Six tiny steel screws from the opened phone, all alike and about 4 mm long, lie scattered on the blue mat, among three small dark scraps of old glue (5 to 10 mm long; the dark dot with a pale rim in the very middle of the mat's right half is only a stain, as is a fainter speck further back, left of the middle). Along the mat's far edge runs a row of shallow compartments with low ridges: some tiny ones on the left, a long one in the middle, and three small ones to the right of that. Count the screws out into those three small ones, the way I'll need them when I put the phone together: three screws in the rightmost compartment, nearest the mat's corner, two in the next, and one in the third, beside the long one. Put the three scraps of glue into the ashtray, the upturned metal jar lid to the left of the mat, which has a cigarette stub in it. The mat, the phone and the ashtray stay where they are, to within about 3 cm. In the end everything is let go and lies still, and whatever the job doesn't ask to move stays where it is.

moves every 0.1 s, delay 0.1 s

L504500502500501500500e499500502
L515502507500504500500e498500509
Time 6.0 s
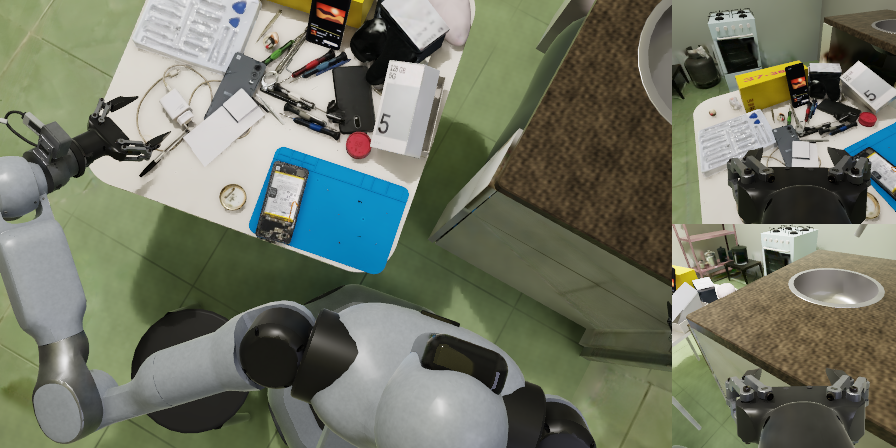C581 R665800262497559581600499505090e615772131 L425800349559559555567502426090e406775223

L532503514501508500500e495501518
L549503519502512501500e494500527
L563504521502516501500e492498535
L575504520502520502500e492495543
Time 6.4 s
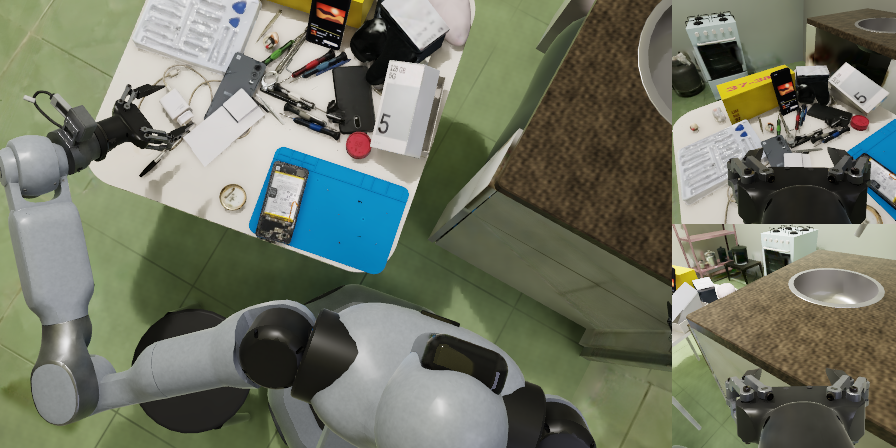C581 R665800262497559581600499505090e615772131 L440801355565558548557504418090e404775230

L583504516502522503500e493491549
L589503510503524504500e494486553
L590504501503525506500e497480555
L587506492503526508500e500473556
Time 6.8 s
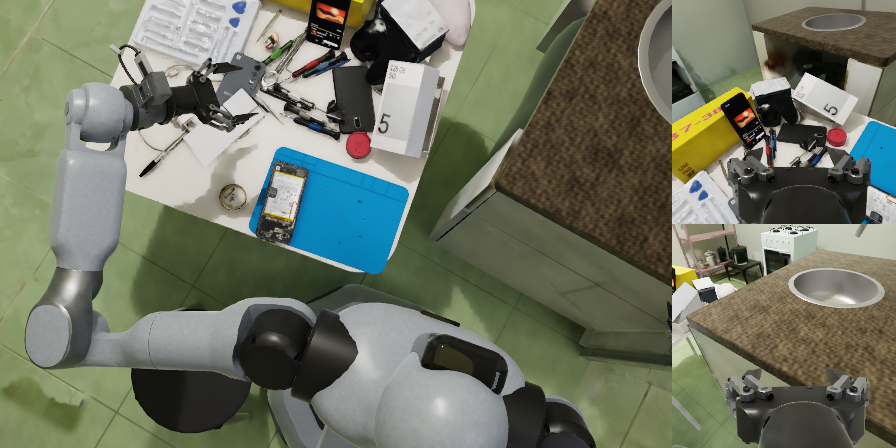C581 R665800262497559581600499505090e615772131 L474803360575561528528509404090e402770250

L580508483503526510500e503465555
L569511476502525512500e506457552
L555515471502523513500e510450547
L538518468502521515500e513444539
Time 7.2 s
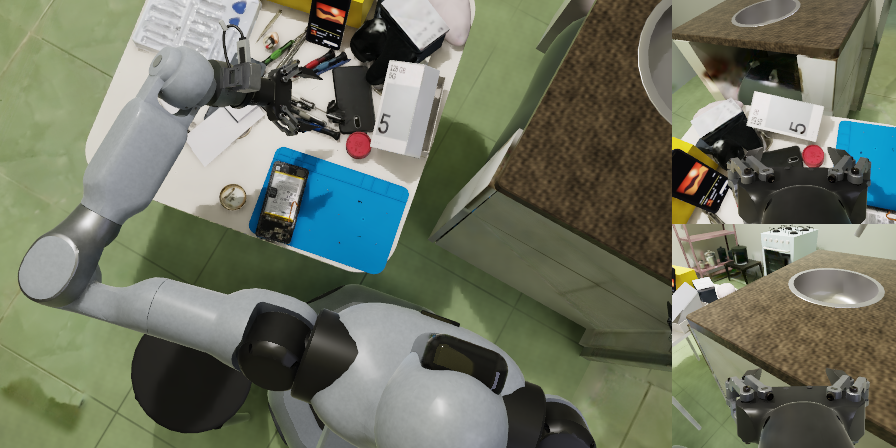C581 R665800262497559581600499505090e615772131 L507807352569573502486515402090e404751273

L521522466501519517500e517439531
L502521470502516518500e519434521
L486520473501512518500e522434511
L472517476501508518500e523435502
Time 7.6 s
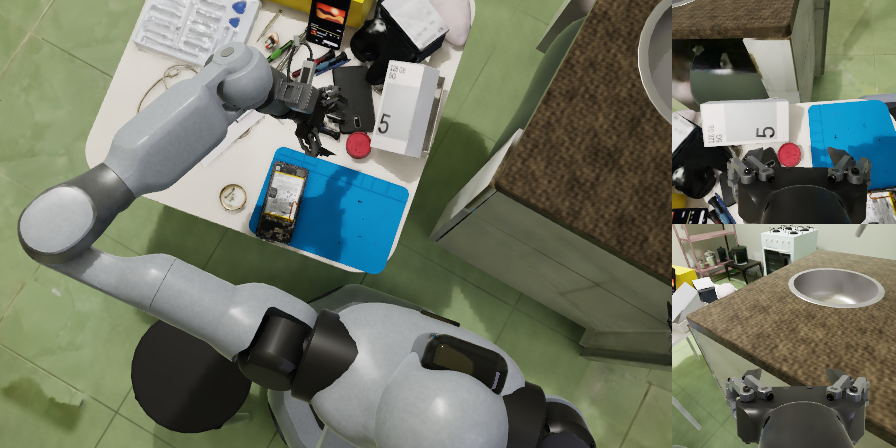C581 R665800262497559581600499505090e615772131 L512815340550586490463511408090e411729283

L461513481501505517500e525437493
L454508483501502517500e526441486
L449503486502499516500e526446480
L449497488502497513500e525452476
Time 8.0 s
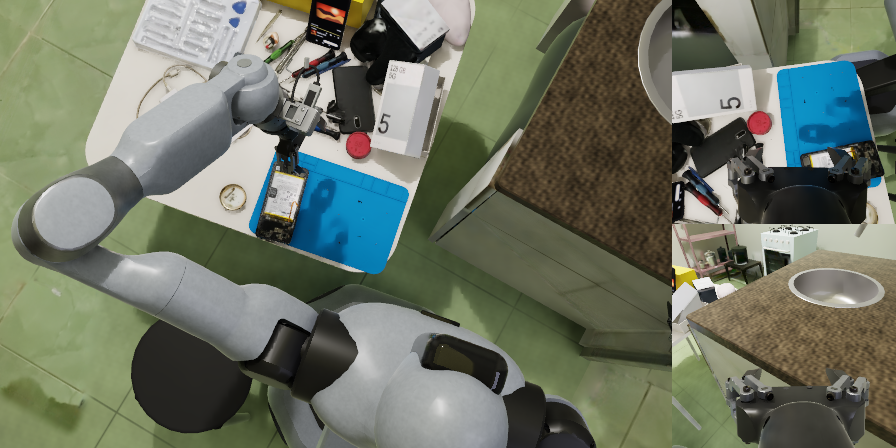C581 R665800262497559581600499505090e615772131 L493819332525596490455503411090e422702279

L450494489501496512500e523459474
L454491491502495510500e521466475
L461490492502494508500e518472475
L468491492502494506500e515479479
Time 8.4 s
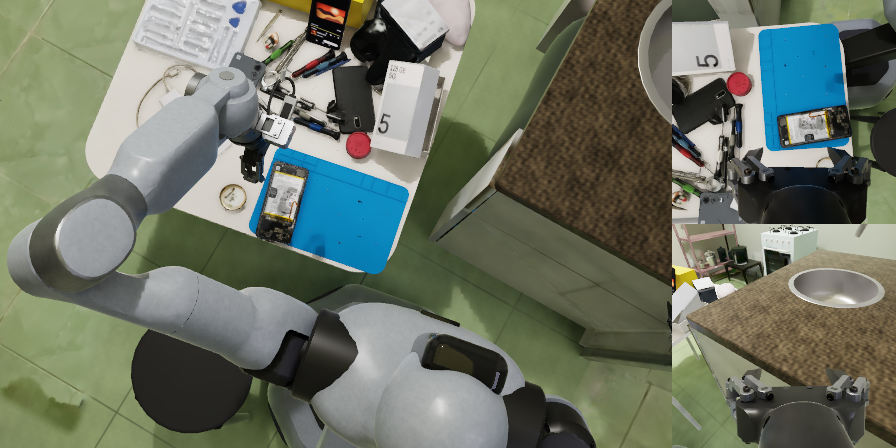C581 R665800262497559581600499505090e615772131 L476817329512599494461499408090e430688271

L477493494501496504500e511486484
L486496496500498502500e506492491
L495498498e503497496
L499499500
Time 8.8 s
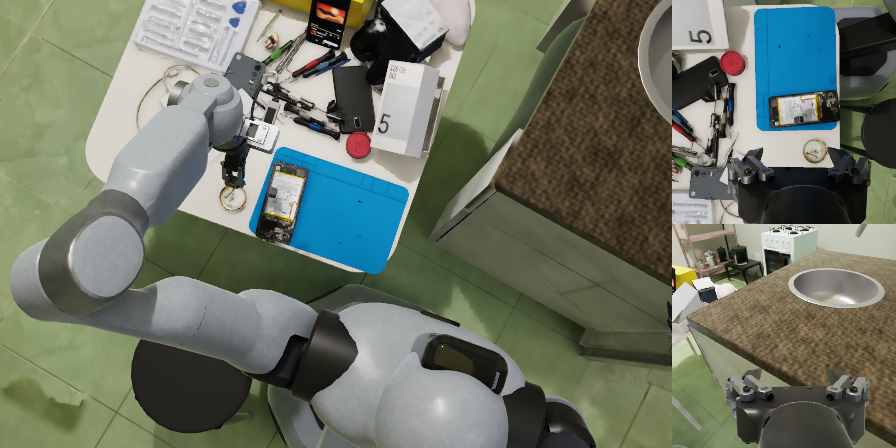C581 R665800262497559581600499505090e615772131 L468815327507600495465498406090e434682265

hold
hold
hold
L512506497500495501460
L523512494500490502460
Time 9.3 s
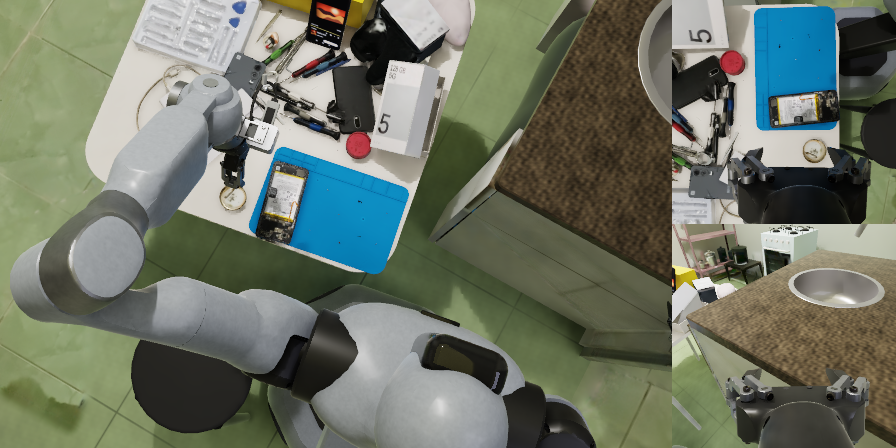C581 R665800262497559581600499505090e615772131 L469815328507600496467498406084e435682266

L530516489500491501460
L531516490500493501460
L532516489499494501466
L533517489499494501480
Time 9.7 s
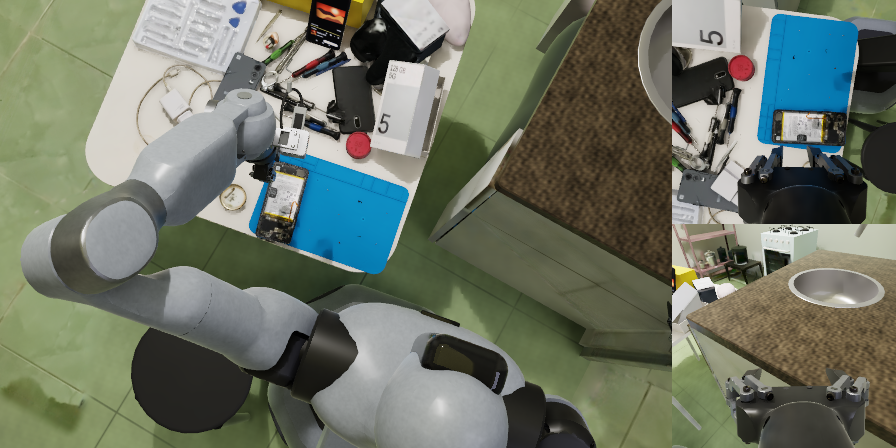C581 R665800262497559581600499505090e615772131 L480820325506600498481499402027e437683272

L533517489499493501493
L532517489499493501500
L532517489499494501500e526499529
L533517489499494501500e536495530
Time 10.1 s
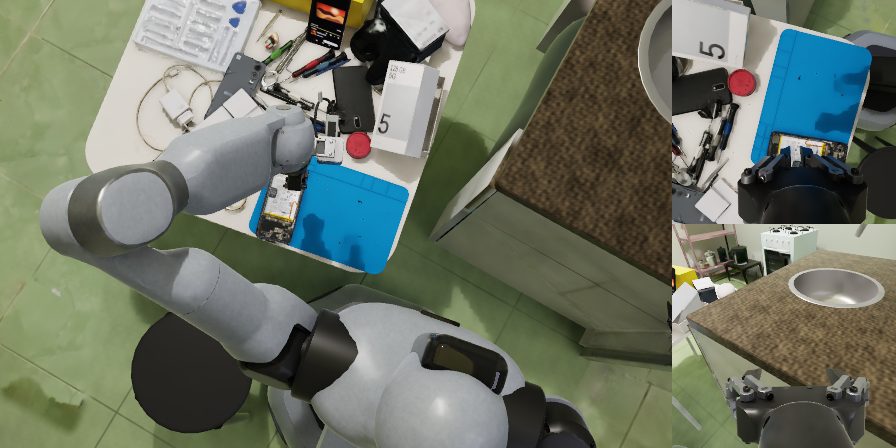C581 R665800262497559581600499505090e615772131 L496828321505600498495498400014e443686285

L529517490500494502500
L530517489499493501500
L531517488499493501500e544498526
L531517490500494501500e557493523
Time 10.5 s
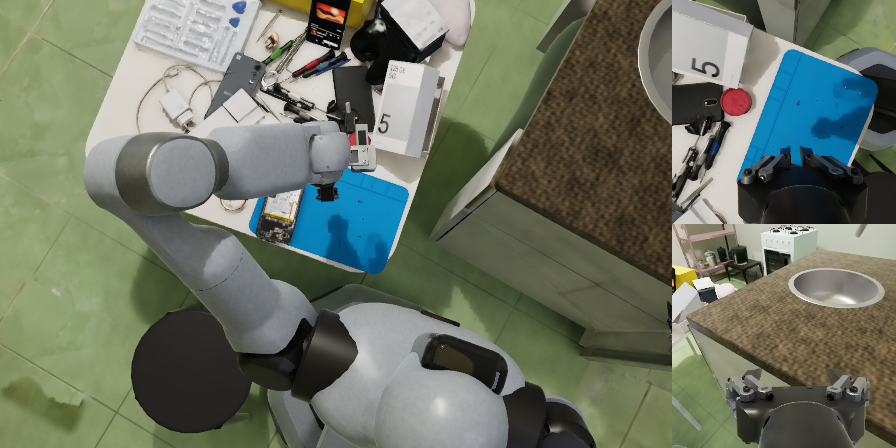C581 R665800262497559581600499505090e615772131 L509835317504600498507498400014e456686296

L528517492500494502500
L530517491499493502500
L531516491500493502500e552504516
L530516492500494501500e552503512
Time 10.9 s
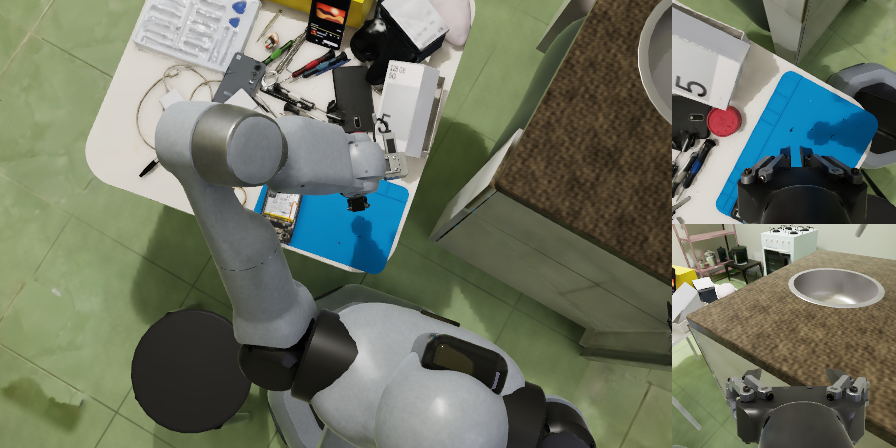C581 R665800262497559581600499505090e615772131 L521841314502600498519498402014e475687304

L525515494500495501500
L522512495500496501500
L518509495500497501500
L514507497500497500500
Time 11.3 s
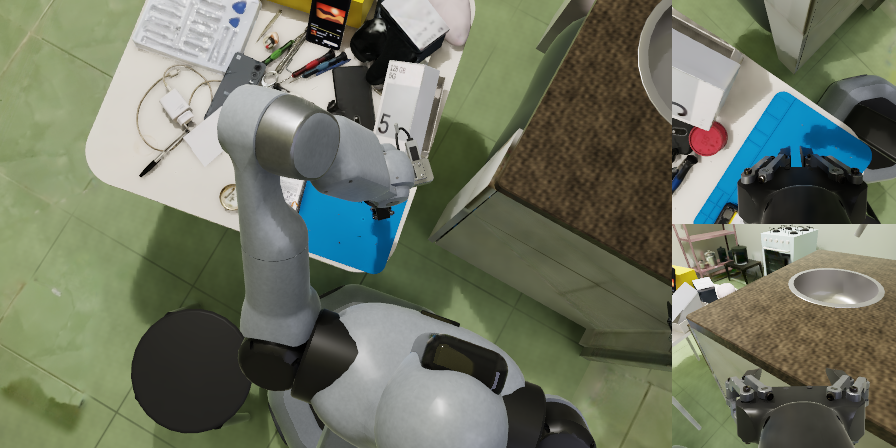C581 R665800262497559581600499505090e615772131 L529846312501600498525498403014e488689308

L511507498500497500500e503511510
L509506498500497501500e500512510
L508505497499497500500
L507504498
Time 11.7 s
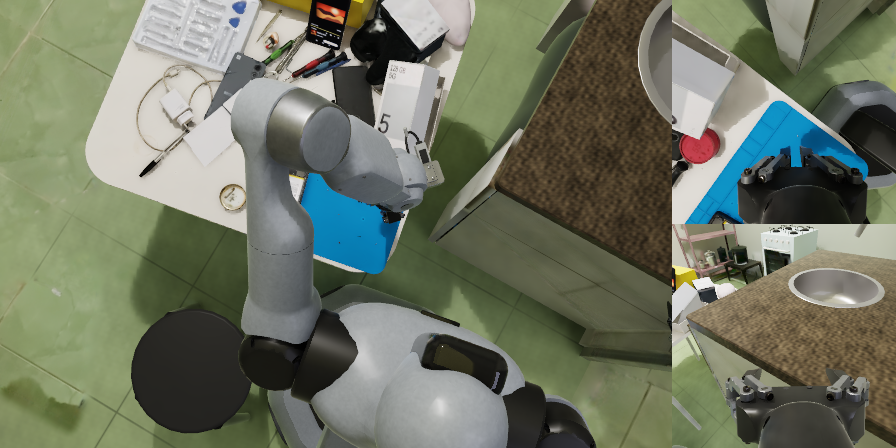C581 R665800262497559581600499505090e615772131 L534848311500600498530498405014e491692311

L506504499500498500500
L506503499
L506503499500498500500e497509507
L505503499e495510508
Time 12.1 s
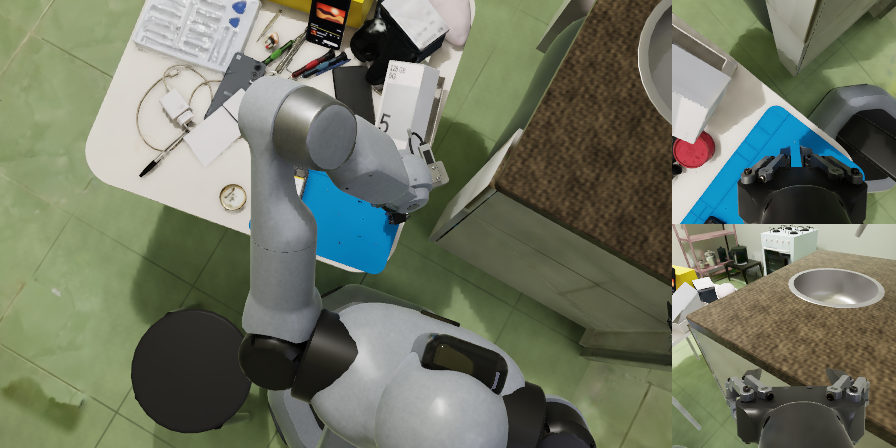C581 R665800262497559581600499505090e615772131 L536850311500600499533499406014e492694312

L503502498
hold
hold
hold
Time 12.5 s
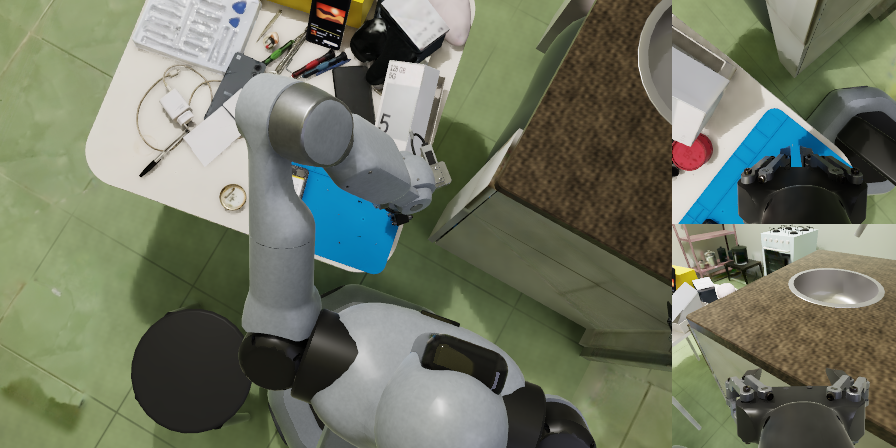C581 R665800262497559581600499505090e615772131 L537850310500600498533498406014e491696314

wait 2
L499505500
L499508501
L498508501
L498507501
L498507501e496509507
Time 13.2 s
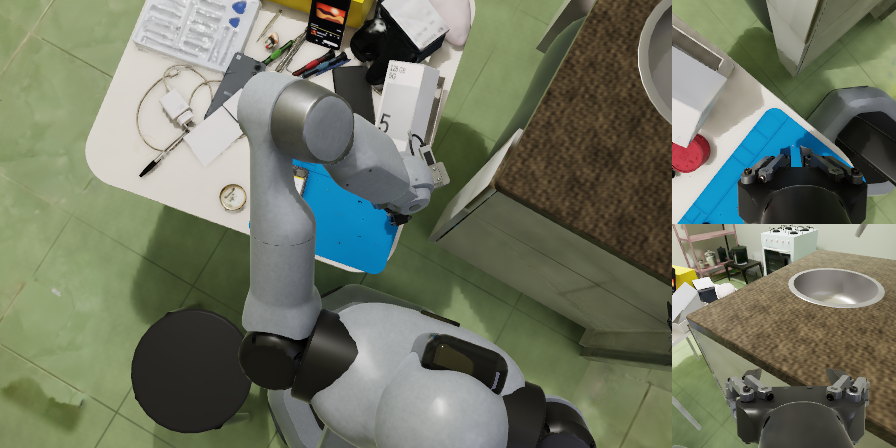C581 R665800262497559581600499505090e615772131 L536853310500600498534498406014e491699316

L498506501e495510507
L500504500
L500503500
L500503500
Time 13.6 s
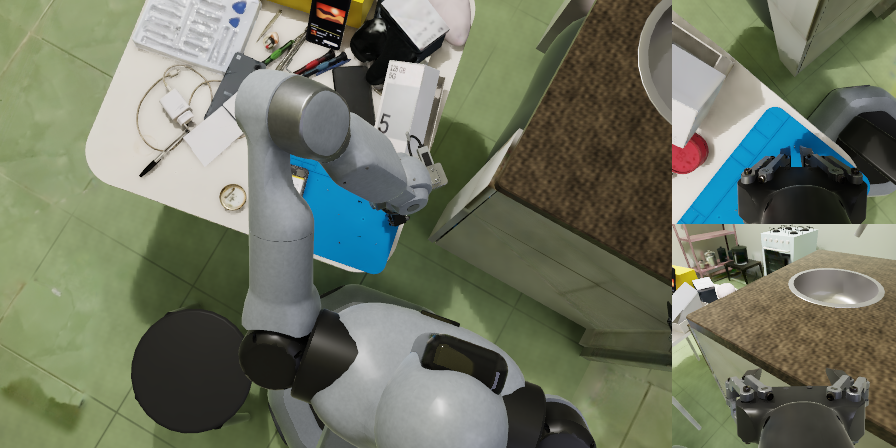C581 R665800262497559581600499505090e615772131 L536855310500600498534498406014e491701317

L500502500
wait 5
L500501501
L500502501
hold
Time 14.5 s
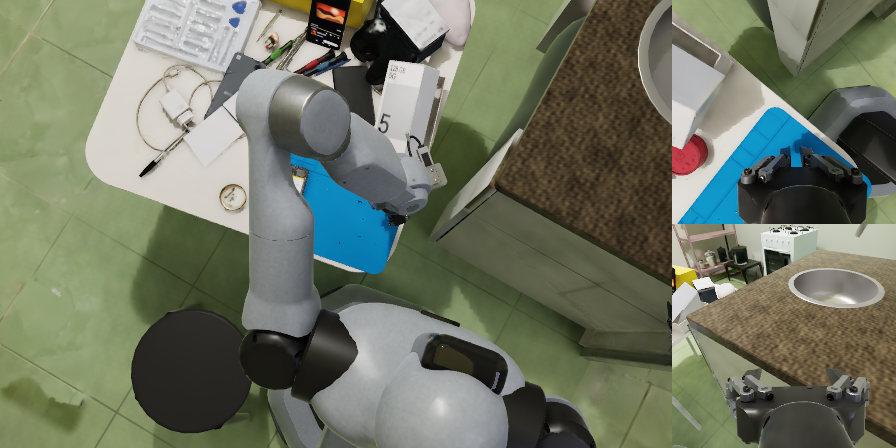C581 R665800262497559581600499505090e615772131 L536855311500600498534498406014e491702318

hold
hold
hold
hold
L500501499
hold
hold
hold
hold
L500501500
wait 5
L500501500
L500502500
hold
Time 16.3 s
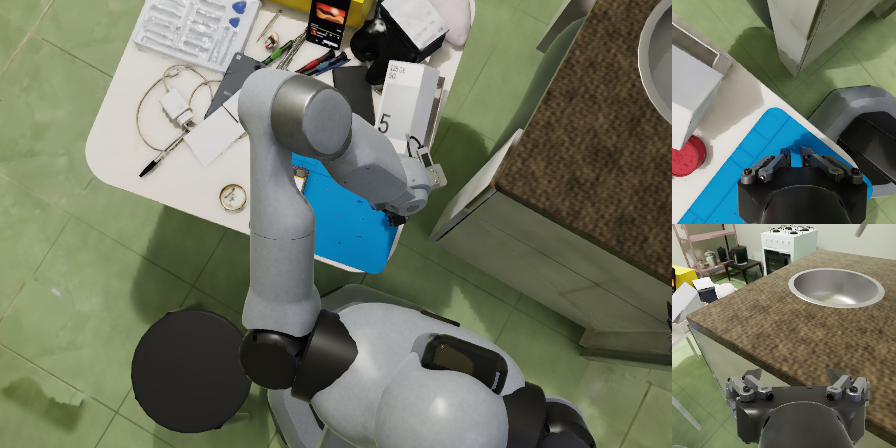C581 R665800262497559581600499505090e615772131 L536856310500600498533498406014e491702318

hold
hold
hold
hold
L500501500
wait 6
L500501500500499500492
L500502500500499500492
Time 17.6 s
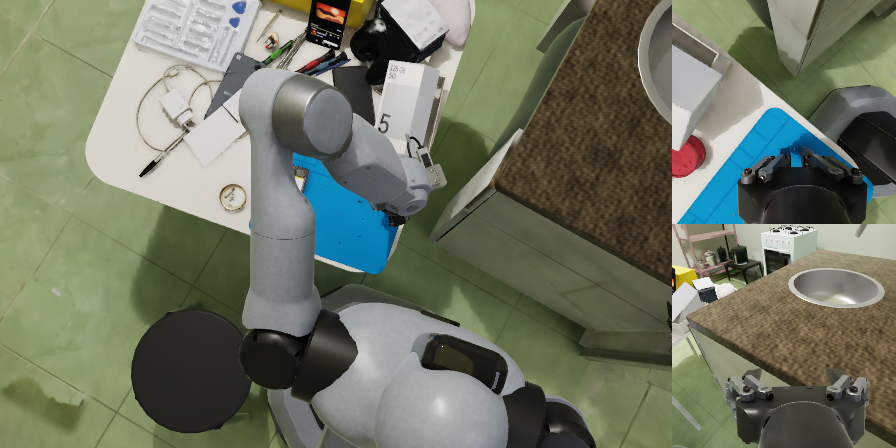C581 R665800262497559581600499505090e615772131 L536857310500600498534498406011e491703319

L500502500500500501495
Le494505504
Le493505504
hold
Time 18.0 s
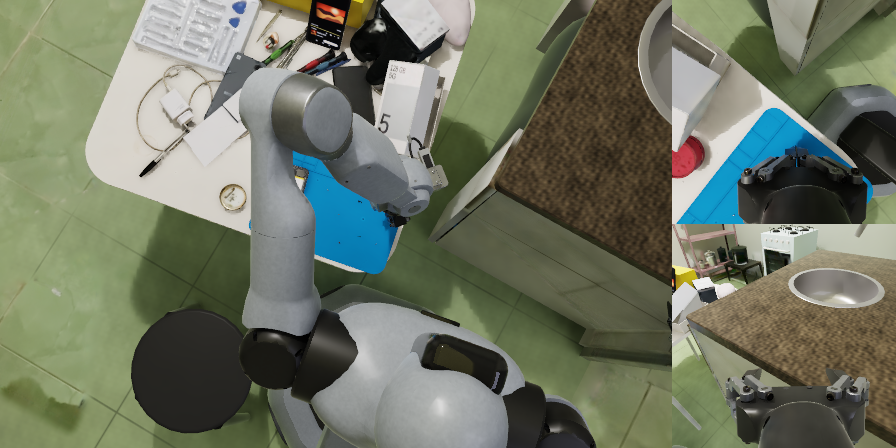C581 R665800262497559581600499505090e615772131 L536857310499600498534498406003e491704319

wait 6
L499497501
L499493501
L498485500
L498479499
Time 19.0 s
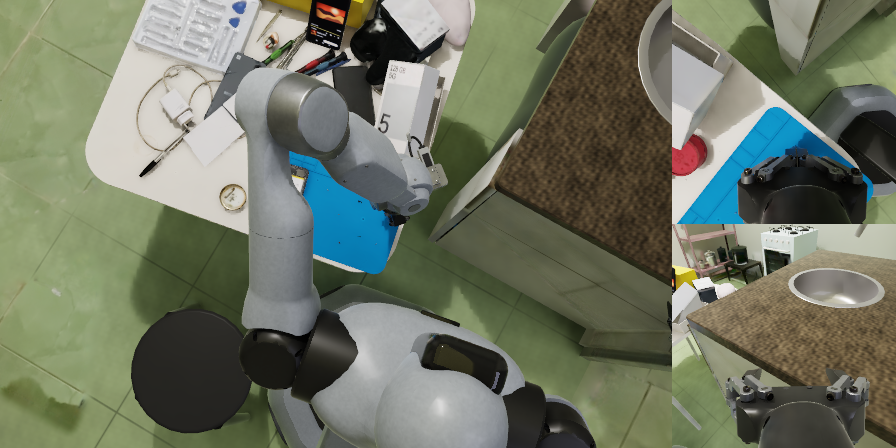C581 R665800262497559581600499505090e615772131 L535855311499600498534499406002e489702318

L500485499
L502494499
L501499498
L501499499
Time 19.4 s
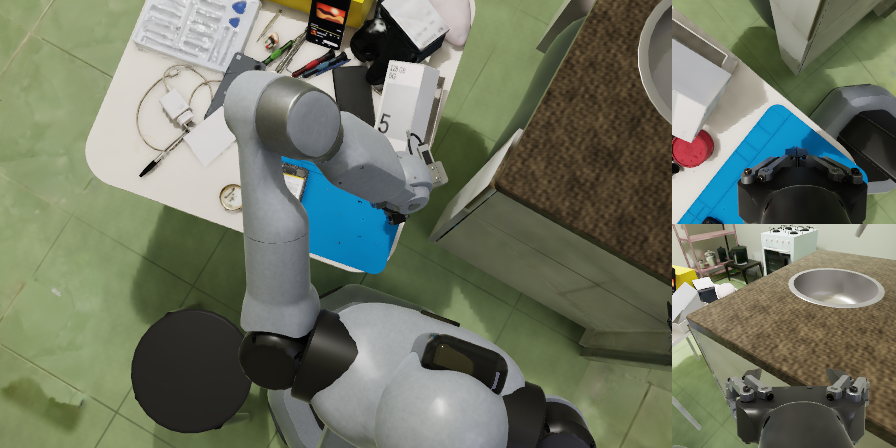C581 R665800262497559581600499505090e615772131 L535851310499600498534498406002e487699316

L501499499
L501499499
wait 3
L501499502500507499500
L502499505500515499500
L503500508500517500500e511495496
L505501511501517500500e517493495
L504502515502517501500
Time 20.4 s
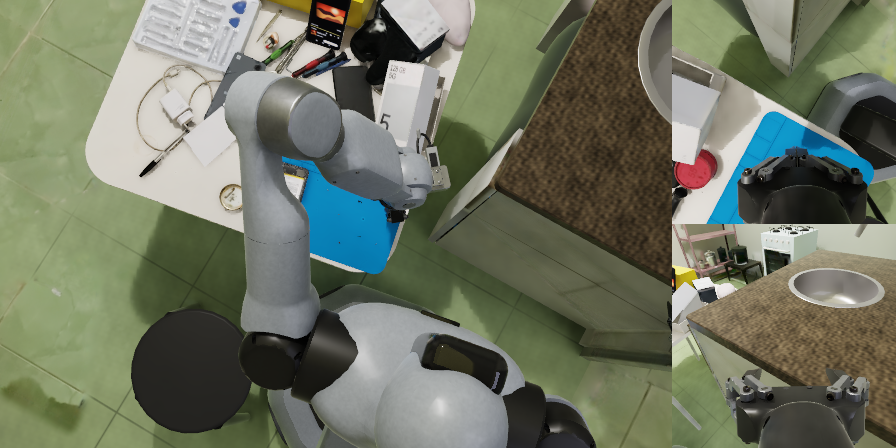C581 R665800262497559581600499505090e615772131 L537851312500600497513497401002e488699316

L503503513501517500500
L503505512500517500500
L503506511500517501500e515500499
L504506512500517501500e516500499
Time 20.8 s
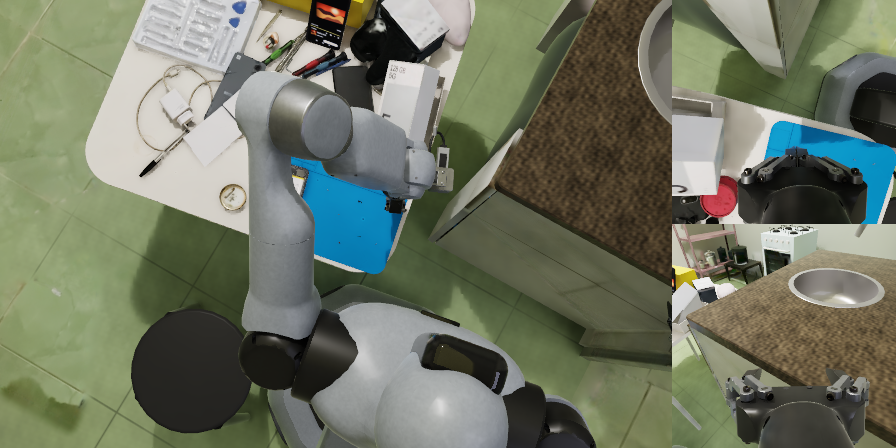C581 R665800262497559581600499505090e615772131 L538852316499600498486498401002e492698316

L503506512500517500500
L502505508500509500500
L501502505500509501500
L502499505500515500500
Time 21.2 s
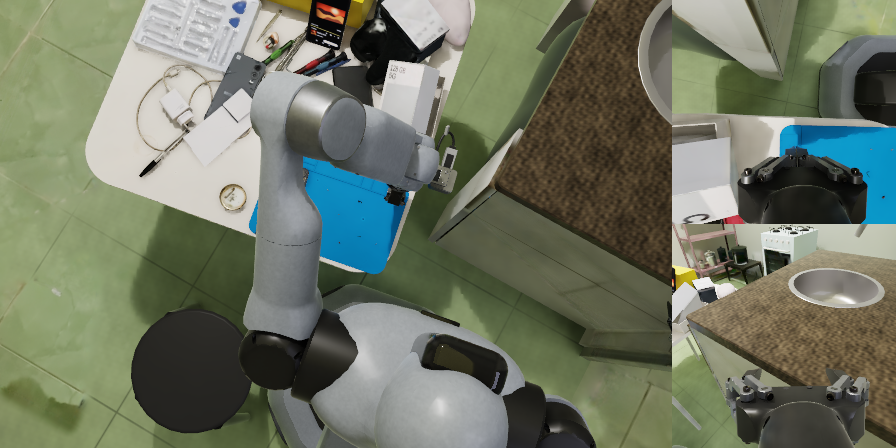C581 R665800262497559581600499505090e615772131 L540854320499600499467498406002e495699316

L501502506500512500500e494505504
L500505505501506500500e491509508
L502507501500504500500
L501505501500504500500
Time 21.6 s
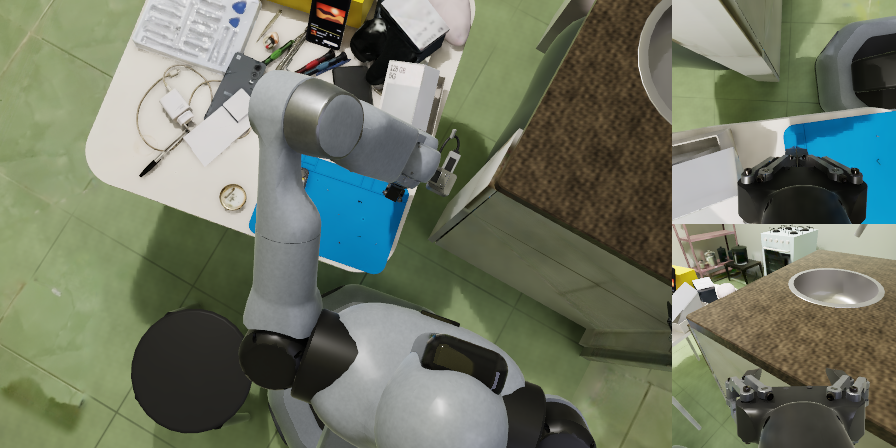C581 R665800262497559581600499505090e615772131 L540854322498600499453499412002e495700317

L501505501500503500500e496508505
L500506500e494509507
L501504499499501500512
L501501500499501500512
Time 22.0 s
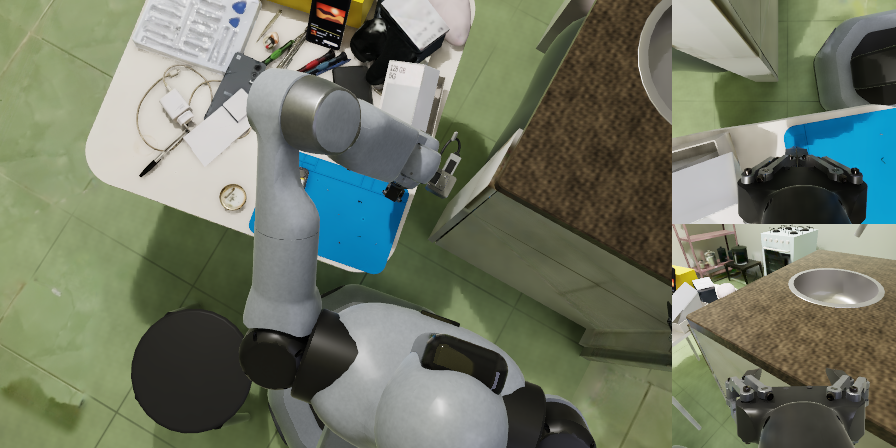C581 R665800262497559581600499505090e615772131 L540856322498600499450498413004e494703318

L501500500500500499508
hold
hold
hold
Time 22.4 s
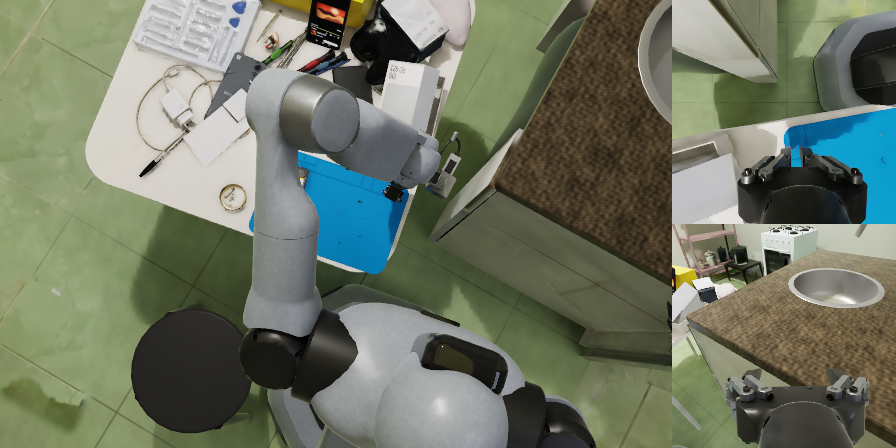C581 R665800262497559581600499505090e615772131 L540856322499600499450498413013e493703318

hold
L498494499500497500500
L497487498500494500500
L492486490500492500500
L486488481501491500500
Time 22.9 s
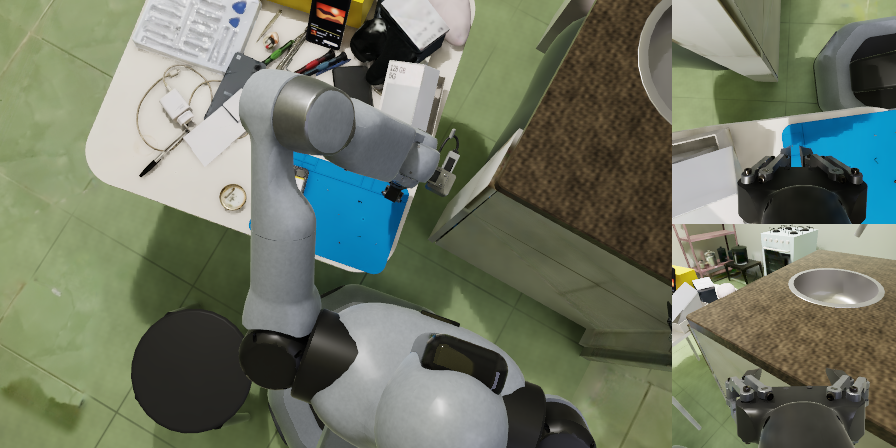C581 R665800262497559581600499505090e615772131 L539852320499600499457499410013e490700317

L479494472500492500500
L478498469499493500500e496488491
L479500473499493501500e504487490
L479500478500495501500
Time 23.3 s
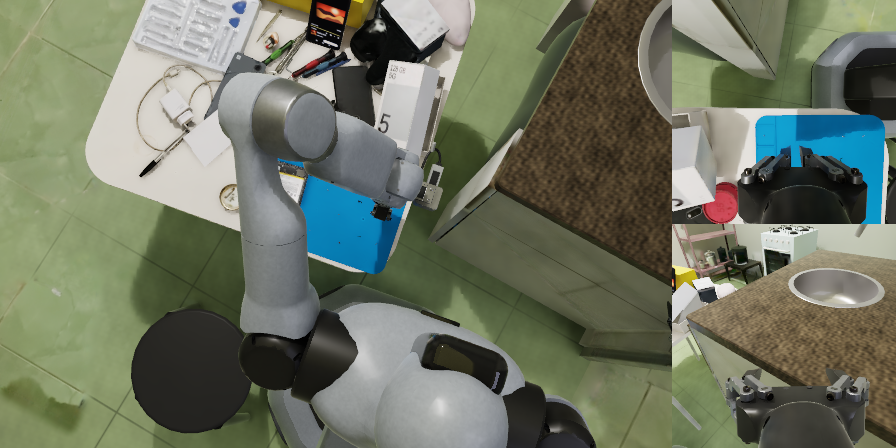C581 R665800262497559581600499505090e615772131 L532851311499600499467498405013e486697315

L481501478500495500500
L484502479500495500500e501495496
L487501483500496501500e506494495
L489501489
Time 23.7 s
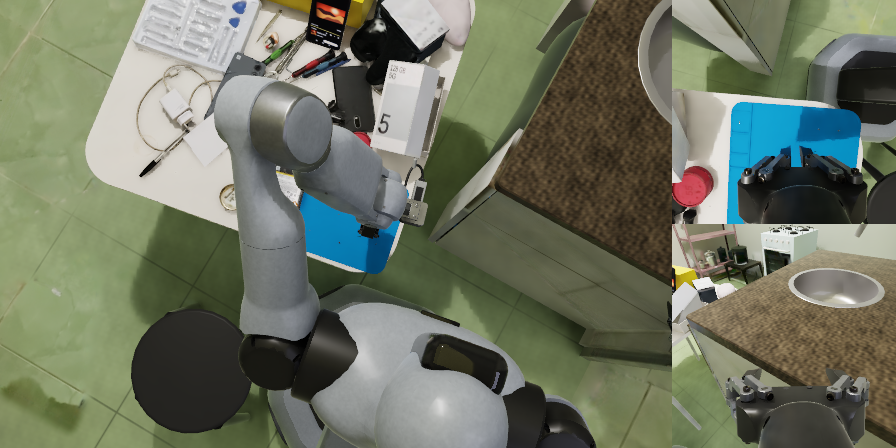C581 R665800262497559581600499505090e615772131 L525852302499600499475499403013e485695313

L492502492500498500500
L493503493500497500500
L494503492499497500500
L495503492499498500500e504500500
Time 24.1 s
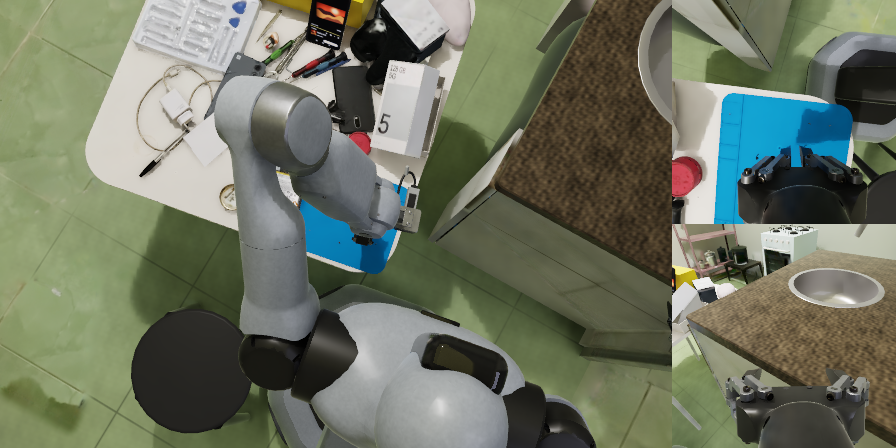C581 R665800262497559581600499505090e615772131 L523852300499600499478499402013e485695313

L495502494500498500500e505500500
L494502495500498501500
L495502495
L496502496500498500500
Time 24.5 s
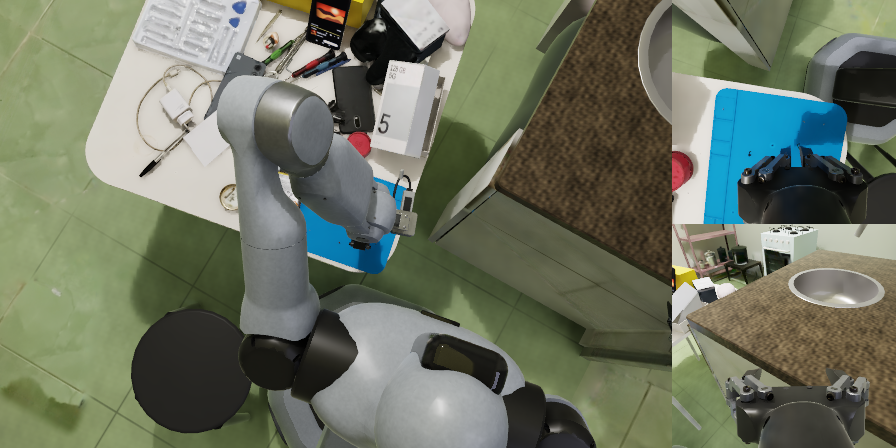C581 R665800262497559581600499505090e615772131 L521853298499600499481499402013e486695313

L498501496
L499501497
hold
hold
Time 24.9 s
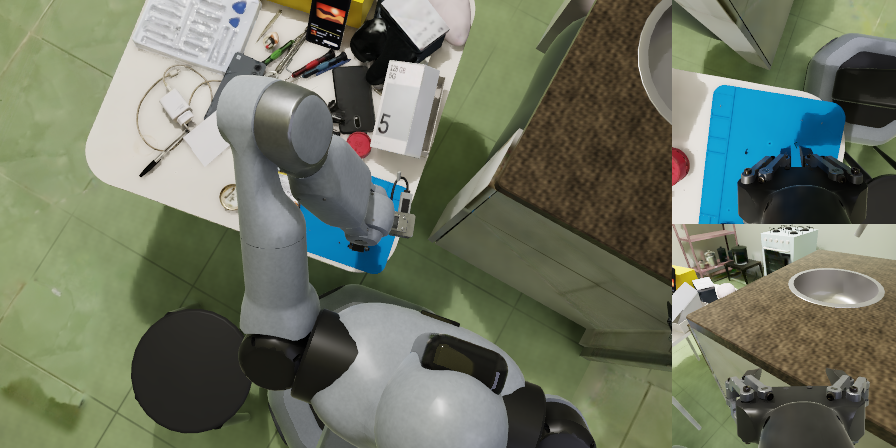C581 R665800262497559581600499505090e615772131 L520853297499600499483499402013e486696314

hold
L500503499500498500500
L501505499500496500500
L502506499499495500500
L502506500500495500500
L502505501500496500500
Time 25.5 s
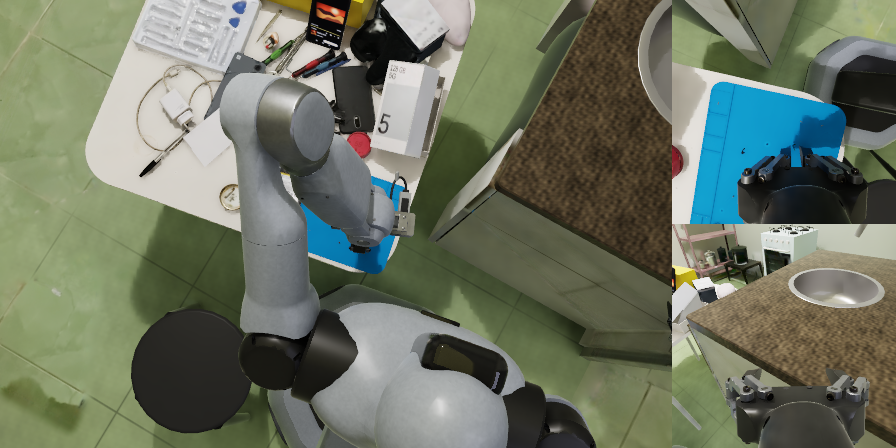C581 R665800262497559581600499505090e615772131 L521856297499600499490499401013e486698316

L501503499
L501503500
hold
hold
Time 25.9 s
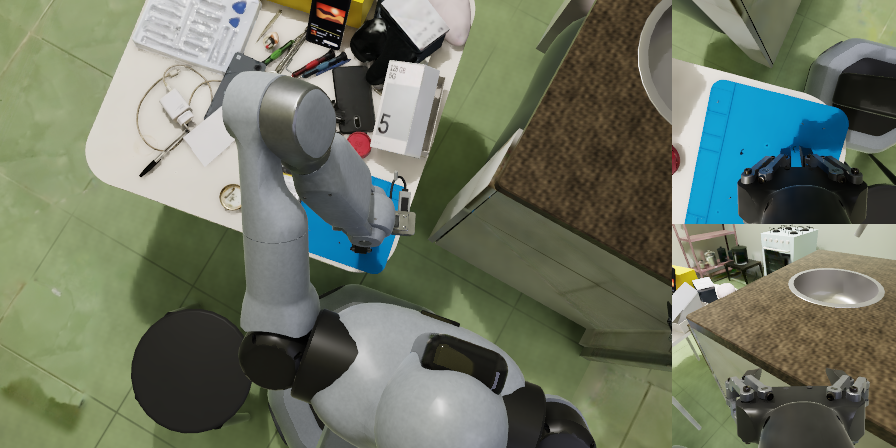C581 R665800262497559581600499505090e615772131 L521857297499600498491498400013e487699317

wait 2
L500500501
L500499501
L500500501
L500501501
L500501501500500500492
L500502500500500500492
hold
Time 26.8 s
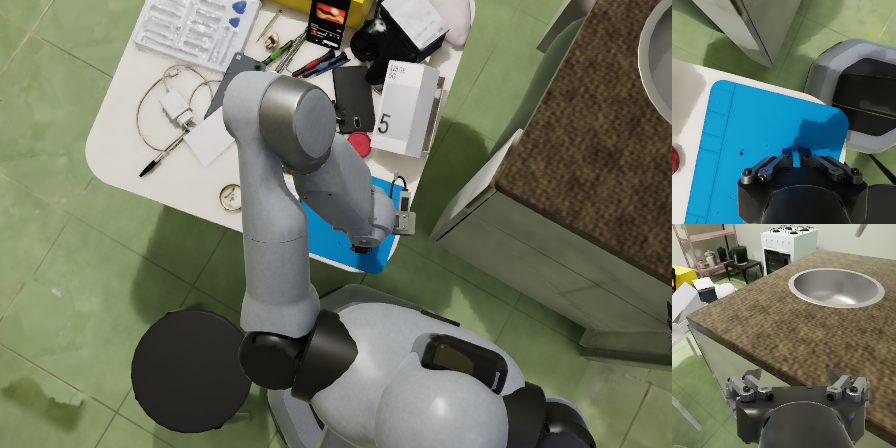C581 R665800262497559581600499505090e615772131 L521857297499600498491498400007e487699317

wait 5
L500497501
L500493501
L498485501
L497480500
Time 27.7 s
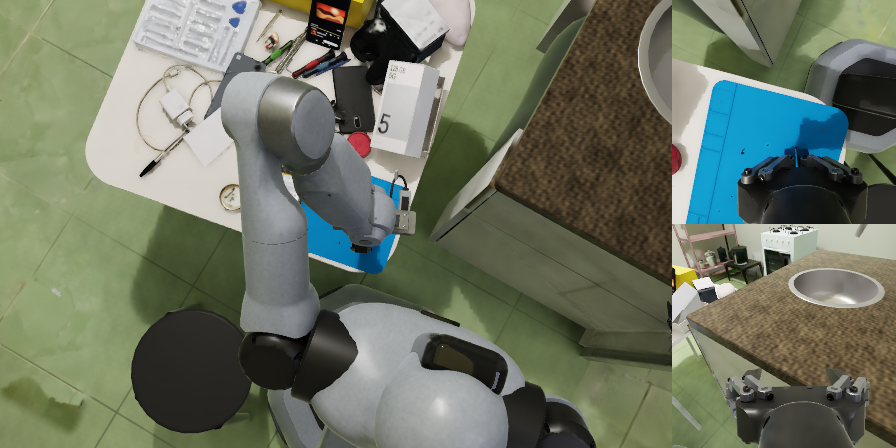C581 R665800262497559581600499505090e615772131 L521855297499600498491498400004e486698316

L498487501
L499496501
hold
hold
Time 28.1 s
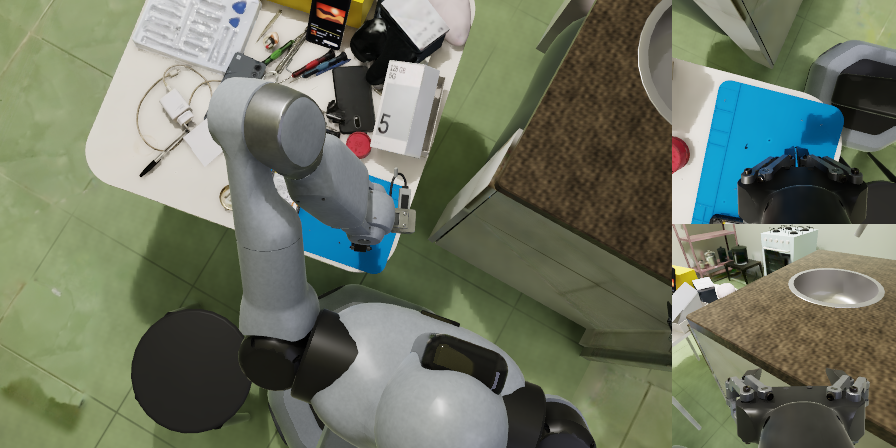C581 R665800262497559581600499505090e615772131 L521851297499600498491498400004e483694312

L487498504500505500500
L475498508500509500500
L467499509500508501500
L464500510500507501500e489488488
L466500510500505500500e490489488
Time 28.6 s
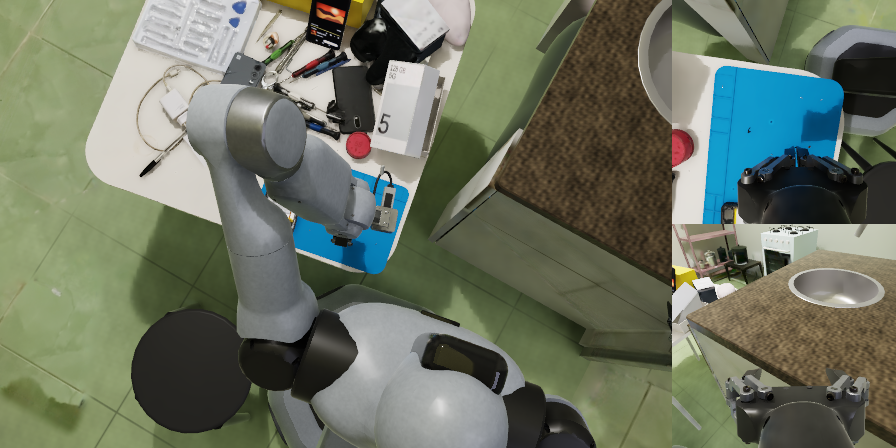C581 R665800262497559581600499505090e615772131 L511851300499600498478498402004e477691310

L464499510501505501500
L464499510500506501500
L466500509500506500500
L465500512501506500500
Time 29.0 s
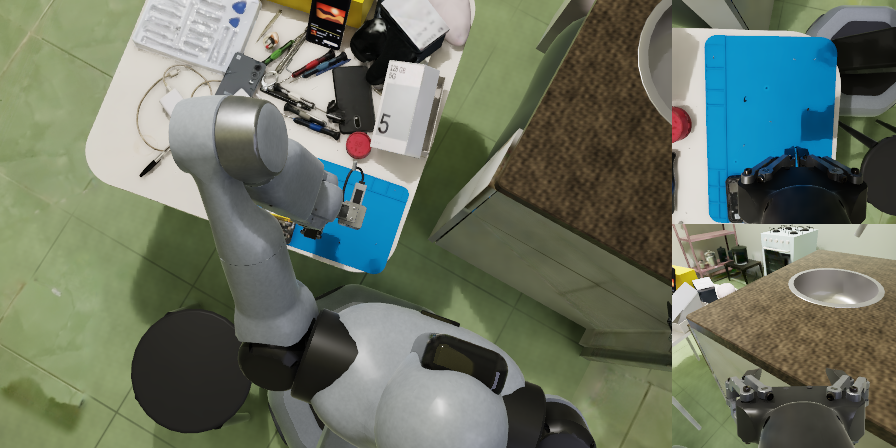C581 R665800262497559581600499505090e615772131 L495851304499600499467499406004e472687305

L464500511500506501500
L465500512500506501500
L465500512500506500500
L464499512500506500500
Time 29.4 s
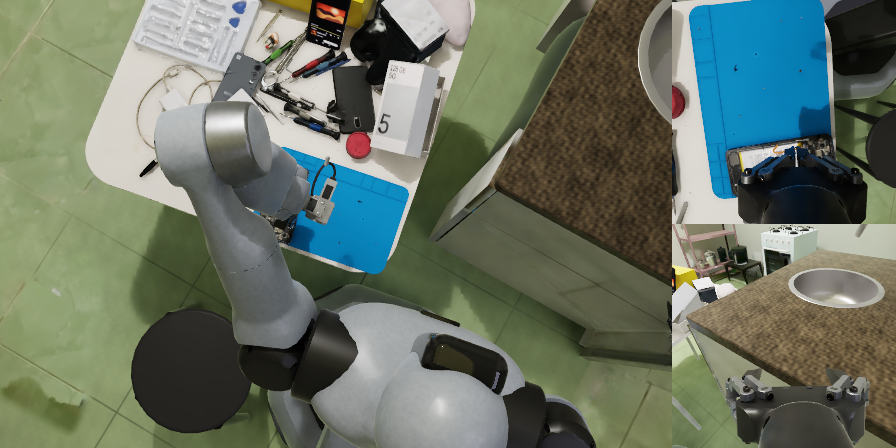C581 R665800262497559581600499505090e615772131 L483851308499600499458498409004e469686302

L465499512501505501500
L465500512501506501500
L465500512500507500500
L465500513501505500500e487501496
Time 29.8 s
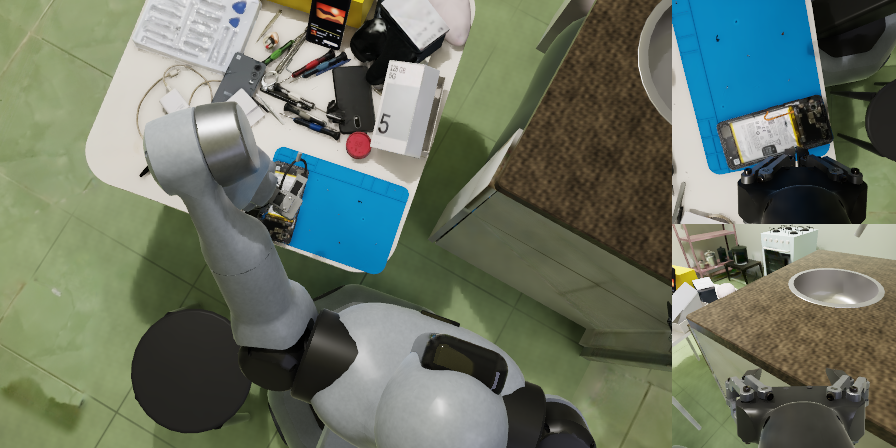C581 R665800262497559581600499505090e615772131 L468851312499600498447498415004e466685301

L479499509e490501497
L484501506500503500500
L484504507500507500500
L481505507501505501500
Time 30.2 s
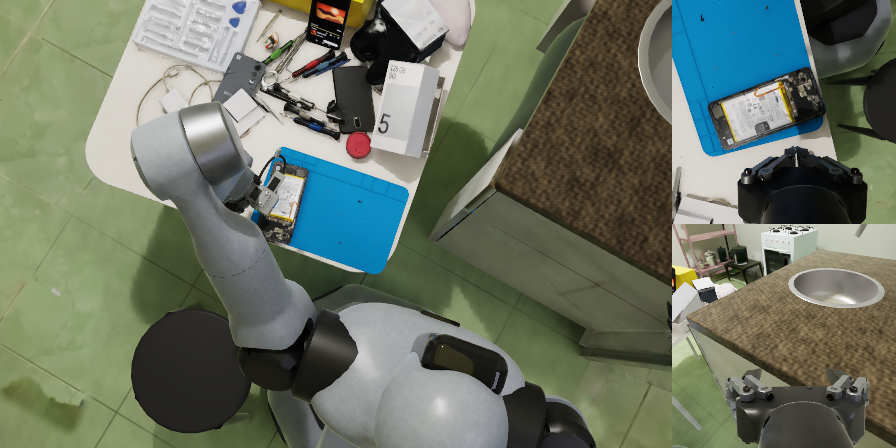C581 R665800262497559581600499505090e615772131 L461851315499600499442498418004e463686300

L488503504500503500500
L491504503500503500500
L491505503
L492505501500502500500
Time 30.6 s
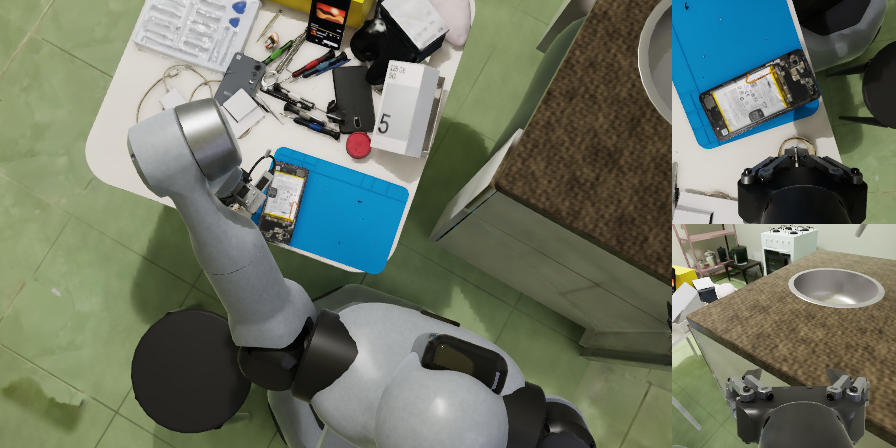C581 R665800262497559581600499505090e615772131 L456852317499600500438499421004e462688302

L493504502
L495504502500501500500
L496504501
L496505501500502500500
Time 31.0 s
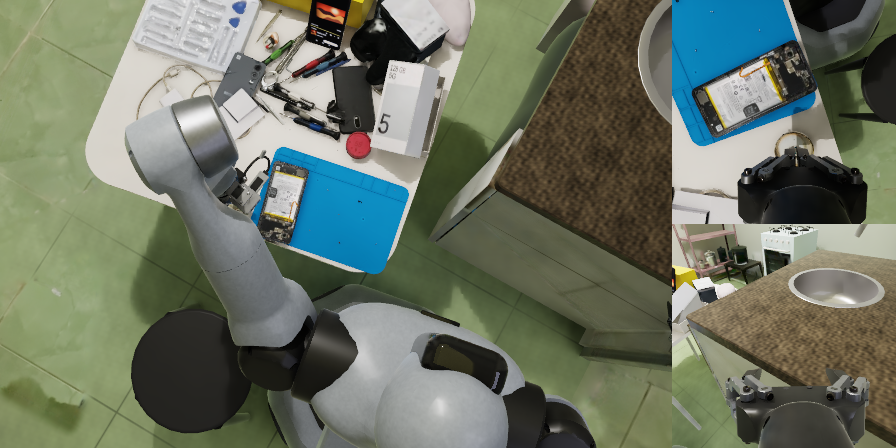C581 R665800262497559581600499505090e615772131 L454854317499600500436499423004e460689303

L497504501
L498501501500500500510
L499500501500500500510
L500500500500500500507
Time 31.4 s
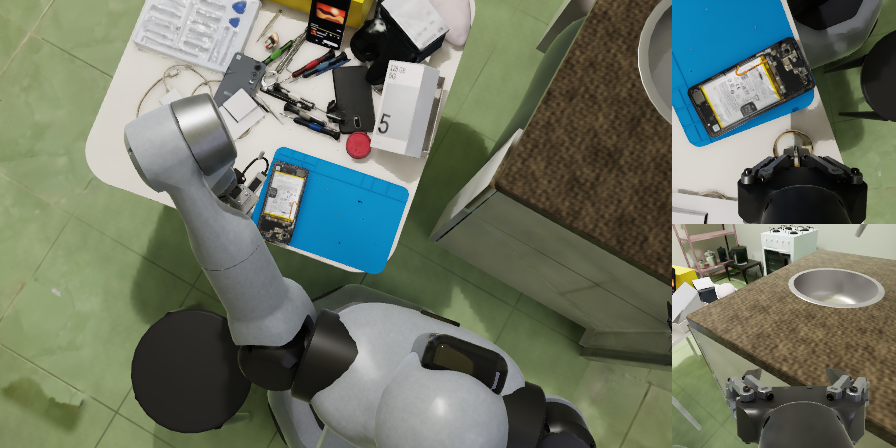C581 R665800262497559581600499505090e615772131 L453855317498600500435499424009e460690304

hold
hold
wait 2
L502493499
L504487499
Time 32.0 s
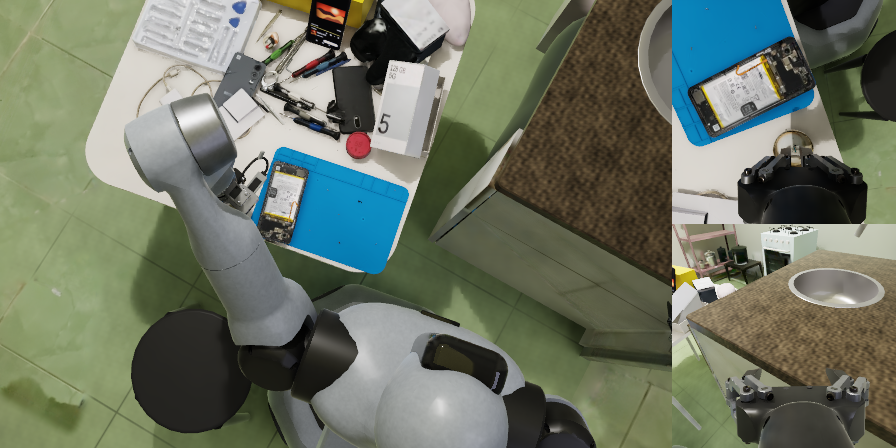C581 R665800262497559581600499505090e615772131 L453854317499600499435499424013e461689303

L514488495
L523492491
L532496487
L535499487
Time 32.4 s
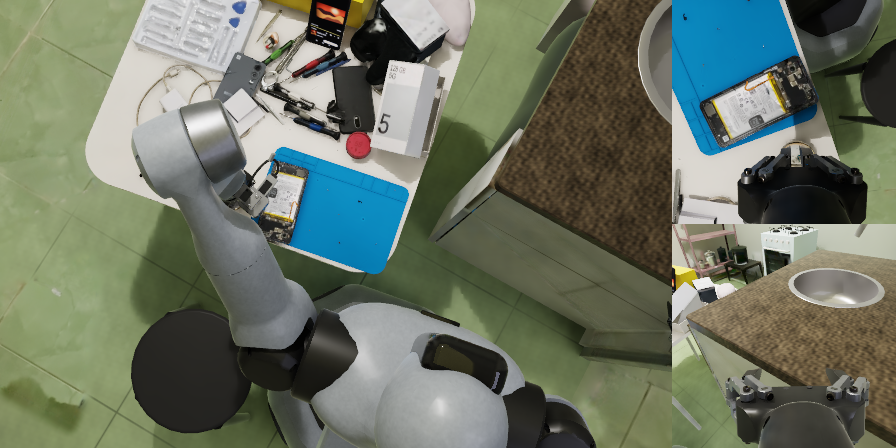C581 R665800262497559581600499505090e615772131 L461851314498600500436499423013e464686301

L533500486
L532500485
L533500485
L533500485
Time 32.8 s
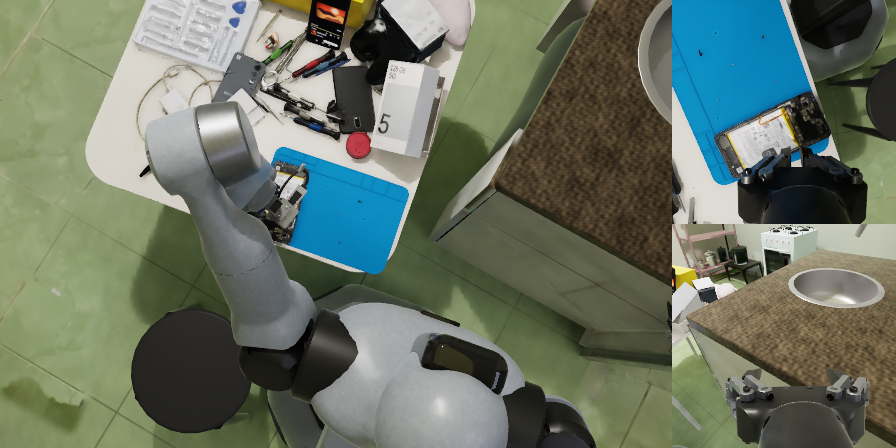C581 R665800262497559581600499505090e615772131 L473851310498600500436499423013e467685301

L531501486e502503504
L527502487e501504505
L524502489
L519501491
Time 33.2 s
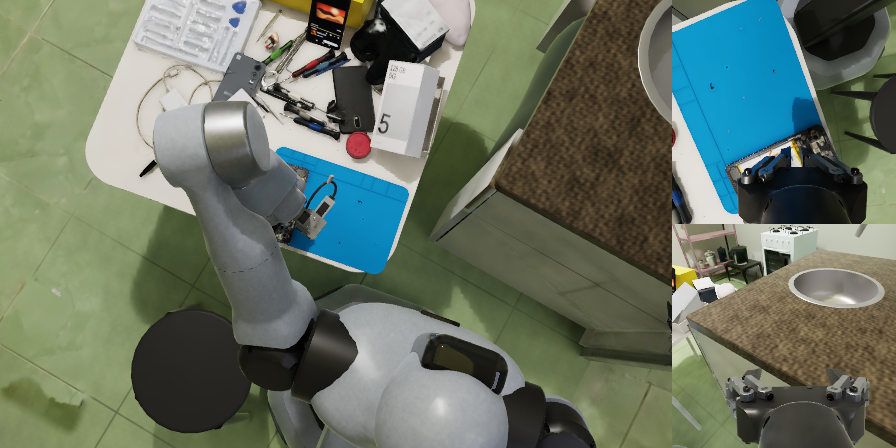C581 R665800262497559581600499505090e615772131 L484851305498600500436499423013e469686303

L514501494
L511502495
L510503496
L508503496
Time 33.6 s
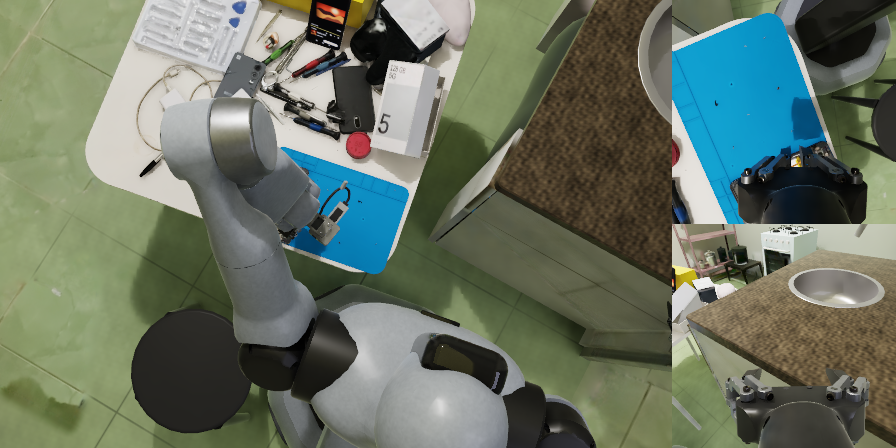C581 R665800262497559581600499505090e615772131 L490852303499600500436499423013e471687305

L507502497
L506502497
L506502498
L505502497
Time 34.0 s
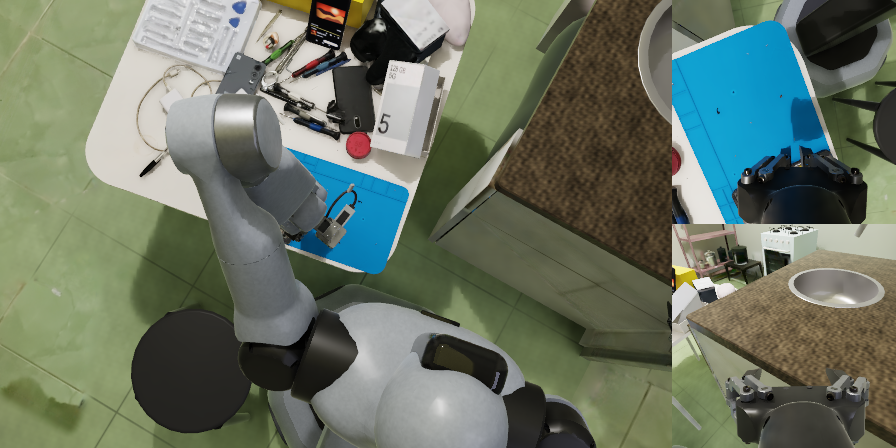C581 R665800262497559581600499505090e615772131 L492853301499600500436499423013e472689306

L504502498
L502501499
hold
hold
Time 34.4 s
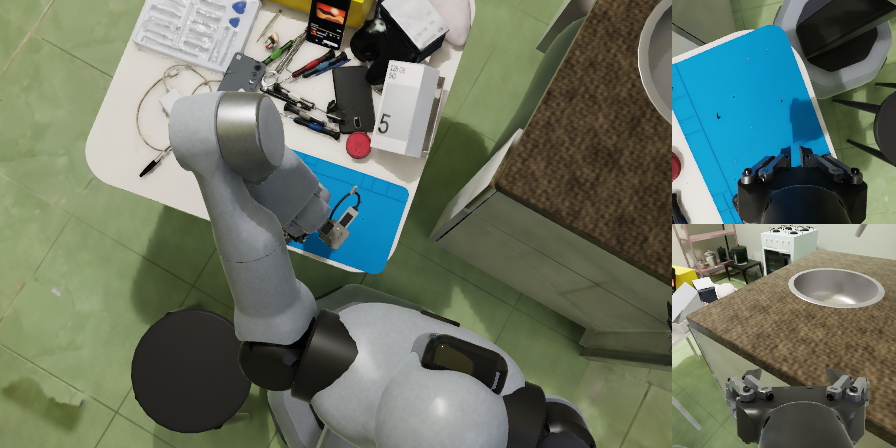C581 R665800262497559581600499505090e615772131 L494853301499600500435499424013e473690307

hold
L500502500
L500505499
L500507499
L500507500
L500505500
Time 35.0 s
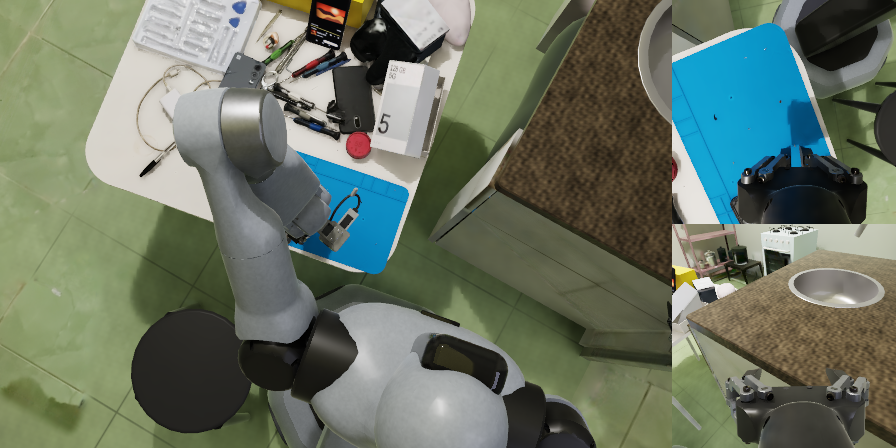C581 R665800262497559581600499505090e615772131 L493855300498600500435499424013e473692309

L500503500
L500503500
L500502501
hold
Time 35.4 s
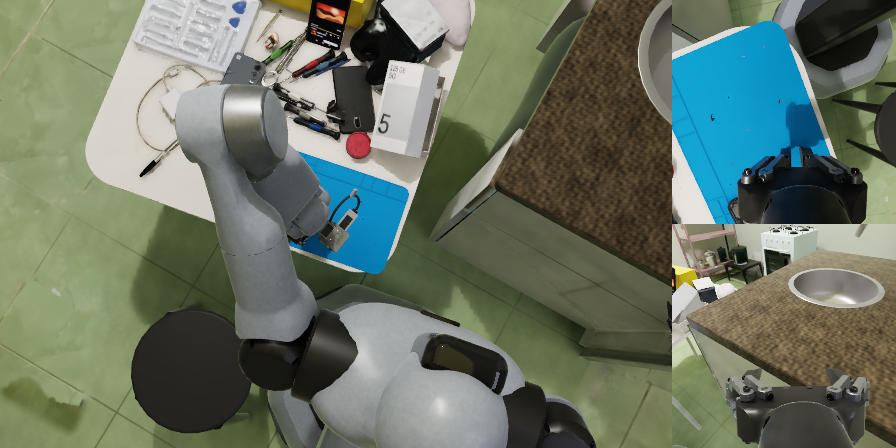C581 R665800262497559581600499505090e615772131 L493857300498600499435498424013e474693310

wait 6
L500501500
hold
hold
hold
hold
L500500500
L500499500
hold
L500500500
L500501500500500500492
L500501500500500500492
L501501501
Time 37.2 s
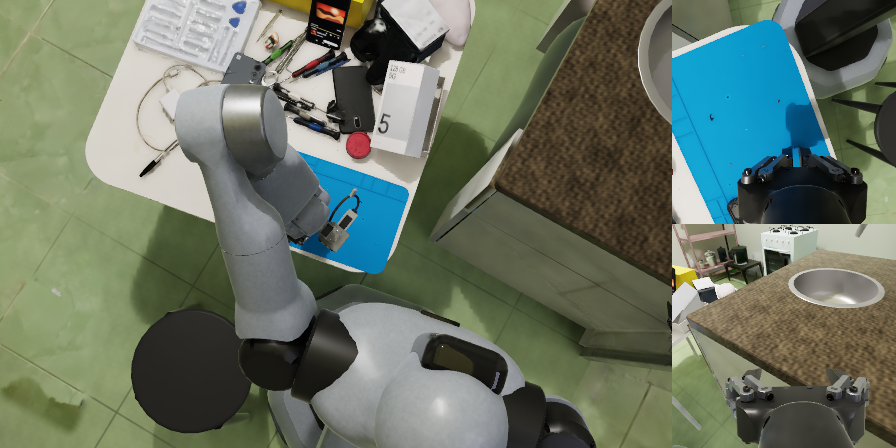C581 R665800262497559581600499505090e615772131 L493857300498600499435499424003e473693311

hold
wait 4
L501497500
L501492500
L499485501
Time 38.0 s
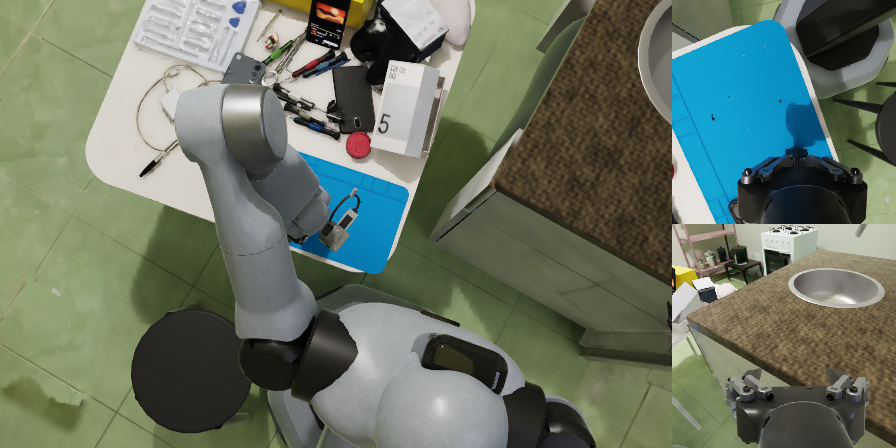C581 R665800262497559581600499505090e615772131 L494856301499600500435499424002e473693310

L496480501
L497487501
L498495501
L498499499
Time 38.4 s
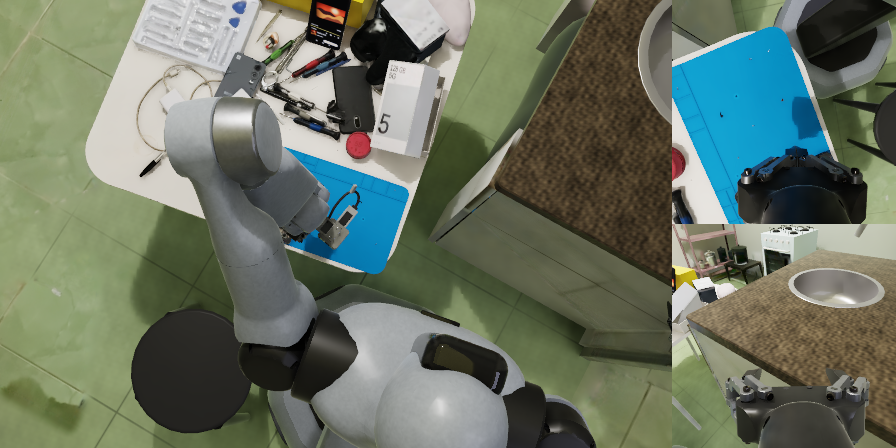C581 R665800262497559581600499505090e615772131 L493851301499600500435499424002e472687305

L498499499
L498499499
L498499499
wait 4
L513500505500504500500
L525500510500509500500
L533501515500510500500
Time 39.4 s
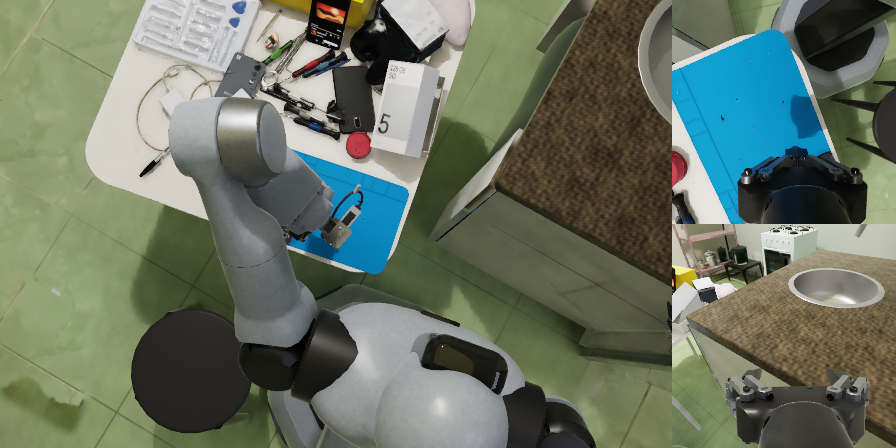C581 R665800262497559581600499505090e615772131 L496851302498600499432498426002e474687305

L535501515500508500500
L537501516500507499500
L523501510500504499500e500507507
L523501510501505499500e497508508
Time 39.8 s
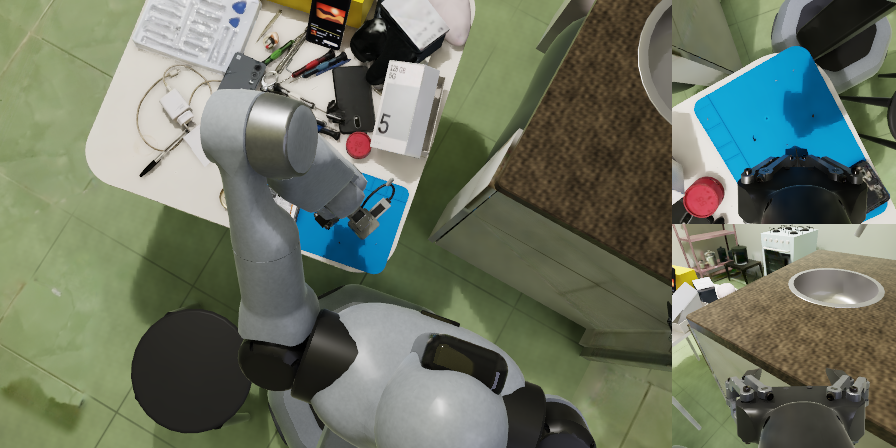C581 R665800262497559581600499505090e615772131 L509851308498600500425498434002e483689308

L530501511500506499500
L536500515500507499500
L523500510500505500500
L523501510501505500500e500510509
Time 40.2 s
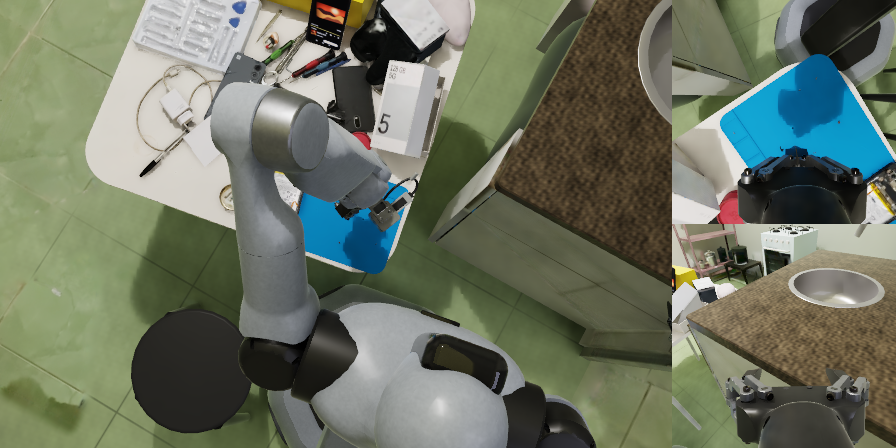C581 R665800262497559581600499505090e615772131 L519851311498600499420498440002e485691310

L530501512500506500500e500514512
L537501514500506498500
L525500511501504499500
L519503508500505500500
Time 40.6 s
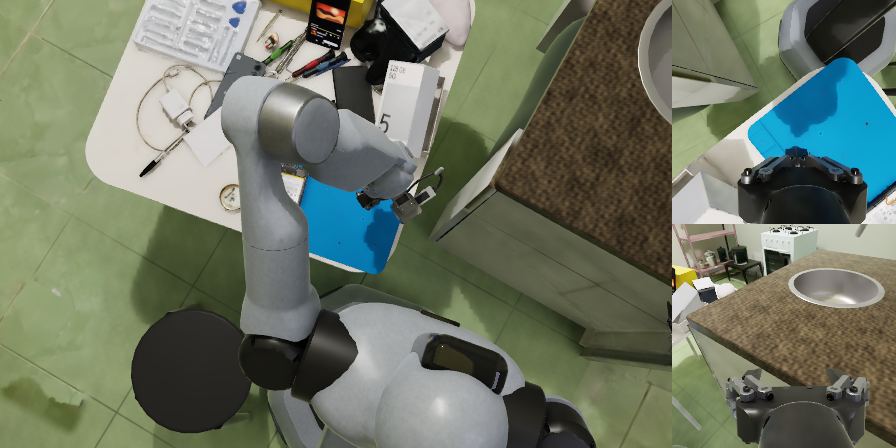C581 R665800262497559581600499505090e615772131 L530851316498600500415498447002e488696314

L519506507500506500500e499516512
L519506508500506499500e495518514
L515505504499503498500
L511505504500502499500
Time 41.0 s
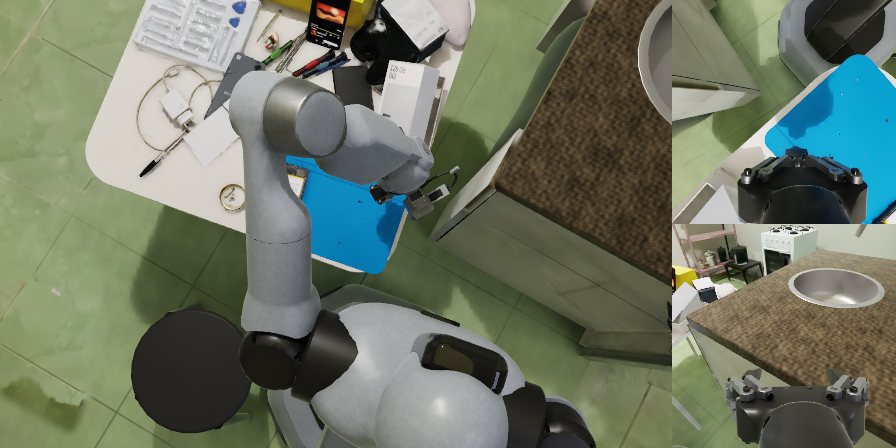C581 R665800262497559581600499505090e615772131 L537853318498600500411498454002e489700317

L509505503500503500500
L509505503e495514509
L507504503500502500500e490515510
L507504501
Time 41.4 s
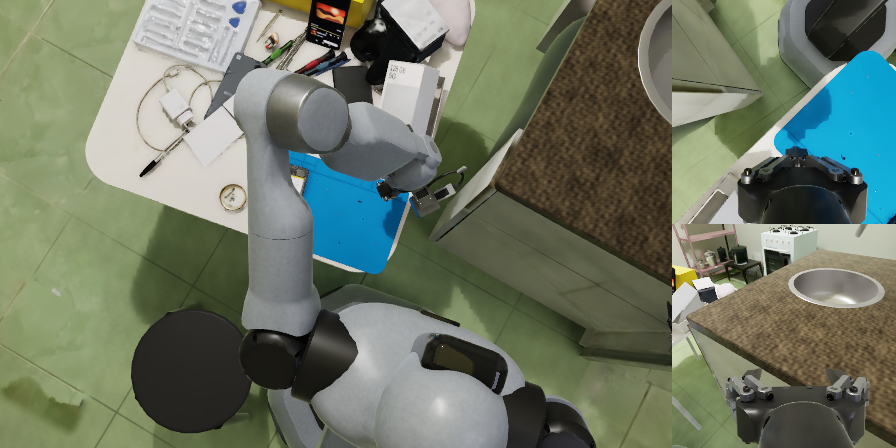C581 R665800262497559581600499505090e615772131 L539855319498600500410498457002e490703319

L506504502
L504506502500501500500
L503505501e494511507
L502502500500501499512e489511506
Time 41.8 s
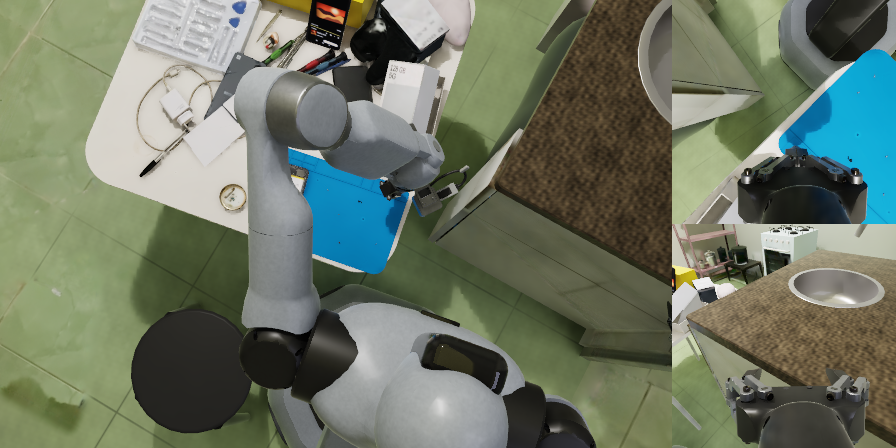C581 R665800262497559581600499505090e615772131 L540856320497600500409498459002e489706321

L502500500500500499512
L501500500500500500508
hold
hold
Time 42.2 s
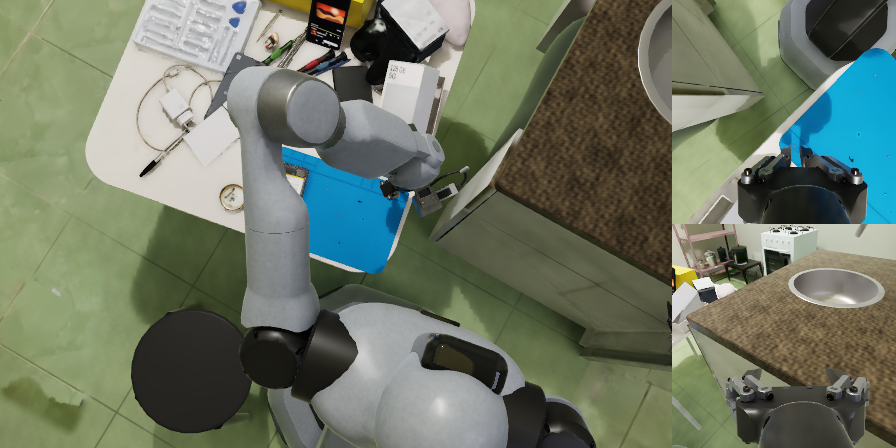C581 R665800262497559581600499505090e615772131 L541856320498600500409498458013e487707321

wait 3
L499494499
L497487497
L490485491
L482488484
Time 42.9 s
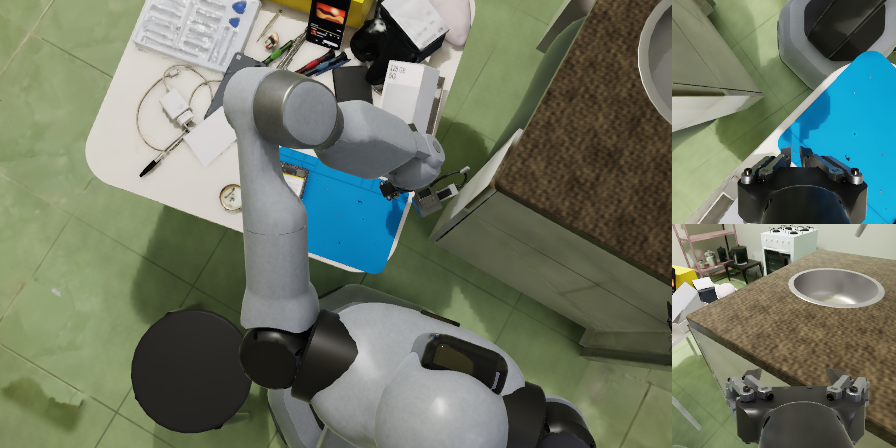C581 R665800262497559581600499505090e615772131 L540853319498600500409498459013e485705320

L474494479
L472497477
L475499478
L475499478
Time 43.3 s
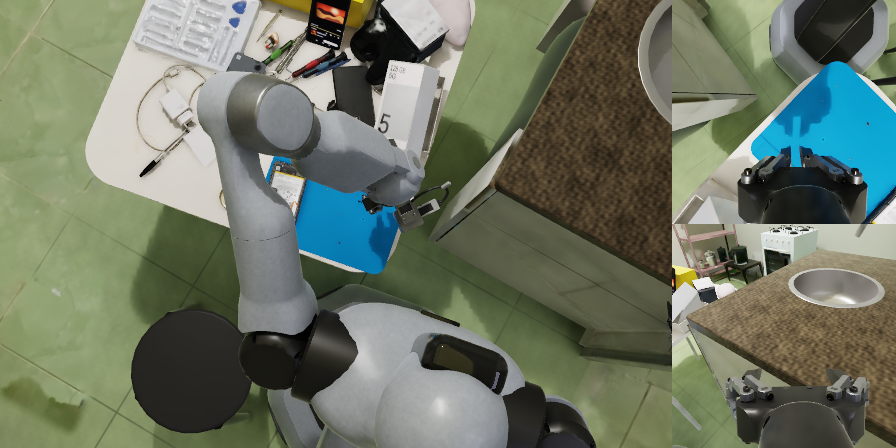C581 R665800262497559581600499505090e615772131 L529851310498600500409498459013e477702317

L473500477
L475500478
L477500480
L480501483
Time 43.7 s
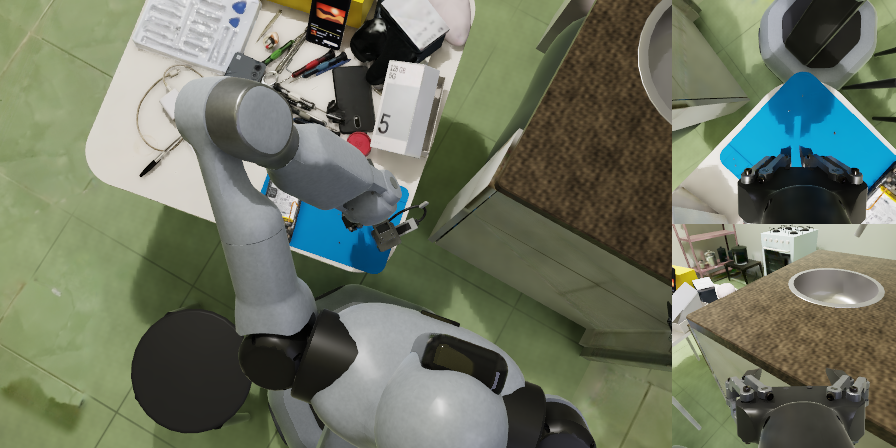C581 R665800262497559581600499505090e615772131 L520851303498600500409498459013e472700316

L482501484
L485501487
L489500491
L492501493
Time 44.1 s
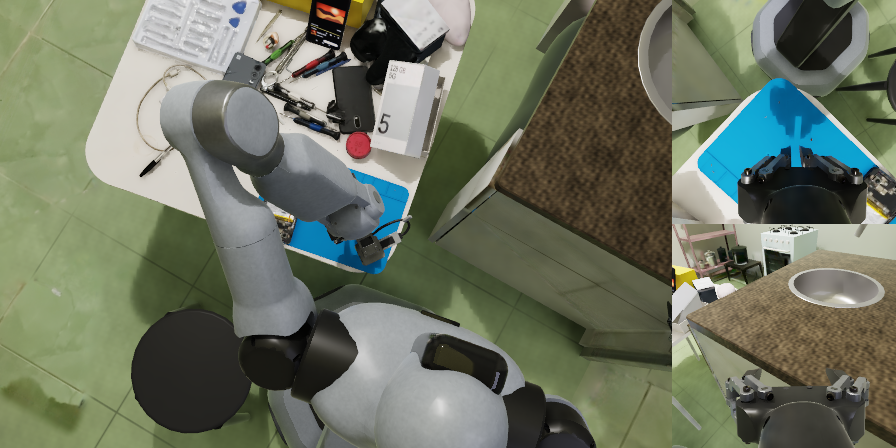C581 R665800262497559581600499505090e615772131 L514852297498600500409498459013e468700315

L493502494e504496498
L494502494e506496499
L494502495
L495502496
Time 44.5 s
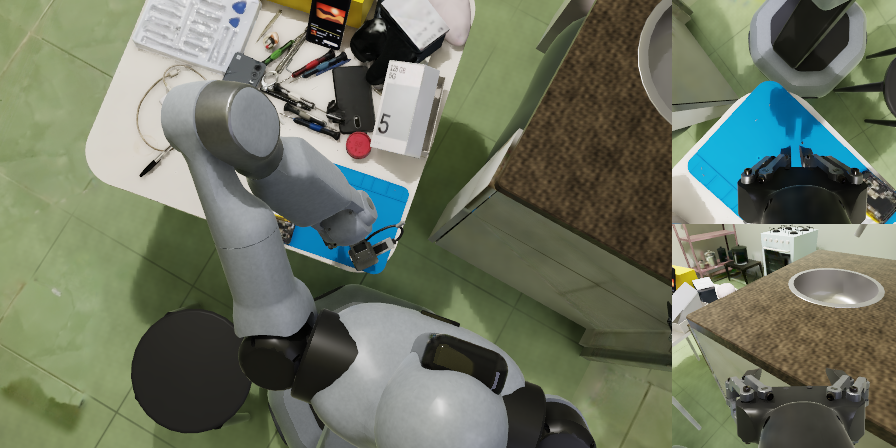C581 R665800262497559581600499505090e615772131 L511853295498600500409498458013e468699314

L494502496
L494502495
L496502496e506497499
L499501497e507496499
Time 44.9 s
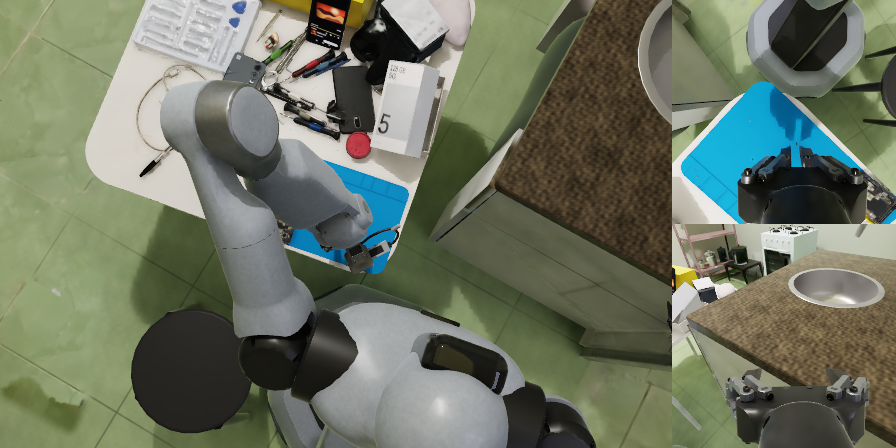C581 R665800262497559581600499505090e615772131 L510853294498600500409498459013e468699314

hold
hold
hold
L500502500
L500505500
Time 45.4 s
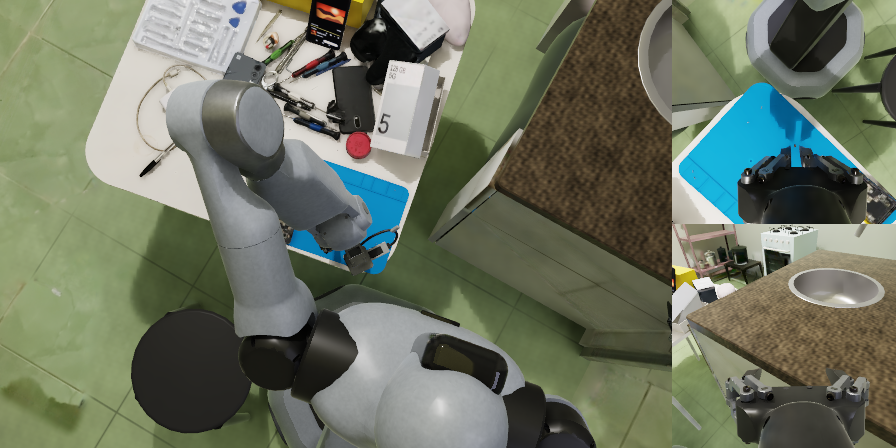C581 R665800262497559581600499505090e615772131 L509854293498600500409498458013e470699315

L499507499
L498506500
L499504500
L499504501e511499501
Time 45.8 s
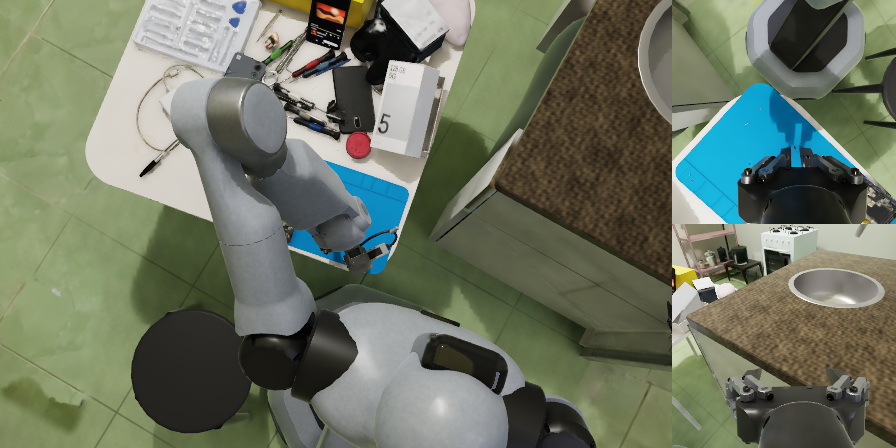C581 R665800262497559581600499505090e615772131 L509856293498600500409498458013e471701316

L500503500e513498501
L498503500
L499502500500499500492
L499502500500499500492
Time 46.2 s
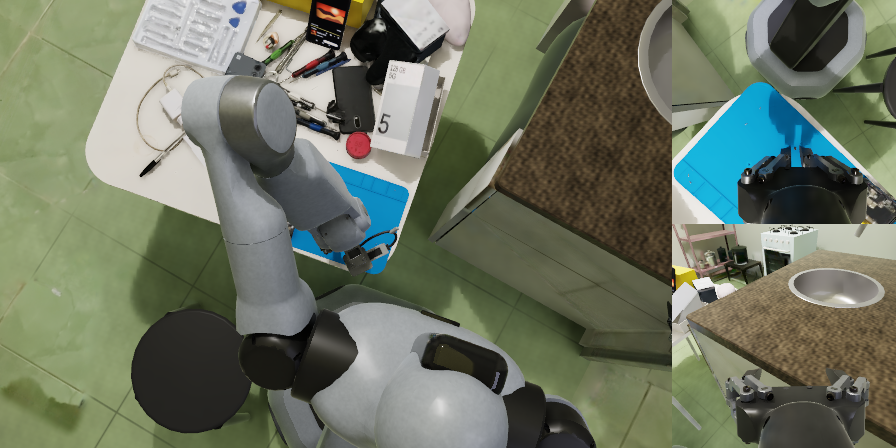C581 R665800262497559581600499505090e615772131 L509857293498600500409498458009e475700316

hold
Le509497500
Le509497500
hold
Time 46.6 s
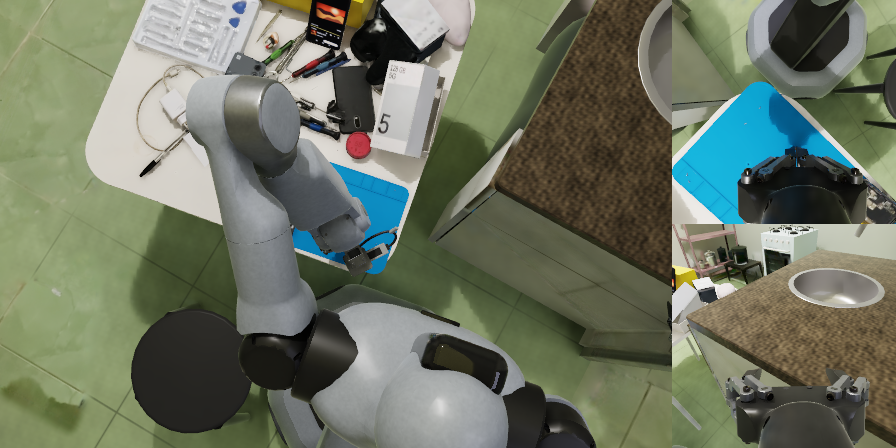C581 R665800262497559581600499505090e615772131 L509857293498600500409498458003e476700316

hold
hold
L500497500
L500493500
L499485501
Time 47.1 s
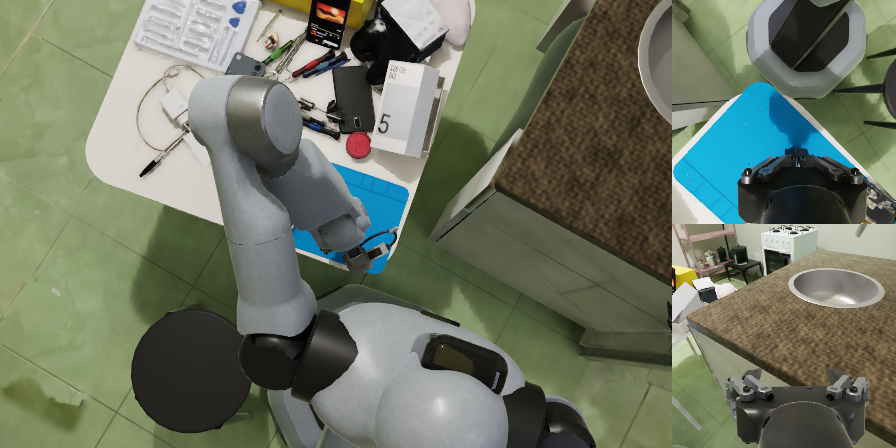C581 R665800262497559581600499505090e615772131 L509856293498600500409498458003e476698315

L499481502
L499488502
L499496501
hold
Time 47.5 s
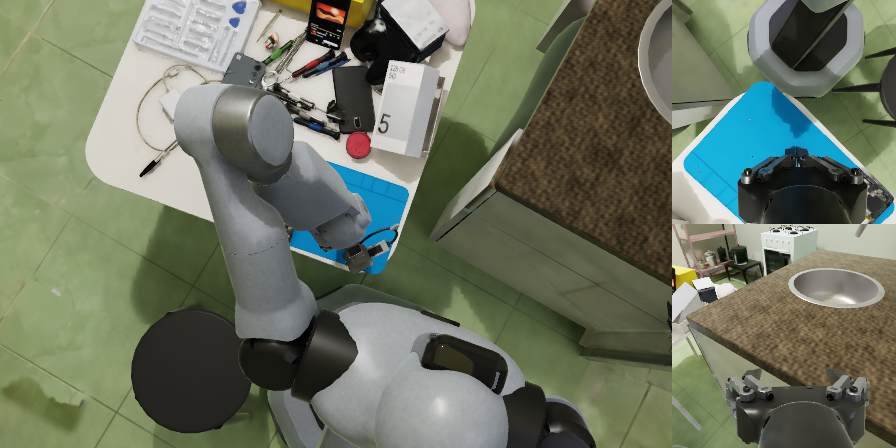C581 R665800262497559581600499505090e615772131 L509851294498600500409498458003e473693311

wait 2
L488500505500504500500
L476499511500508500500
L468499515500506500500
L466500517500505500500
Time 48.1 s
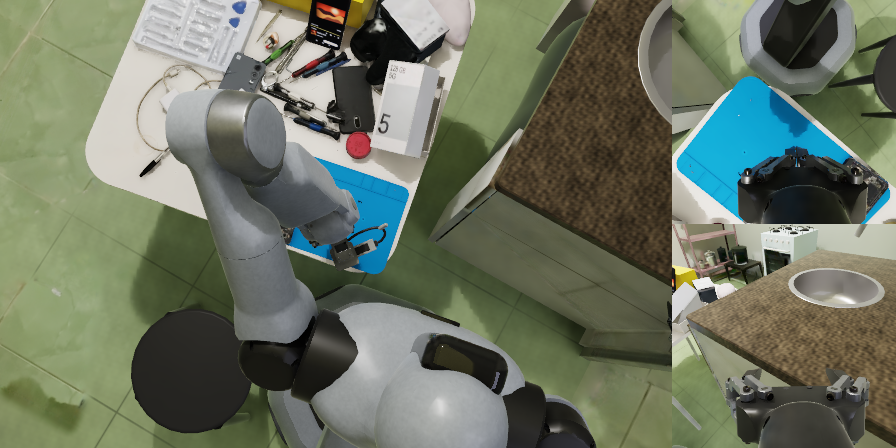C581 R665800262497559581600499505090e615772131 L501851297499600500406499467003e471691307

L467500517501504501500
L467500518501504501500
L467500517500505500500
L466500518501504500500
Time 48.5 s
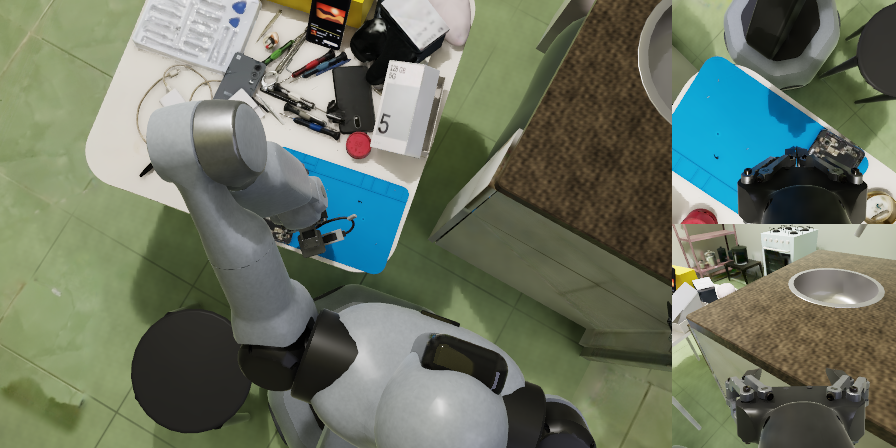C581 R665800262497559581600499505090e615772131 L490851302498600500403498474003e467688303

L466500517501504500500
L466500517500505500500
L467500518501505501500
L467500518501505501500
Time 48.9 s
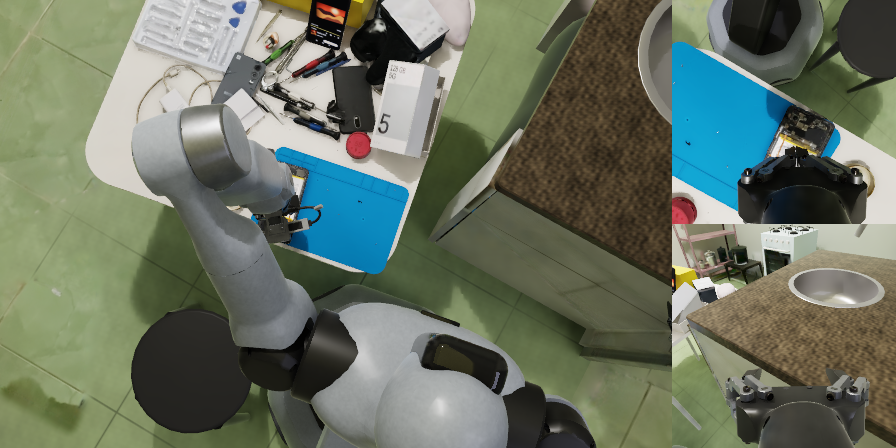C581 R665800262497559581600499505090e615772131 L476851309499600500401499483003e463686301

L467500516500505500500
L467499517501504500500e486501495
L480499512e489501496
L485502509501502500500
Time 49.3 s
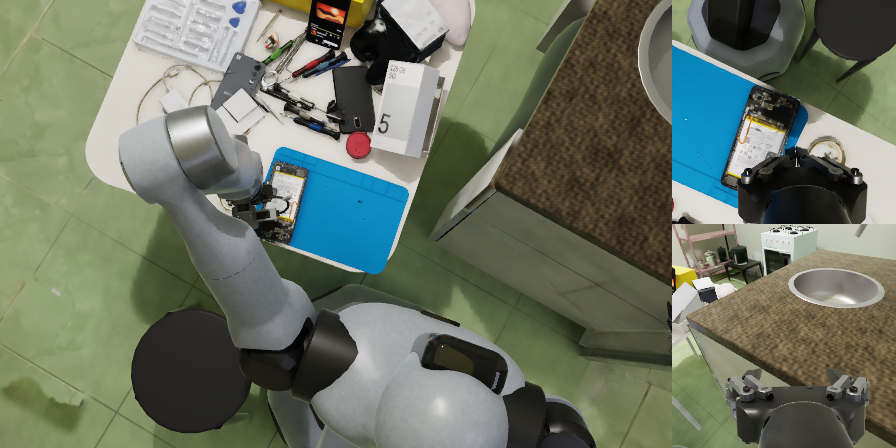C581 R665800262497559581600499505090e615772131 L464851314498600500401498490003e460686299

L484504509500505500500
L482505508500504500500
L488504506500503500500
L491504503
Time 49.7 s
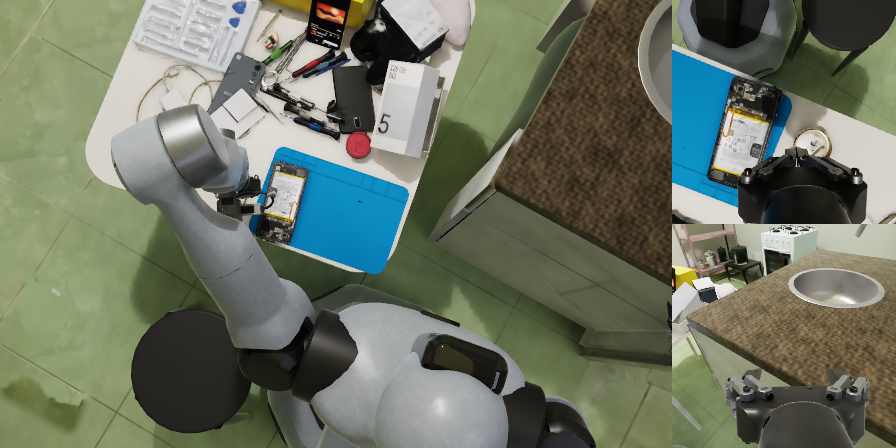C581 R665800262497559581600499505090e615772131 L458852318498600501400498496003e457688300

L492505503500502500500
L493505503
L494504503500501500500
L495504503
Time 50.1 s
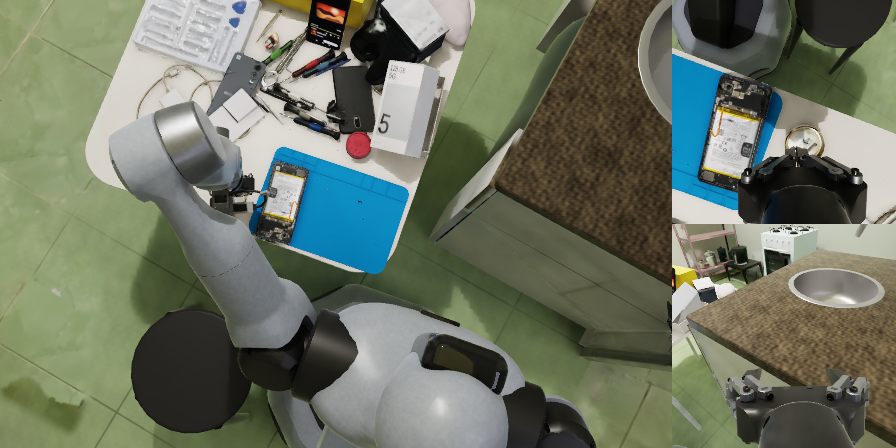C581 R665800262497559581600499505090e615772131 L455854319498600501400498499003e456690301

L496505501500501500500
L497506501
L498504501
L499501501500501500511
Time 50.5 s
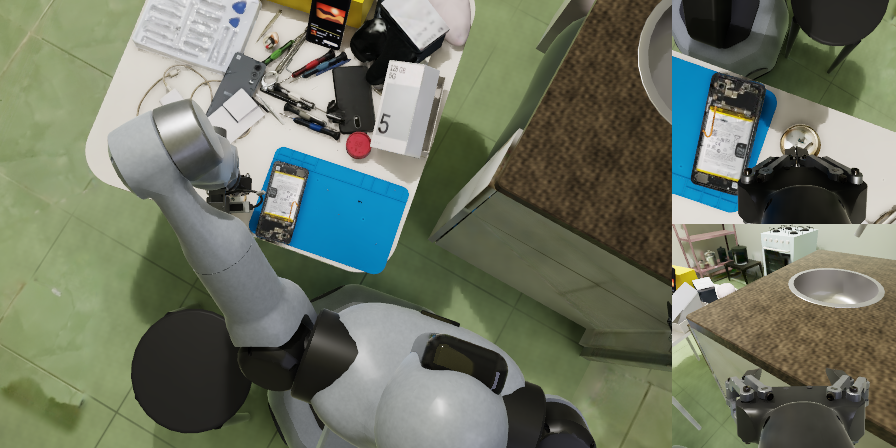C581 R665800262497559581600499505090e615772131 L454855319498600501400498500003e455691302

L500500501500501500511
L500500501500500500508
hold
hold
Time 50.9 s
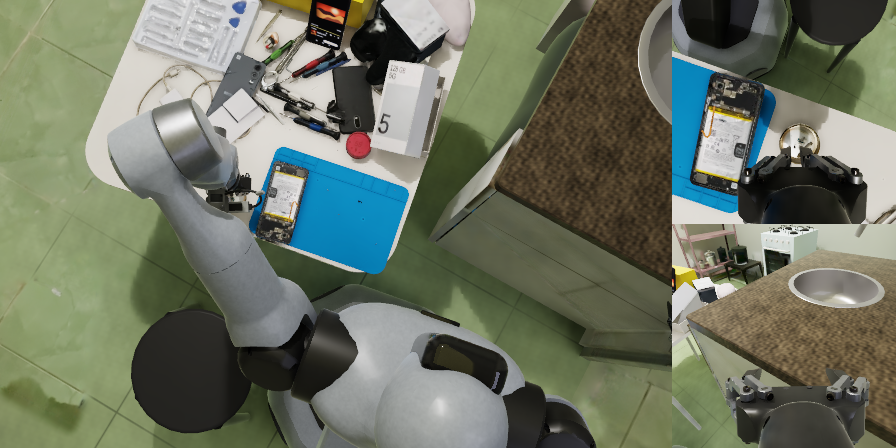C581 R665800262497559581600499505090e615772131 L453855320498600501400498500013e455691302

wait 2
L503493500500503500500
L505487499500506500500
L516488497500509500500
L526492495500510500500
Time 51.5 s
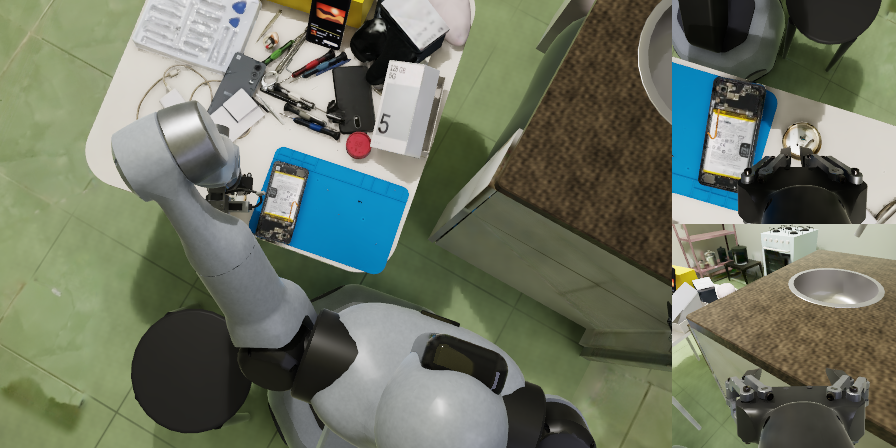C581 R665800262497559581600499505090e615772131 L455852320498600501400498506013e458689301

L534496493500509499500
L536498493500508499500
L535500492500508500500
L535501492500508500500
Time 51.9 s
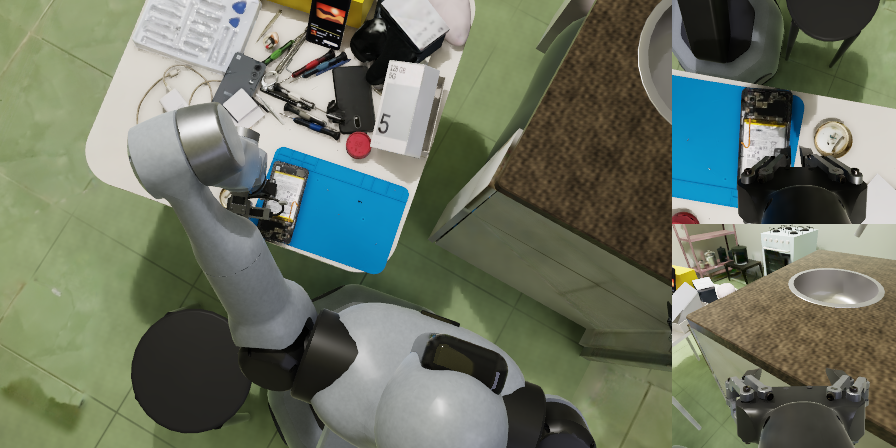C581 R665800262497559581600499505090e615772131 L470851317499600501402498520013e464686301

L536500492500508500500
L535500493500508500500
L535500492500508500500
L535500492500508500500
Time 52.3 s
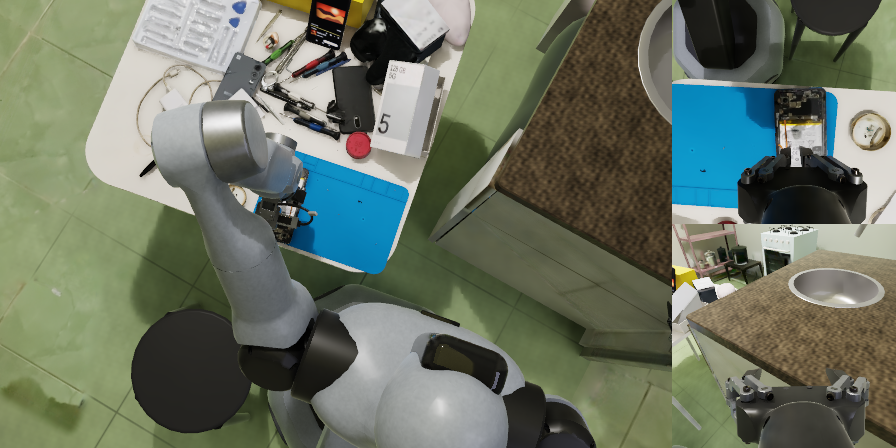C581 R665800262497559581600499505090e615772131 L484851314498600501405498530013e470687303

L535500492500508500500e513503506
L533501493500508500500e512504507
L530502493500507499500
L525502494500506499500
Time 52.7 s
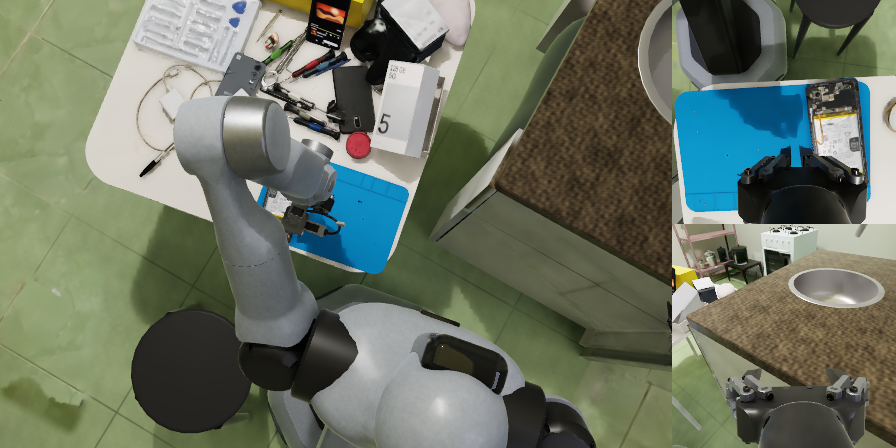C581 R665800262497559581600499505090e615772131 L497851311499600501409499540013e476687306

L520502495500504500500
L515501497500503500500
L511502498500504500500
L508503499500503501500e497506506
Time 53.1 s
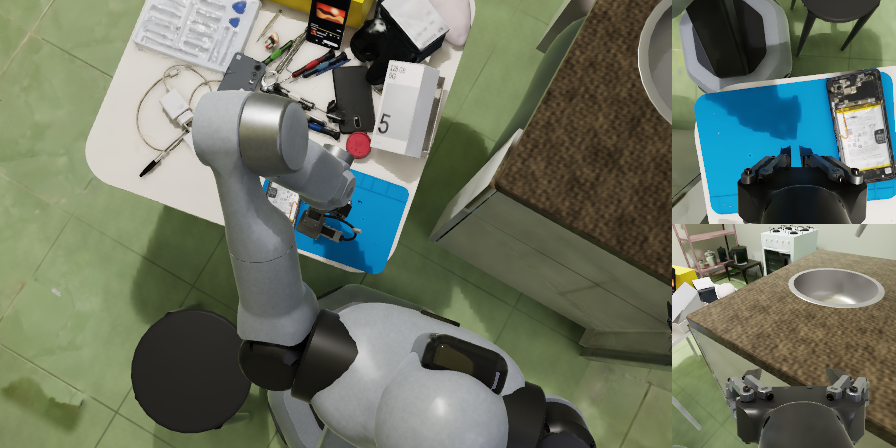C581 R665800262497559581600499505090e615772131 L503852310499600501411499545013e480689307

L507503499500503501500e494507506
L508502499
L507502499500502499500
L506502499
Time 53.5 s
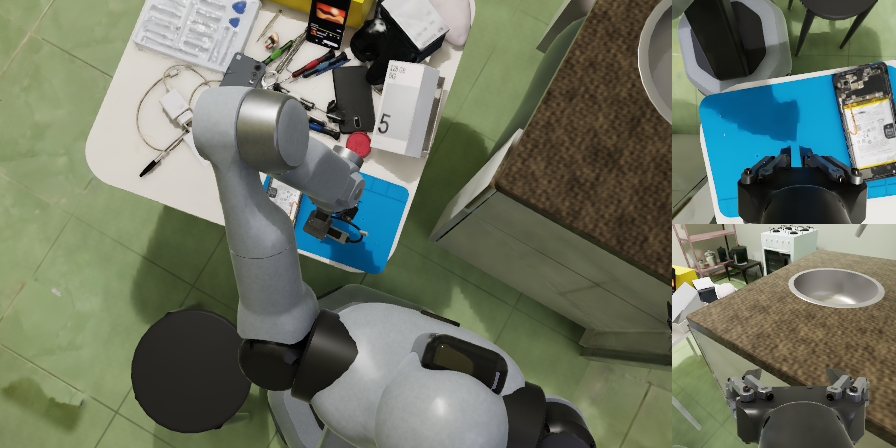C581 R665800262497559581600499505090e615772131 L507853309499600501412499548013e480691309

L506502500501502500500
L505502500
L502501500e494504503
Le492503502
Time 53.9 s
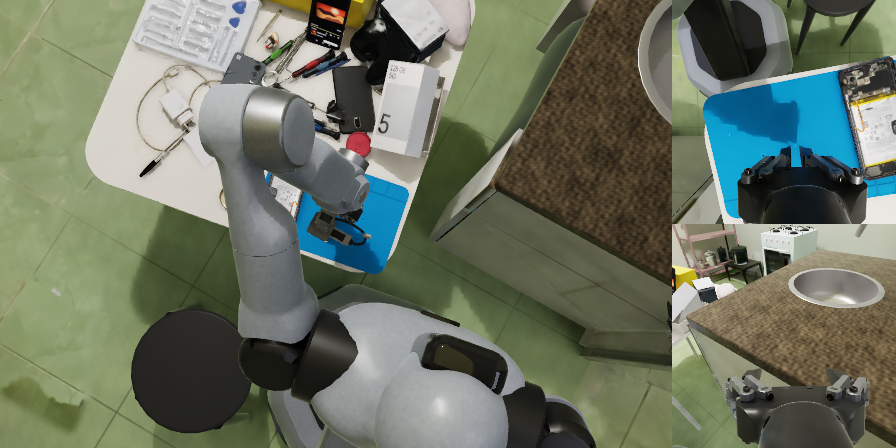C581 R665800262497559581600499505090e615772131 L508853309499600502413498550013e481691310

hold
hold
hold
L500503501
L500506501
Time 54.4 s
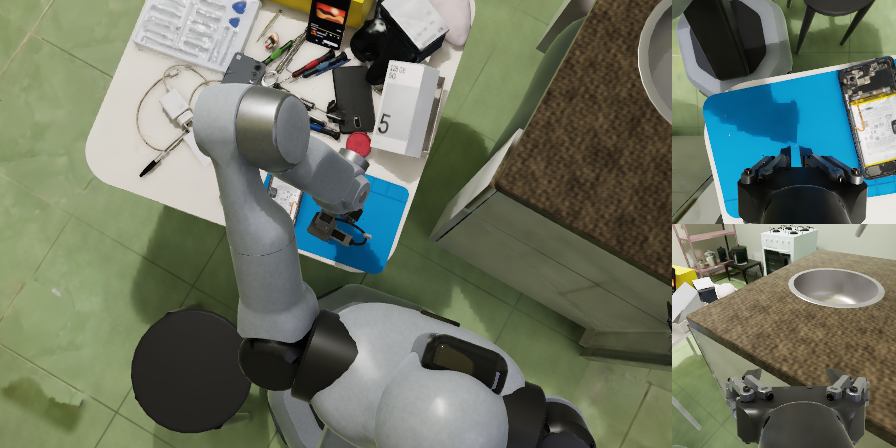C581 R665800262497559581600499505090e615772131 L508854309499600501413498550013e479693311

L500506502
L500505502
L500504502
L500504501
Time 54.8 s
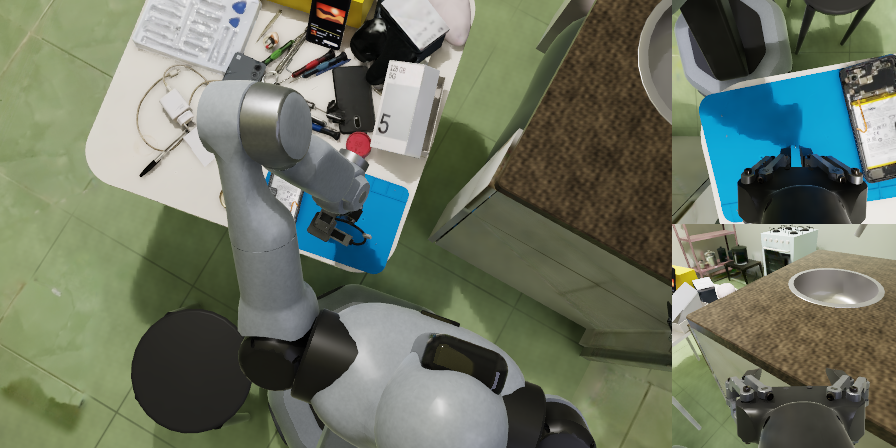C581 R665800262497559581600499505090e615772131 L508856309499600501413498550013e480694312

L500503501e494505503
Le494504502
L501501500500500500492
L501501500500501500492
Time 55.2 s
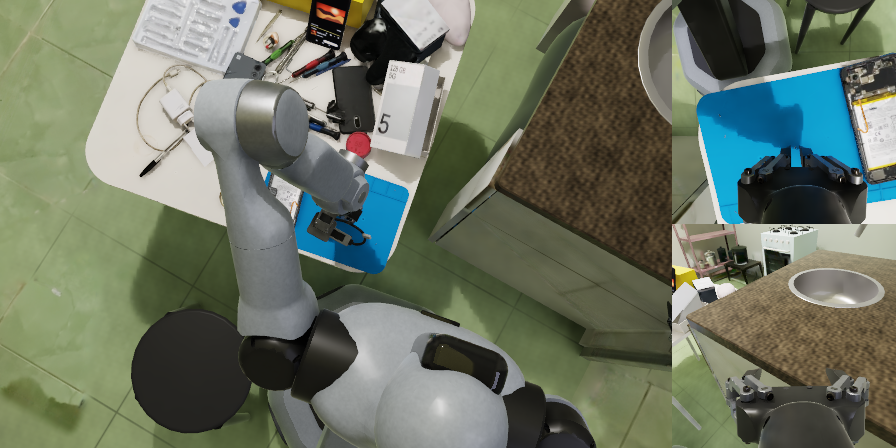C581 R665800262497559581600499505090e615772131 L508857309499600502413498550009e479696313

L500501500
L500501500
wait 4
L500497500
L500492500
L501484502
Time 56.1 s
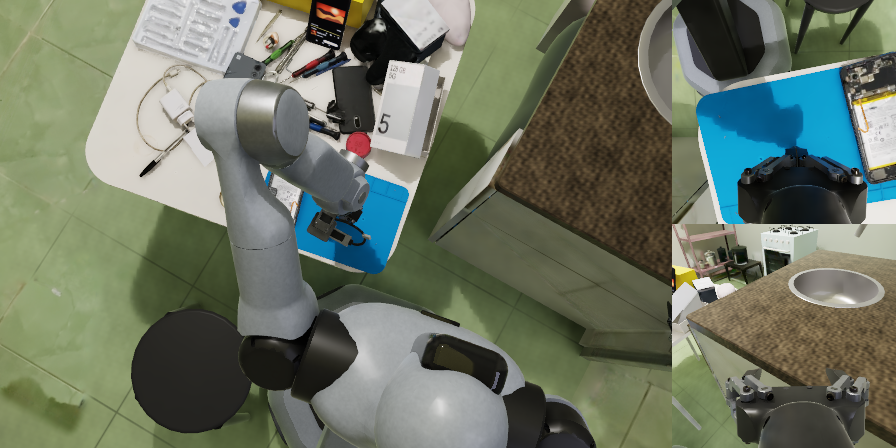C581 R665800262497559581600499505090e615772131 L508856309499600502414498551002e479695313

L501480503
L501487503
L500495501
hold
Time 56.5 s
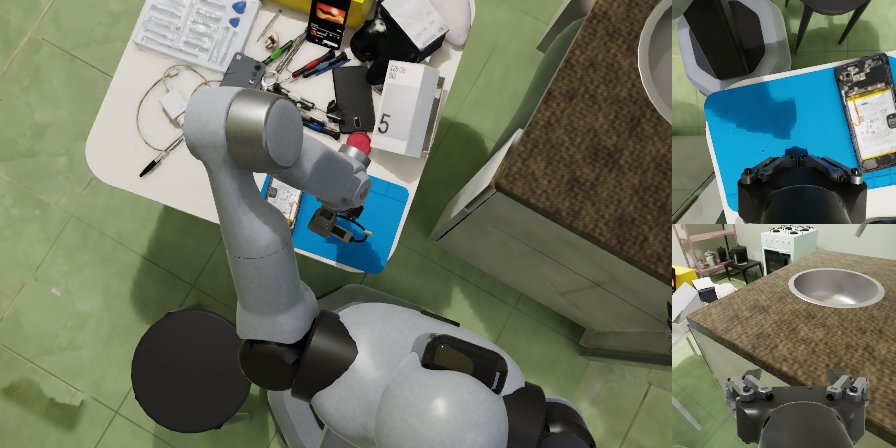C581 R665800262497559581600499505090e615772131 L509851310499600502414498551002e477691309

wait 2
L510499504500494500500
L520500509500489500500
L529500516500489500500
L532500518500490500500
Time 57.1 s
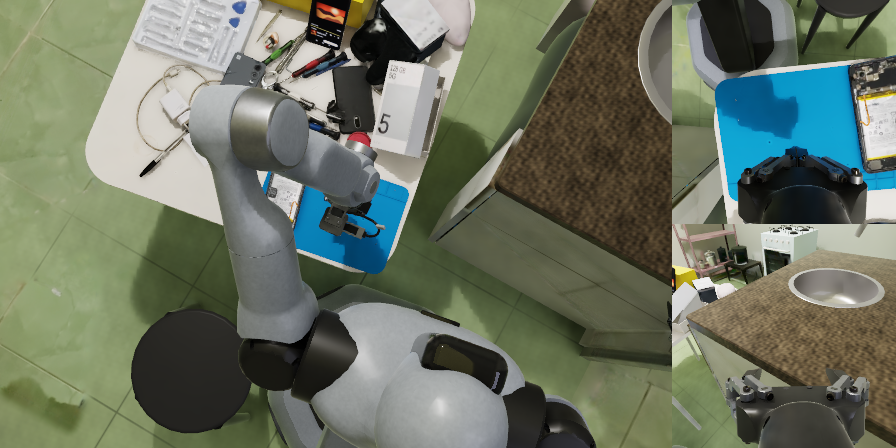C581 R665800262497559581600499505090e615772131 L514851311499600501409499541002e479692310

L526500515501494500500
L526501514501493500500e504511510
L528502514501491500500e503514512
L528501513501493499500
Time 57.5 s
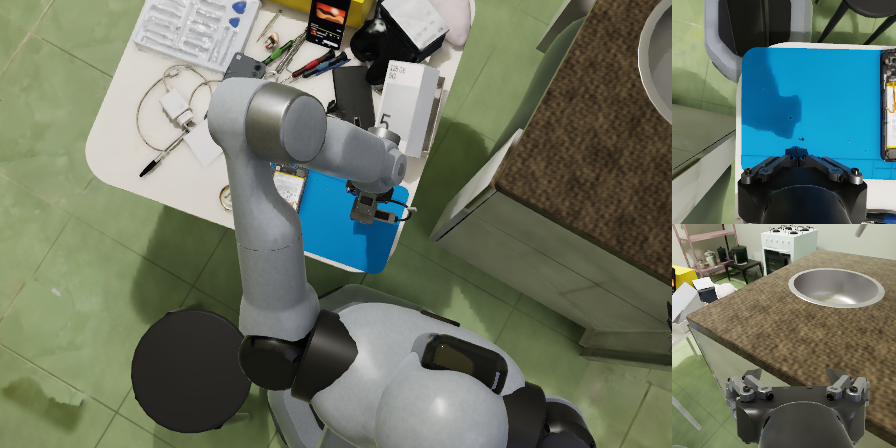C581 R665800262497559581600499505090e615772131 L526851318498600501404498526002e484695313

L521504511500493500500
L517506510500492500500
L514506509501493500500e498515510
L510503505501496500500e493513509
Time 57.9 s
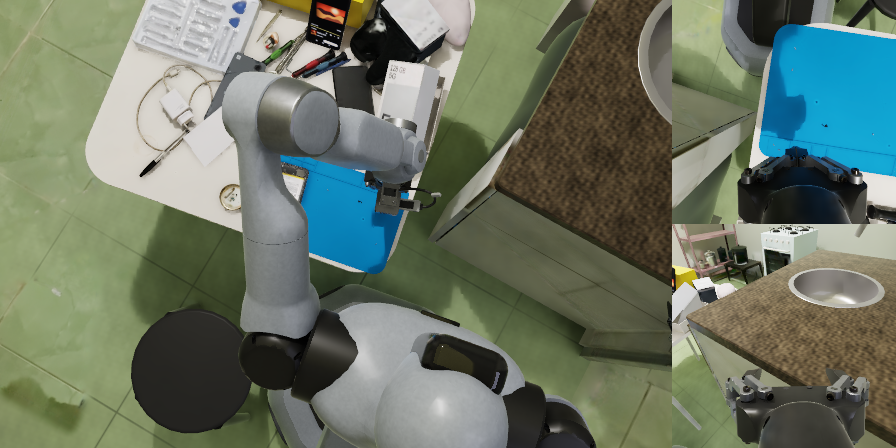C581 R665800262497559581600499505090e615772131 L533853322498600502401498516002e487700317

L509504502499497499500
L507505503500497500500
L505505503500497500500
L506504502500498500500e497510506
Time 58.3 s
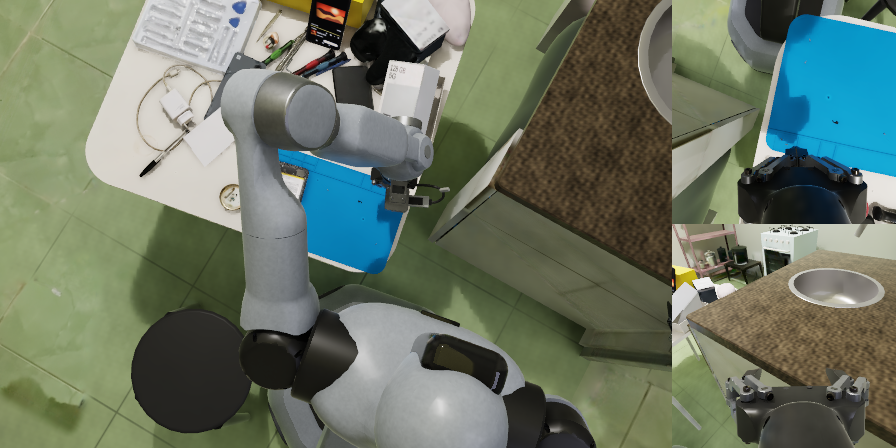C581 R665800262497559581600499505090e615772131 L536854323499600501401499512002e486703319

L504503502e494510506
L504504501500499500500
L503505502
L502504501500499500500
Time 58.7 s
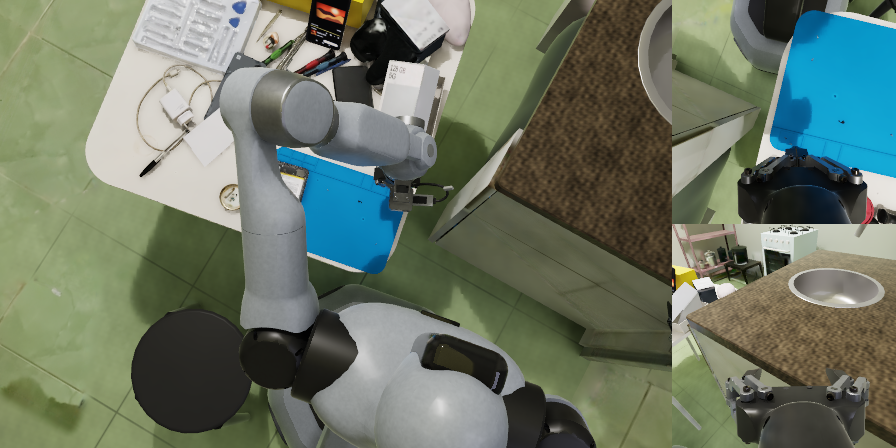C581 R665800262497559581600499505090e615772131 L538856323499600501400499510002e485706321

L501501500500499500512
L501499500500500500512e493504502
L501499501500500500508e494504502
hold
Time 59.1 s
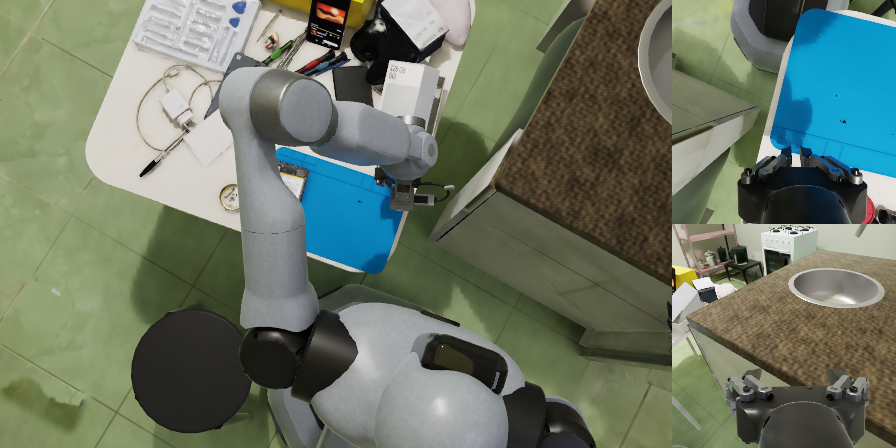C581 R665800262497559581600499505090e615772131 L538856323498600501400498509012e484707321

hold
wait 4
L499494498500503500500
L499487496500506500500
L496485486501510500500
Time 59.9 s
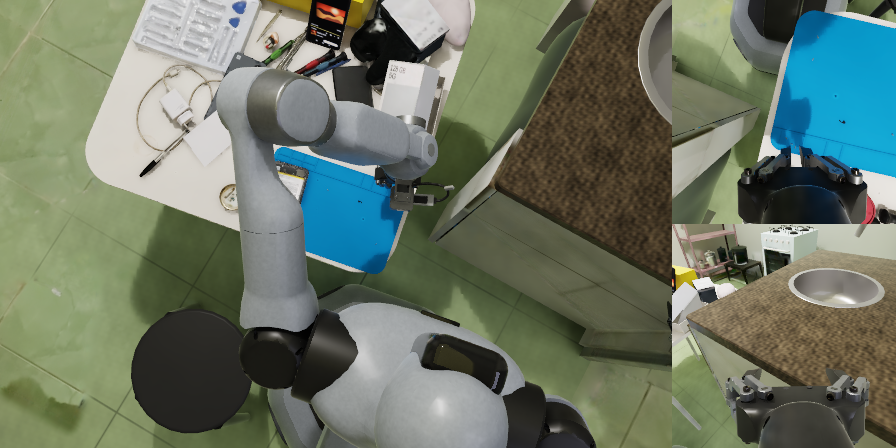C581 R665800262497559581600499505090e615772131 L538855323498600500401498512013e484707321

L493488476501512500500
L491494466499512500500
L490498465499511500500
L490499468500509500500
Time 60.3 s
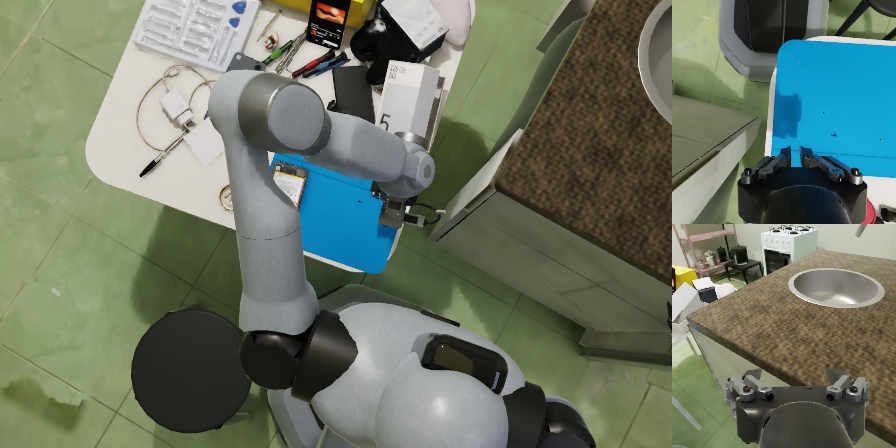C581 R665800262497559581600499505090e615772131 L535851313499600501404498528013e482702318

L490500470500508500500
L491501473500508500500
L492502476500507500500
L493501481500506500500e498503502
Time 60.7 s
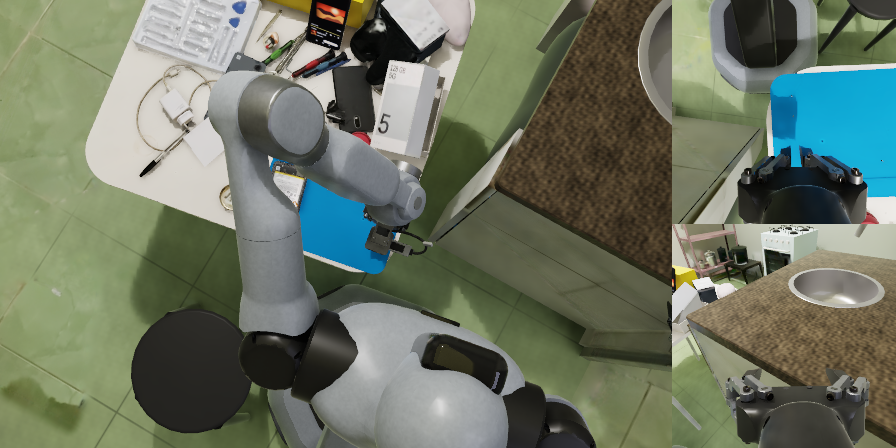C581 R665800262497559581600499505090e615772131 L531851302499600502408499538013e482701318

L495501485499505500500e497503502
L497502487499504500500
L498502490500504500500
L498502491500504500500
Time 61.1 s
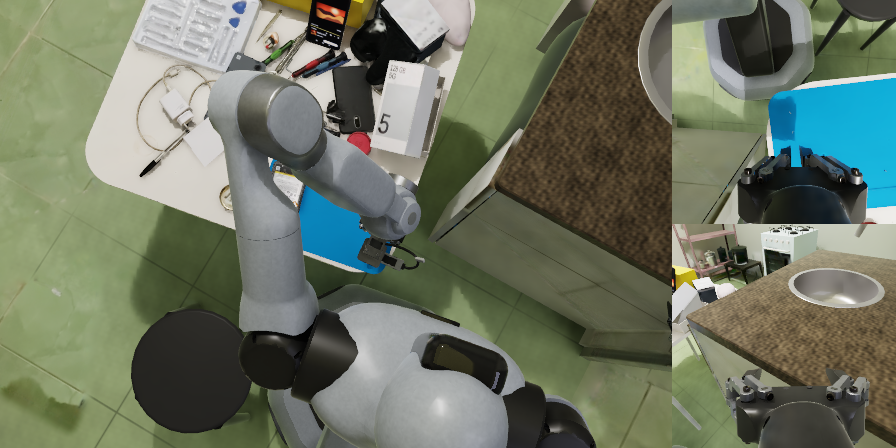C581 R665800262497559581600499505090e615772131 L529852296499600502411498545013e482702318

L498503492500503500500
L498503493500503500500e498506504
L498502493499503500500e497506504
L498502493499503500500
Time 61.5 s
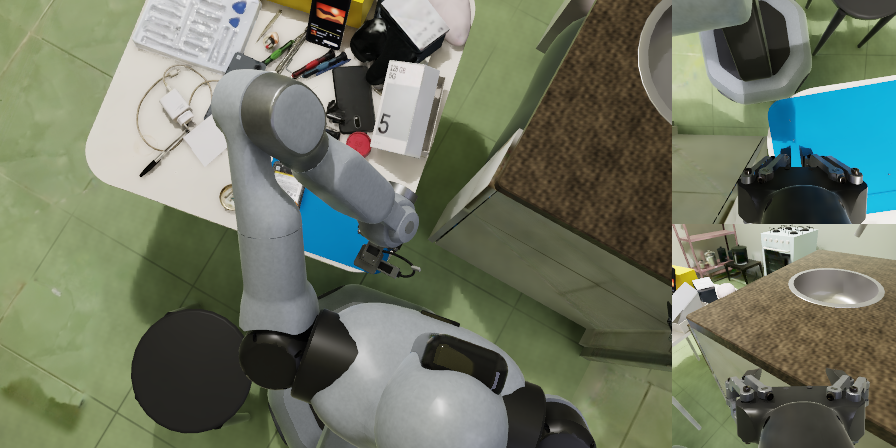C581 R665800262497559581600499505090e615772131 L528853294499600502412498548013e483703319

L499501494
L499501496
hold
hold
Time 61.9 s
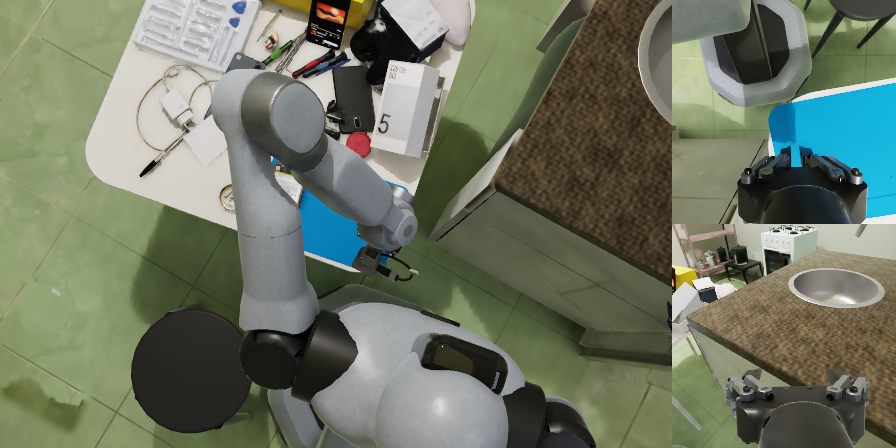C581 R665800262497559581600499505090e615772131 L528853293499600501413499550013e483704319

hold
L500503500
L500506500
L500507501
L500506502
L500504501
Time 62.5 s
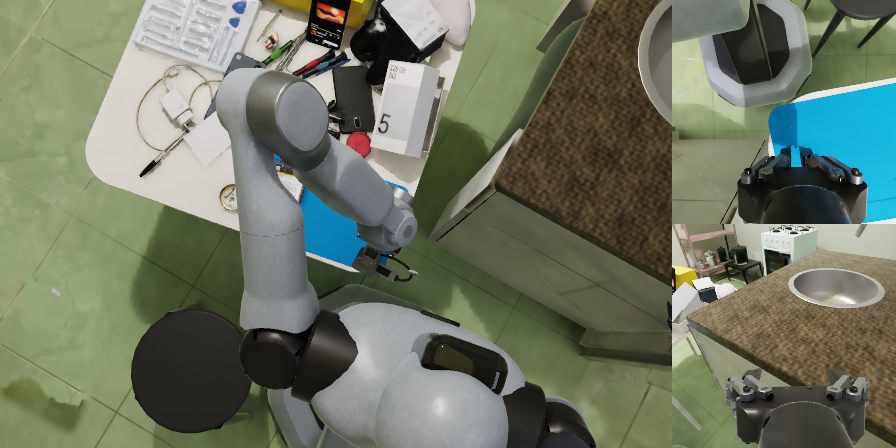C581 R665800262497559581600499505090e615772131 L528856293499600501414499550013e484706320

L500503501e496508504
L500503501e494508504
L500502500
L500501500500500500492
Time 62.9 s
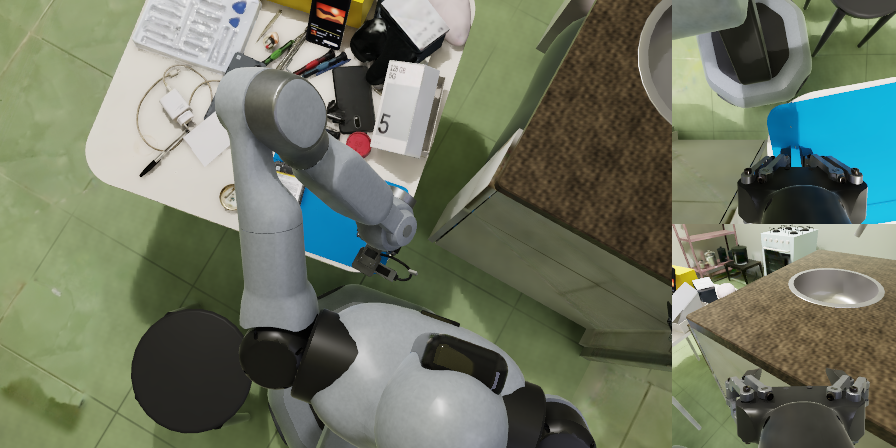C581 R665800262497559581600499505090e615772131 L528857293499600501414499550013e483707322

L500501500500500500492
L500501500
L501501501
hold
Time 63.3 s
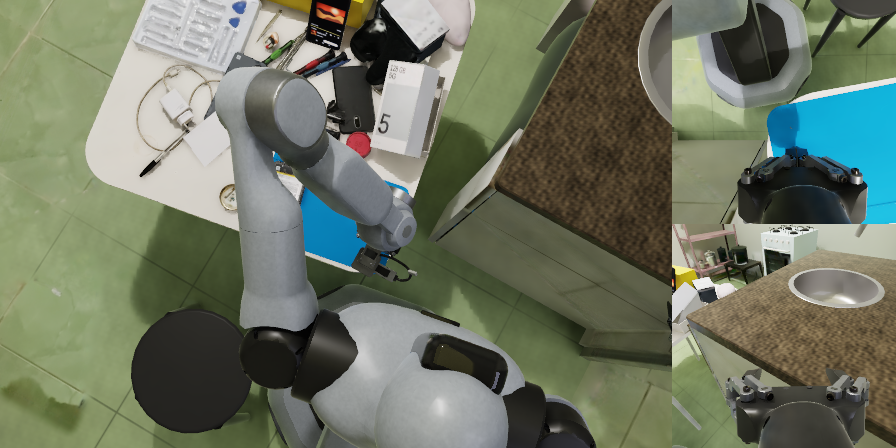C581 R665800262497559581600499505090e615772131 L528857293499600501414499550002e483707321

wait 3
L500497501
L500492501
L501485502
L501480502
L501487502
L501495501
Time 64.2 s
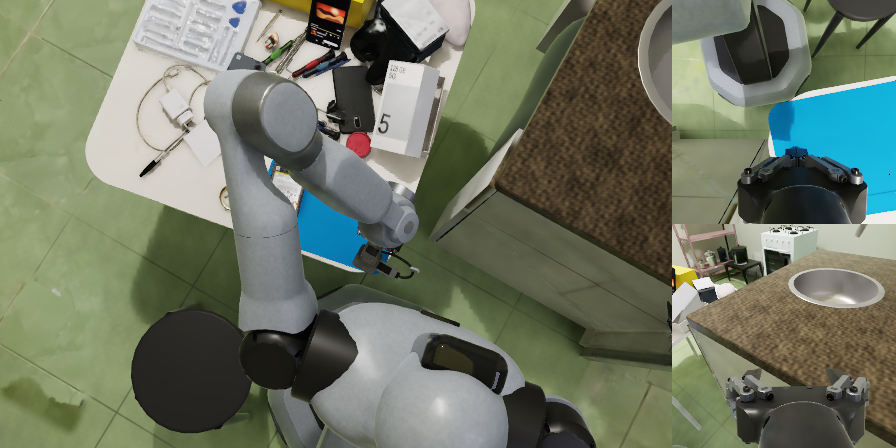C581 R665800262497559581600499505090e615772131 L529851294499600501414499550002e480704319

hold
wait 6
L500500509500493500500
L501500519500487500500
L503500533501485500500
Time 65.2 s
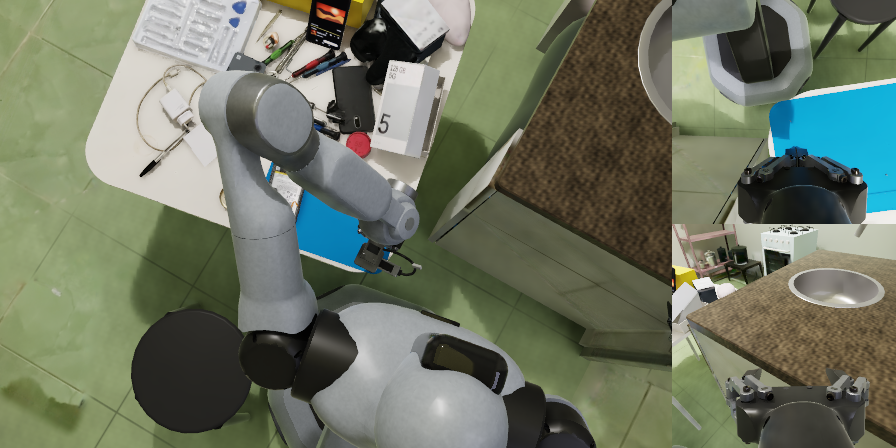C581 R665800262497559581600499505090e615772131 L528851295499600500411499545002e478703319

L504501538501485500500
L503501529501490500500
L502502527501491500500
L501503528500489500500
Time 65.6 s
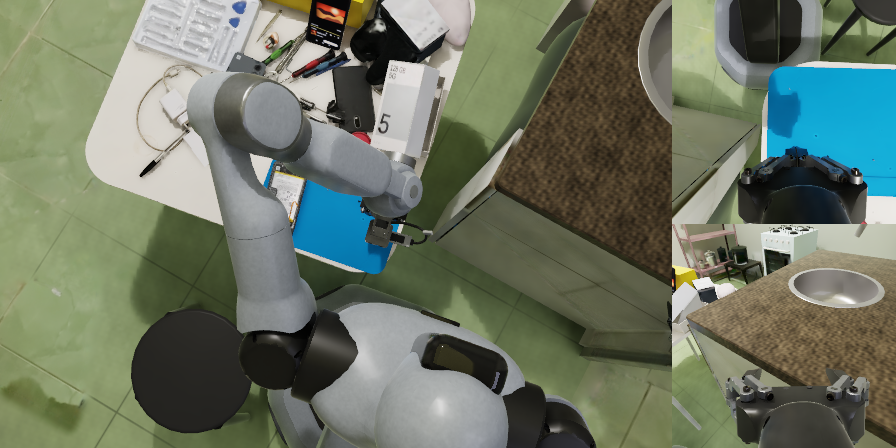C581 R665800262497559581600499505090e615772131 L530851307499600501404499528002e475704319

L501503527500490500500
L500505521500490500500
L500507517500490500500
L500507516500491501500
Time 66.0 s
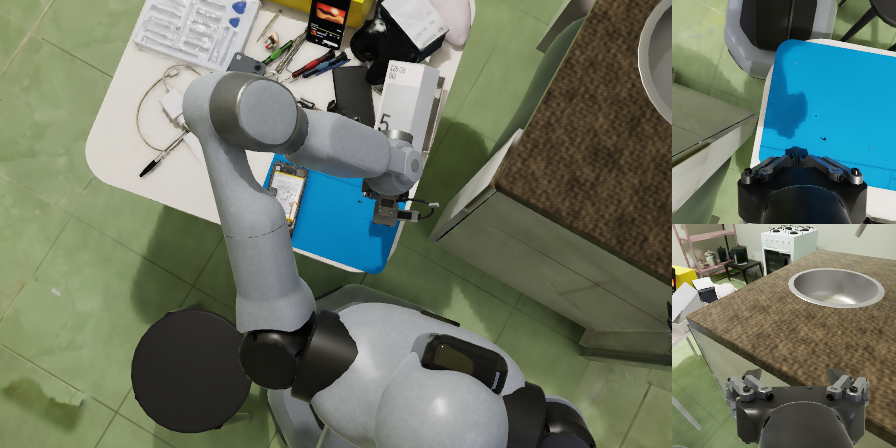C581 R665800262497559581600499505090e615772131 L531852317499600501401499514002e473706320

L500505510500494501500
L500505508501496500500
L500505506500496500500
L500506506500496500500
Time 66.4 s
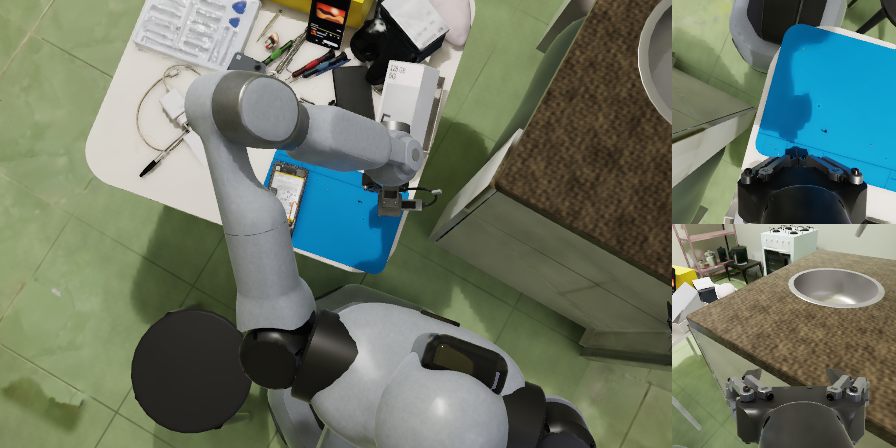C581 R665800262497559581600499505090e615772131 L531854321498600501400498505002e474708321

L500506506500497500500
L500504503
L500505503500498500500
L500507502
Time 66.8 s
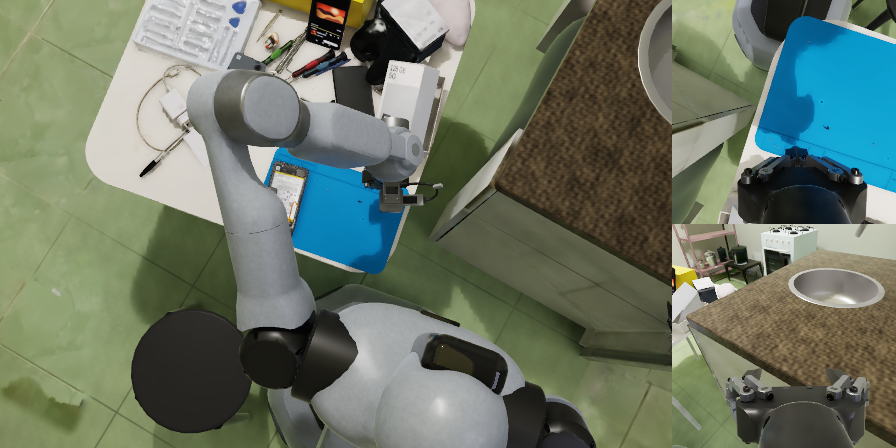C581 R665800262497559581600499505090e615772131 L532855322498600501400498502002e474709322

L500505502
L500502501500499500512
L500501501500500500512
L500501501500500500508e504497499
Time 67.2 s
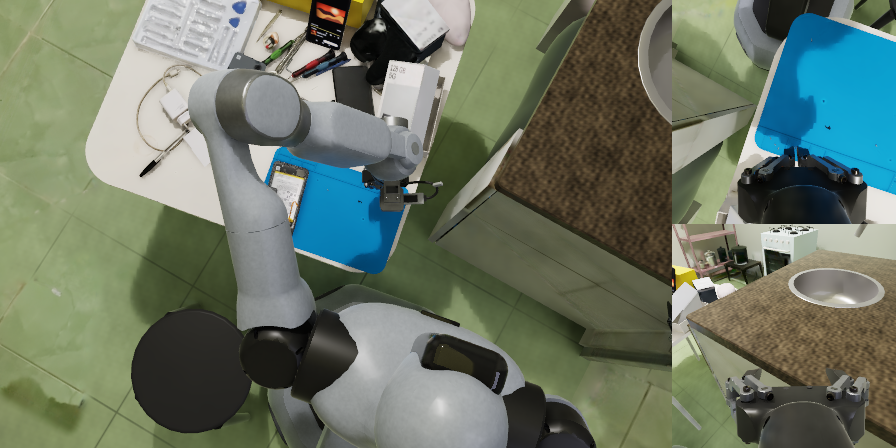C581 R665800262497559581600499505090e615772131 L532856323499600500400499500008e474710322

L499501501e504497499
L499500501
hold
hold
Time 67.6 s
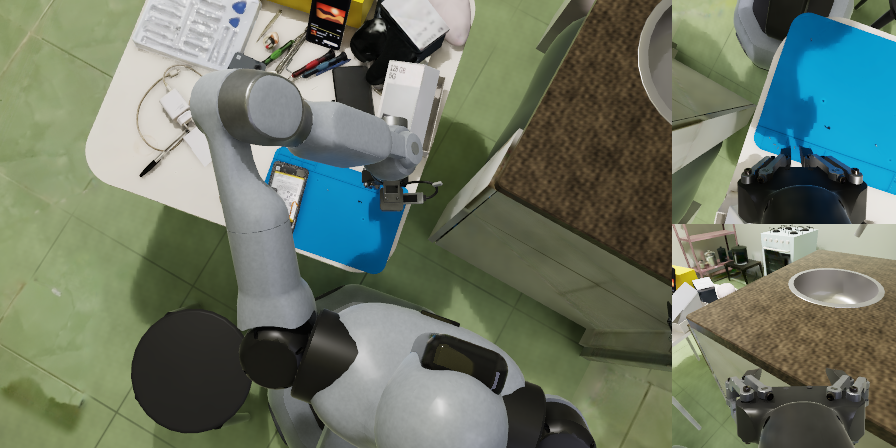C581 R665800262497559581600499505090e615772131 L532856323499600500400499500013e475709322

L500494498
L499487496
L497486482
L496489470
L497494476
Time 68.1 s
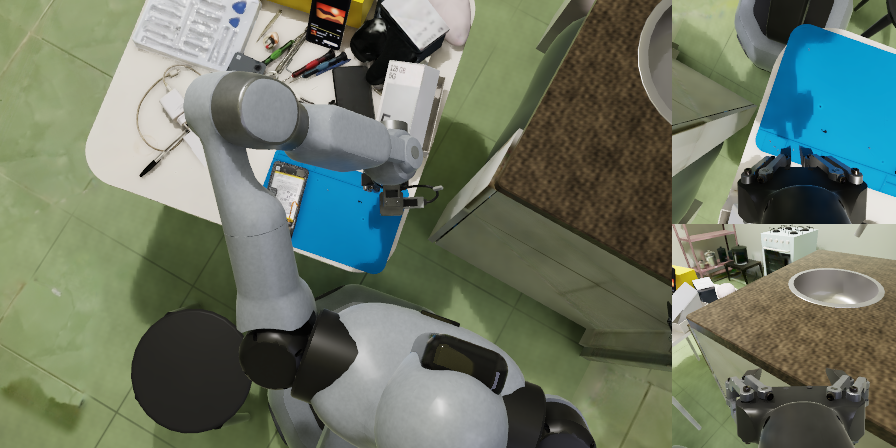C581 R665800262497559581600499505090e615772131 L531852319499600501400499500013e473707320

L497498476
L496499470
L495500461
L497499473
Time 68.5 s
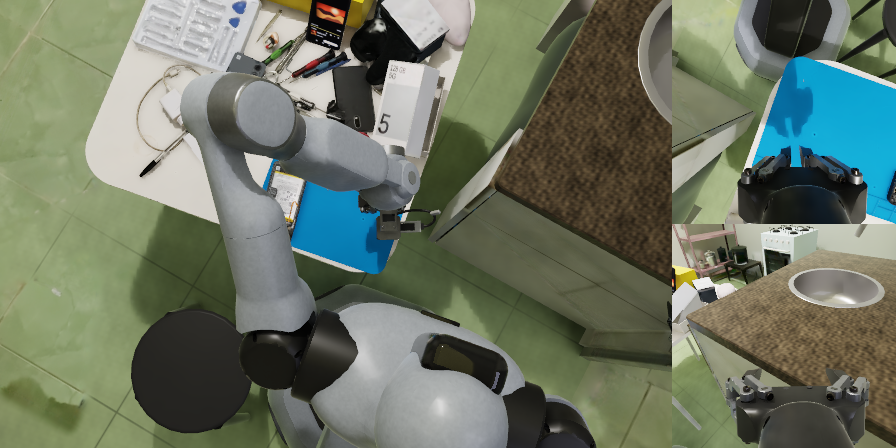C581 R665800262497559581600499505090e615772131 L529851308499600501400499500013e473705319

L496500472
L496501471
L495502468e511500502
L497502474e511500502
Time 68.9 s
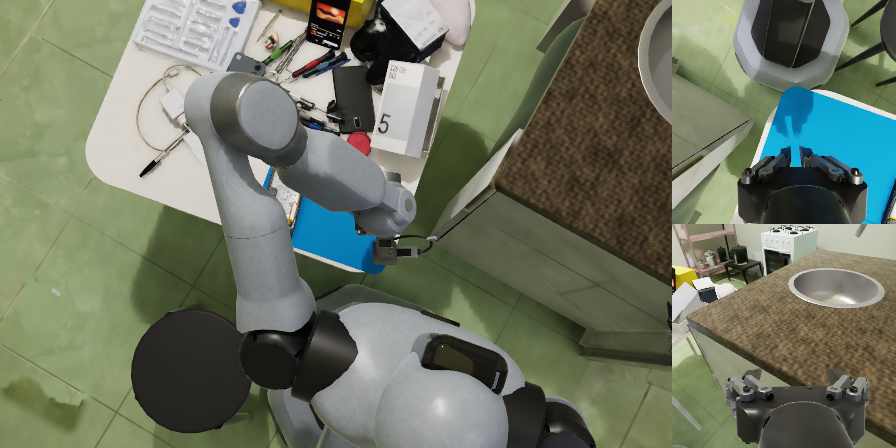C581 R665800262497559581600499505090e615772131 L528851296499600501400499500013e475705319

L497501481
L498502484
L498503487
L498504488
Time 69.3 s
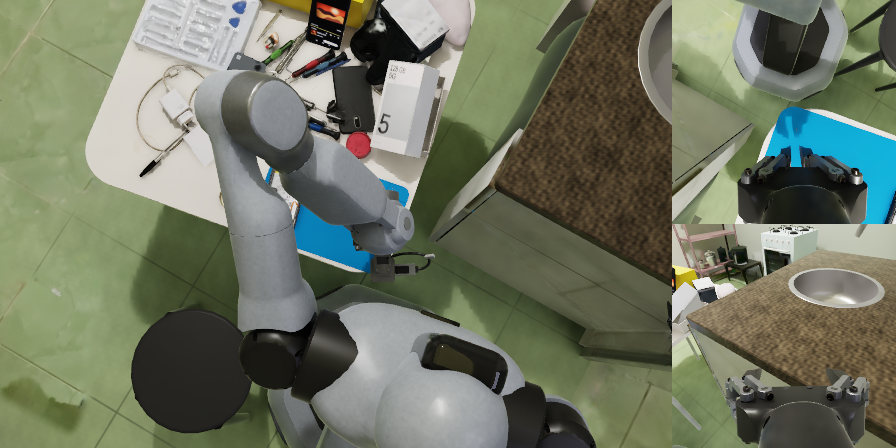C581 R665800262497559581600499505090e615772131 L526852290499600501400499500013e477706320

L498503490
L499502491
L499502492
L499502492
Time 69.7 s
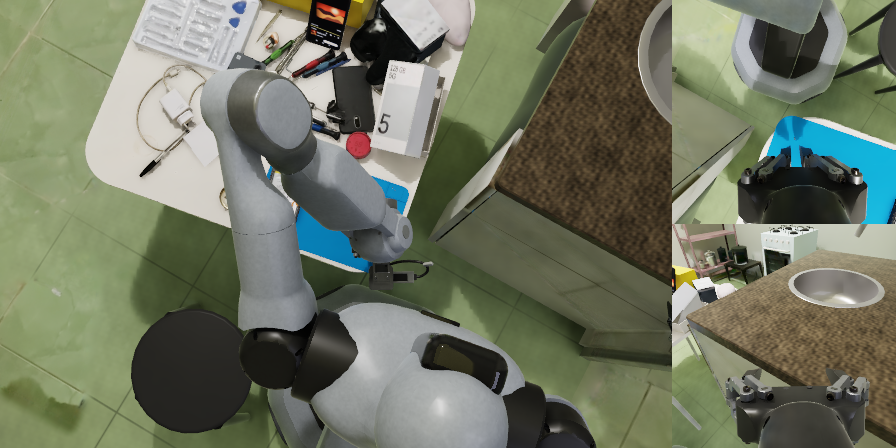C581 R665800262497559581600499505090e615772131 L526853287499600501400499500013e479707321

L499502492
L499502494e509499500
L500501496e508498499
hold
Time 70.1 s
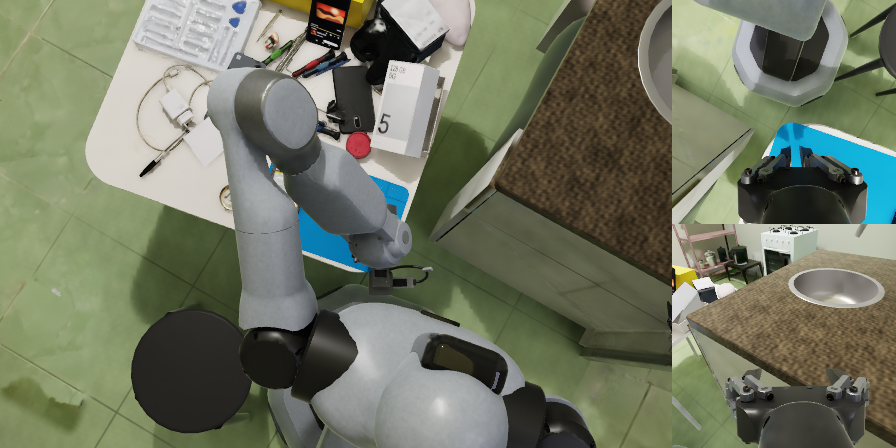C581 R665800262497559581600499505090e615772131 L526853285499600500400499500013e481708321

hold
hold
L500503501
L500505502
L499507502
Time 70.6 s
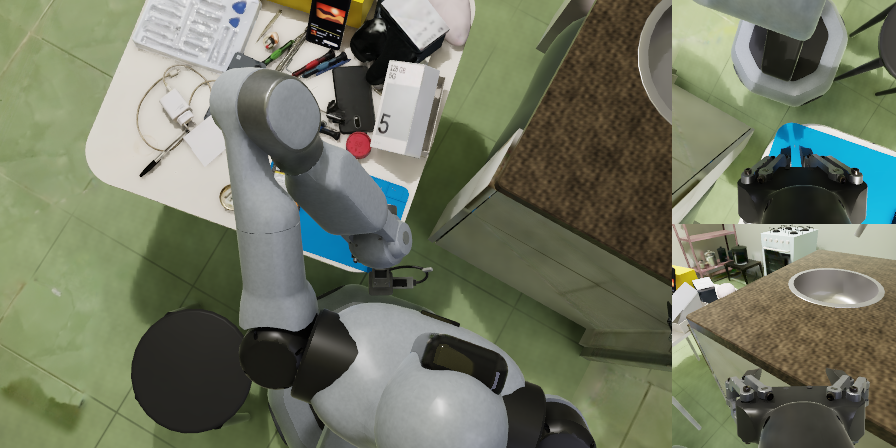C581 R665800262497559581600499505090e615772131 L526854285499600501400499500013e482708321

L500507501
L500505500
L500504500
L499503500
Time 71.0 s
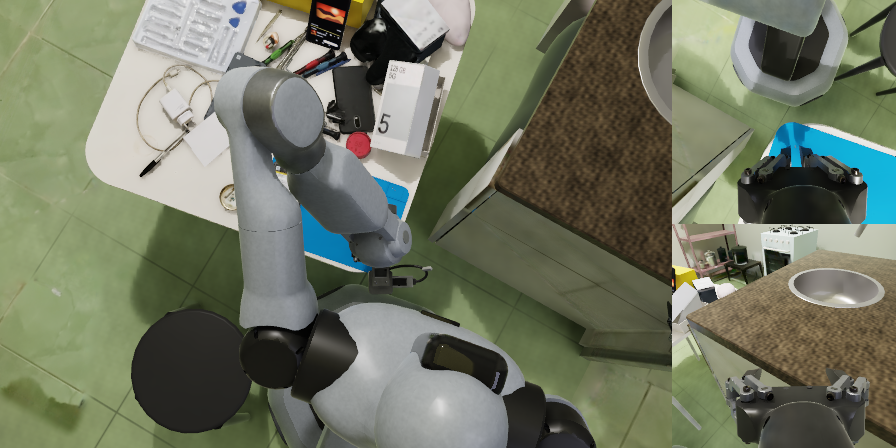C581 R665800262497559581600499505090e615772131 L526856286499600500400499500013e483709322

L499503500
L500503500500500500492
L500502500500500500492
L499502501
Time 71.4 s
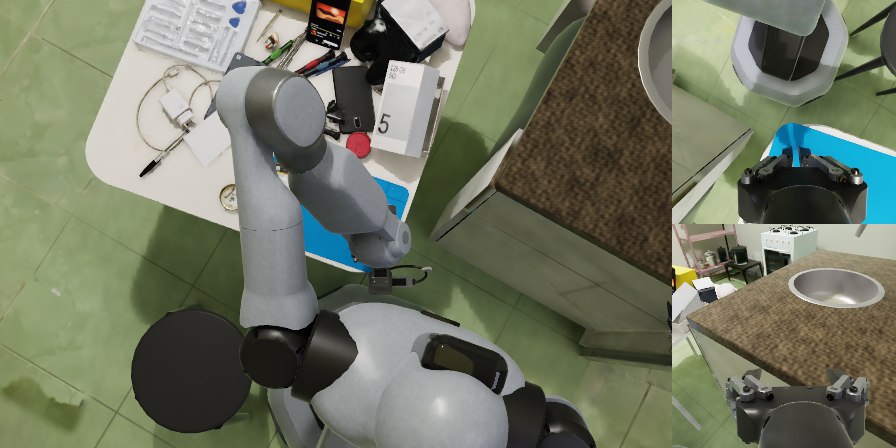C581 R665800262497559581600499505090e615772131 L526857286499600500400499501006e483710323

L499502501
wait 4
L500497500
L500493500
L500485501
L500480502
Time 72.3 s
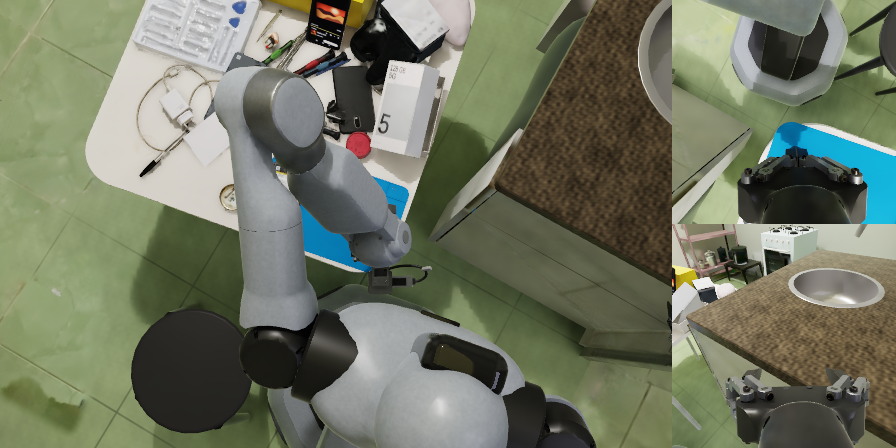C581 R665800262497559581600499505090e615772131 L526855286498600500400498500001e482708322

L501487502
L501496501
hold
hold
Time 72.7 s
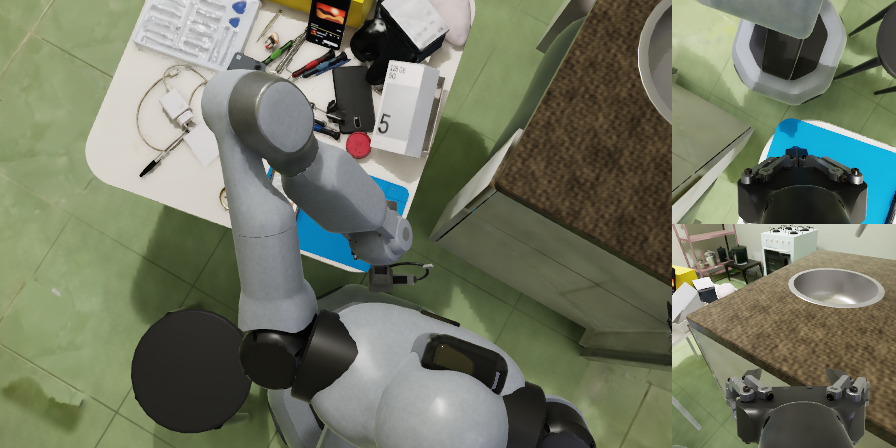C581 R665800262497559581600499505090e615772131 L526851286499600501400499500001e478705320

L502499513500497500500
L503499526500493500500
L504500537501492500500
L503500538501494500500
L503500539501494500500
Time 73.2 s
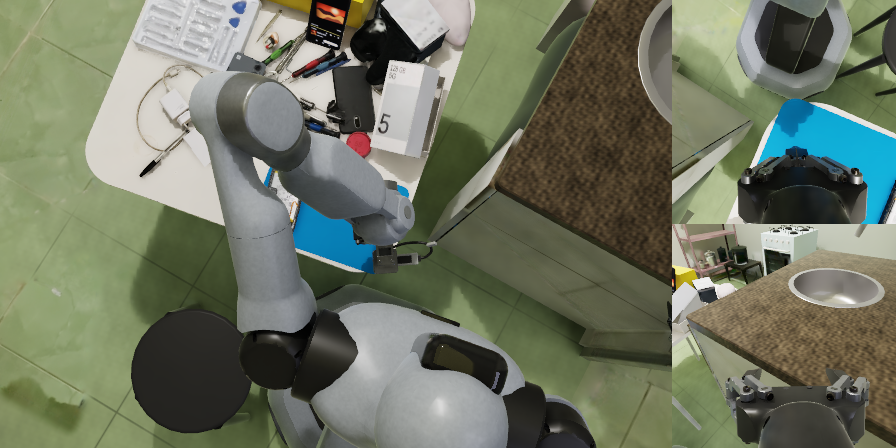C581 R665800262497559581600499505090e615772131 L527851298498600500400498492001e475704319

L504500539501494500500
L504500539501494500500
L503499537500494500500
L501500523500496500500
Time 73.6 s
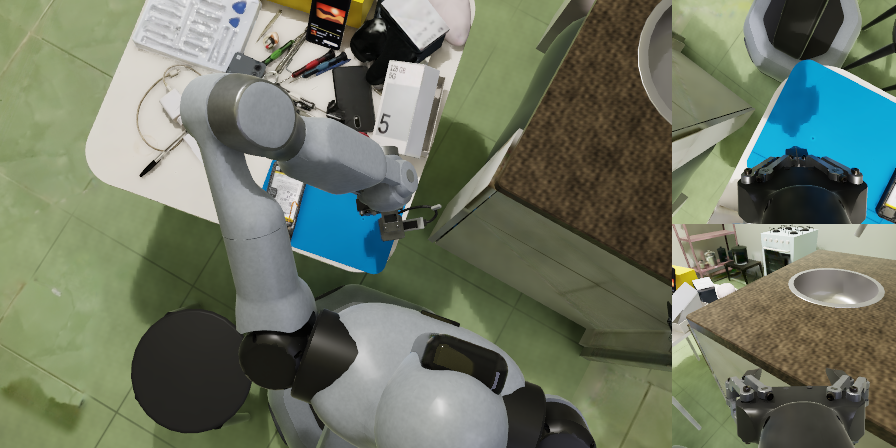C581 R665800262497559581600499505090e615772131 L529851311498600500401498486001e473705319

L501503519501496500500
L501506517500496500500
L501507518500495500500
L500505513500496500500e505502502
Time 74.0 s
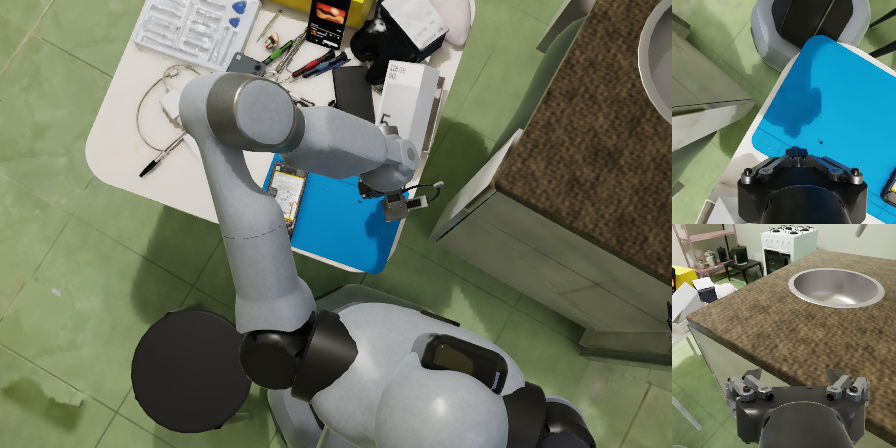C581 R665800262497559581600499505090e615772131 L530852319499600501402499480001e472706319

L499505510e505501502
L500505509500498501500
L501505508
L501504506
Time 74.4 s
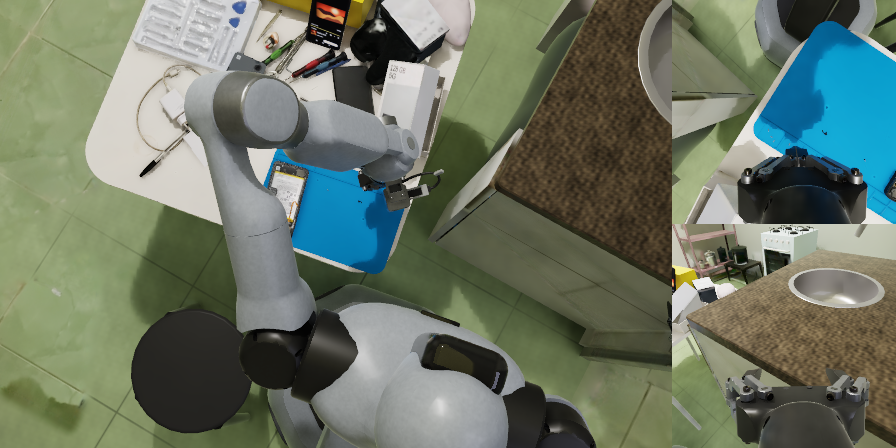C581 R665800262497559581600499505090e615772131 L530854323498600501403499476001e474707320

L501503504500499500500
L500505503
L500506502
L500505502
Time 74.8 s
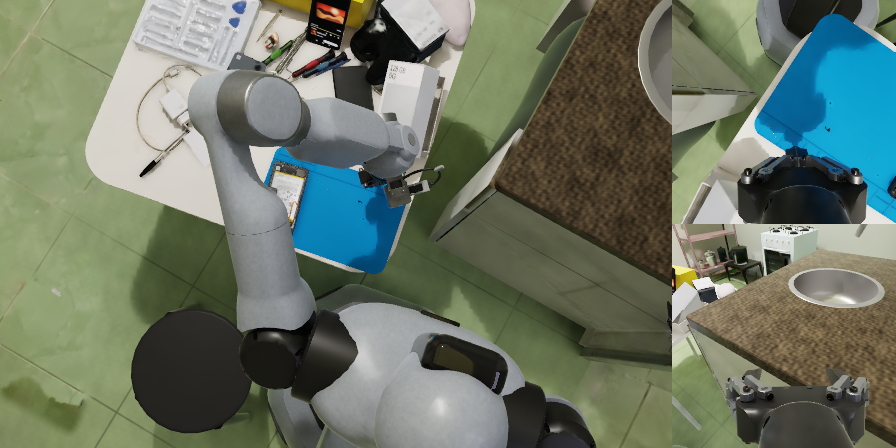C581 R665800262497559581600499505090e615772131 L530855325498600500403498475001e475708321

L500502501500499500512
L500500501500499500512
L500500501500500500509
hold
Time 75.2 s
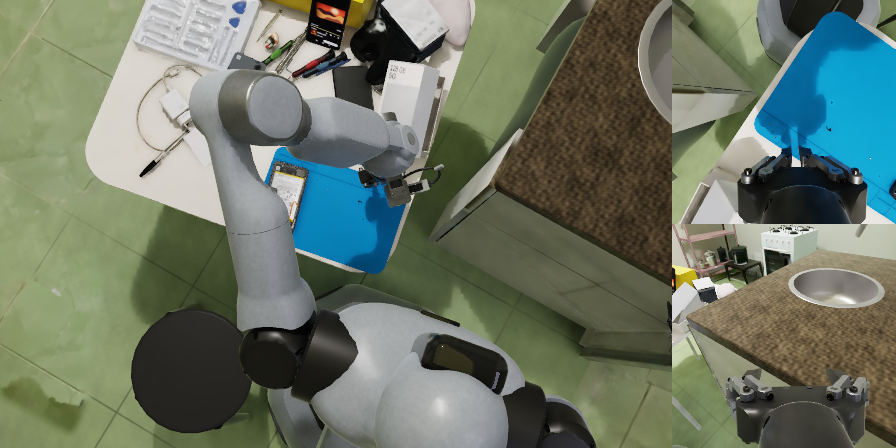C581 R665800262497559581600499505090e615772131 L530856325498600500403498474012e475709321

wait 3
L502501500
L505502501
L504502500
L502502500
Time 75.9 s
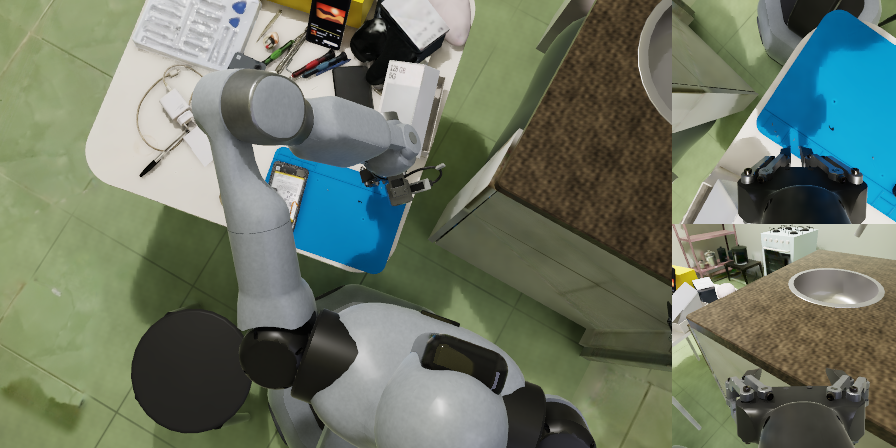C581 R665800262497559581600499505090e615772131 L531857326498600501403498475014e476709322

L500502499
L499501499
L498501499
L496501499
L496501499
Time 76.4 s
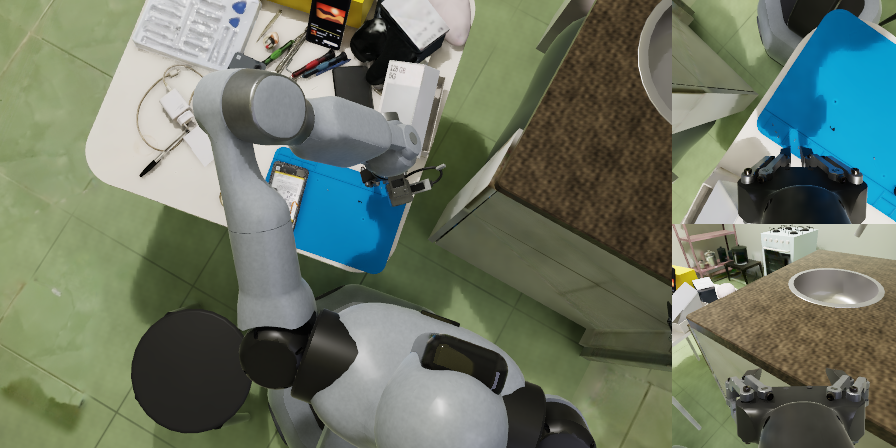C581 R665800262497559581600499505090e615772131 L531857326498600501403499475014e476709322

L496500499
L496499499
L497498499
L499498499
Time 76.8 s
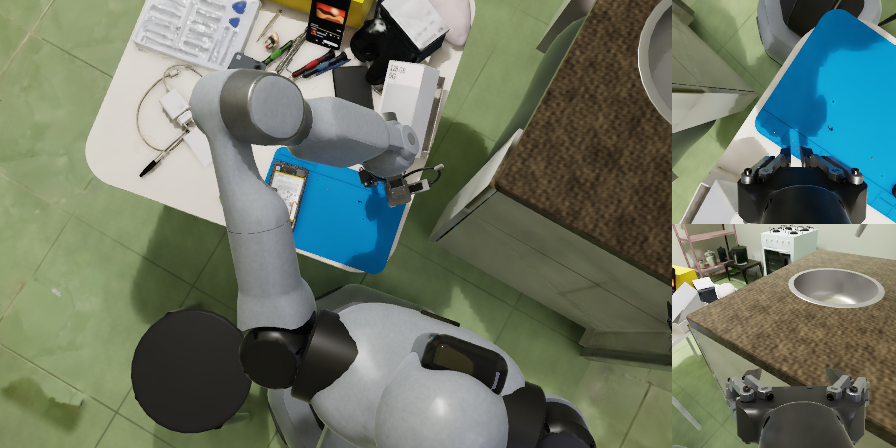C581 R665800262497559581600499505090e615772131 L530857325498600501403499475014e475709322

hold
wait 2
L498493499500497500500
L496486499500494500500
L488486500500492500500
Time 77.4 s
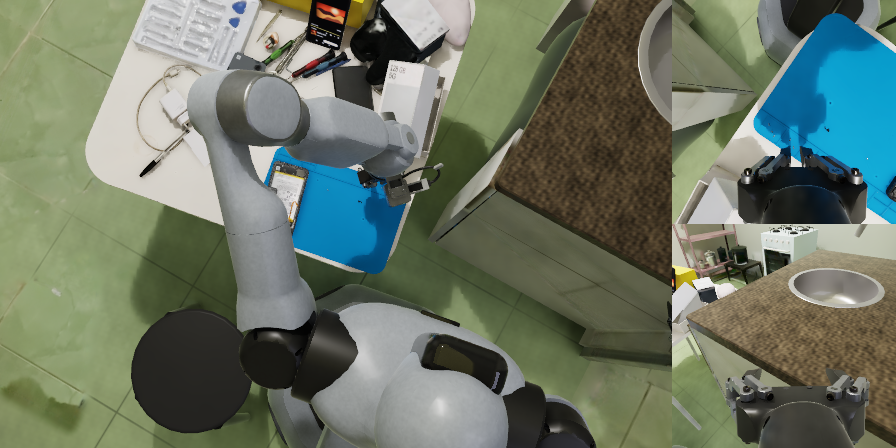C581 R665800262497559581600499505090e615772131 L529855325498600500404498472014e473708321

L480488498500491499500
L470494496500490500500
L466498495500490500500
L475500496500493500500
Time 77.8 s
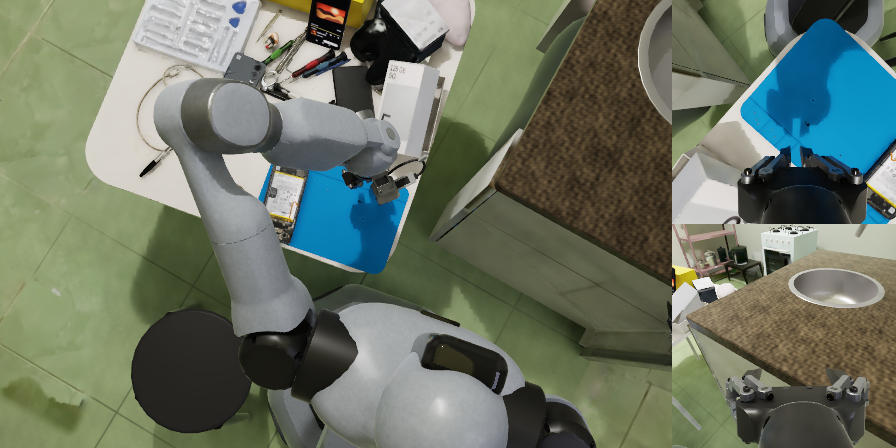C581 R665800262497559581600499505090e615772131 L520851324498600500409498459014e463705317

L478502497500494500500
L480502498501495500500
L480502498500495500500
L485501498500496500500
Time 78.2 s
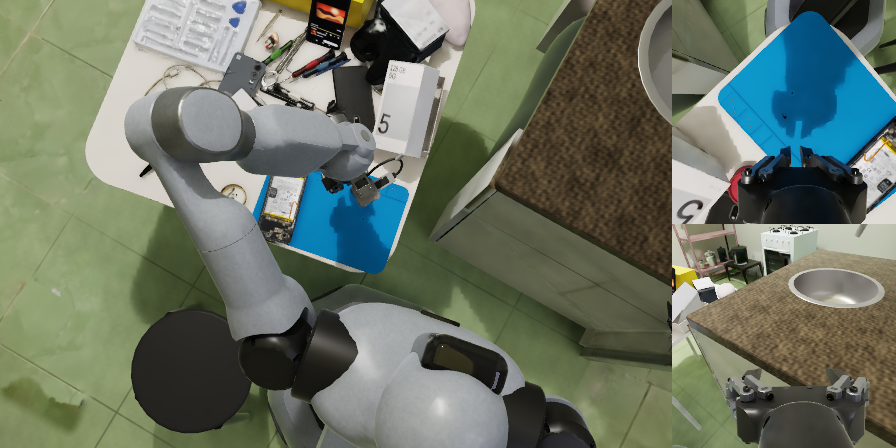C581 R665800262497559581600499505090e615772131 L511851323498600500413498451014e455705313

L488501499500497500500
L491502499501497500500
L493503500501497500500
L494503499500498500500
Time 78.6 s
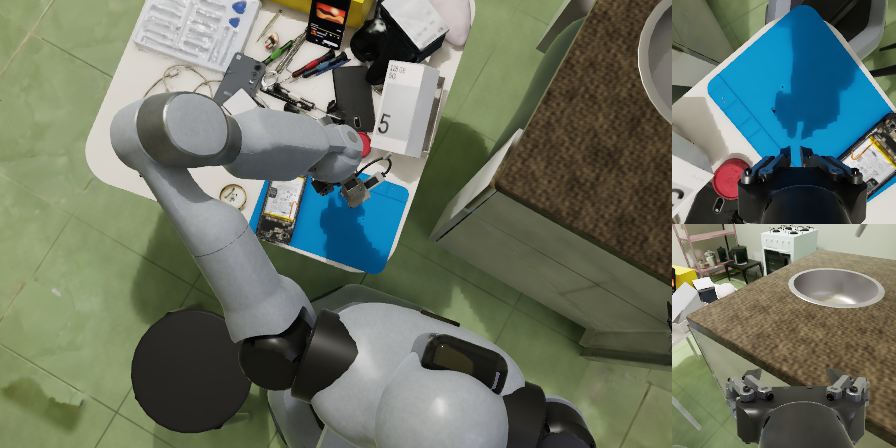C581 R665800262497559581600499505090e615772131 L506852322498600500415498447014e451705311

L494502500500498500500
L494502500500497500500
L494502500
L495502500500498500500
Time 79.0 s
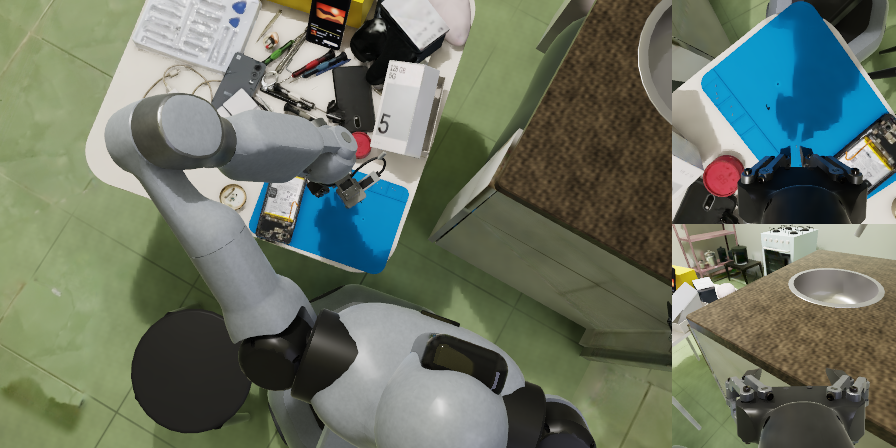C581 R665800262497559581600499505090e615772131 L504853322498600499417498444014e449706311

L498501501
hold
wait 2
L500503501
L501506501
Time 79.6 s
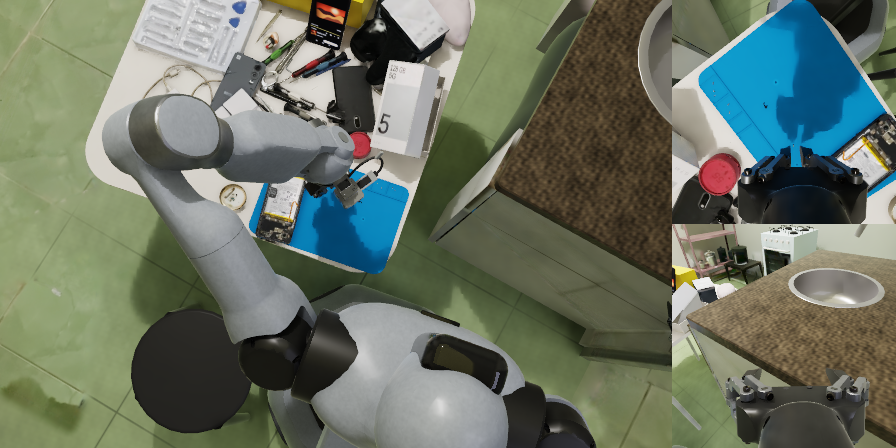C581 R665800262497559581600499505090e615772131 L503853322498600499418498443014e449706311

L501507499
L501506500
L501505500
L500504500
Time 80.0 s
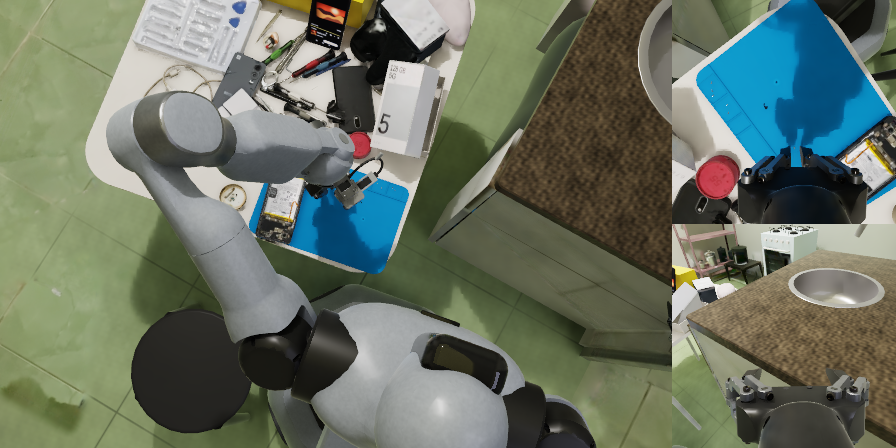C581 R665800262497559581600499505090e615772131 L503856322498600499418498443014e449708312

L500503500
L500502501
L500502501501500500492
L501502500501500500492
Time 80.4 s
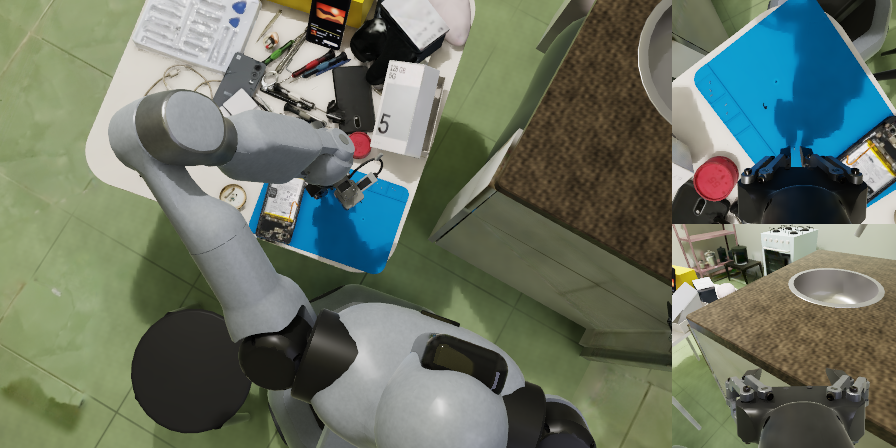C581 R665800262497559581600499505090e615772131 L503857322498600500418498443012e450708313

L500502498
hold
hold
hold
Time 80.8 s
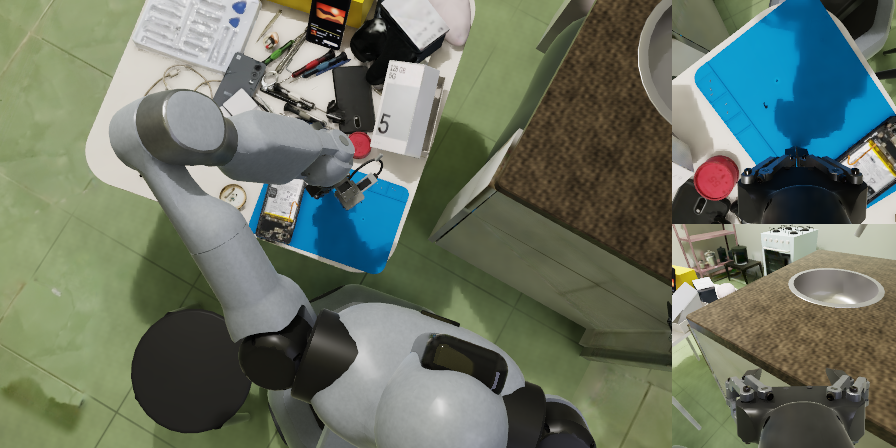C581 R665800262497559581600499505090e615772131 L503857322498600500418499443002e450708313

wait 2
L501496499
L501492499
L500485502
L499480503
L499487503
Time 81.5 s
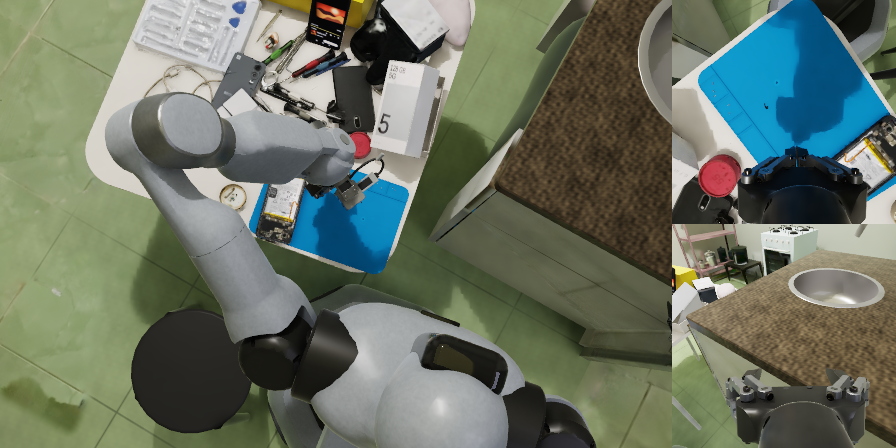C581 R665800262497559581600499505090e615772131 L503853322498600500418498443002e449707311

L499495501
hold
hold
hold
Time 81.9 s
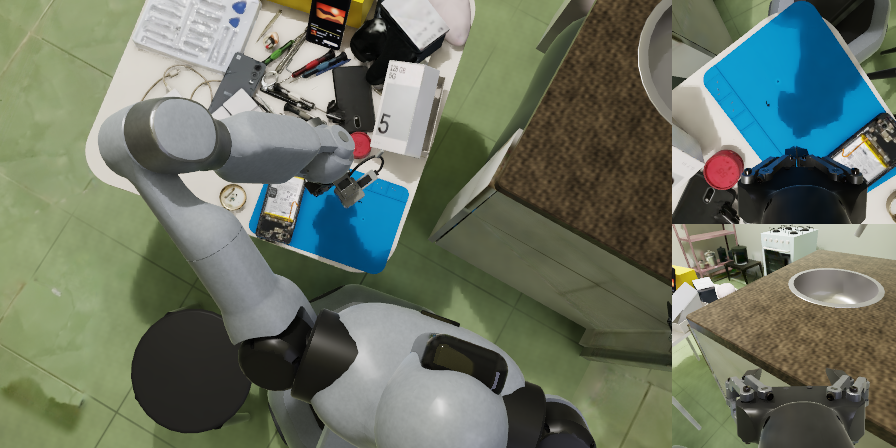C581 R665800262497559581600499505090e615772131 L503851322498600500418499443002e449705310

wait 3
L515500503500493500500
L530500506500486500500
L526500507500491500500
L524503506500492499500
L524505506500490500500
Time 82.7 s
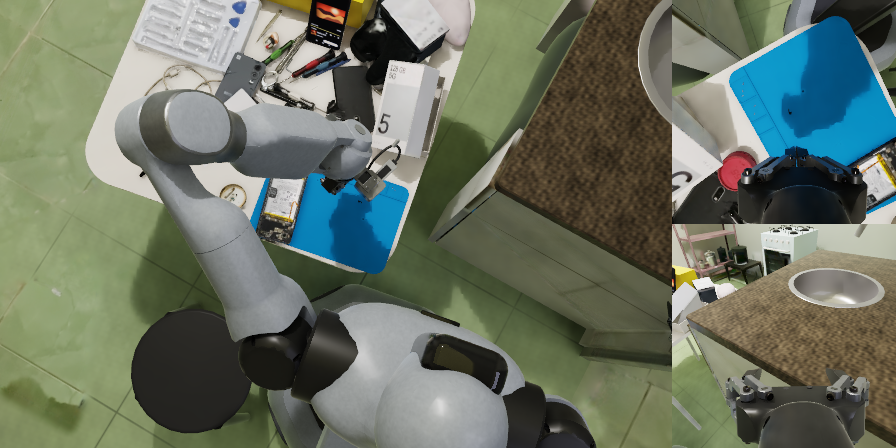C581 R665800262497559581600499505090e615772131 L513851324498600499429498429002e454707314

L524505506501491500500e524504513
L518504505501494500500e522499508
L512505504501496500500
L510506503500496500500
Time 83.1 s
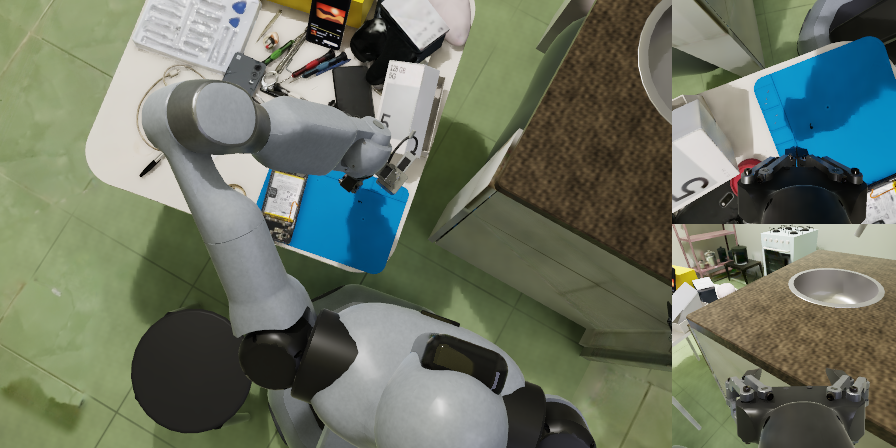C581 R665800262497559581600499505090e615772131 L520853326499600499437499422002e461709318

L509506502500496500500e518498505
L508504503501497500500e520494503
L505503503501498501500
L504502503
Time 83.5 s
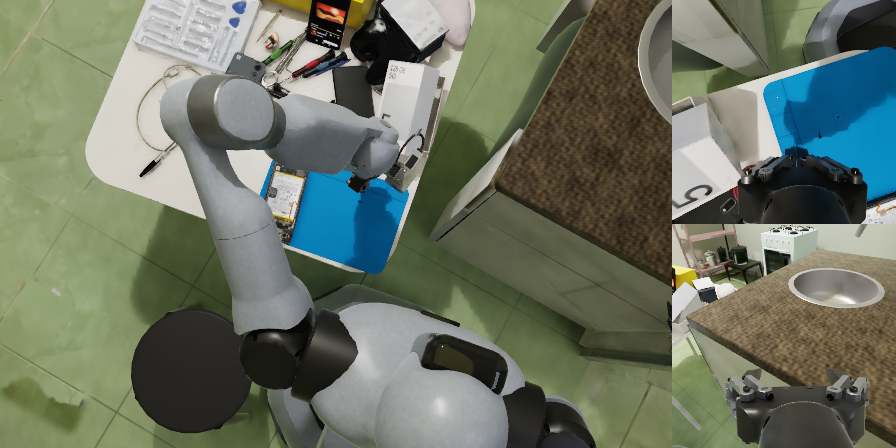C581 R665800262497559581600499505090e615772131 L523854326498600499441498419002e466709320

L504504502
L504505501500499500500e517495501
L503505501e520493501
L500502503501500501511
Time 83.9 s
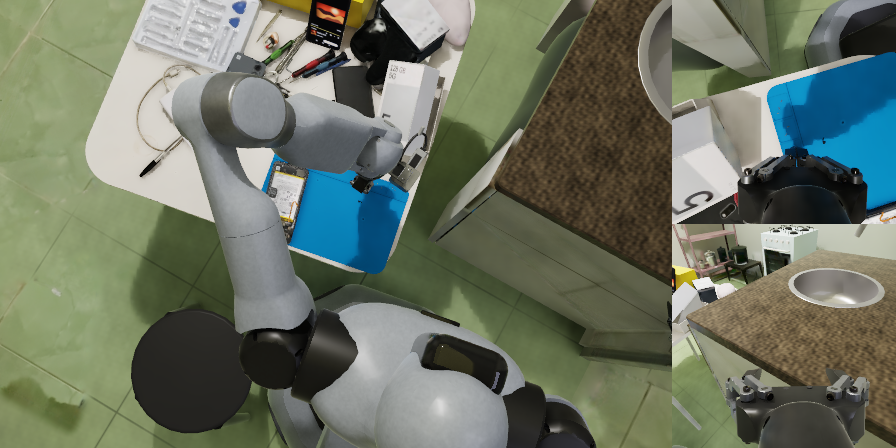C581 R665800262497559581600499505090e615772131 L525856326499600499442498419002e470708320

L500500503501500500511
L500499502501500500508
Le507495498
Le507495499
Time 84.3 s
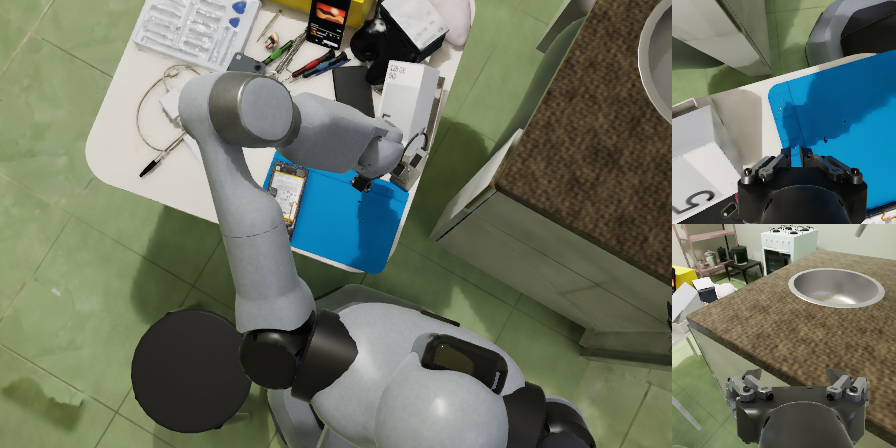C581 R665800262497559581600499505090e615772131 L525856326499600499442498418013e472707320

hold
hold
hold
L500494498500497500500
L499487496500494500500
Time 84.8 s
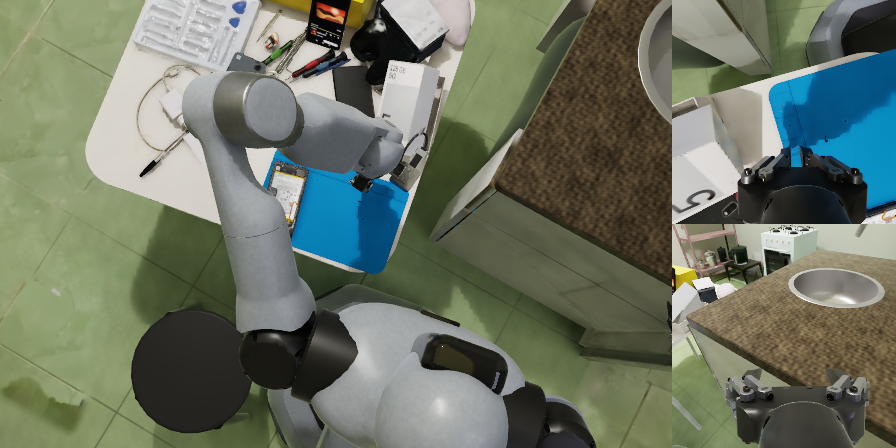C581 R665800262497559581600499505090e615772131 L525856326498600499443498418013e473706319

L497488490500493499500
L496493485500494499500e505485492
L495497483499495500500e514484492
L494498490
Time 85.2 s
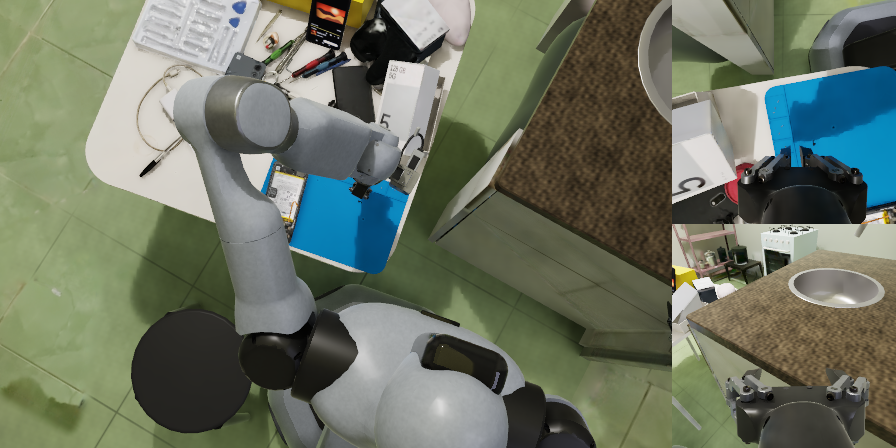C581 R665800262497559581600499505090e615772131 L524852322499600499451499413013e472702317

L495501492500498501500
L497502492500497500500e512493497
L498503492e516491496
L496502495501498501500
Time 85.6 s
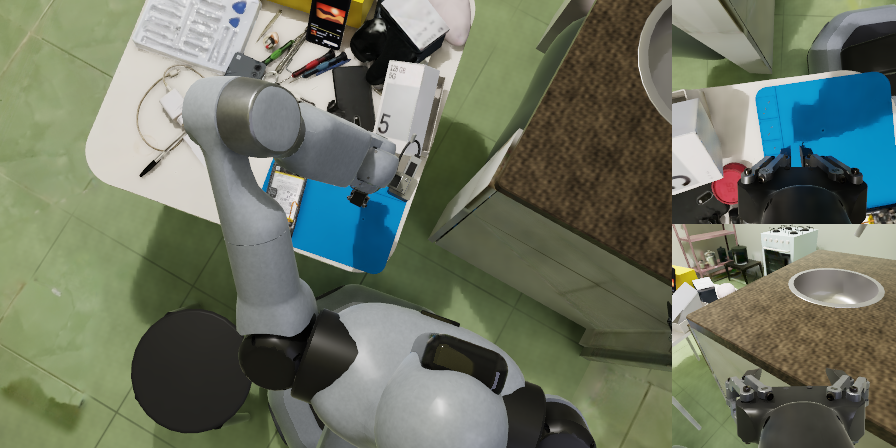C581 R665800262497559581600499505090e615772131 L522852318499600499454498411013e475699316

L496502495
L497502493500498500500
L497502493e514494497
L498502495e517492496
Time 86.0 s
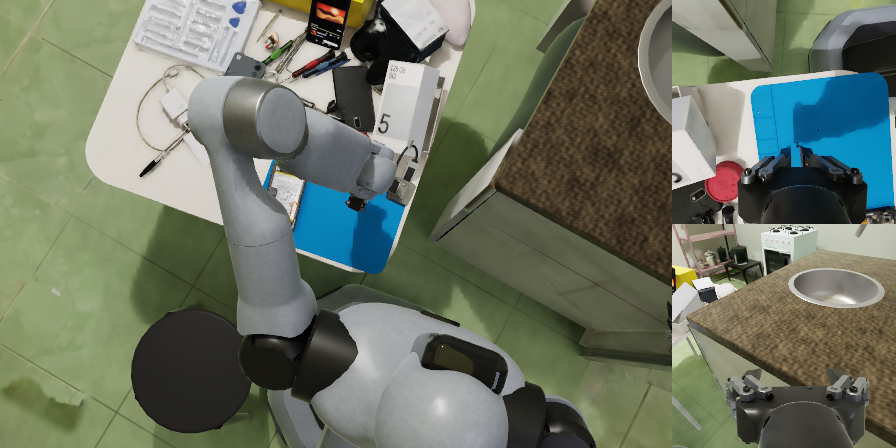C581 R665800262497559581600499505090e615772131 L521853316499600499457499410013e477698315

L497500500
hold
hold
hold
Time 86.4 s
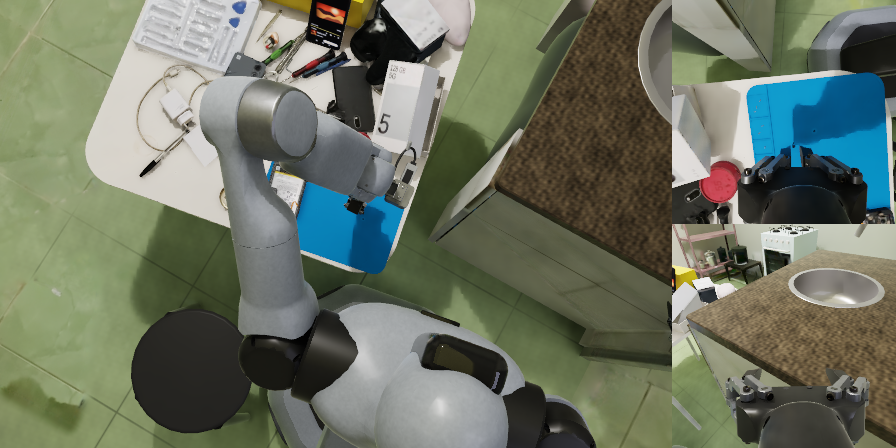C581 R665800262497559581600499505090e615772131 L521853316499600499457499410013e481697314

hold
L500503500
L500506501
L500508500
L500506501
L500505500
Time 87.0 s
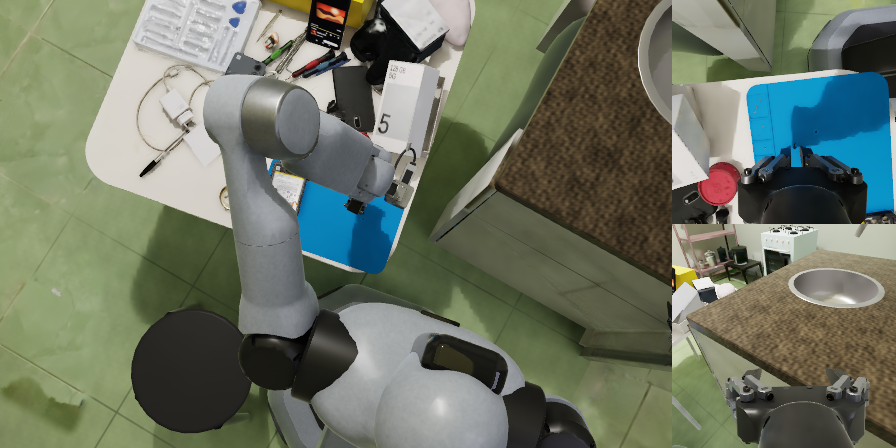C581 R665800262497559581600499505090e615772131 L521856316499600499457499410013e482698315

L500504500
L500504500e506501501
L500503500e506500501
L499502500500499500492
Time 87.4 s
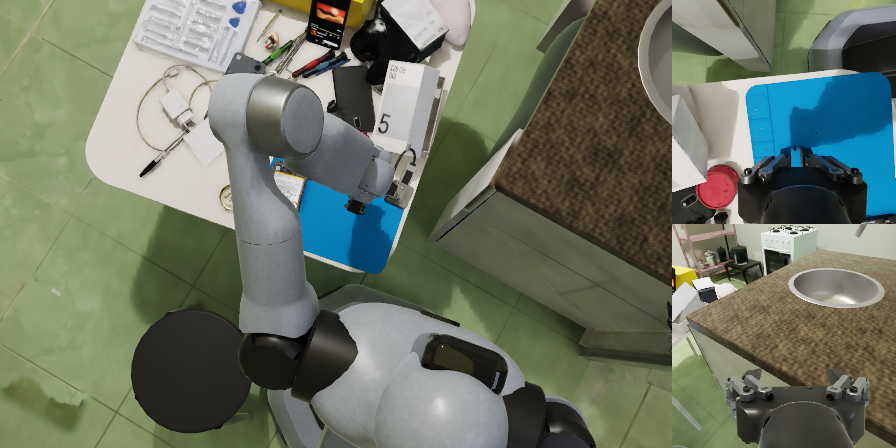C581 R665800262497559581600499505090e615772131 L521857316499600499457499410013e483699316

L499502500499499500492
L499502499
L499502500
L499502500
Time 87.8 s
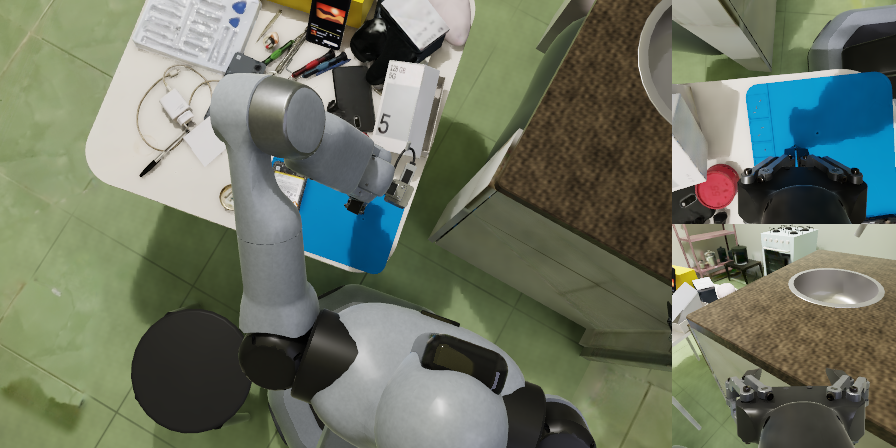C581 R665800262497559581600499505090e615772131 L521857316499600499457499409004e483698316

L499502499
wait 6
L499498500
L499493500
L498486500
L498481501
L499487501
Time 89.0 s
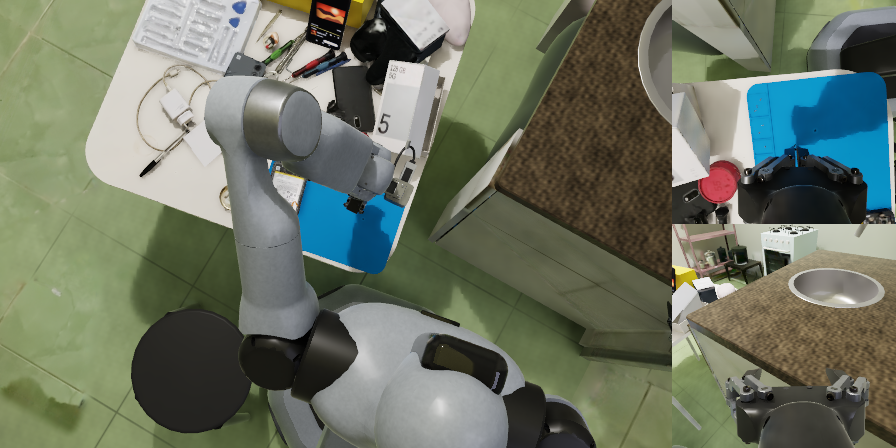C581 R665800262497559581600499505090e615772131 L520853316499600499458498409004e482696314

L500495501
hold
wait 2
L486500500
L472500500
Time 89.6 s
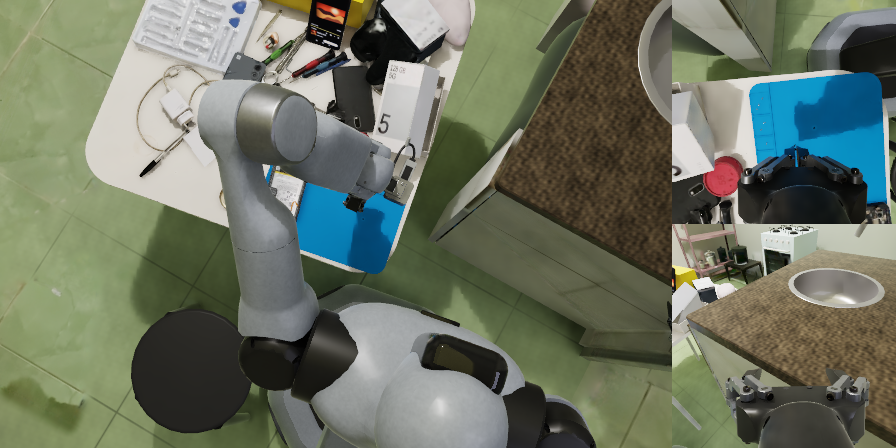C581 R665800262497559581600499505090e615772131 L519851316499600499457499410004e480694312

L464500499
L463499499
L462500499
L476500499
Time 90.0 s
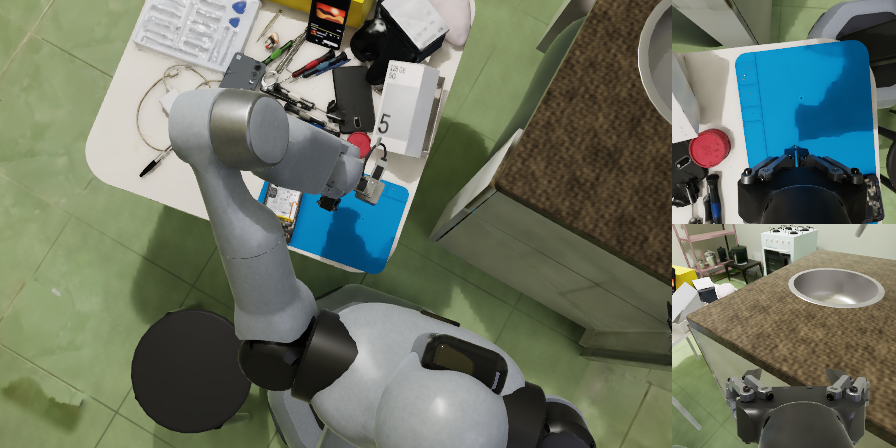C581 R665800262497559581600499505090e615772131 L506851317499600499457499410004e472692309

L476500499
L469500500
L462500500
L476500500
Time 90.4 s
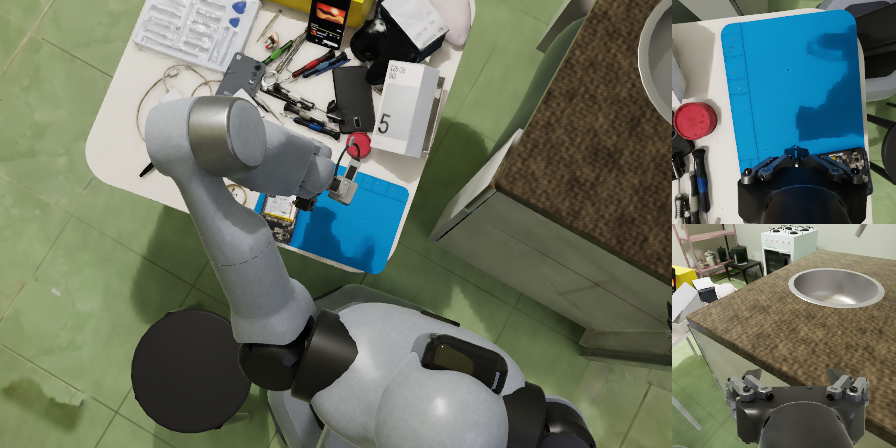C581 R665800262497559581600499505090e615772131 L494851317499600499457499410004e465690305

L476500500
L469499500
L462500500
L476500501
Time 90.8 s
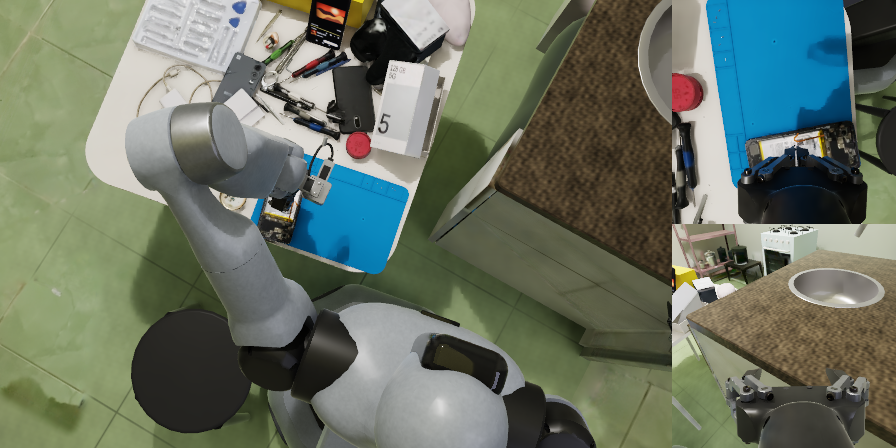C581 R665800262497559581600499505090e615772131 L480851316499600498457498410004e460688302

L476500502
L469499502
L463500502
L475500502
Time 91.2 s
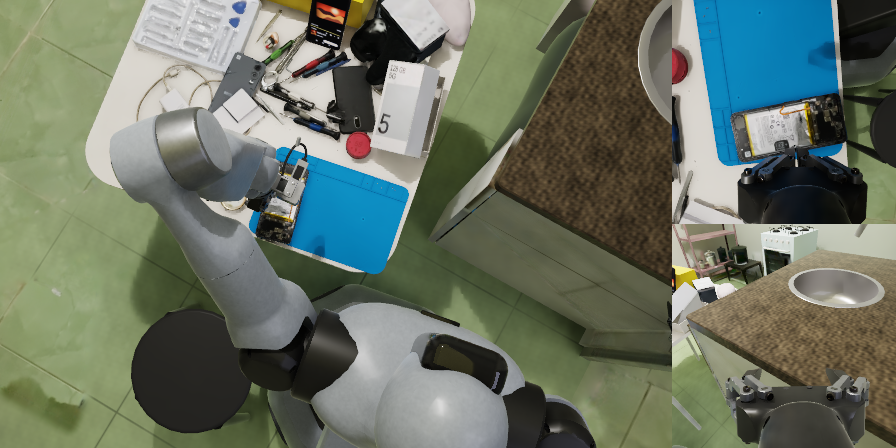C581 R665800262497559581600499505090e615772131 L471851316499600498457498410004e457688299

L480502502
L480503502
L480504502
L486503502
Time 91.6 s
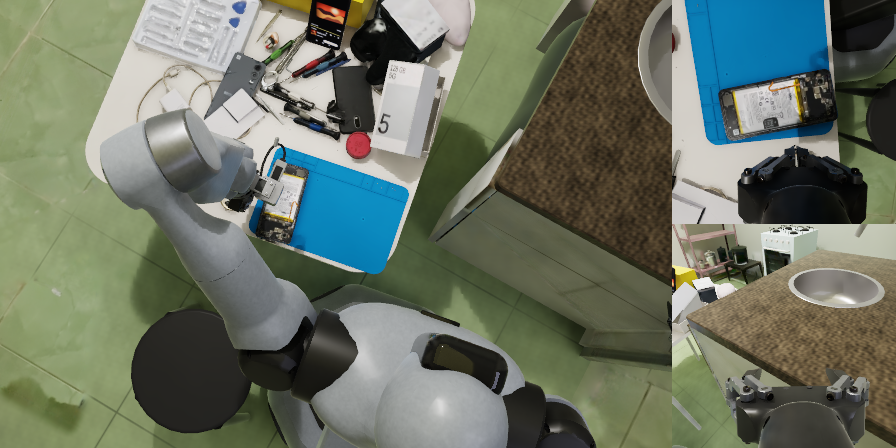C581 R665800262497559581600499505090e615772131 L462852316499600498457498410004e454688298

L489504502
L491504501
L492505501
L493504501
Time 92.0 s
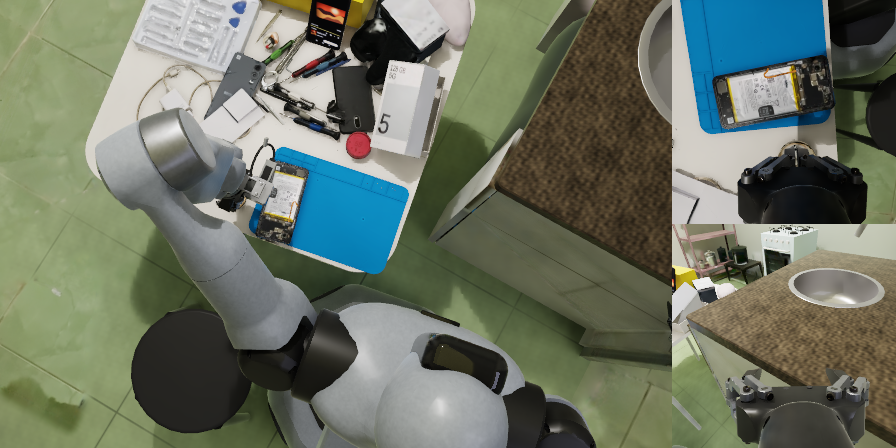C581 R665800262497559581600499505090e615772131 L458853317499600499458498409004e453689299

L493504500
L495504500
L496505500
L497505501
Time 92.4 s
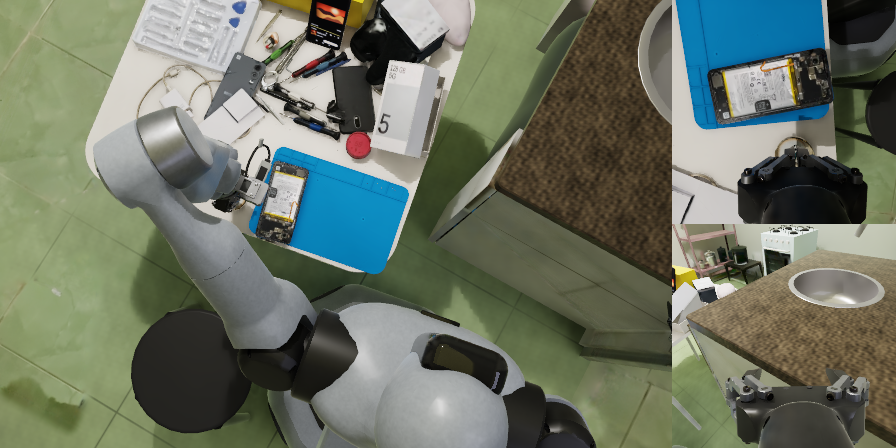C581 R665800262497559581600499505090e615772131 L456855317499600499458498409004e452691299

L498502501500500500510
L499500501500500500510
L500499501501500500507
hold
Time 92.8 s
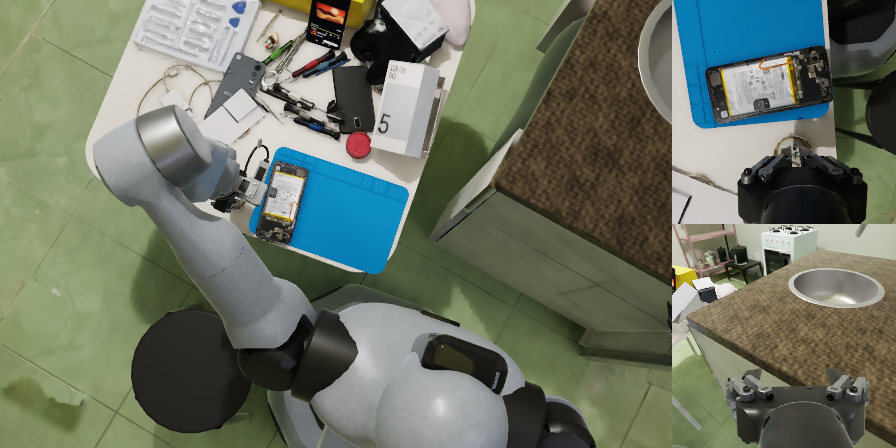C581 R665800262497559581600499505090e615772131 L455855317499600499458498409012e451691300

hold
hold
hold
L500493503499501499500
L501487504499502498500
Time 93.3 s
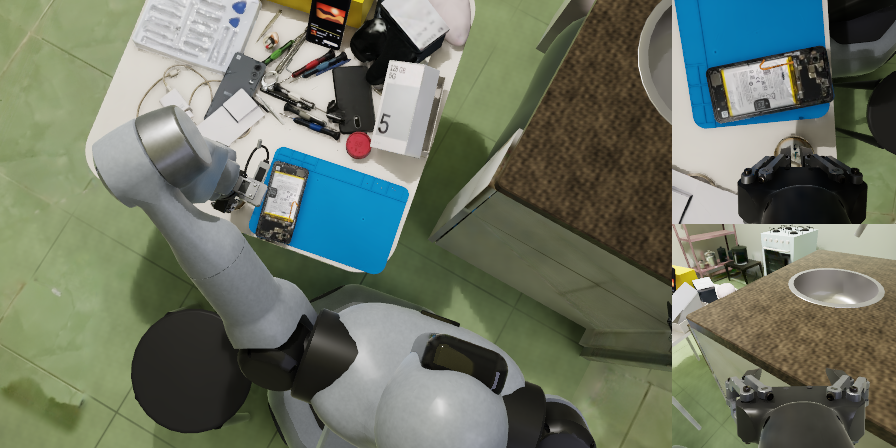C581 R665800262497559581600499505090e615772131 L456854317500600498457498410013e452689298

L500469506500502498500
L500454503499501498500
L501447506500500499540
L501447506500500499540
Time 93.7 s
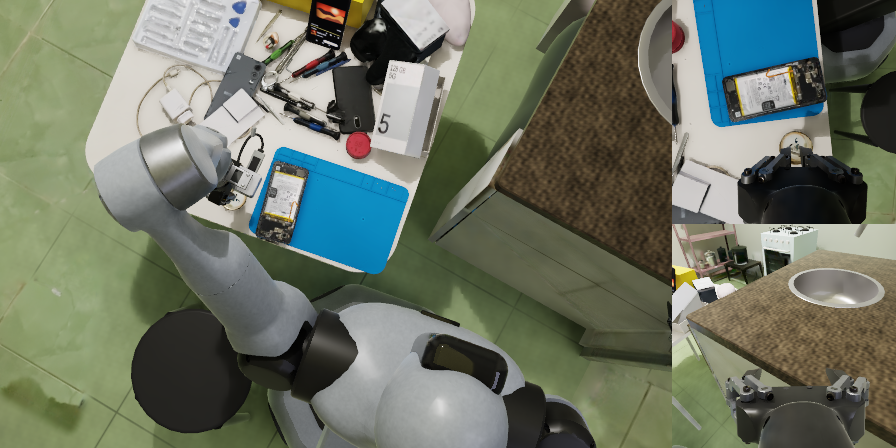C581 R665800262497559581600499505090e615772131 L456838318503600496455498410025e457679287

L501447505500501498540e511474455
L500448506500501498540e508479455
L501458507500501498534
L500468507501501499520
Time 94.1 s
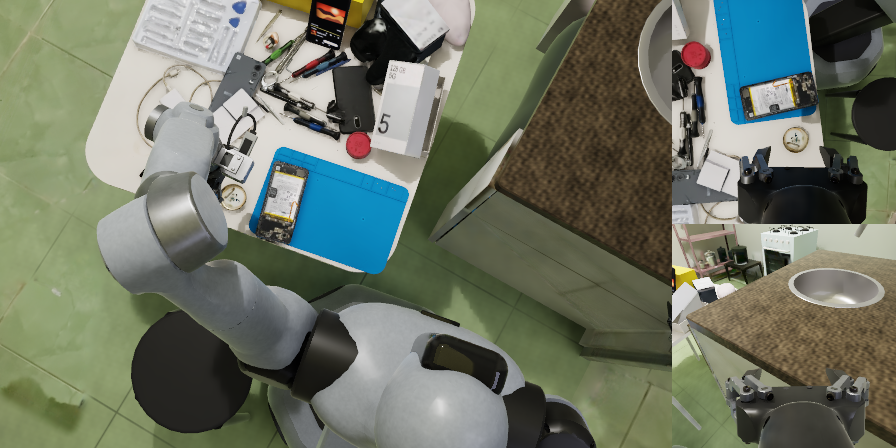C581 R665800262497559581600499505090e615772131 L457820319506600495454498411076e461671273

L499484504500500499506
L499495502e495500494
Le494501497
hold
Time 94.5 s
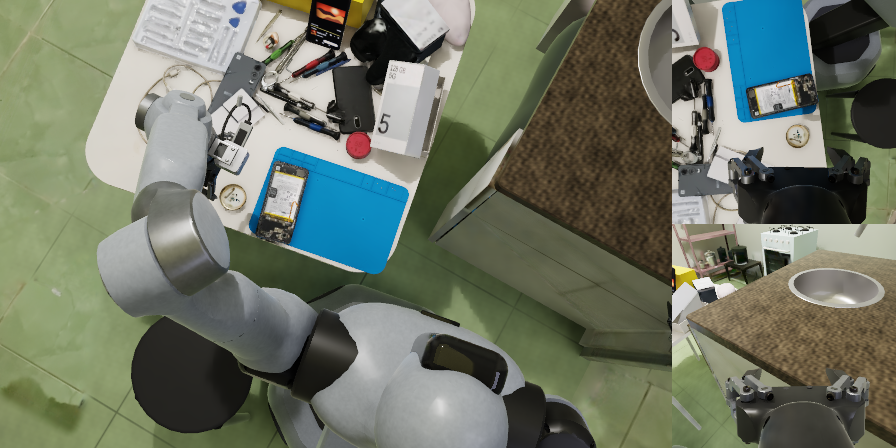C581 R665800262497559581600499505090e615772131 L456814320507600495454498411089e462669268

hold
hold
hold
hold
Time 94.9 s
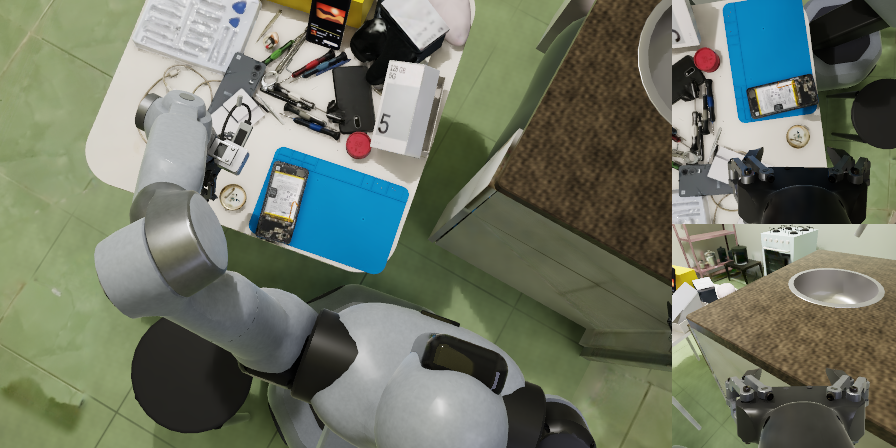C581 R665800262497559581600499505090e615772131 L457814320507600495454498411089e461669267

hold
hold
hold
hold
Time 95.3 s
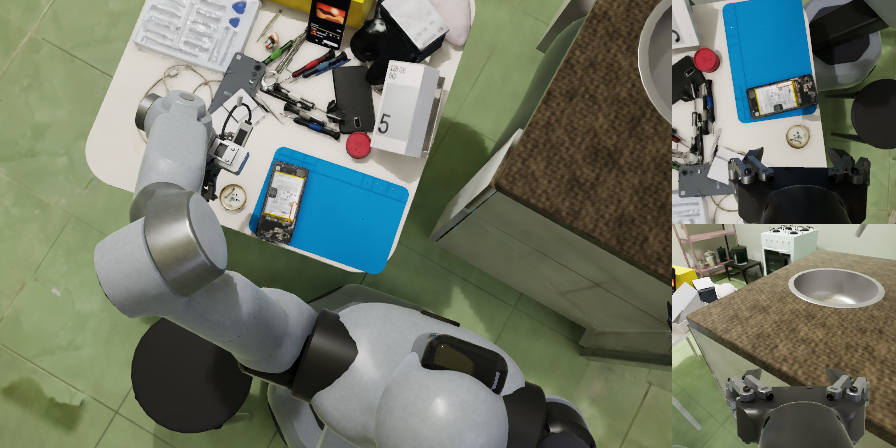C581 R665800262497559581600499505090e615772131 L457814320507600495454498411089e461669267

hold
hold
hold
hold
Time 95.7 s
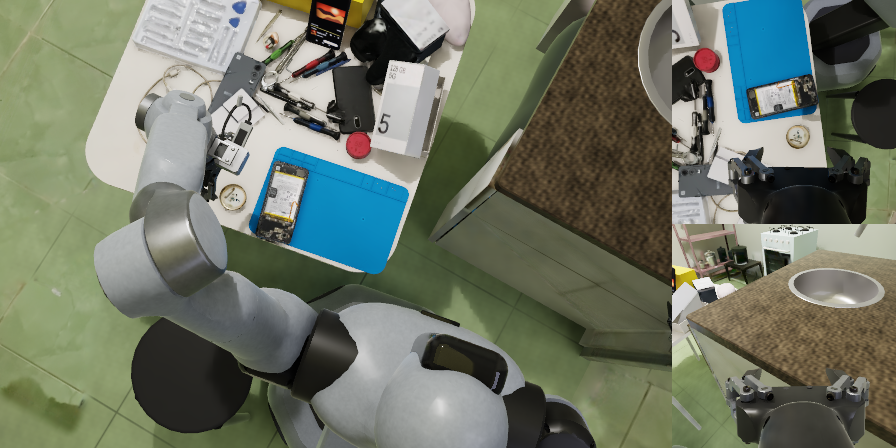C581 R665800262497559581600499505090e615772131 L457814320507600495454498411089e461669267

done
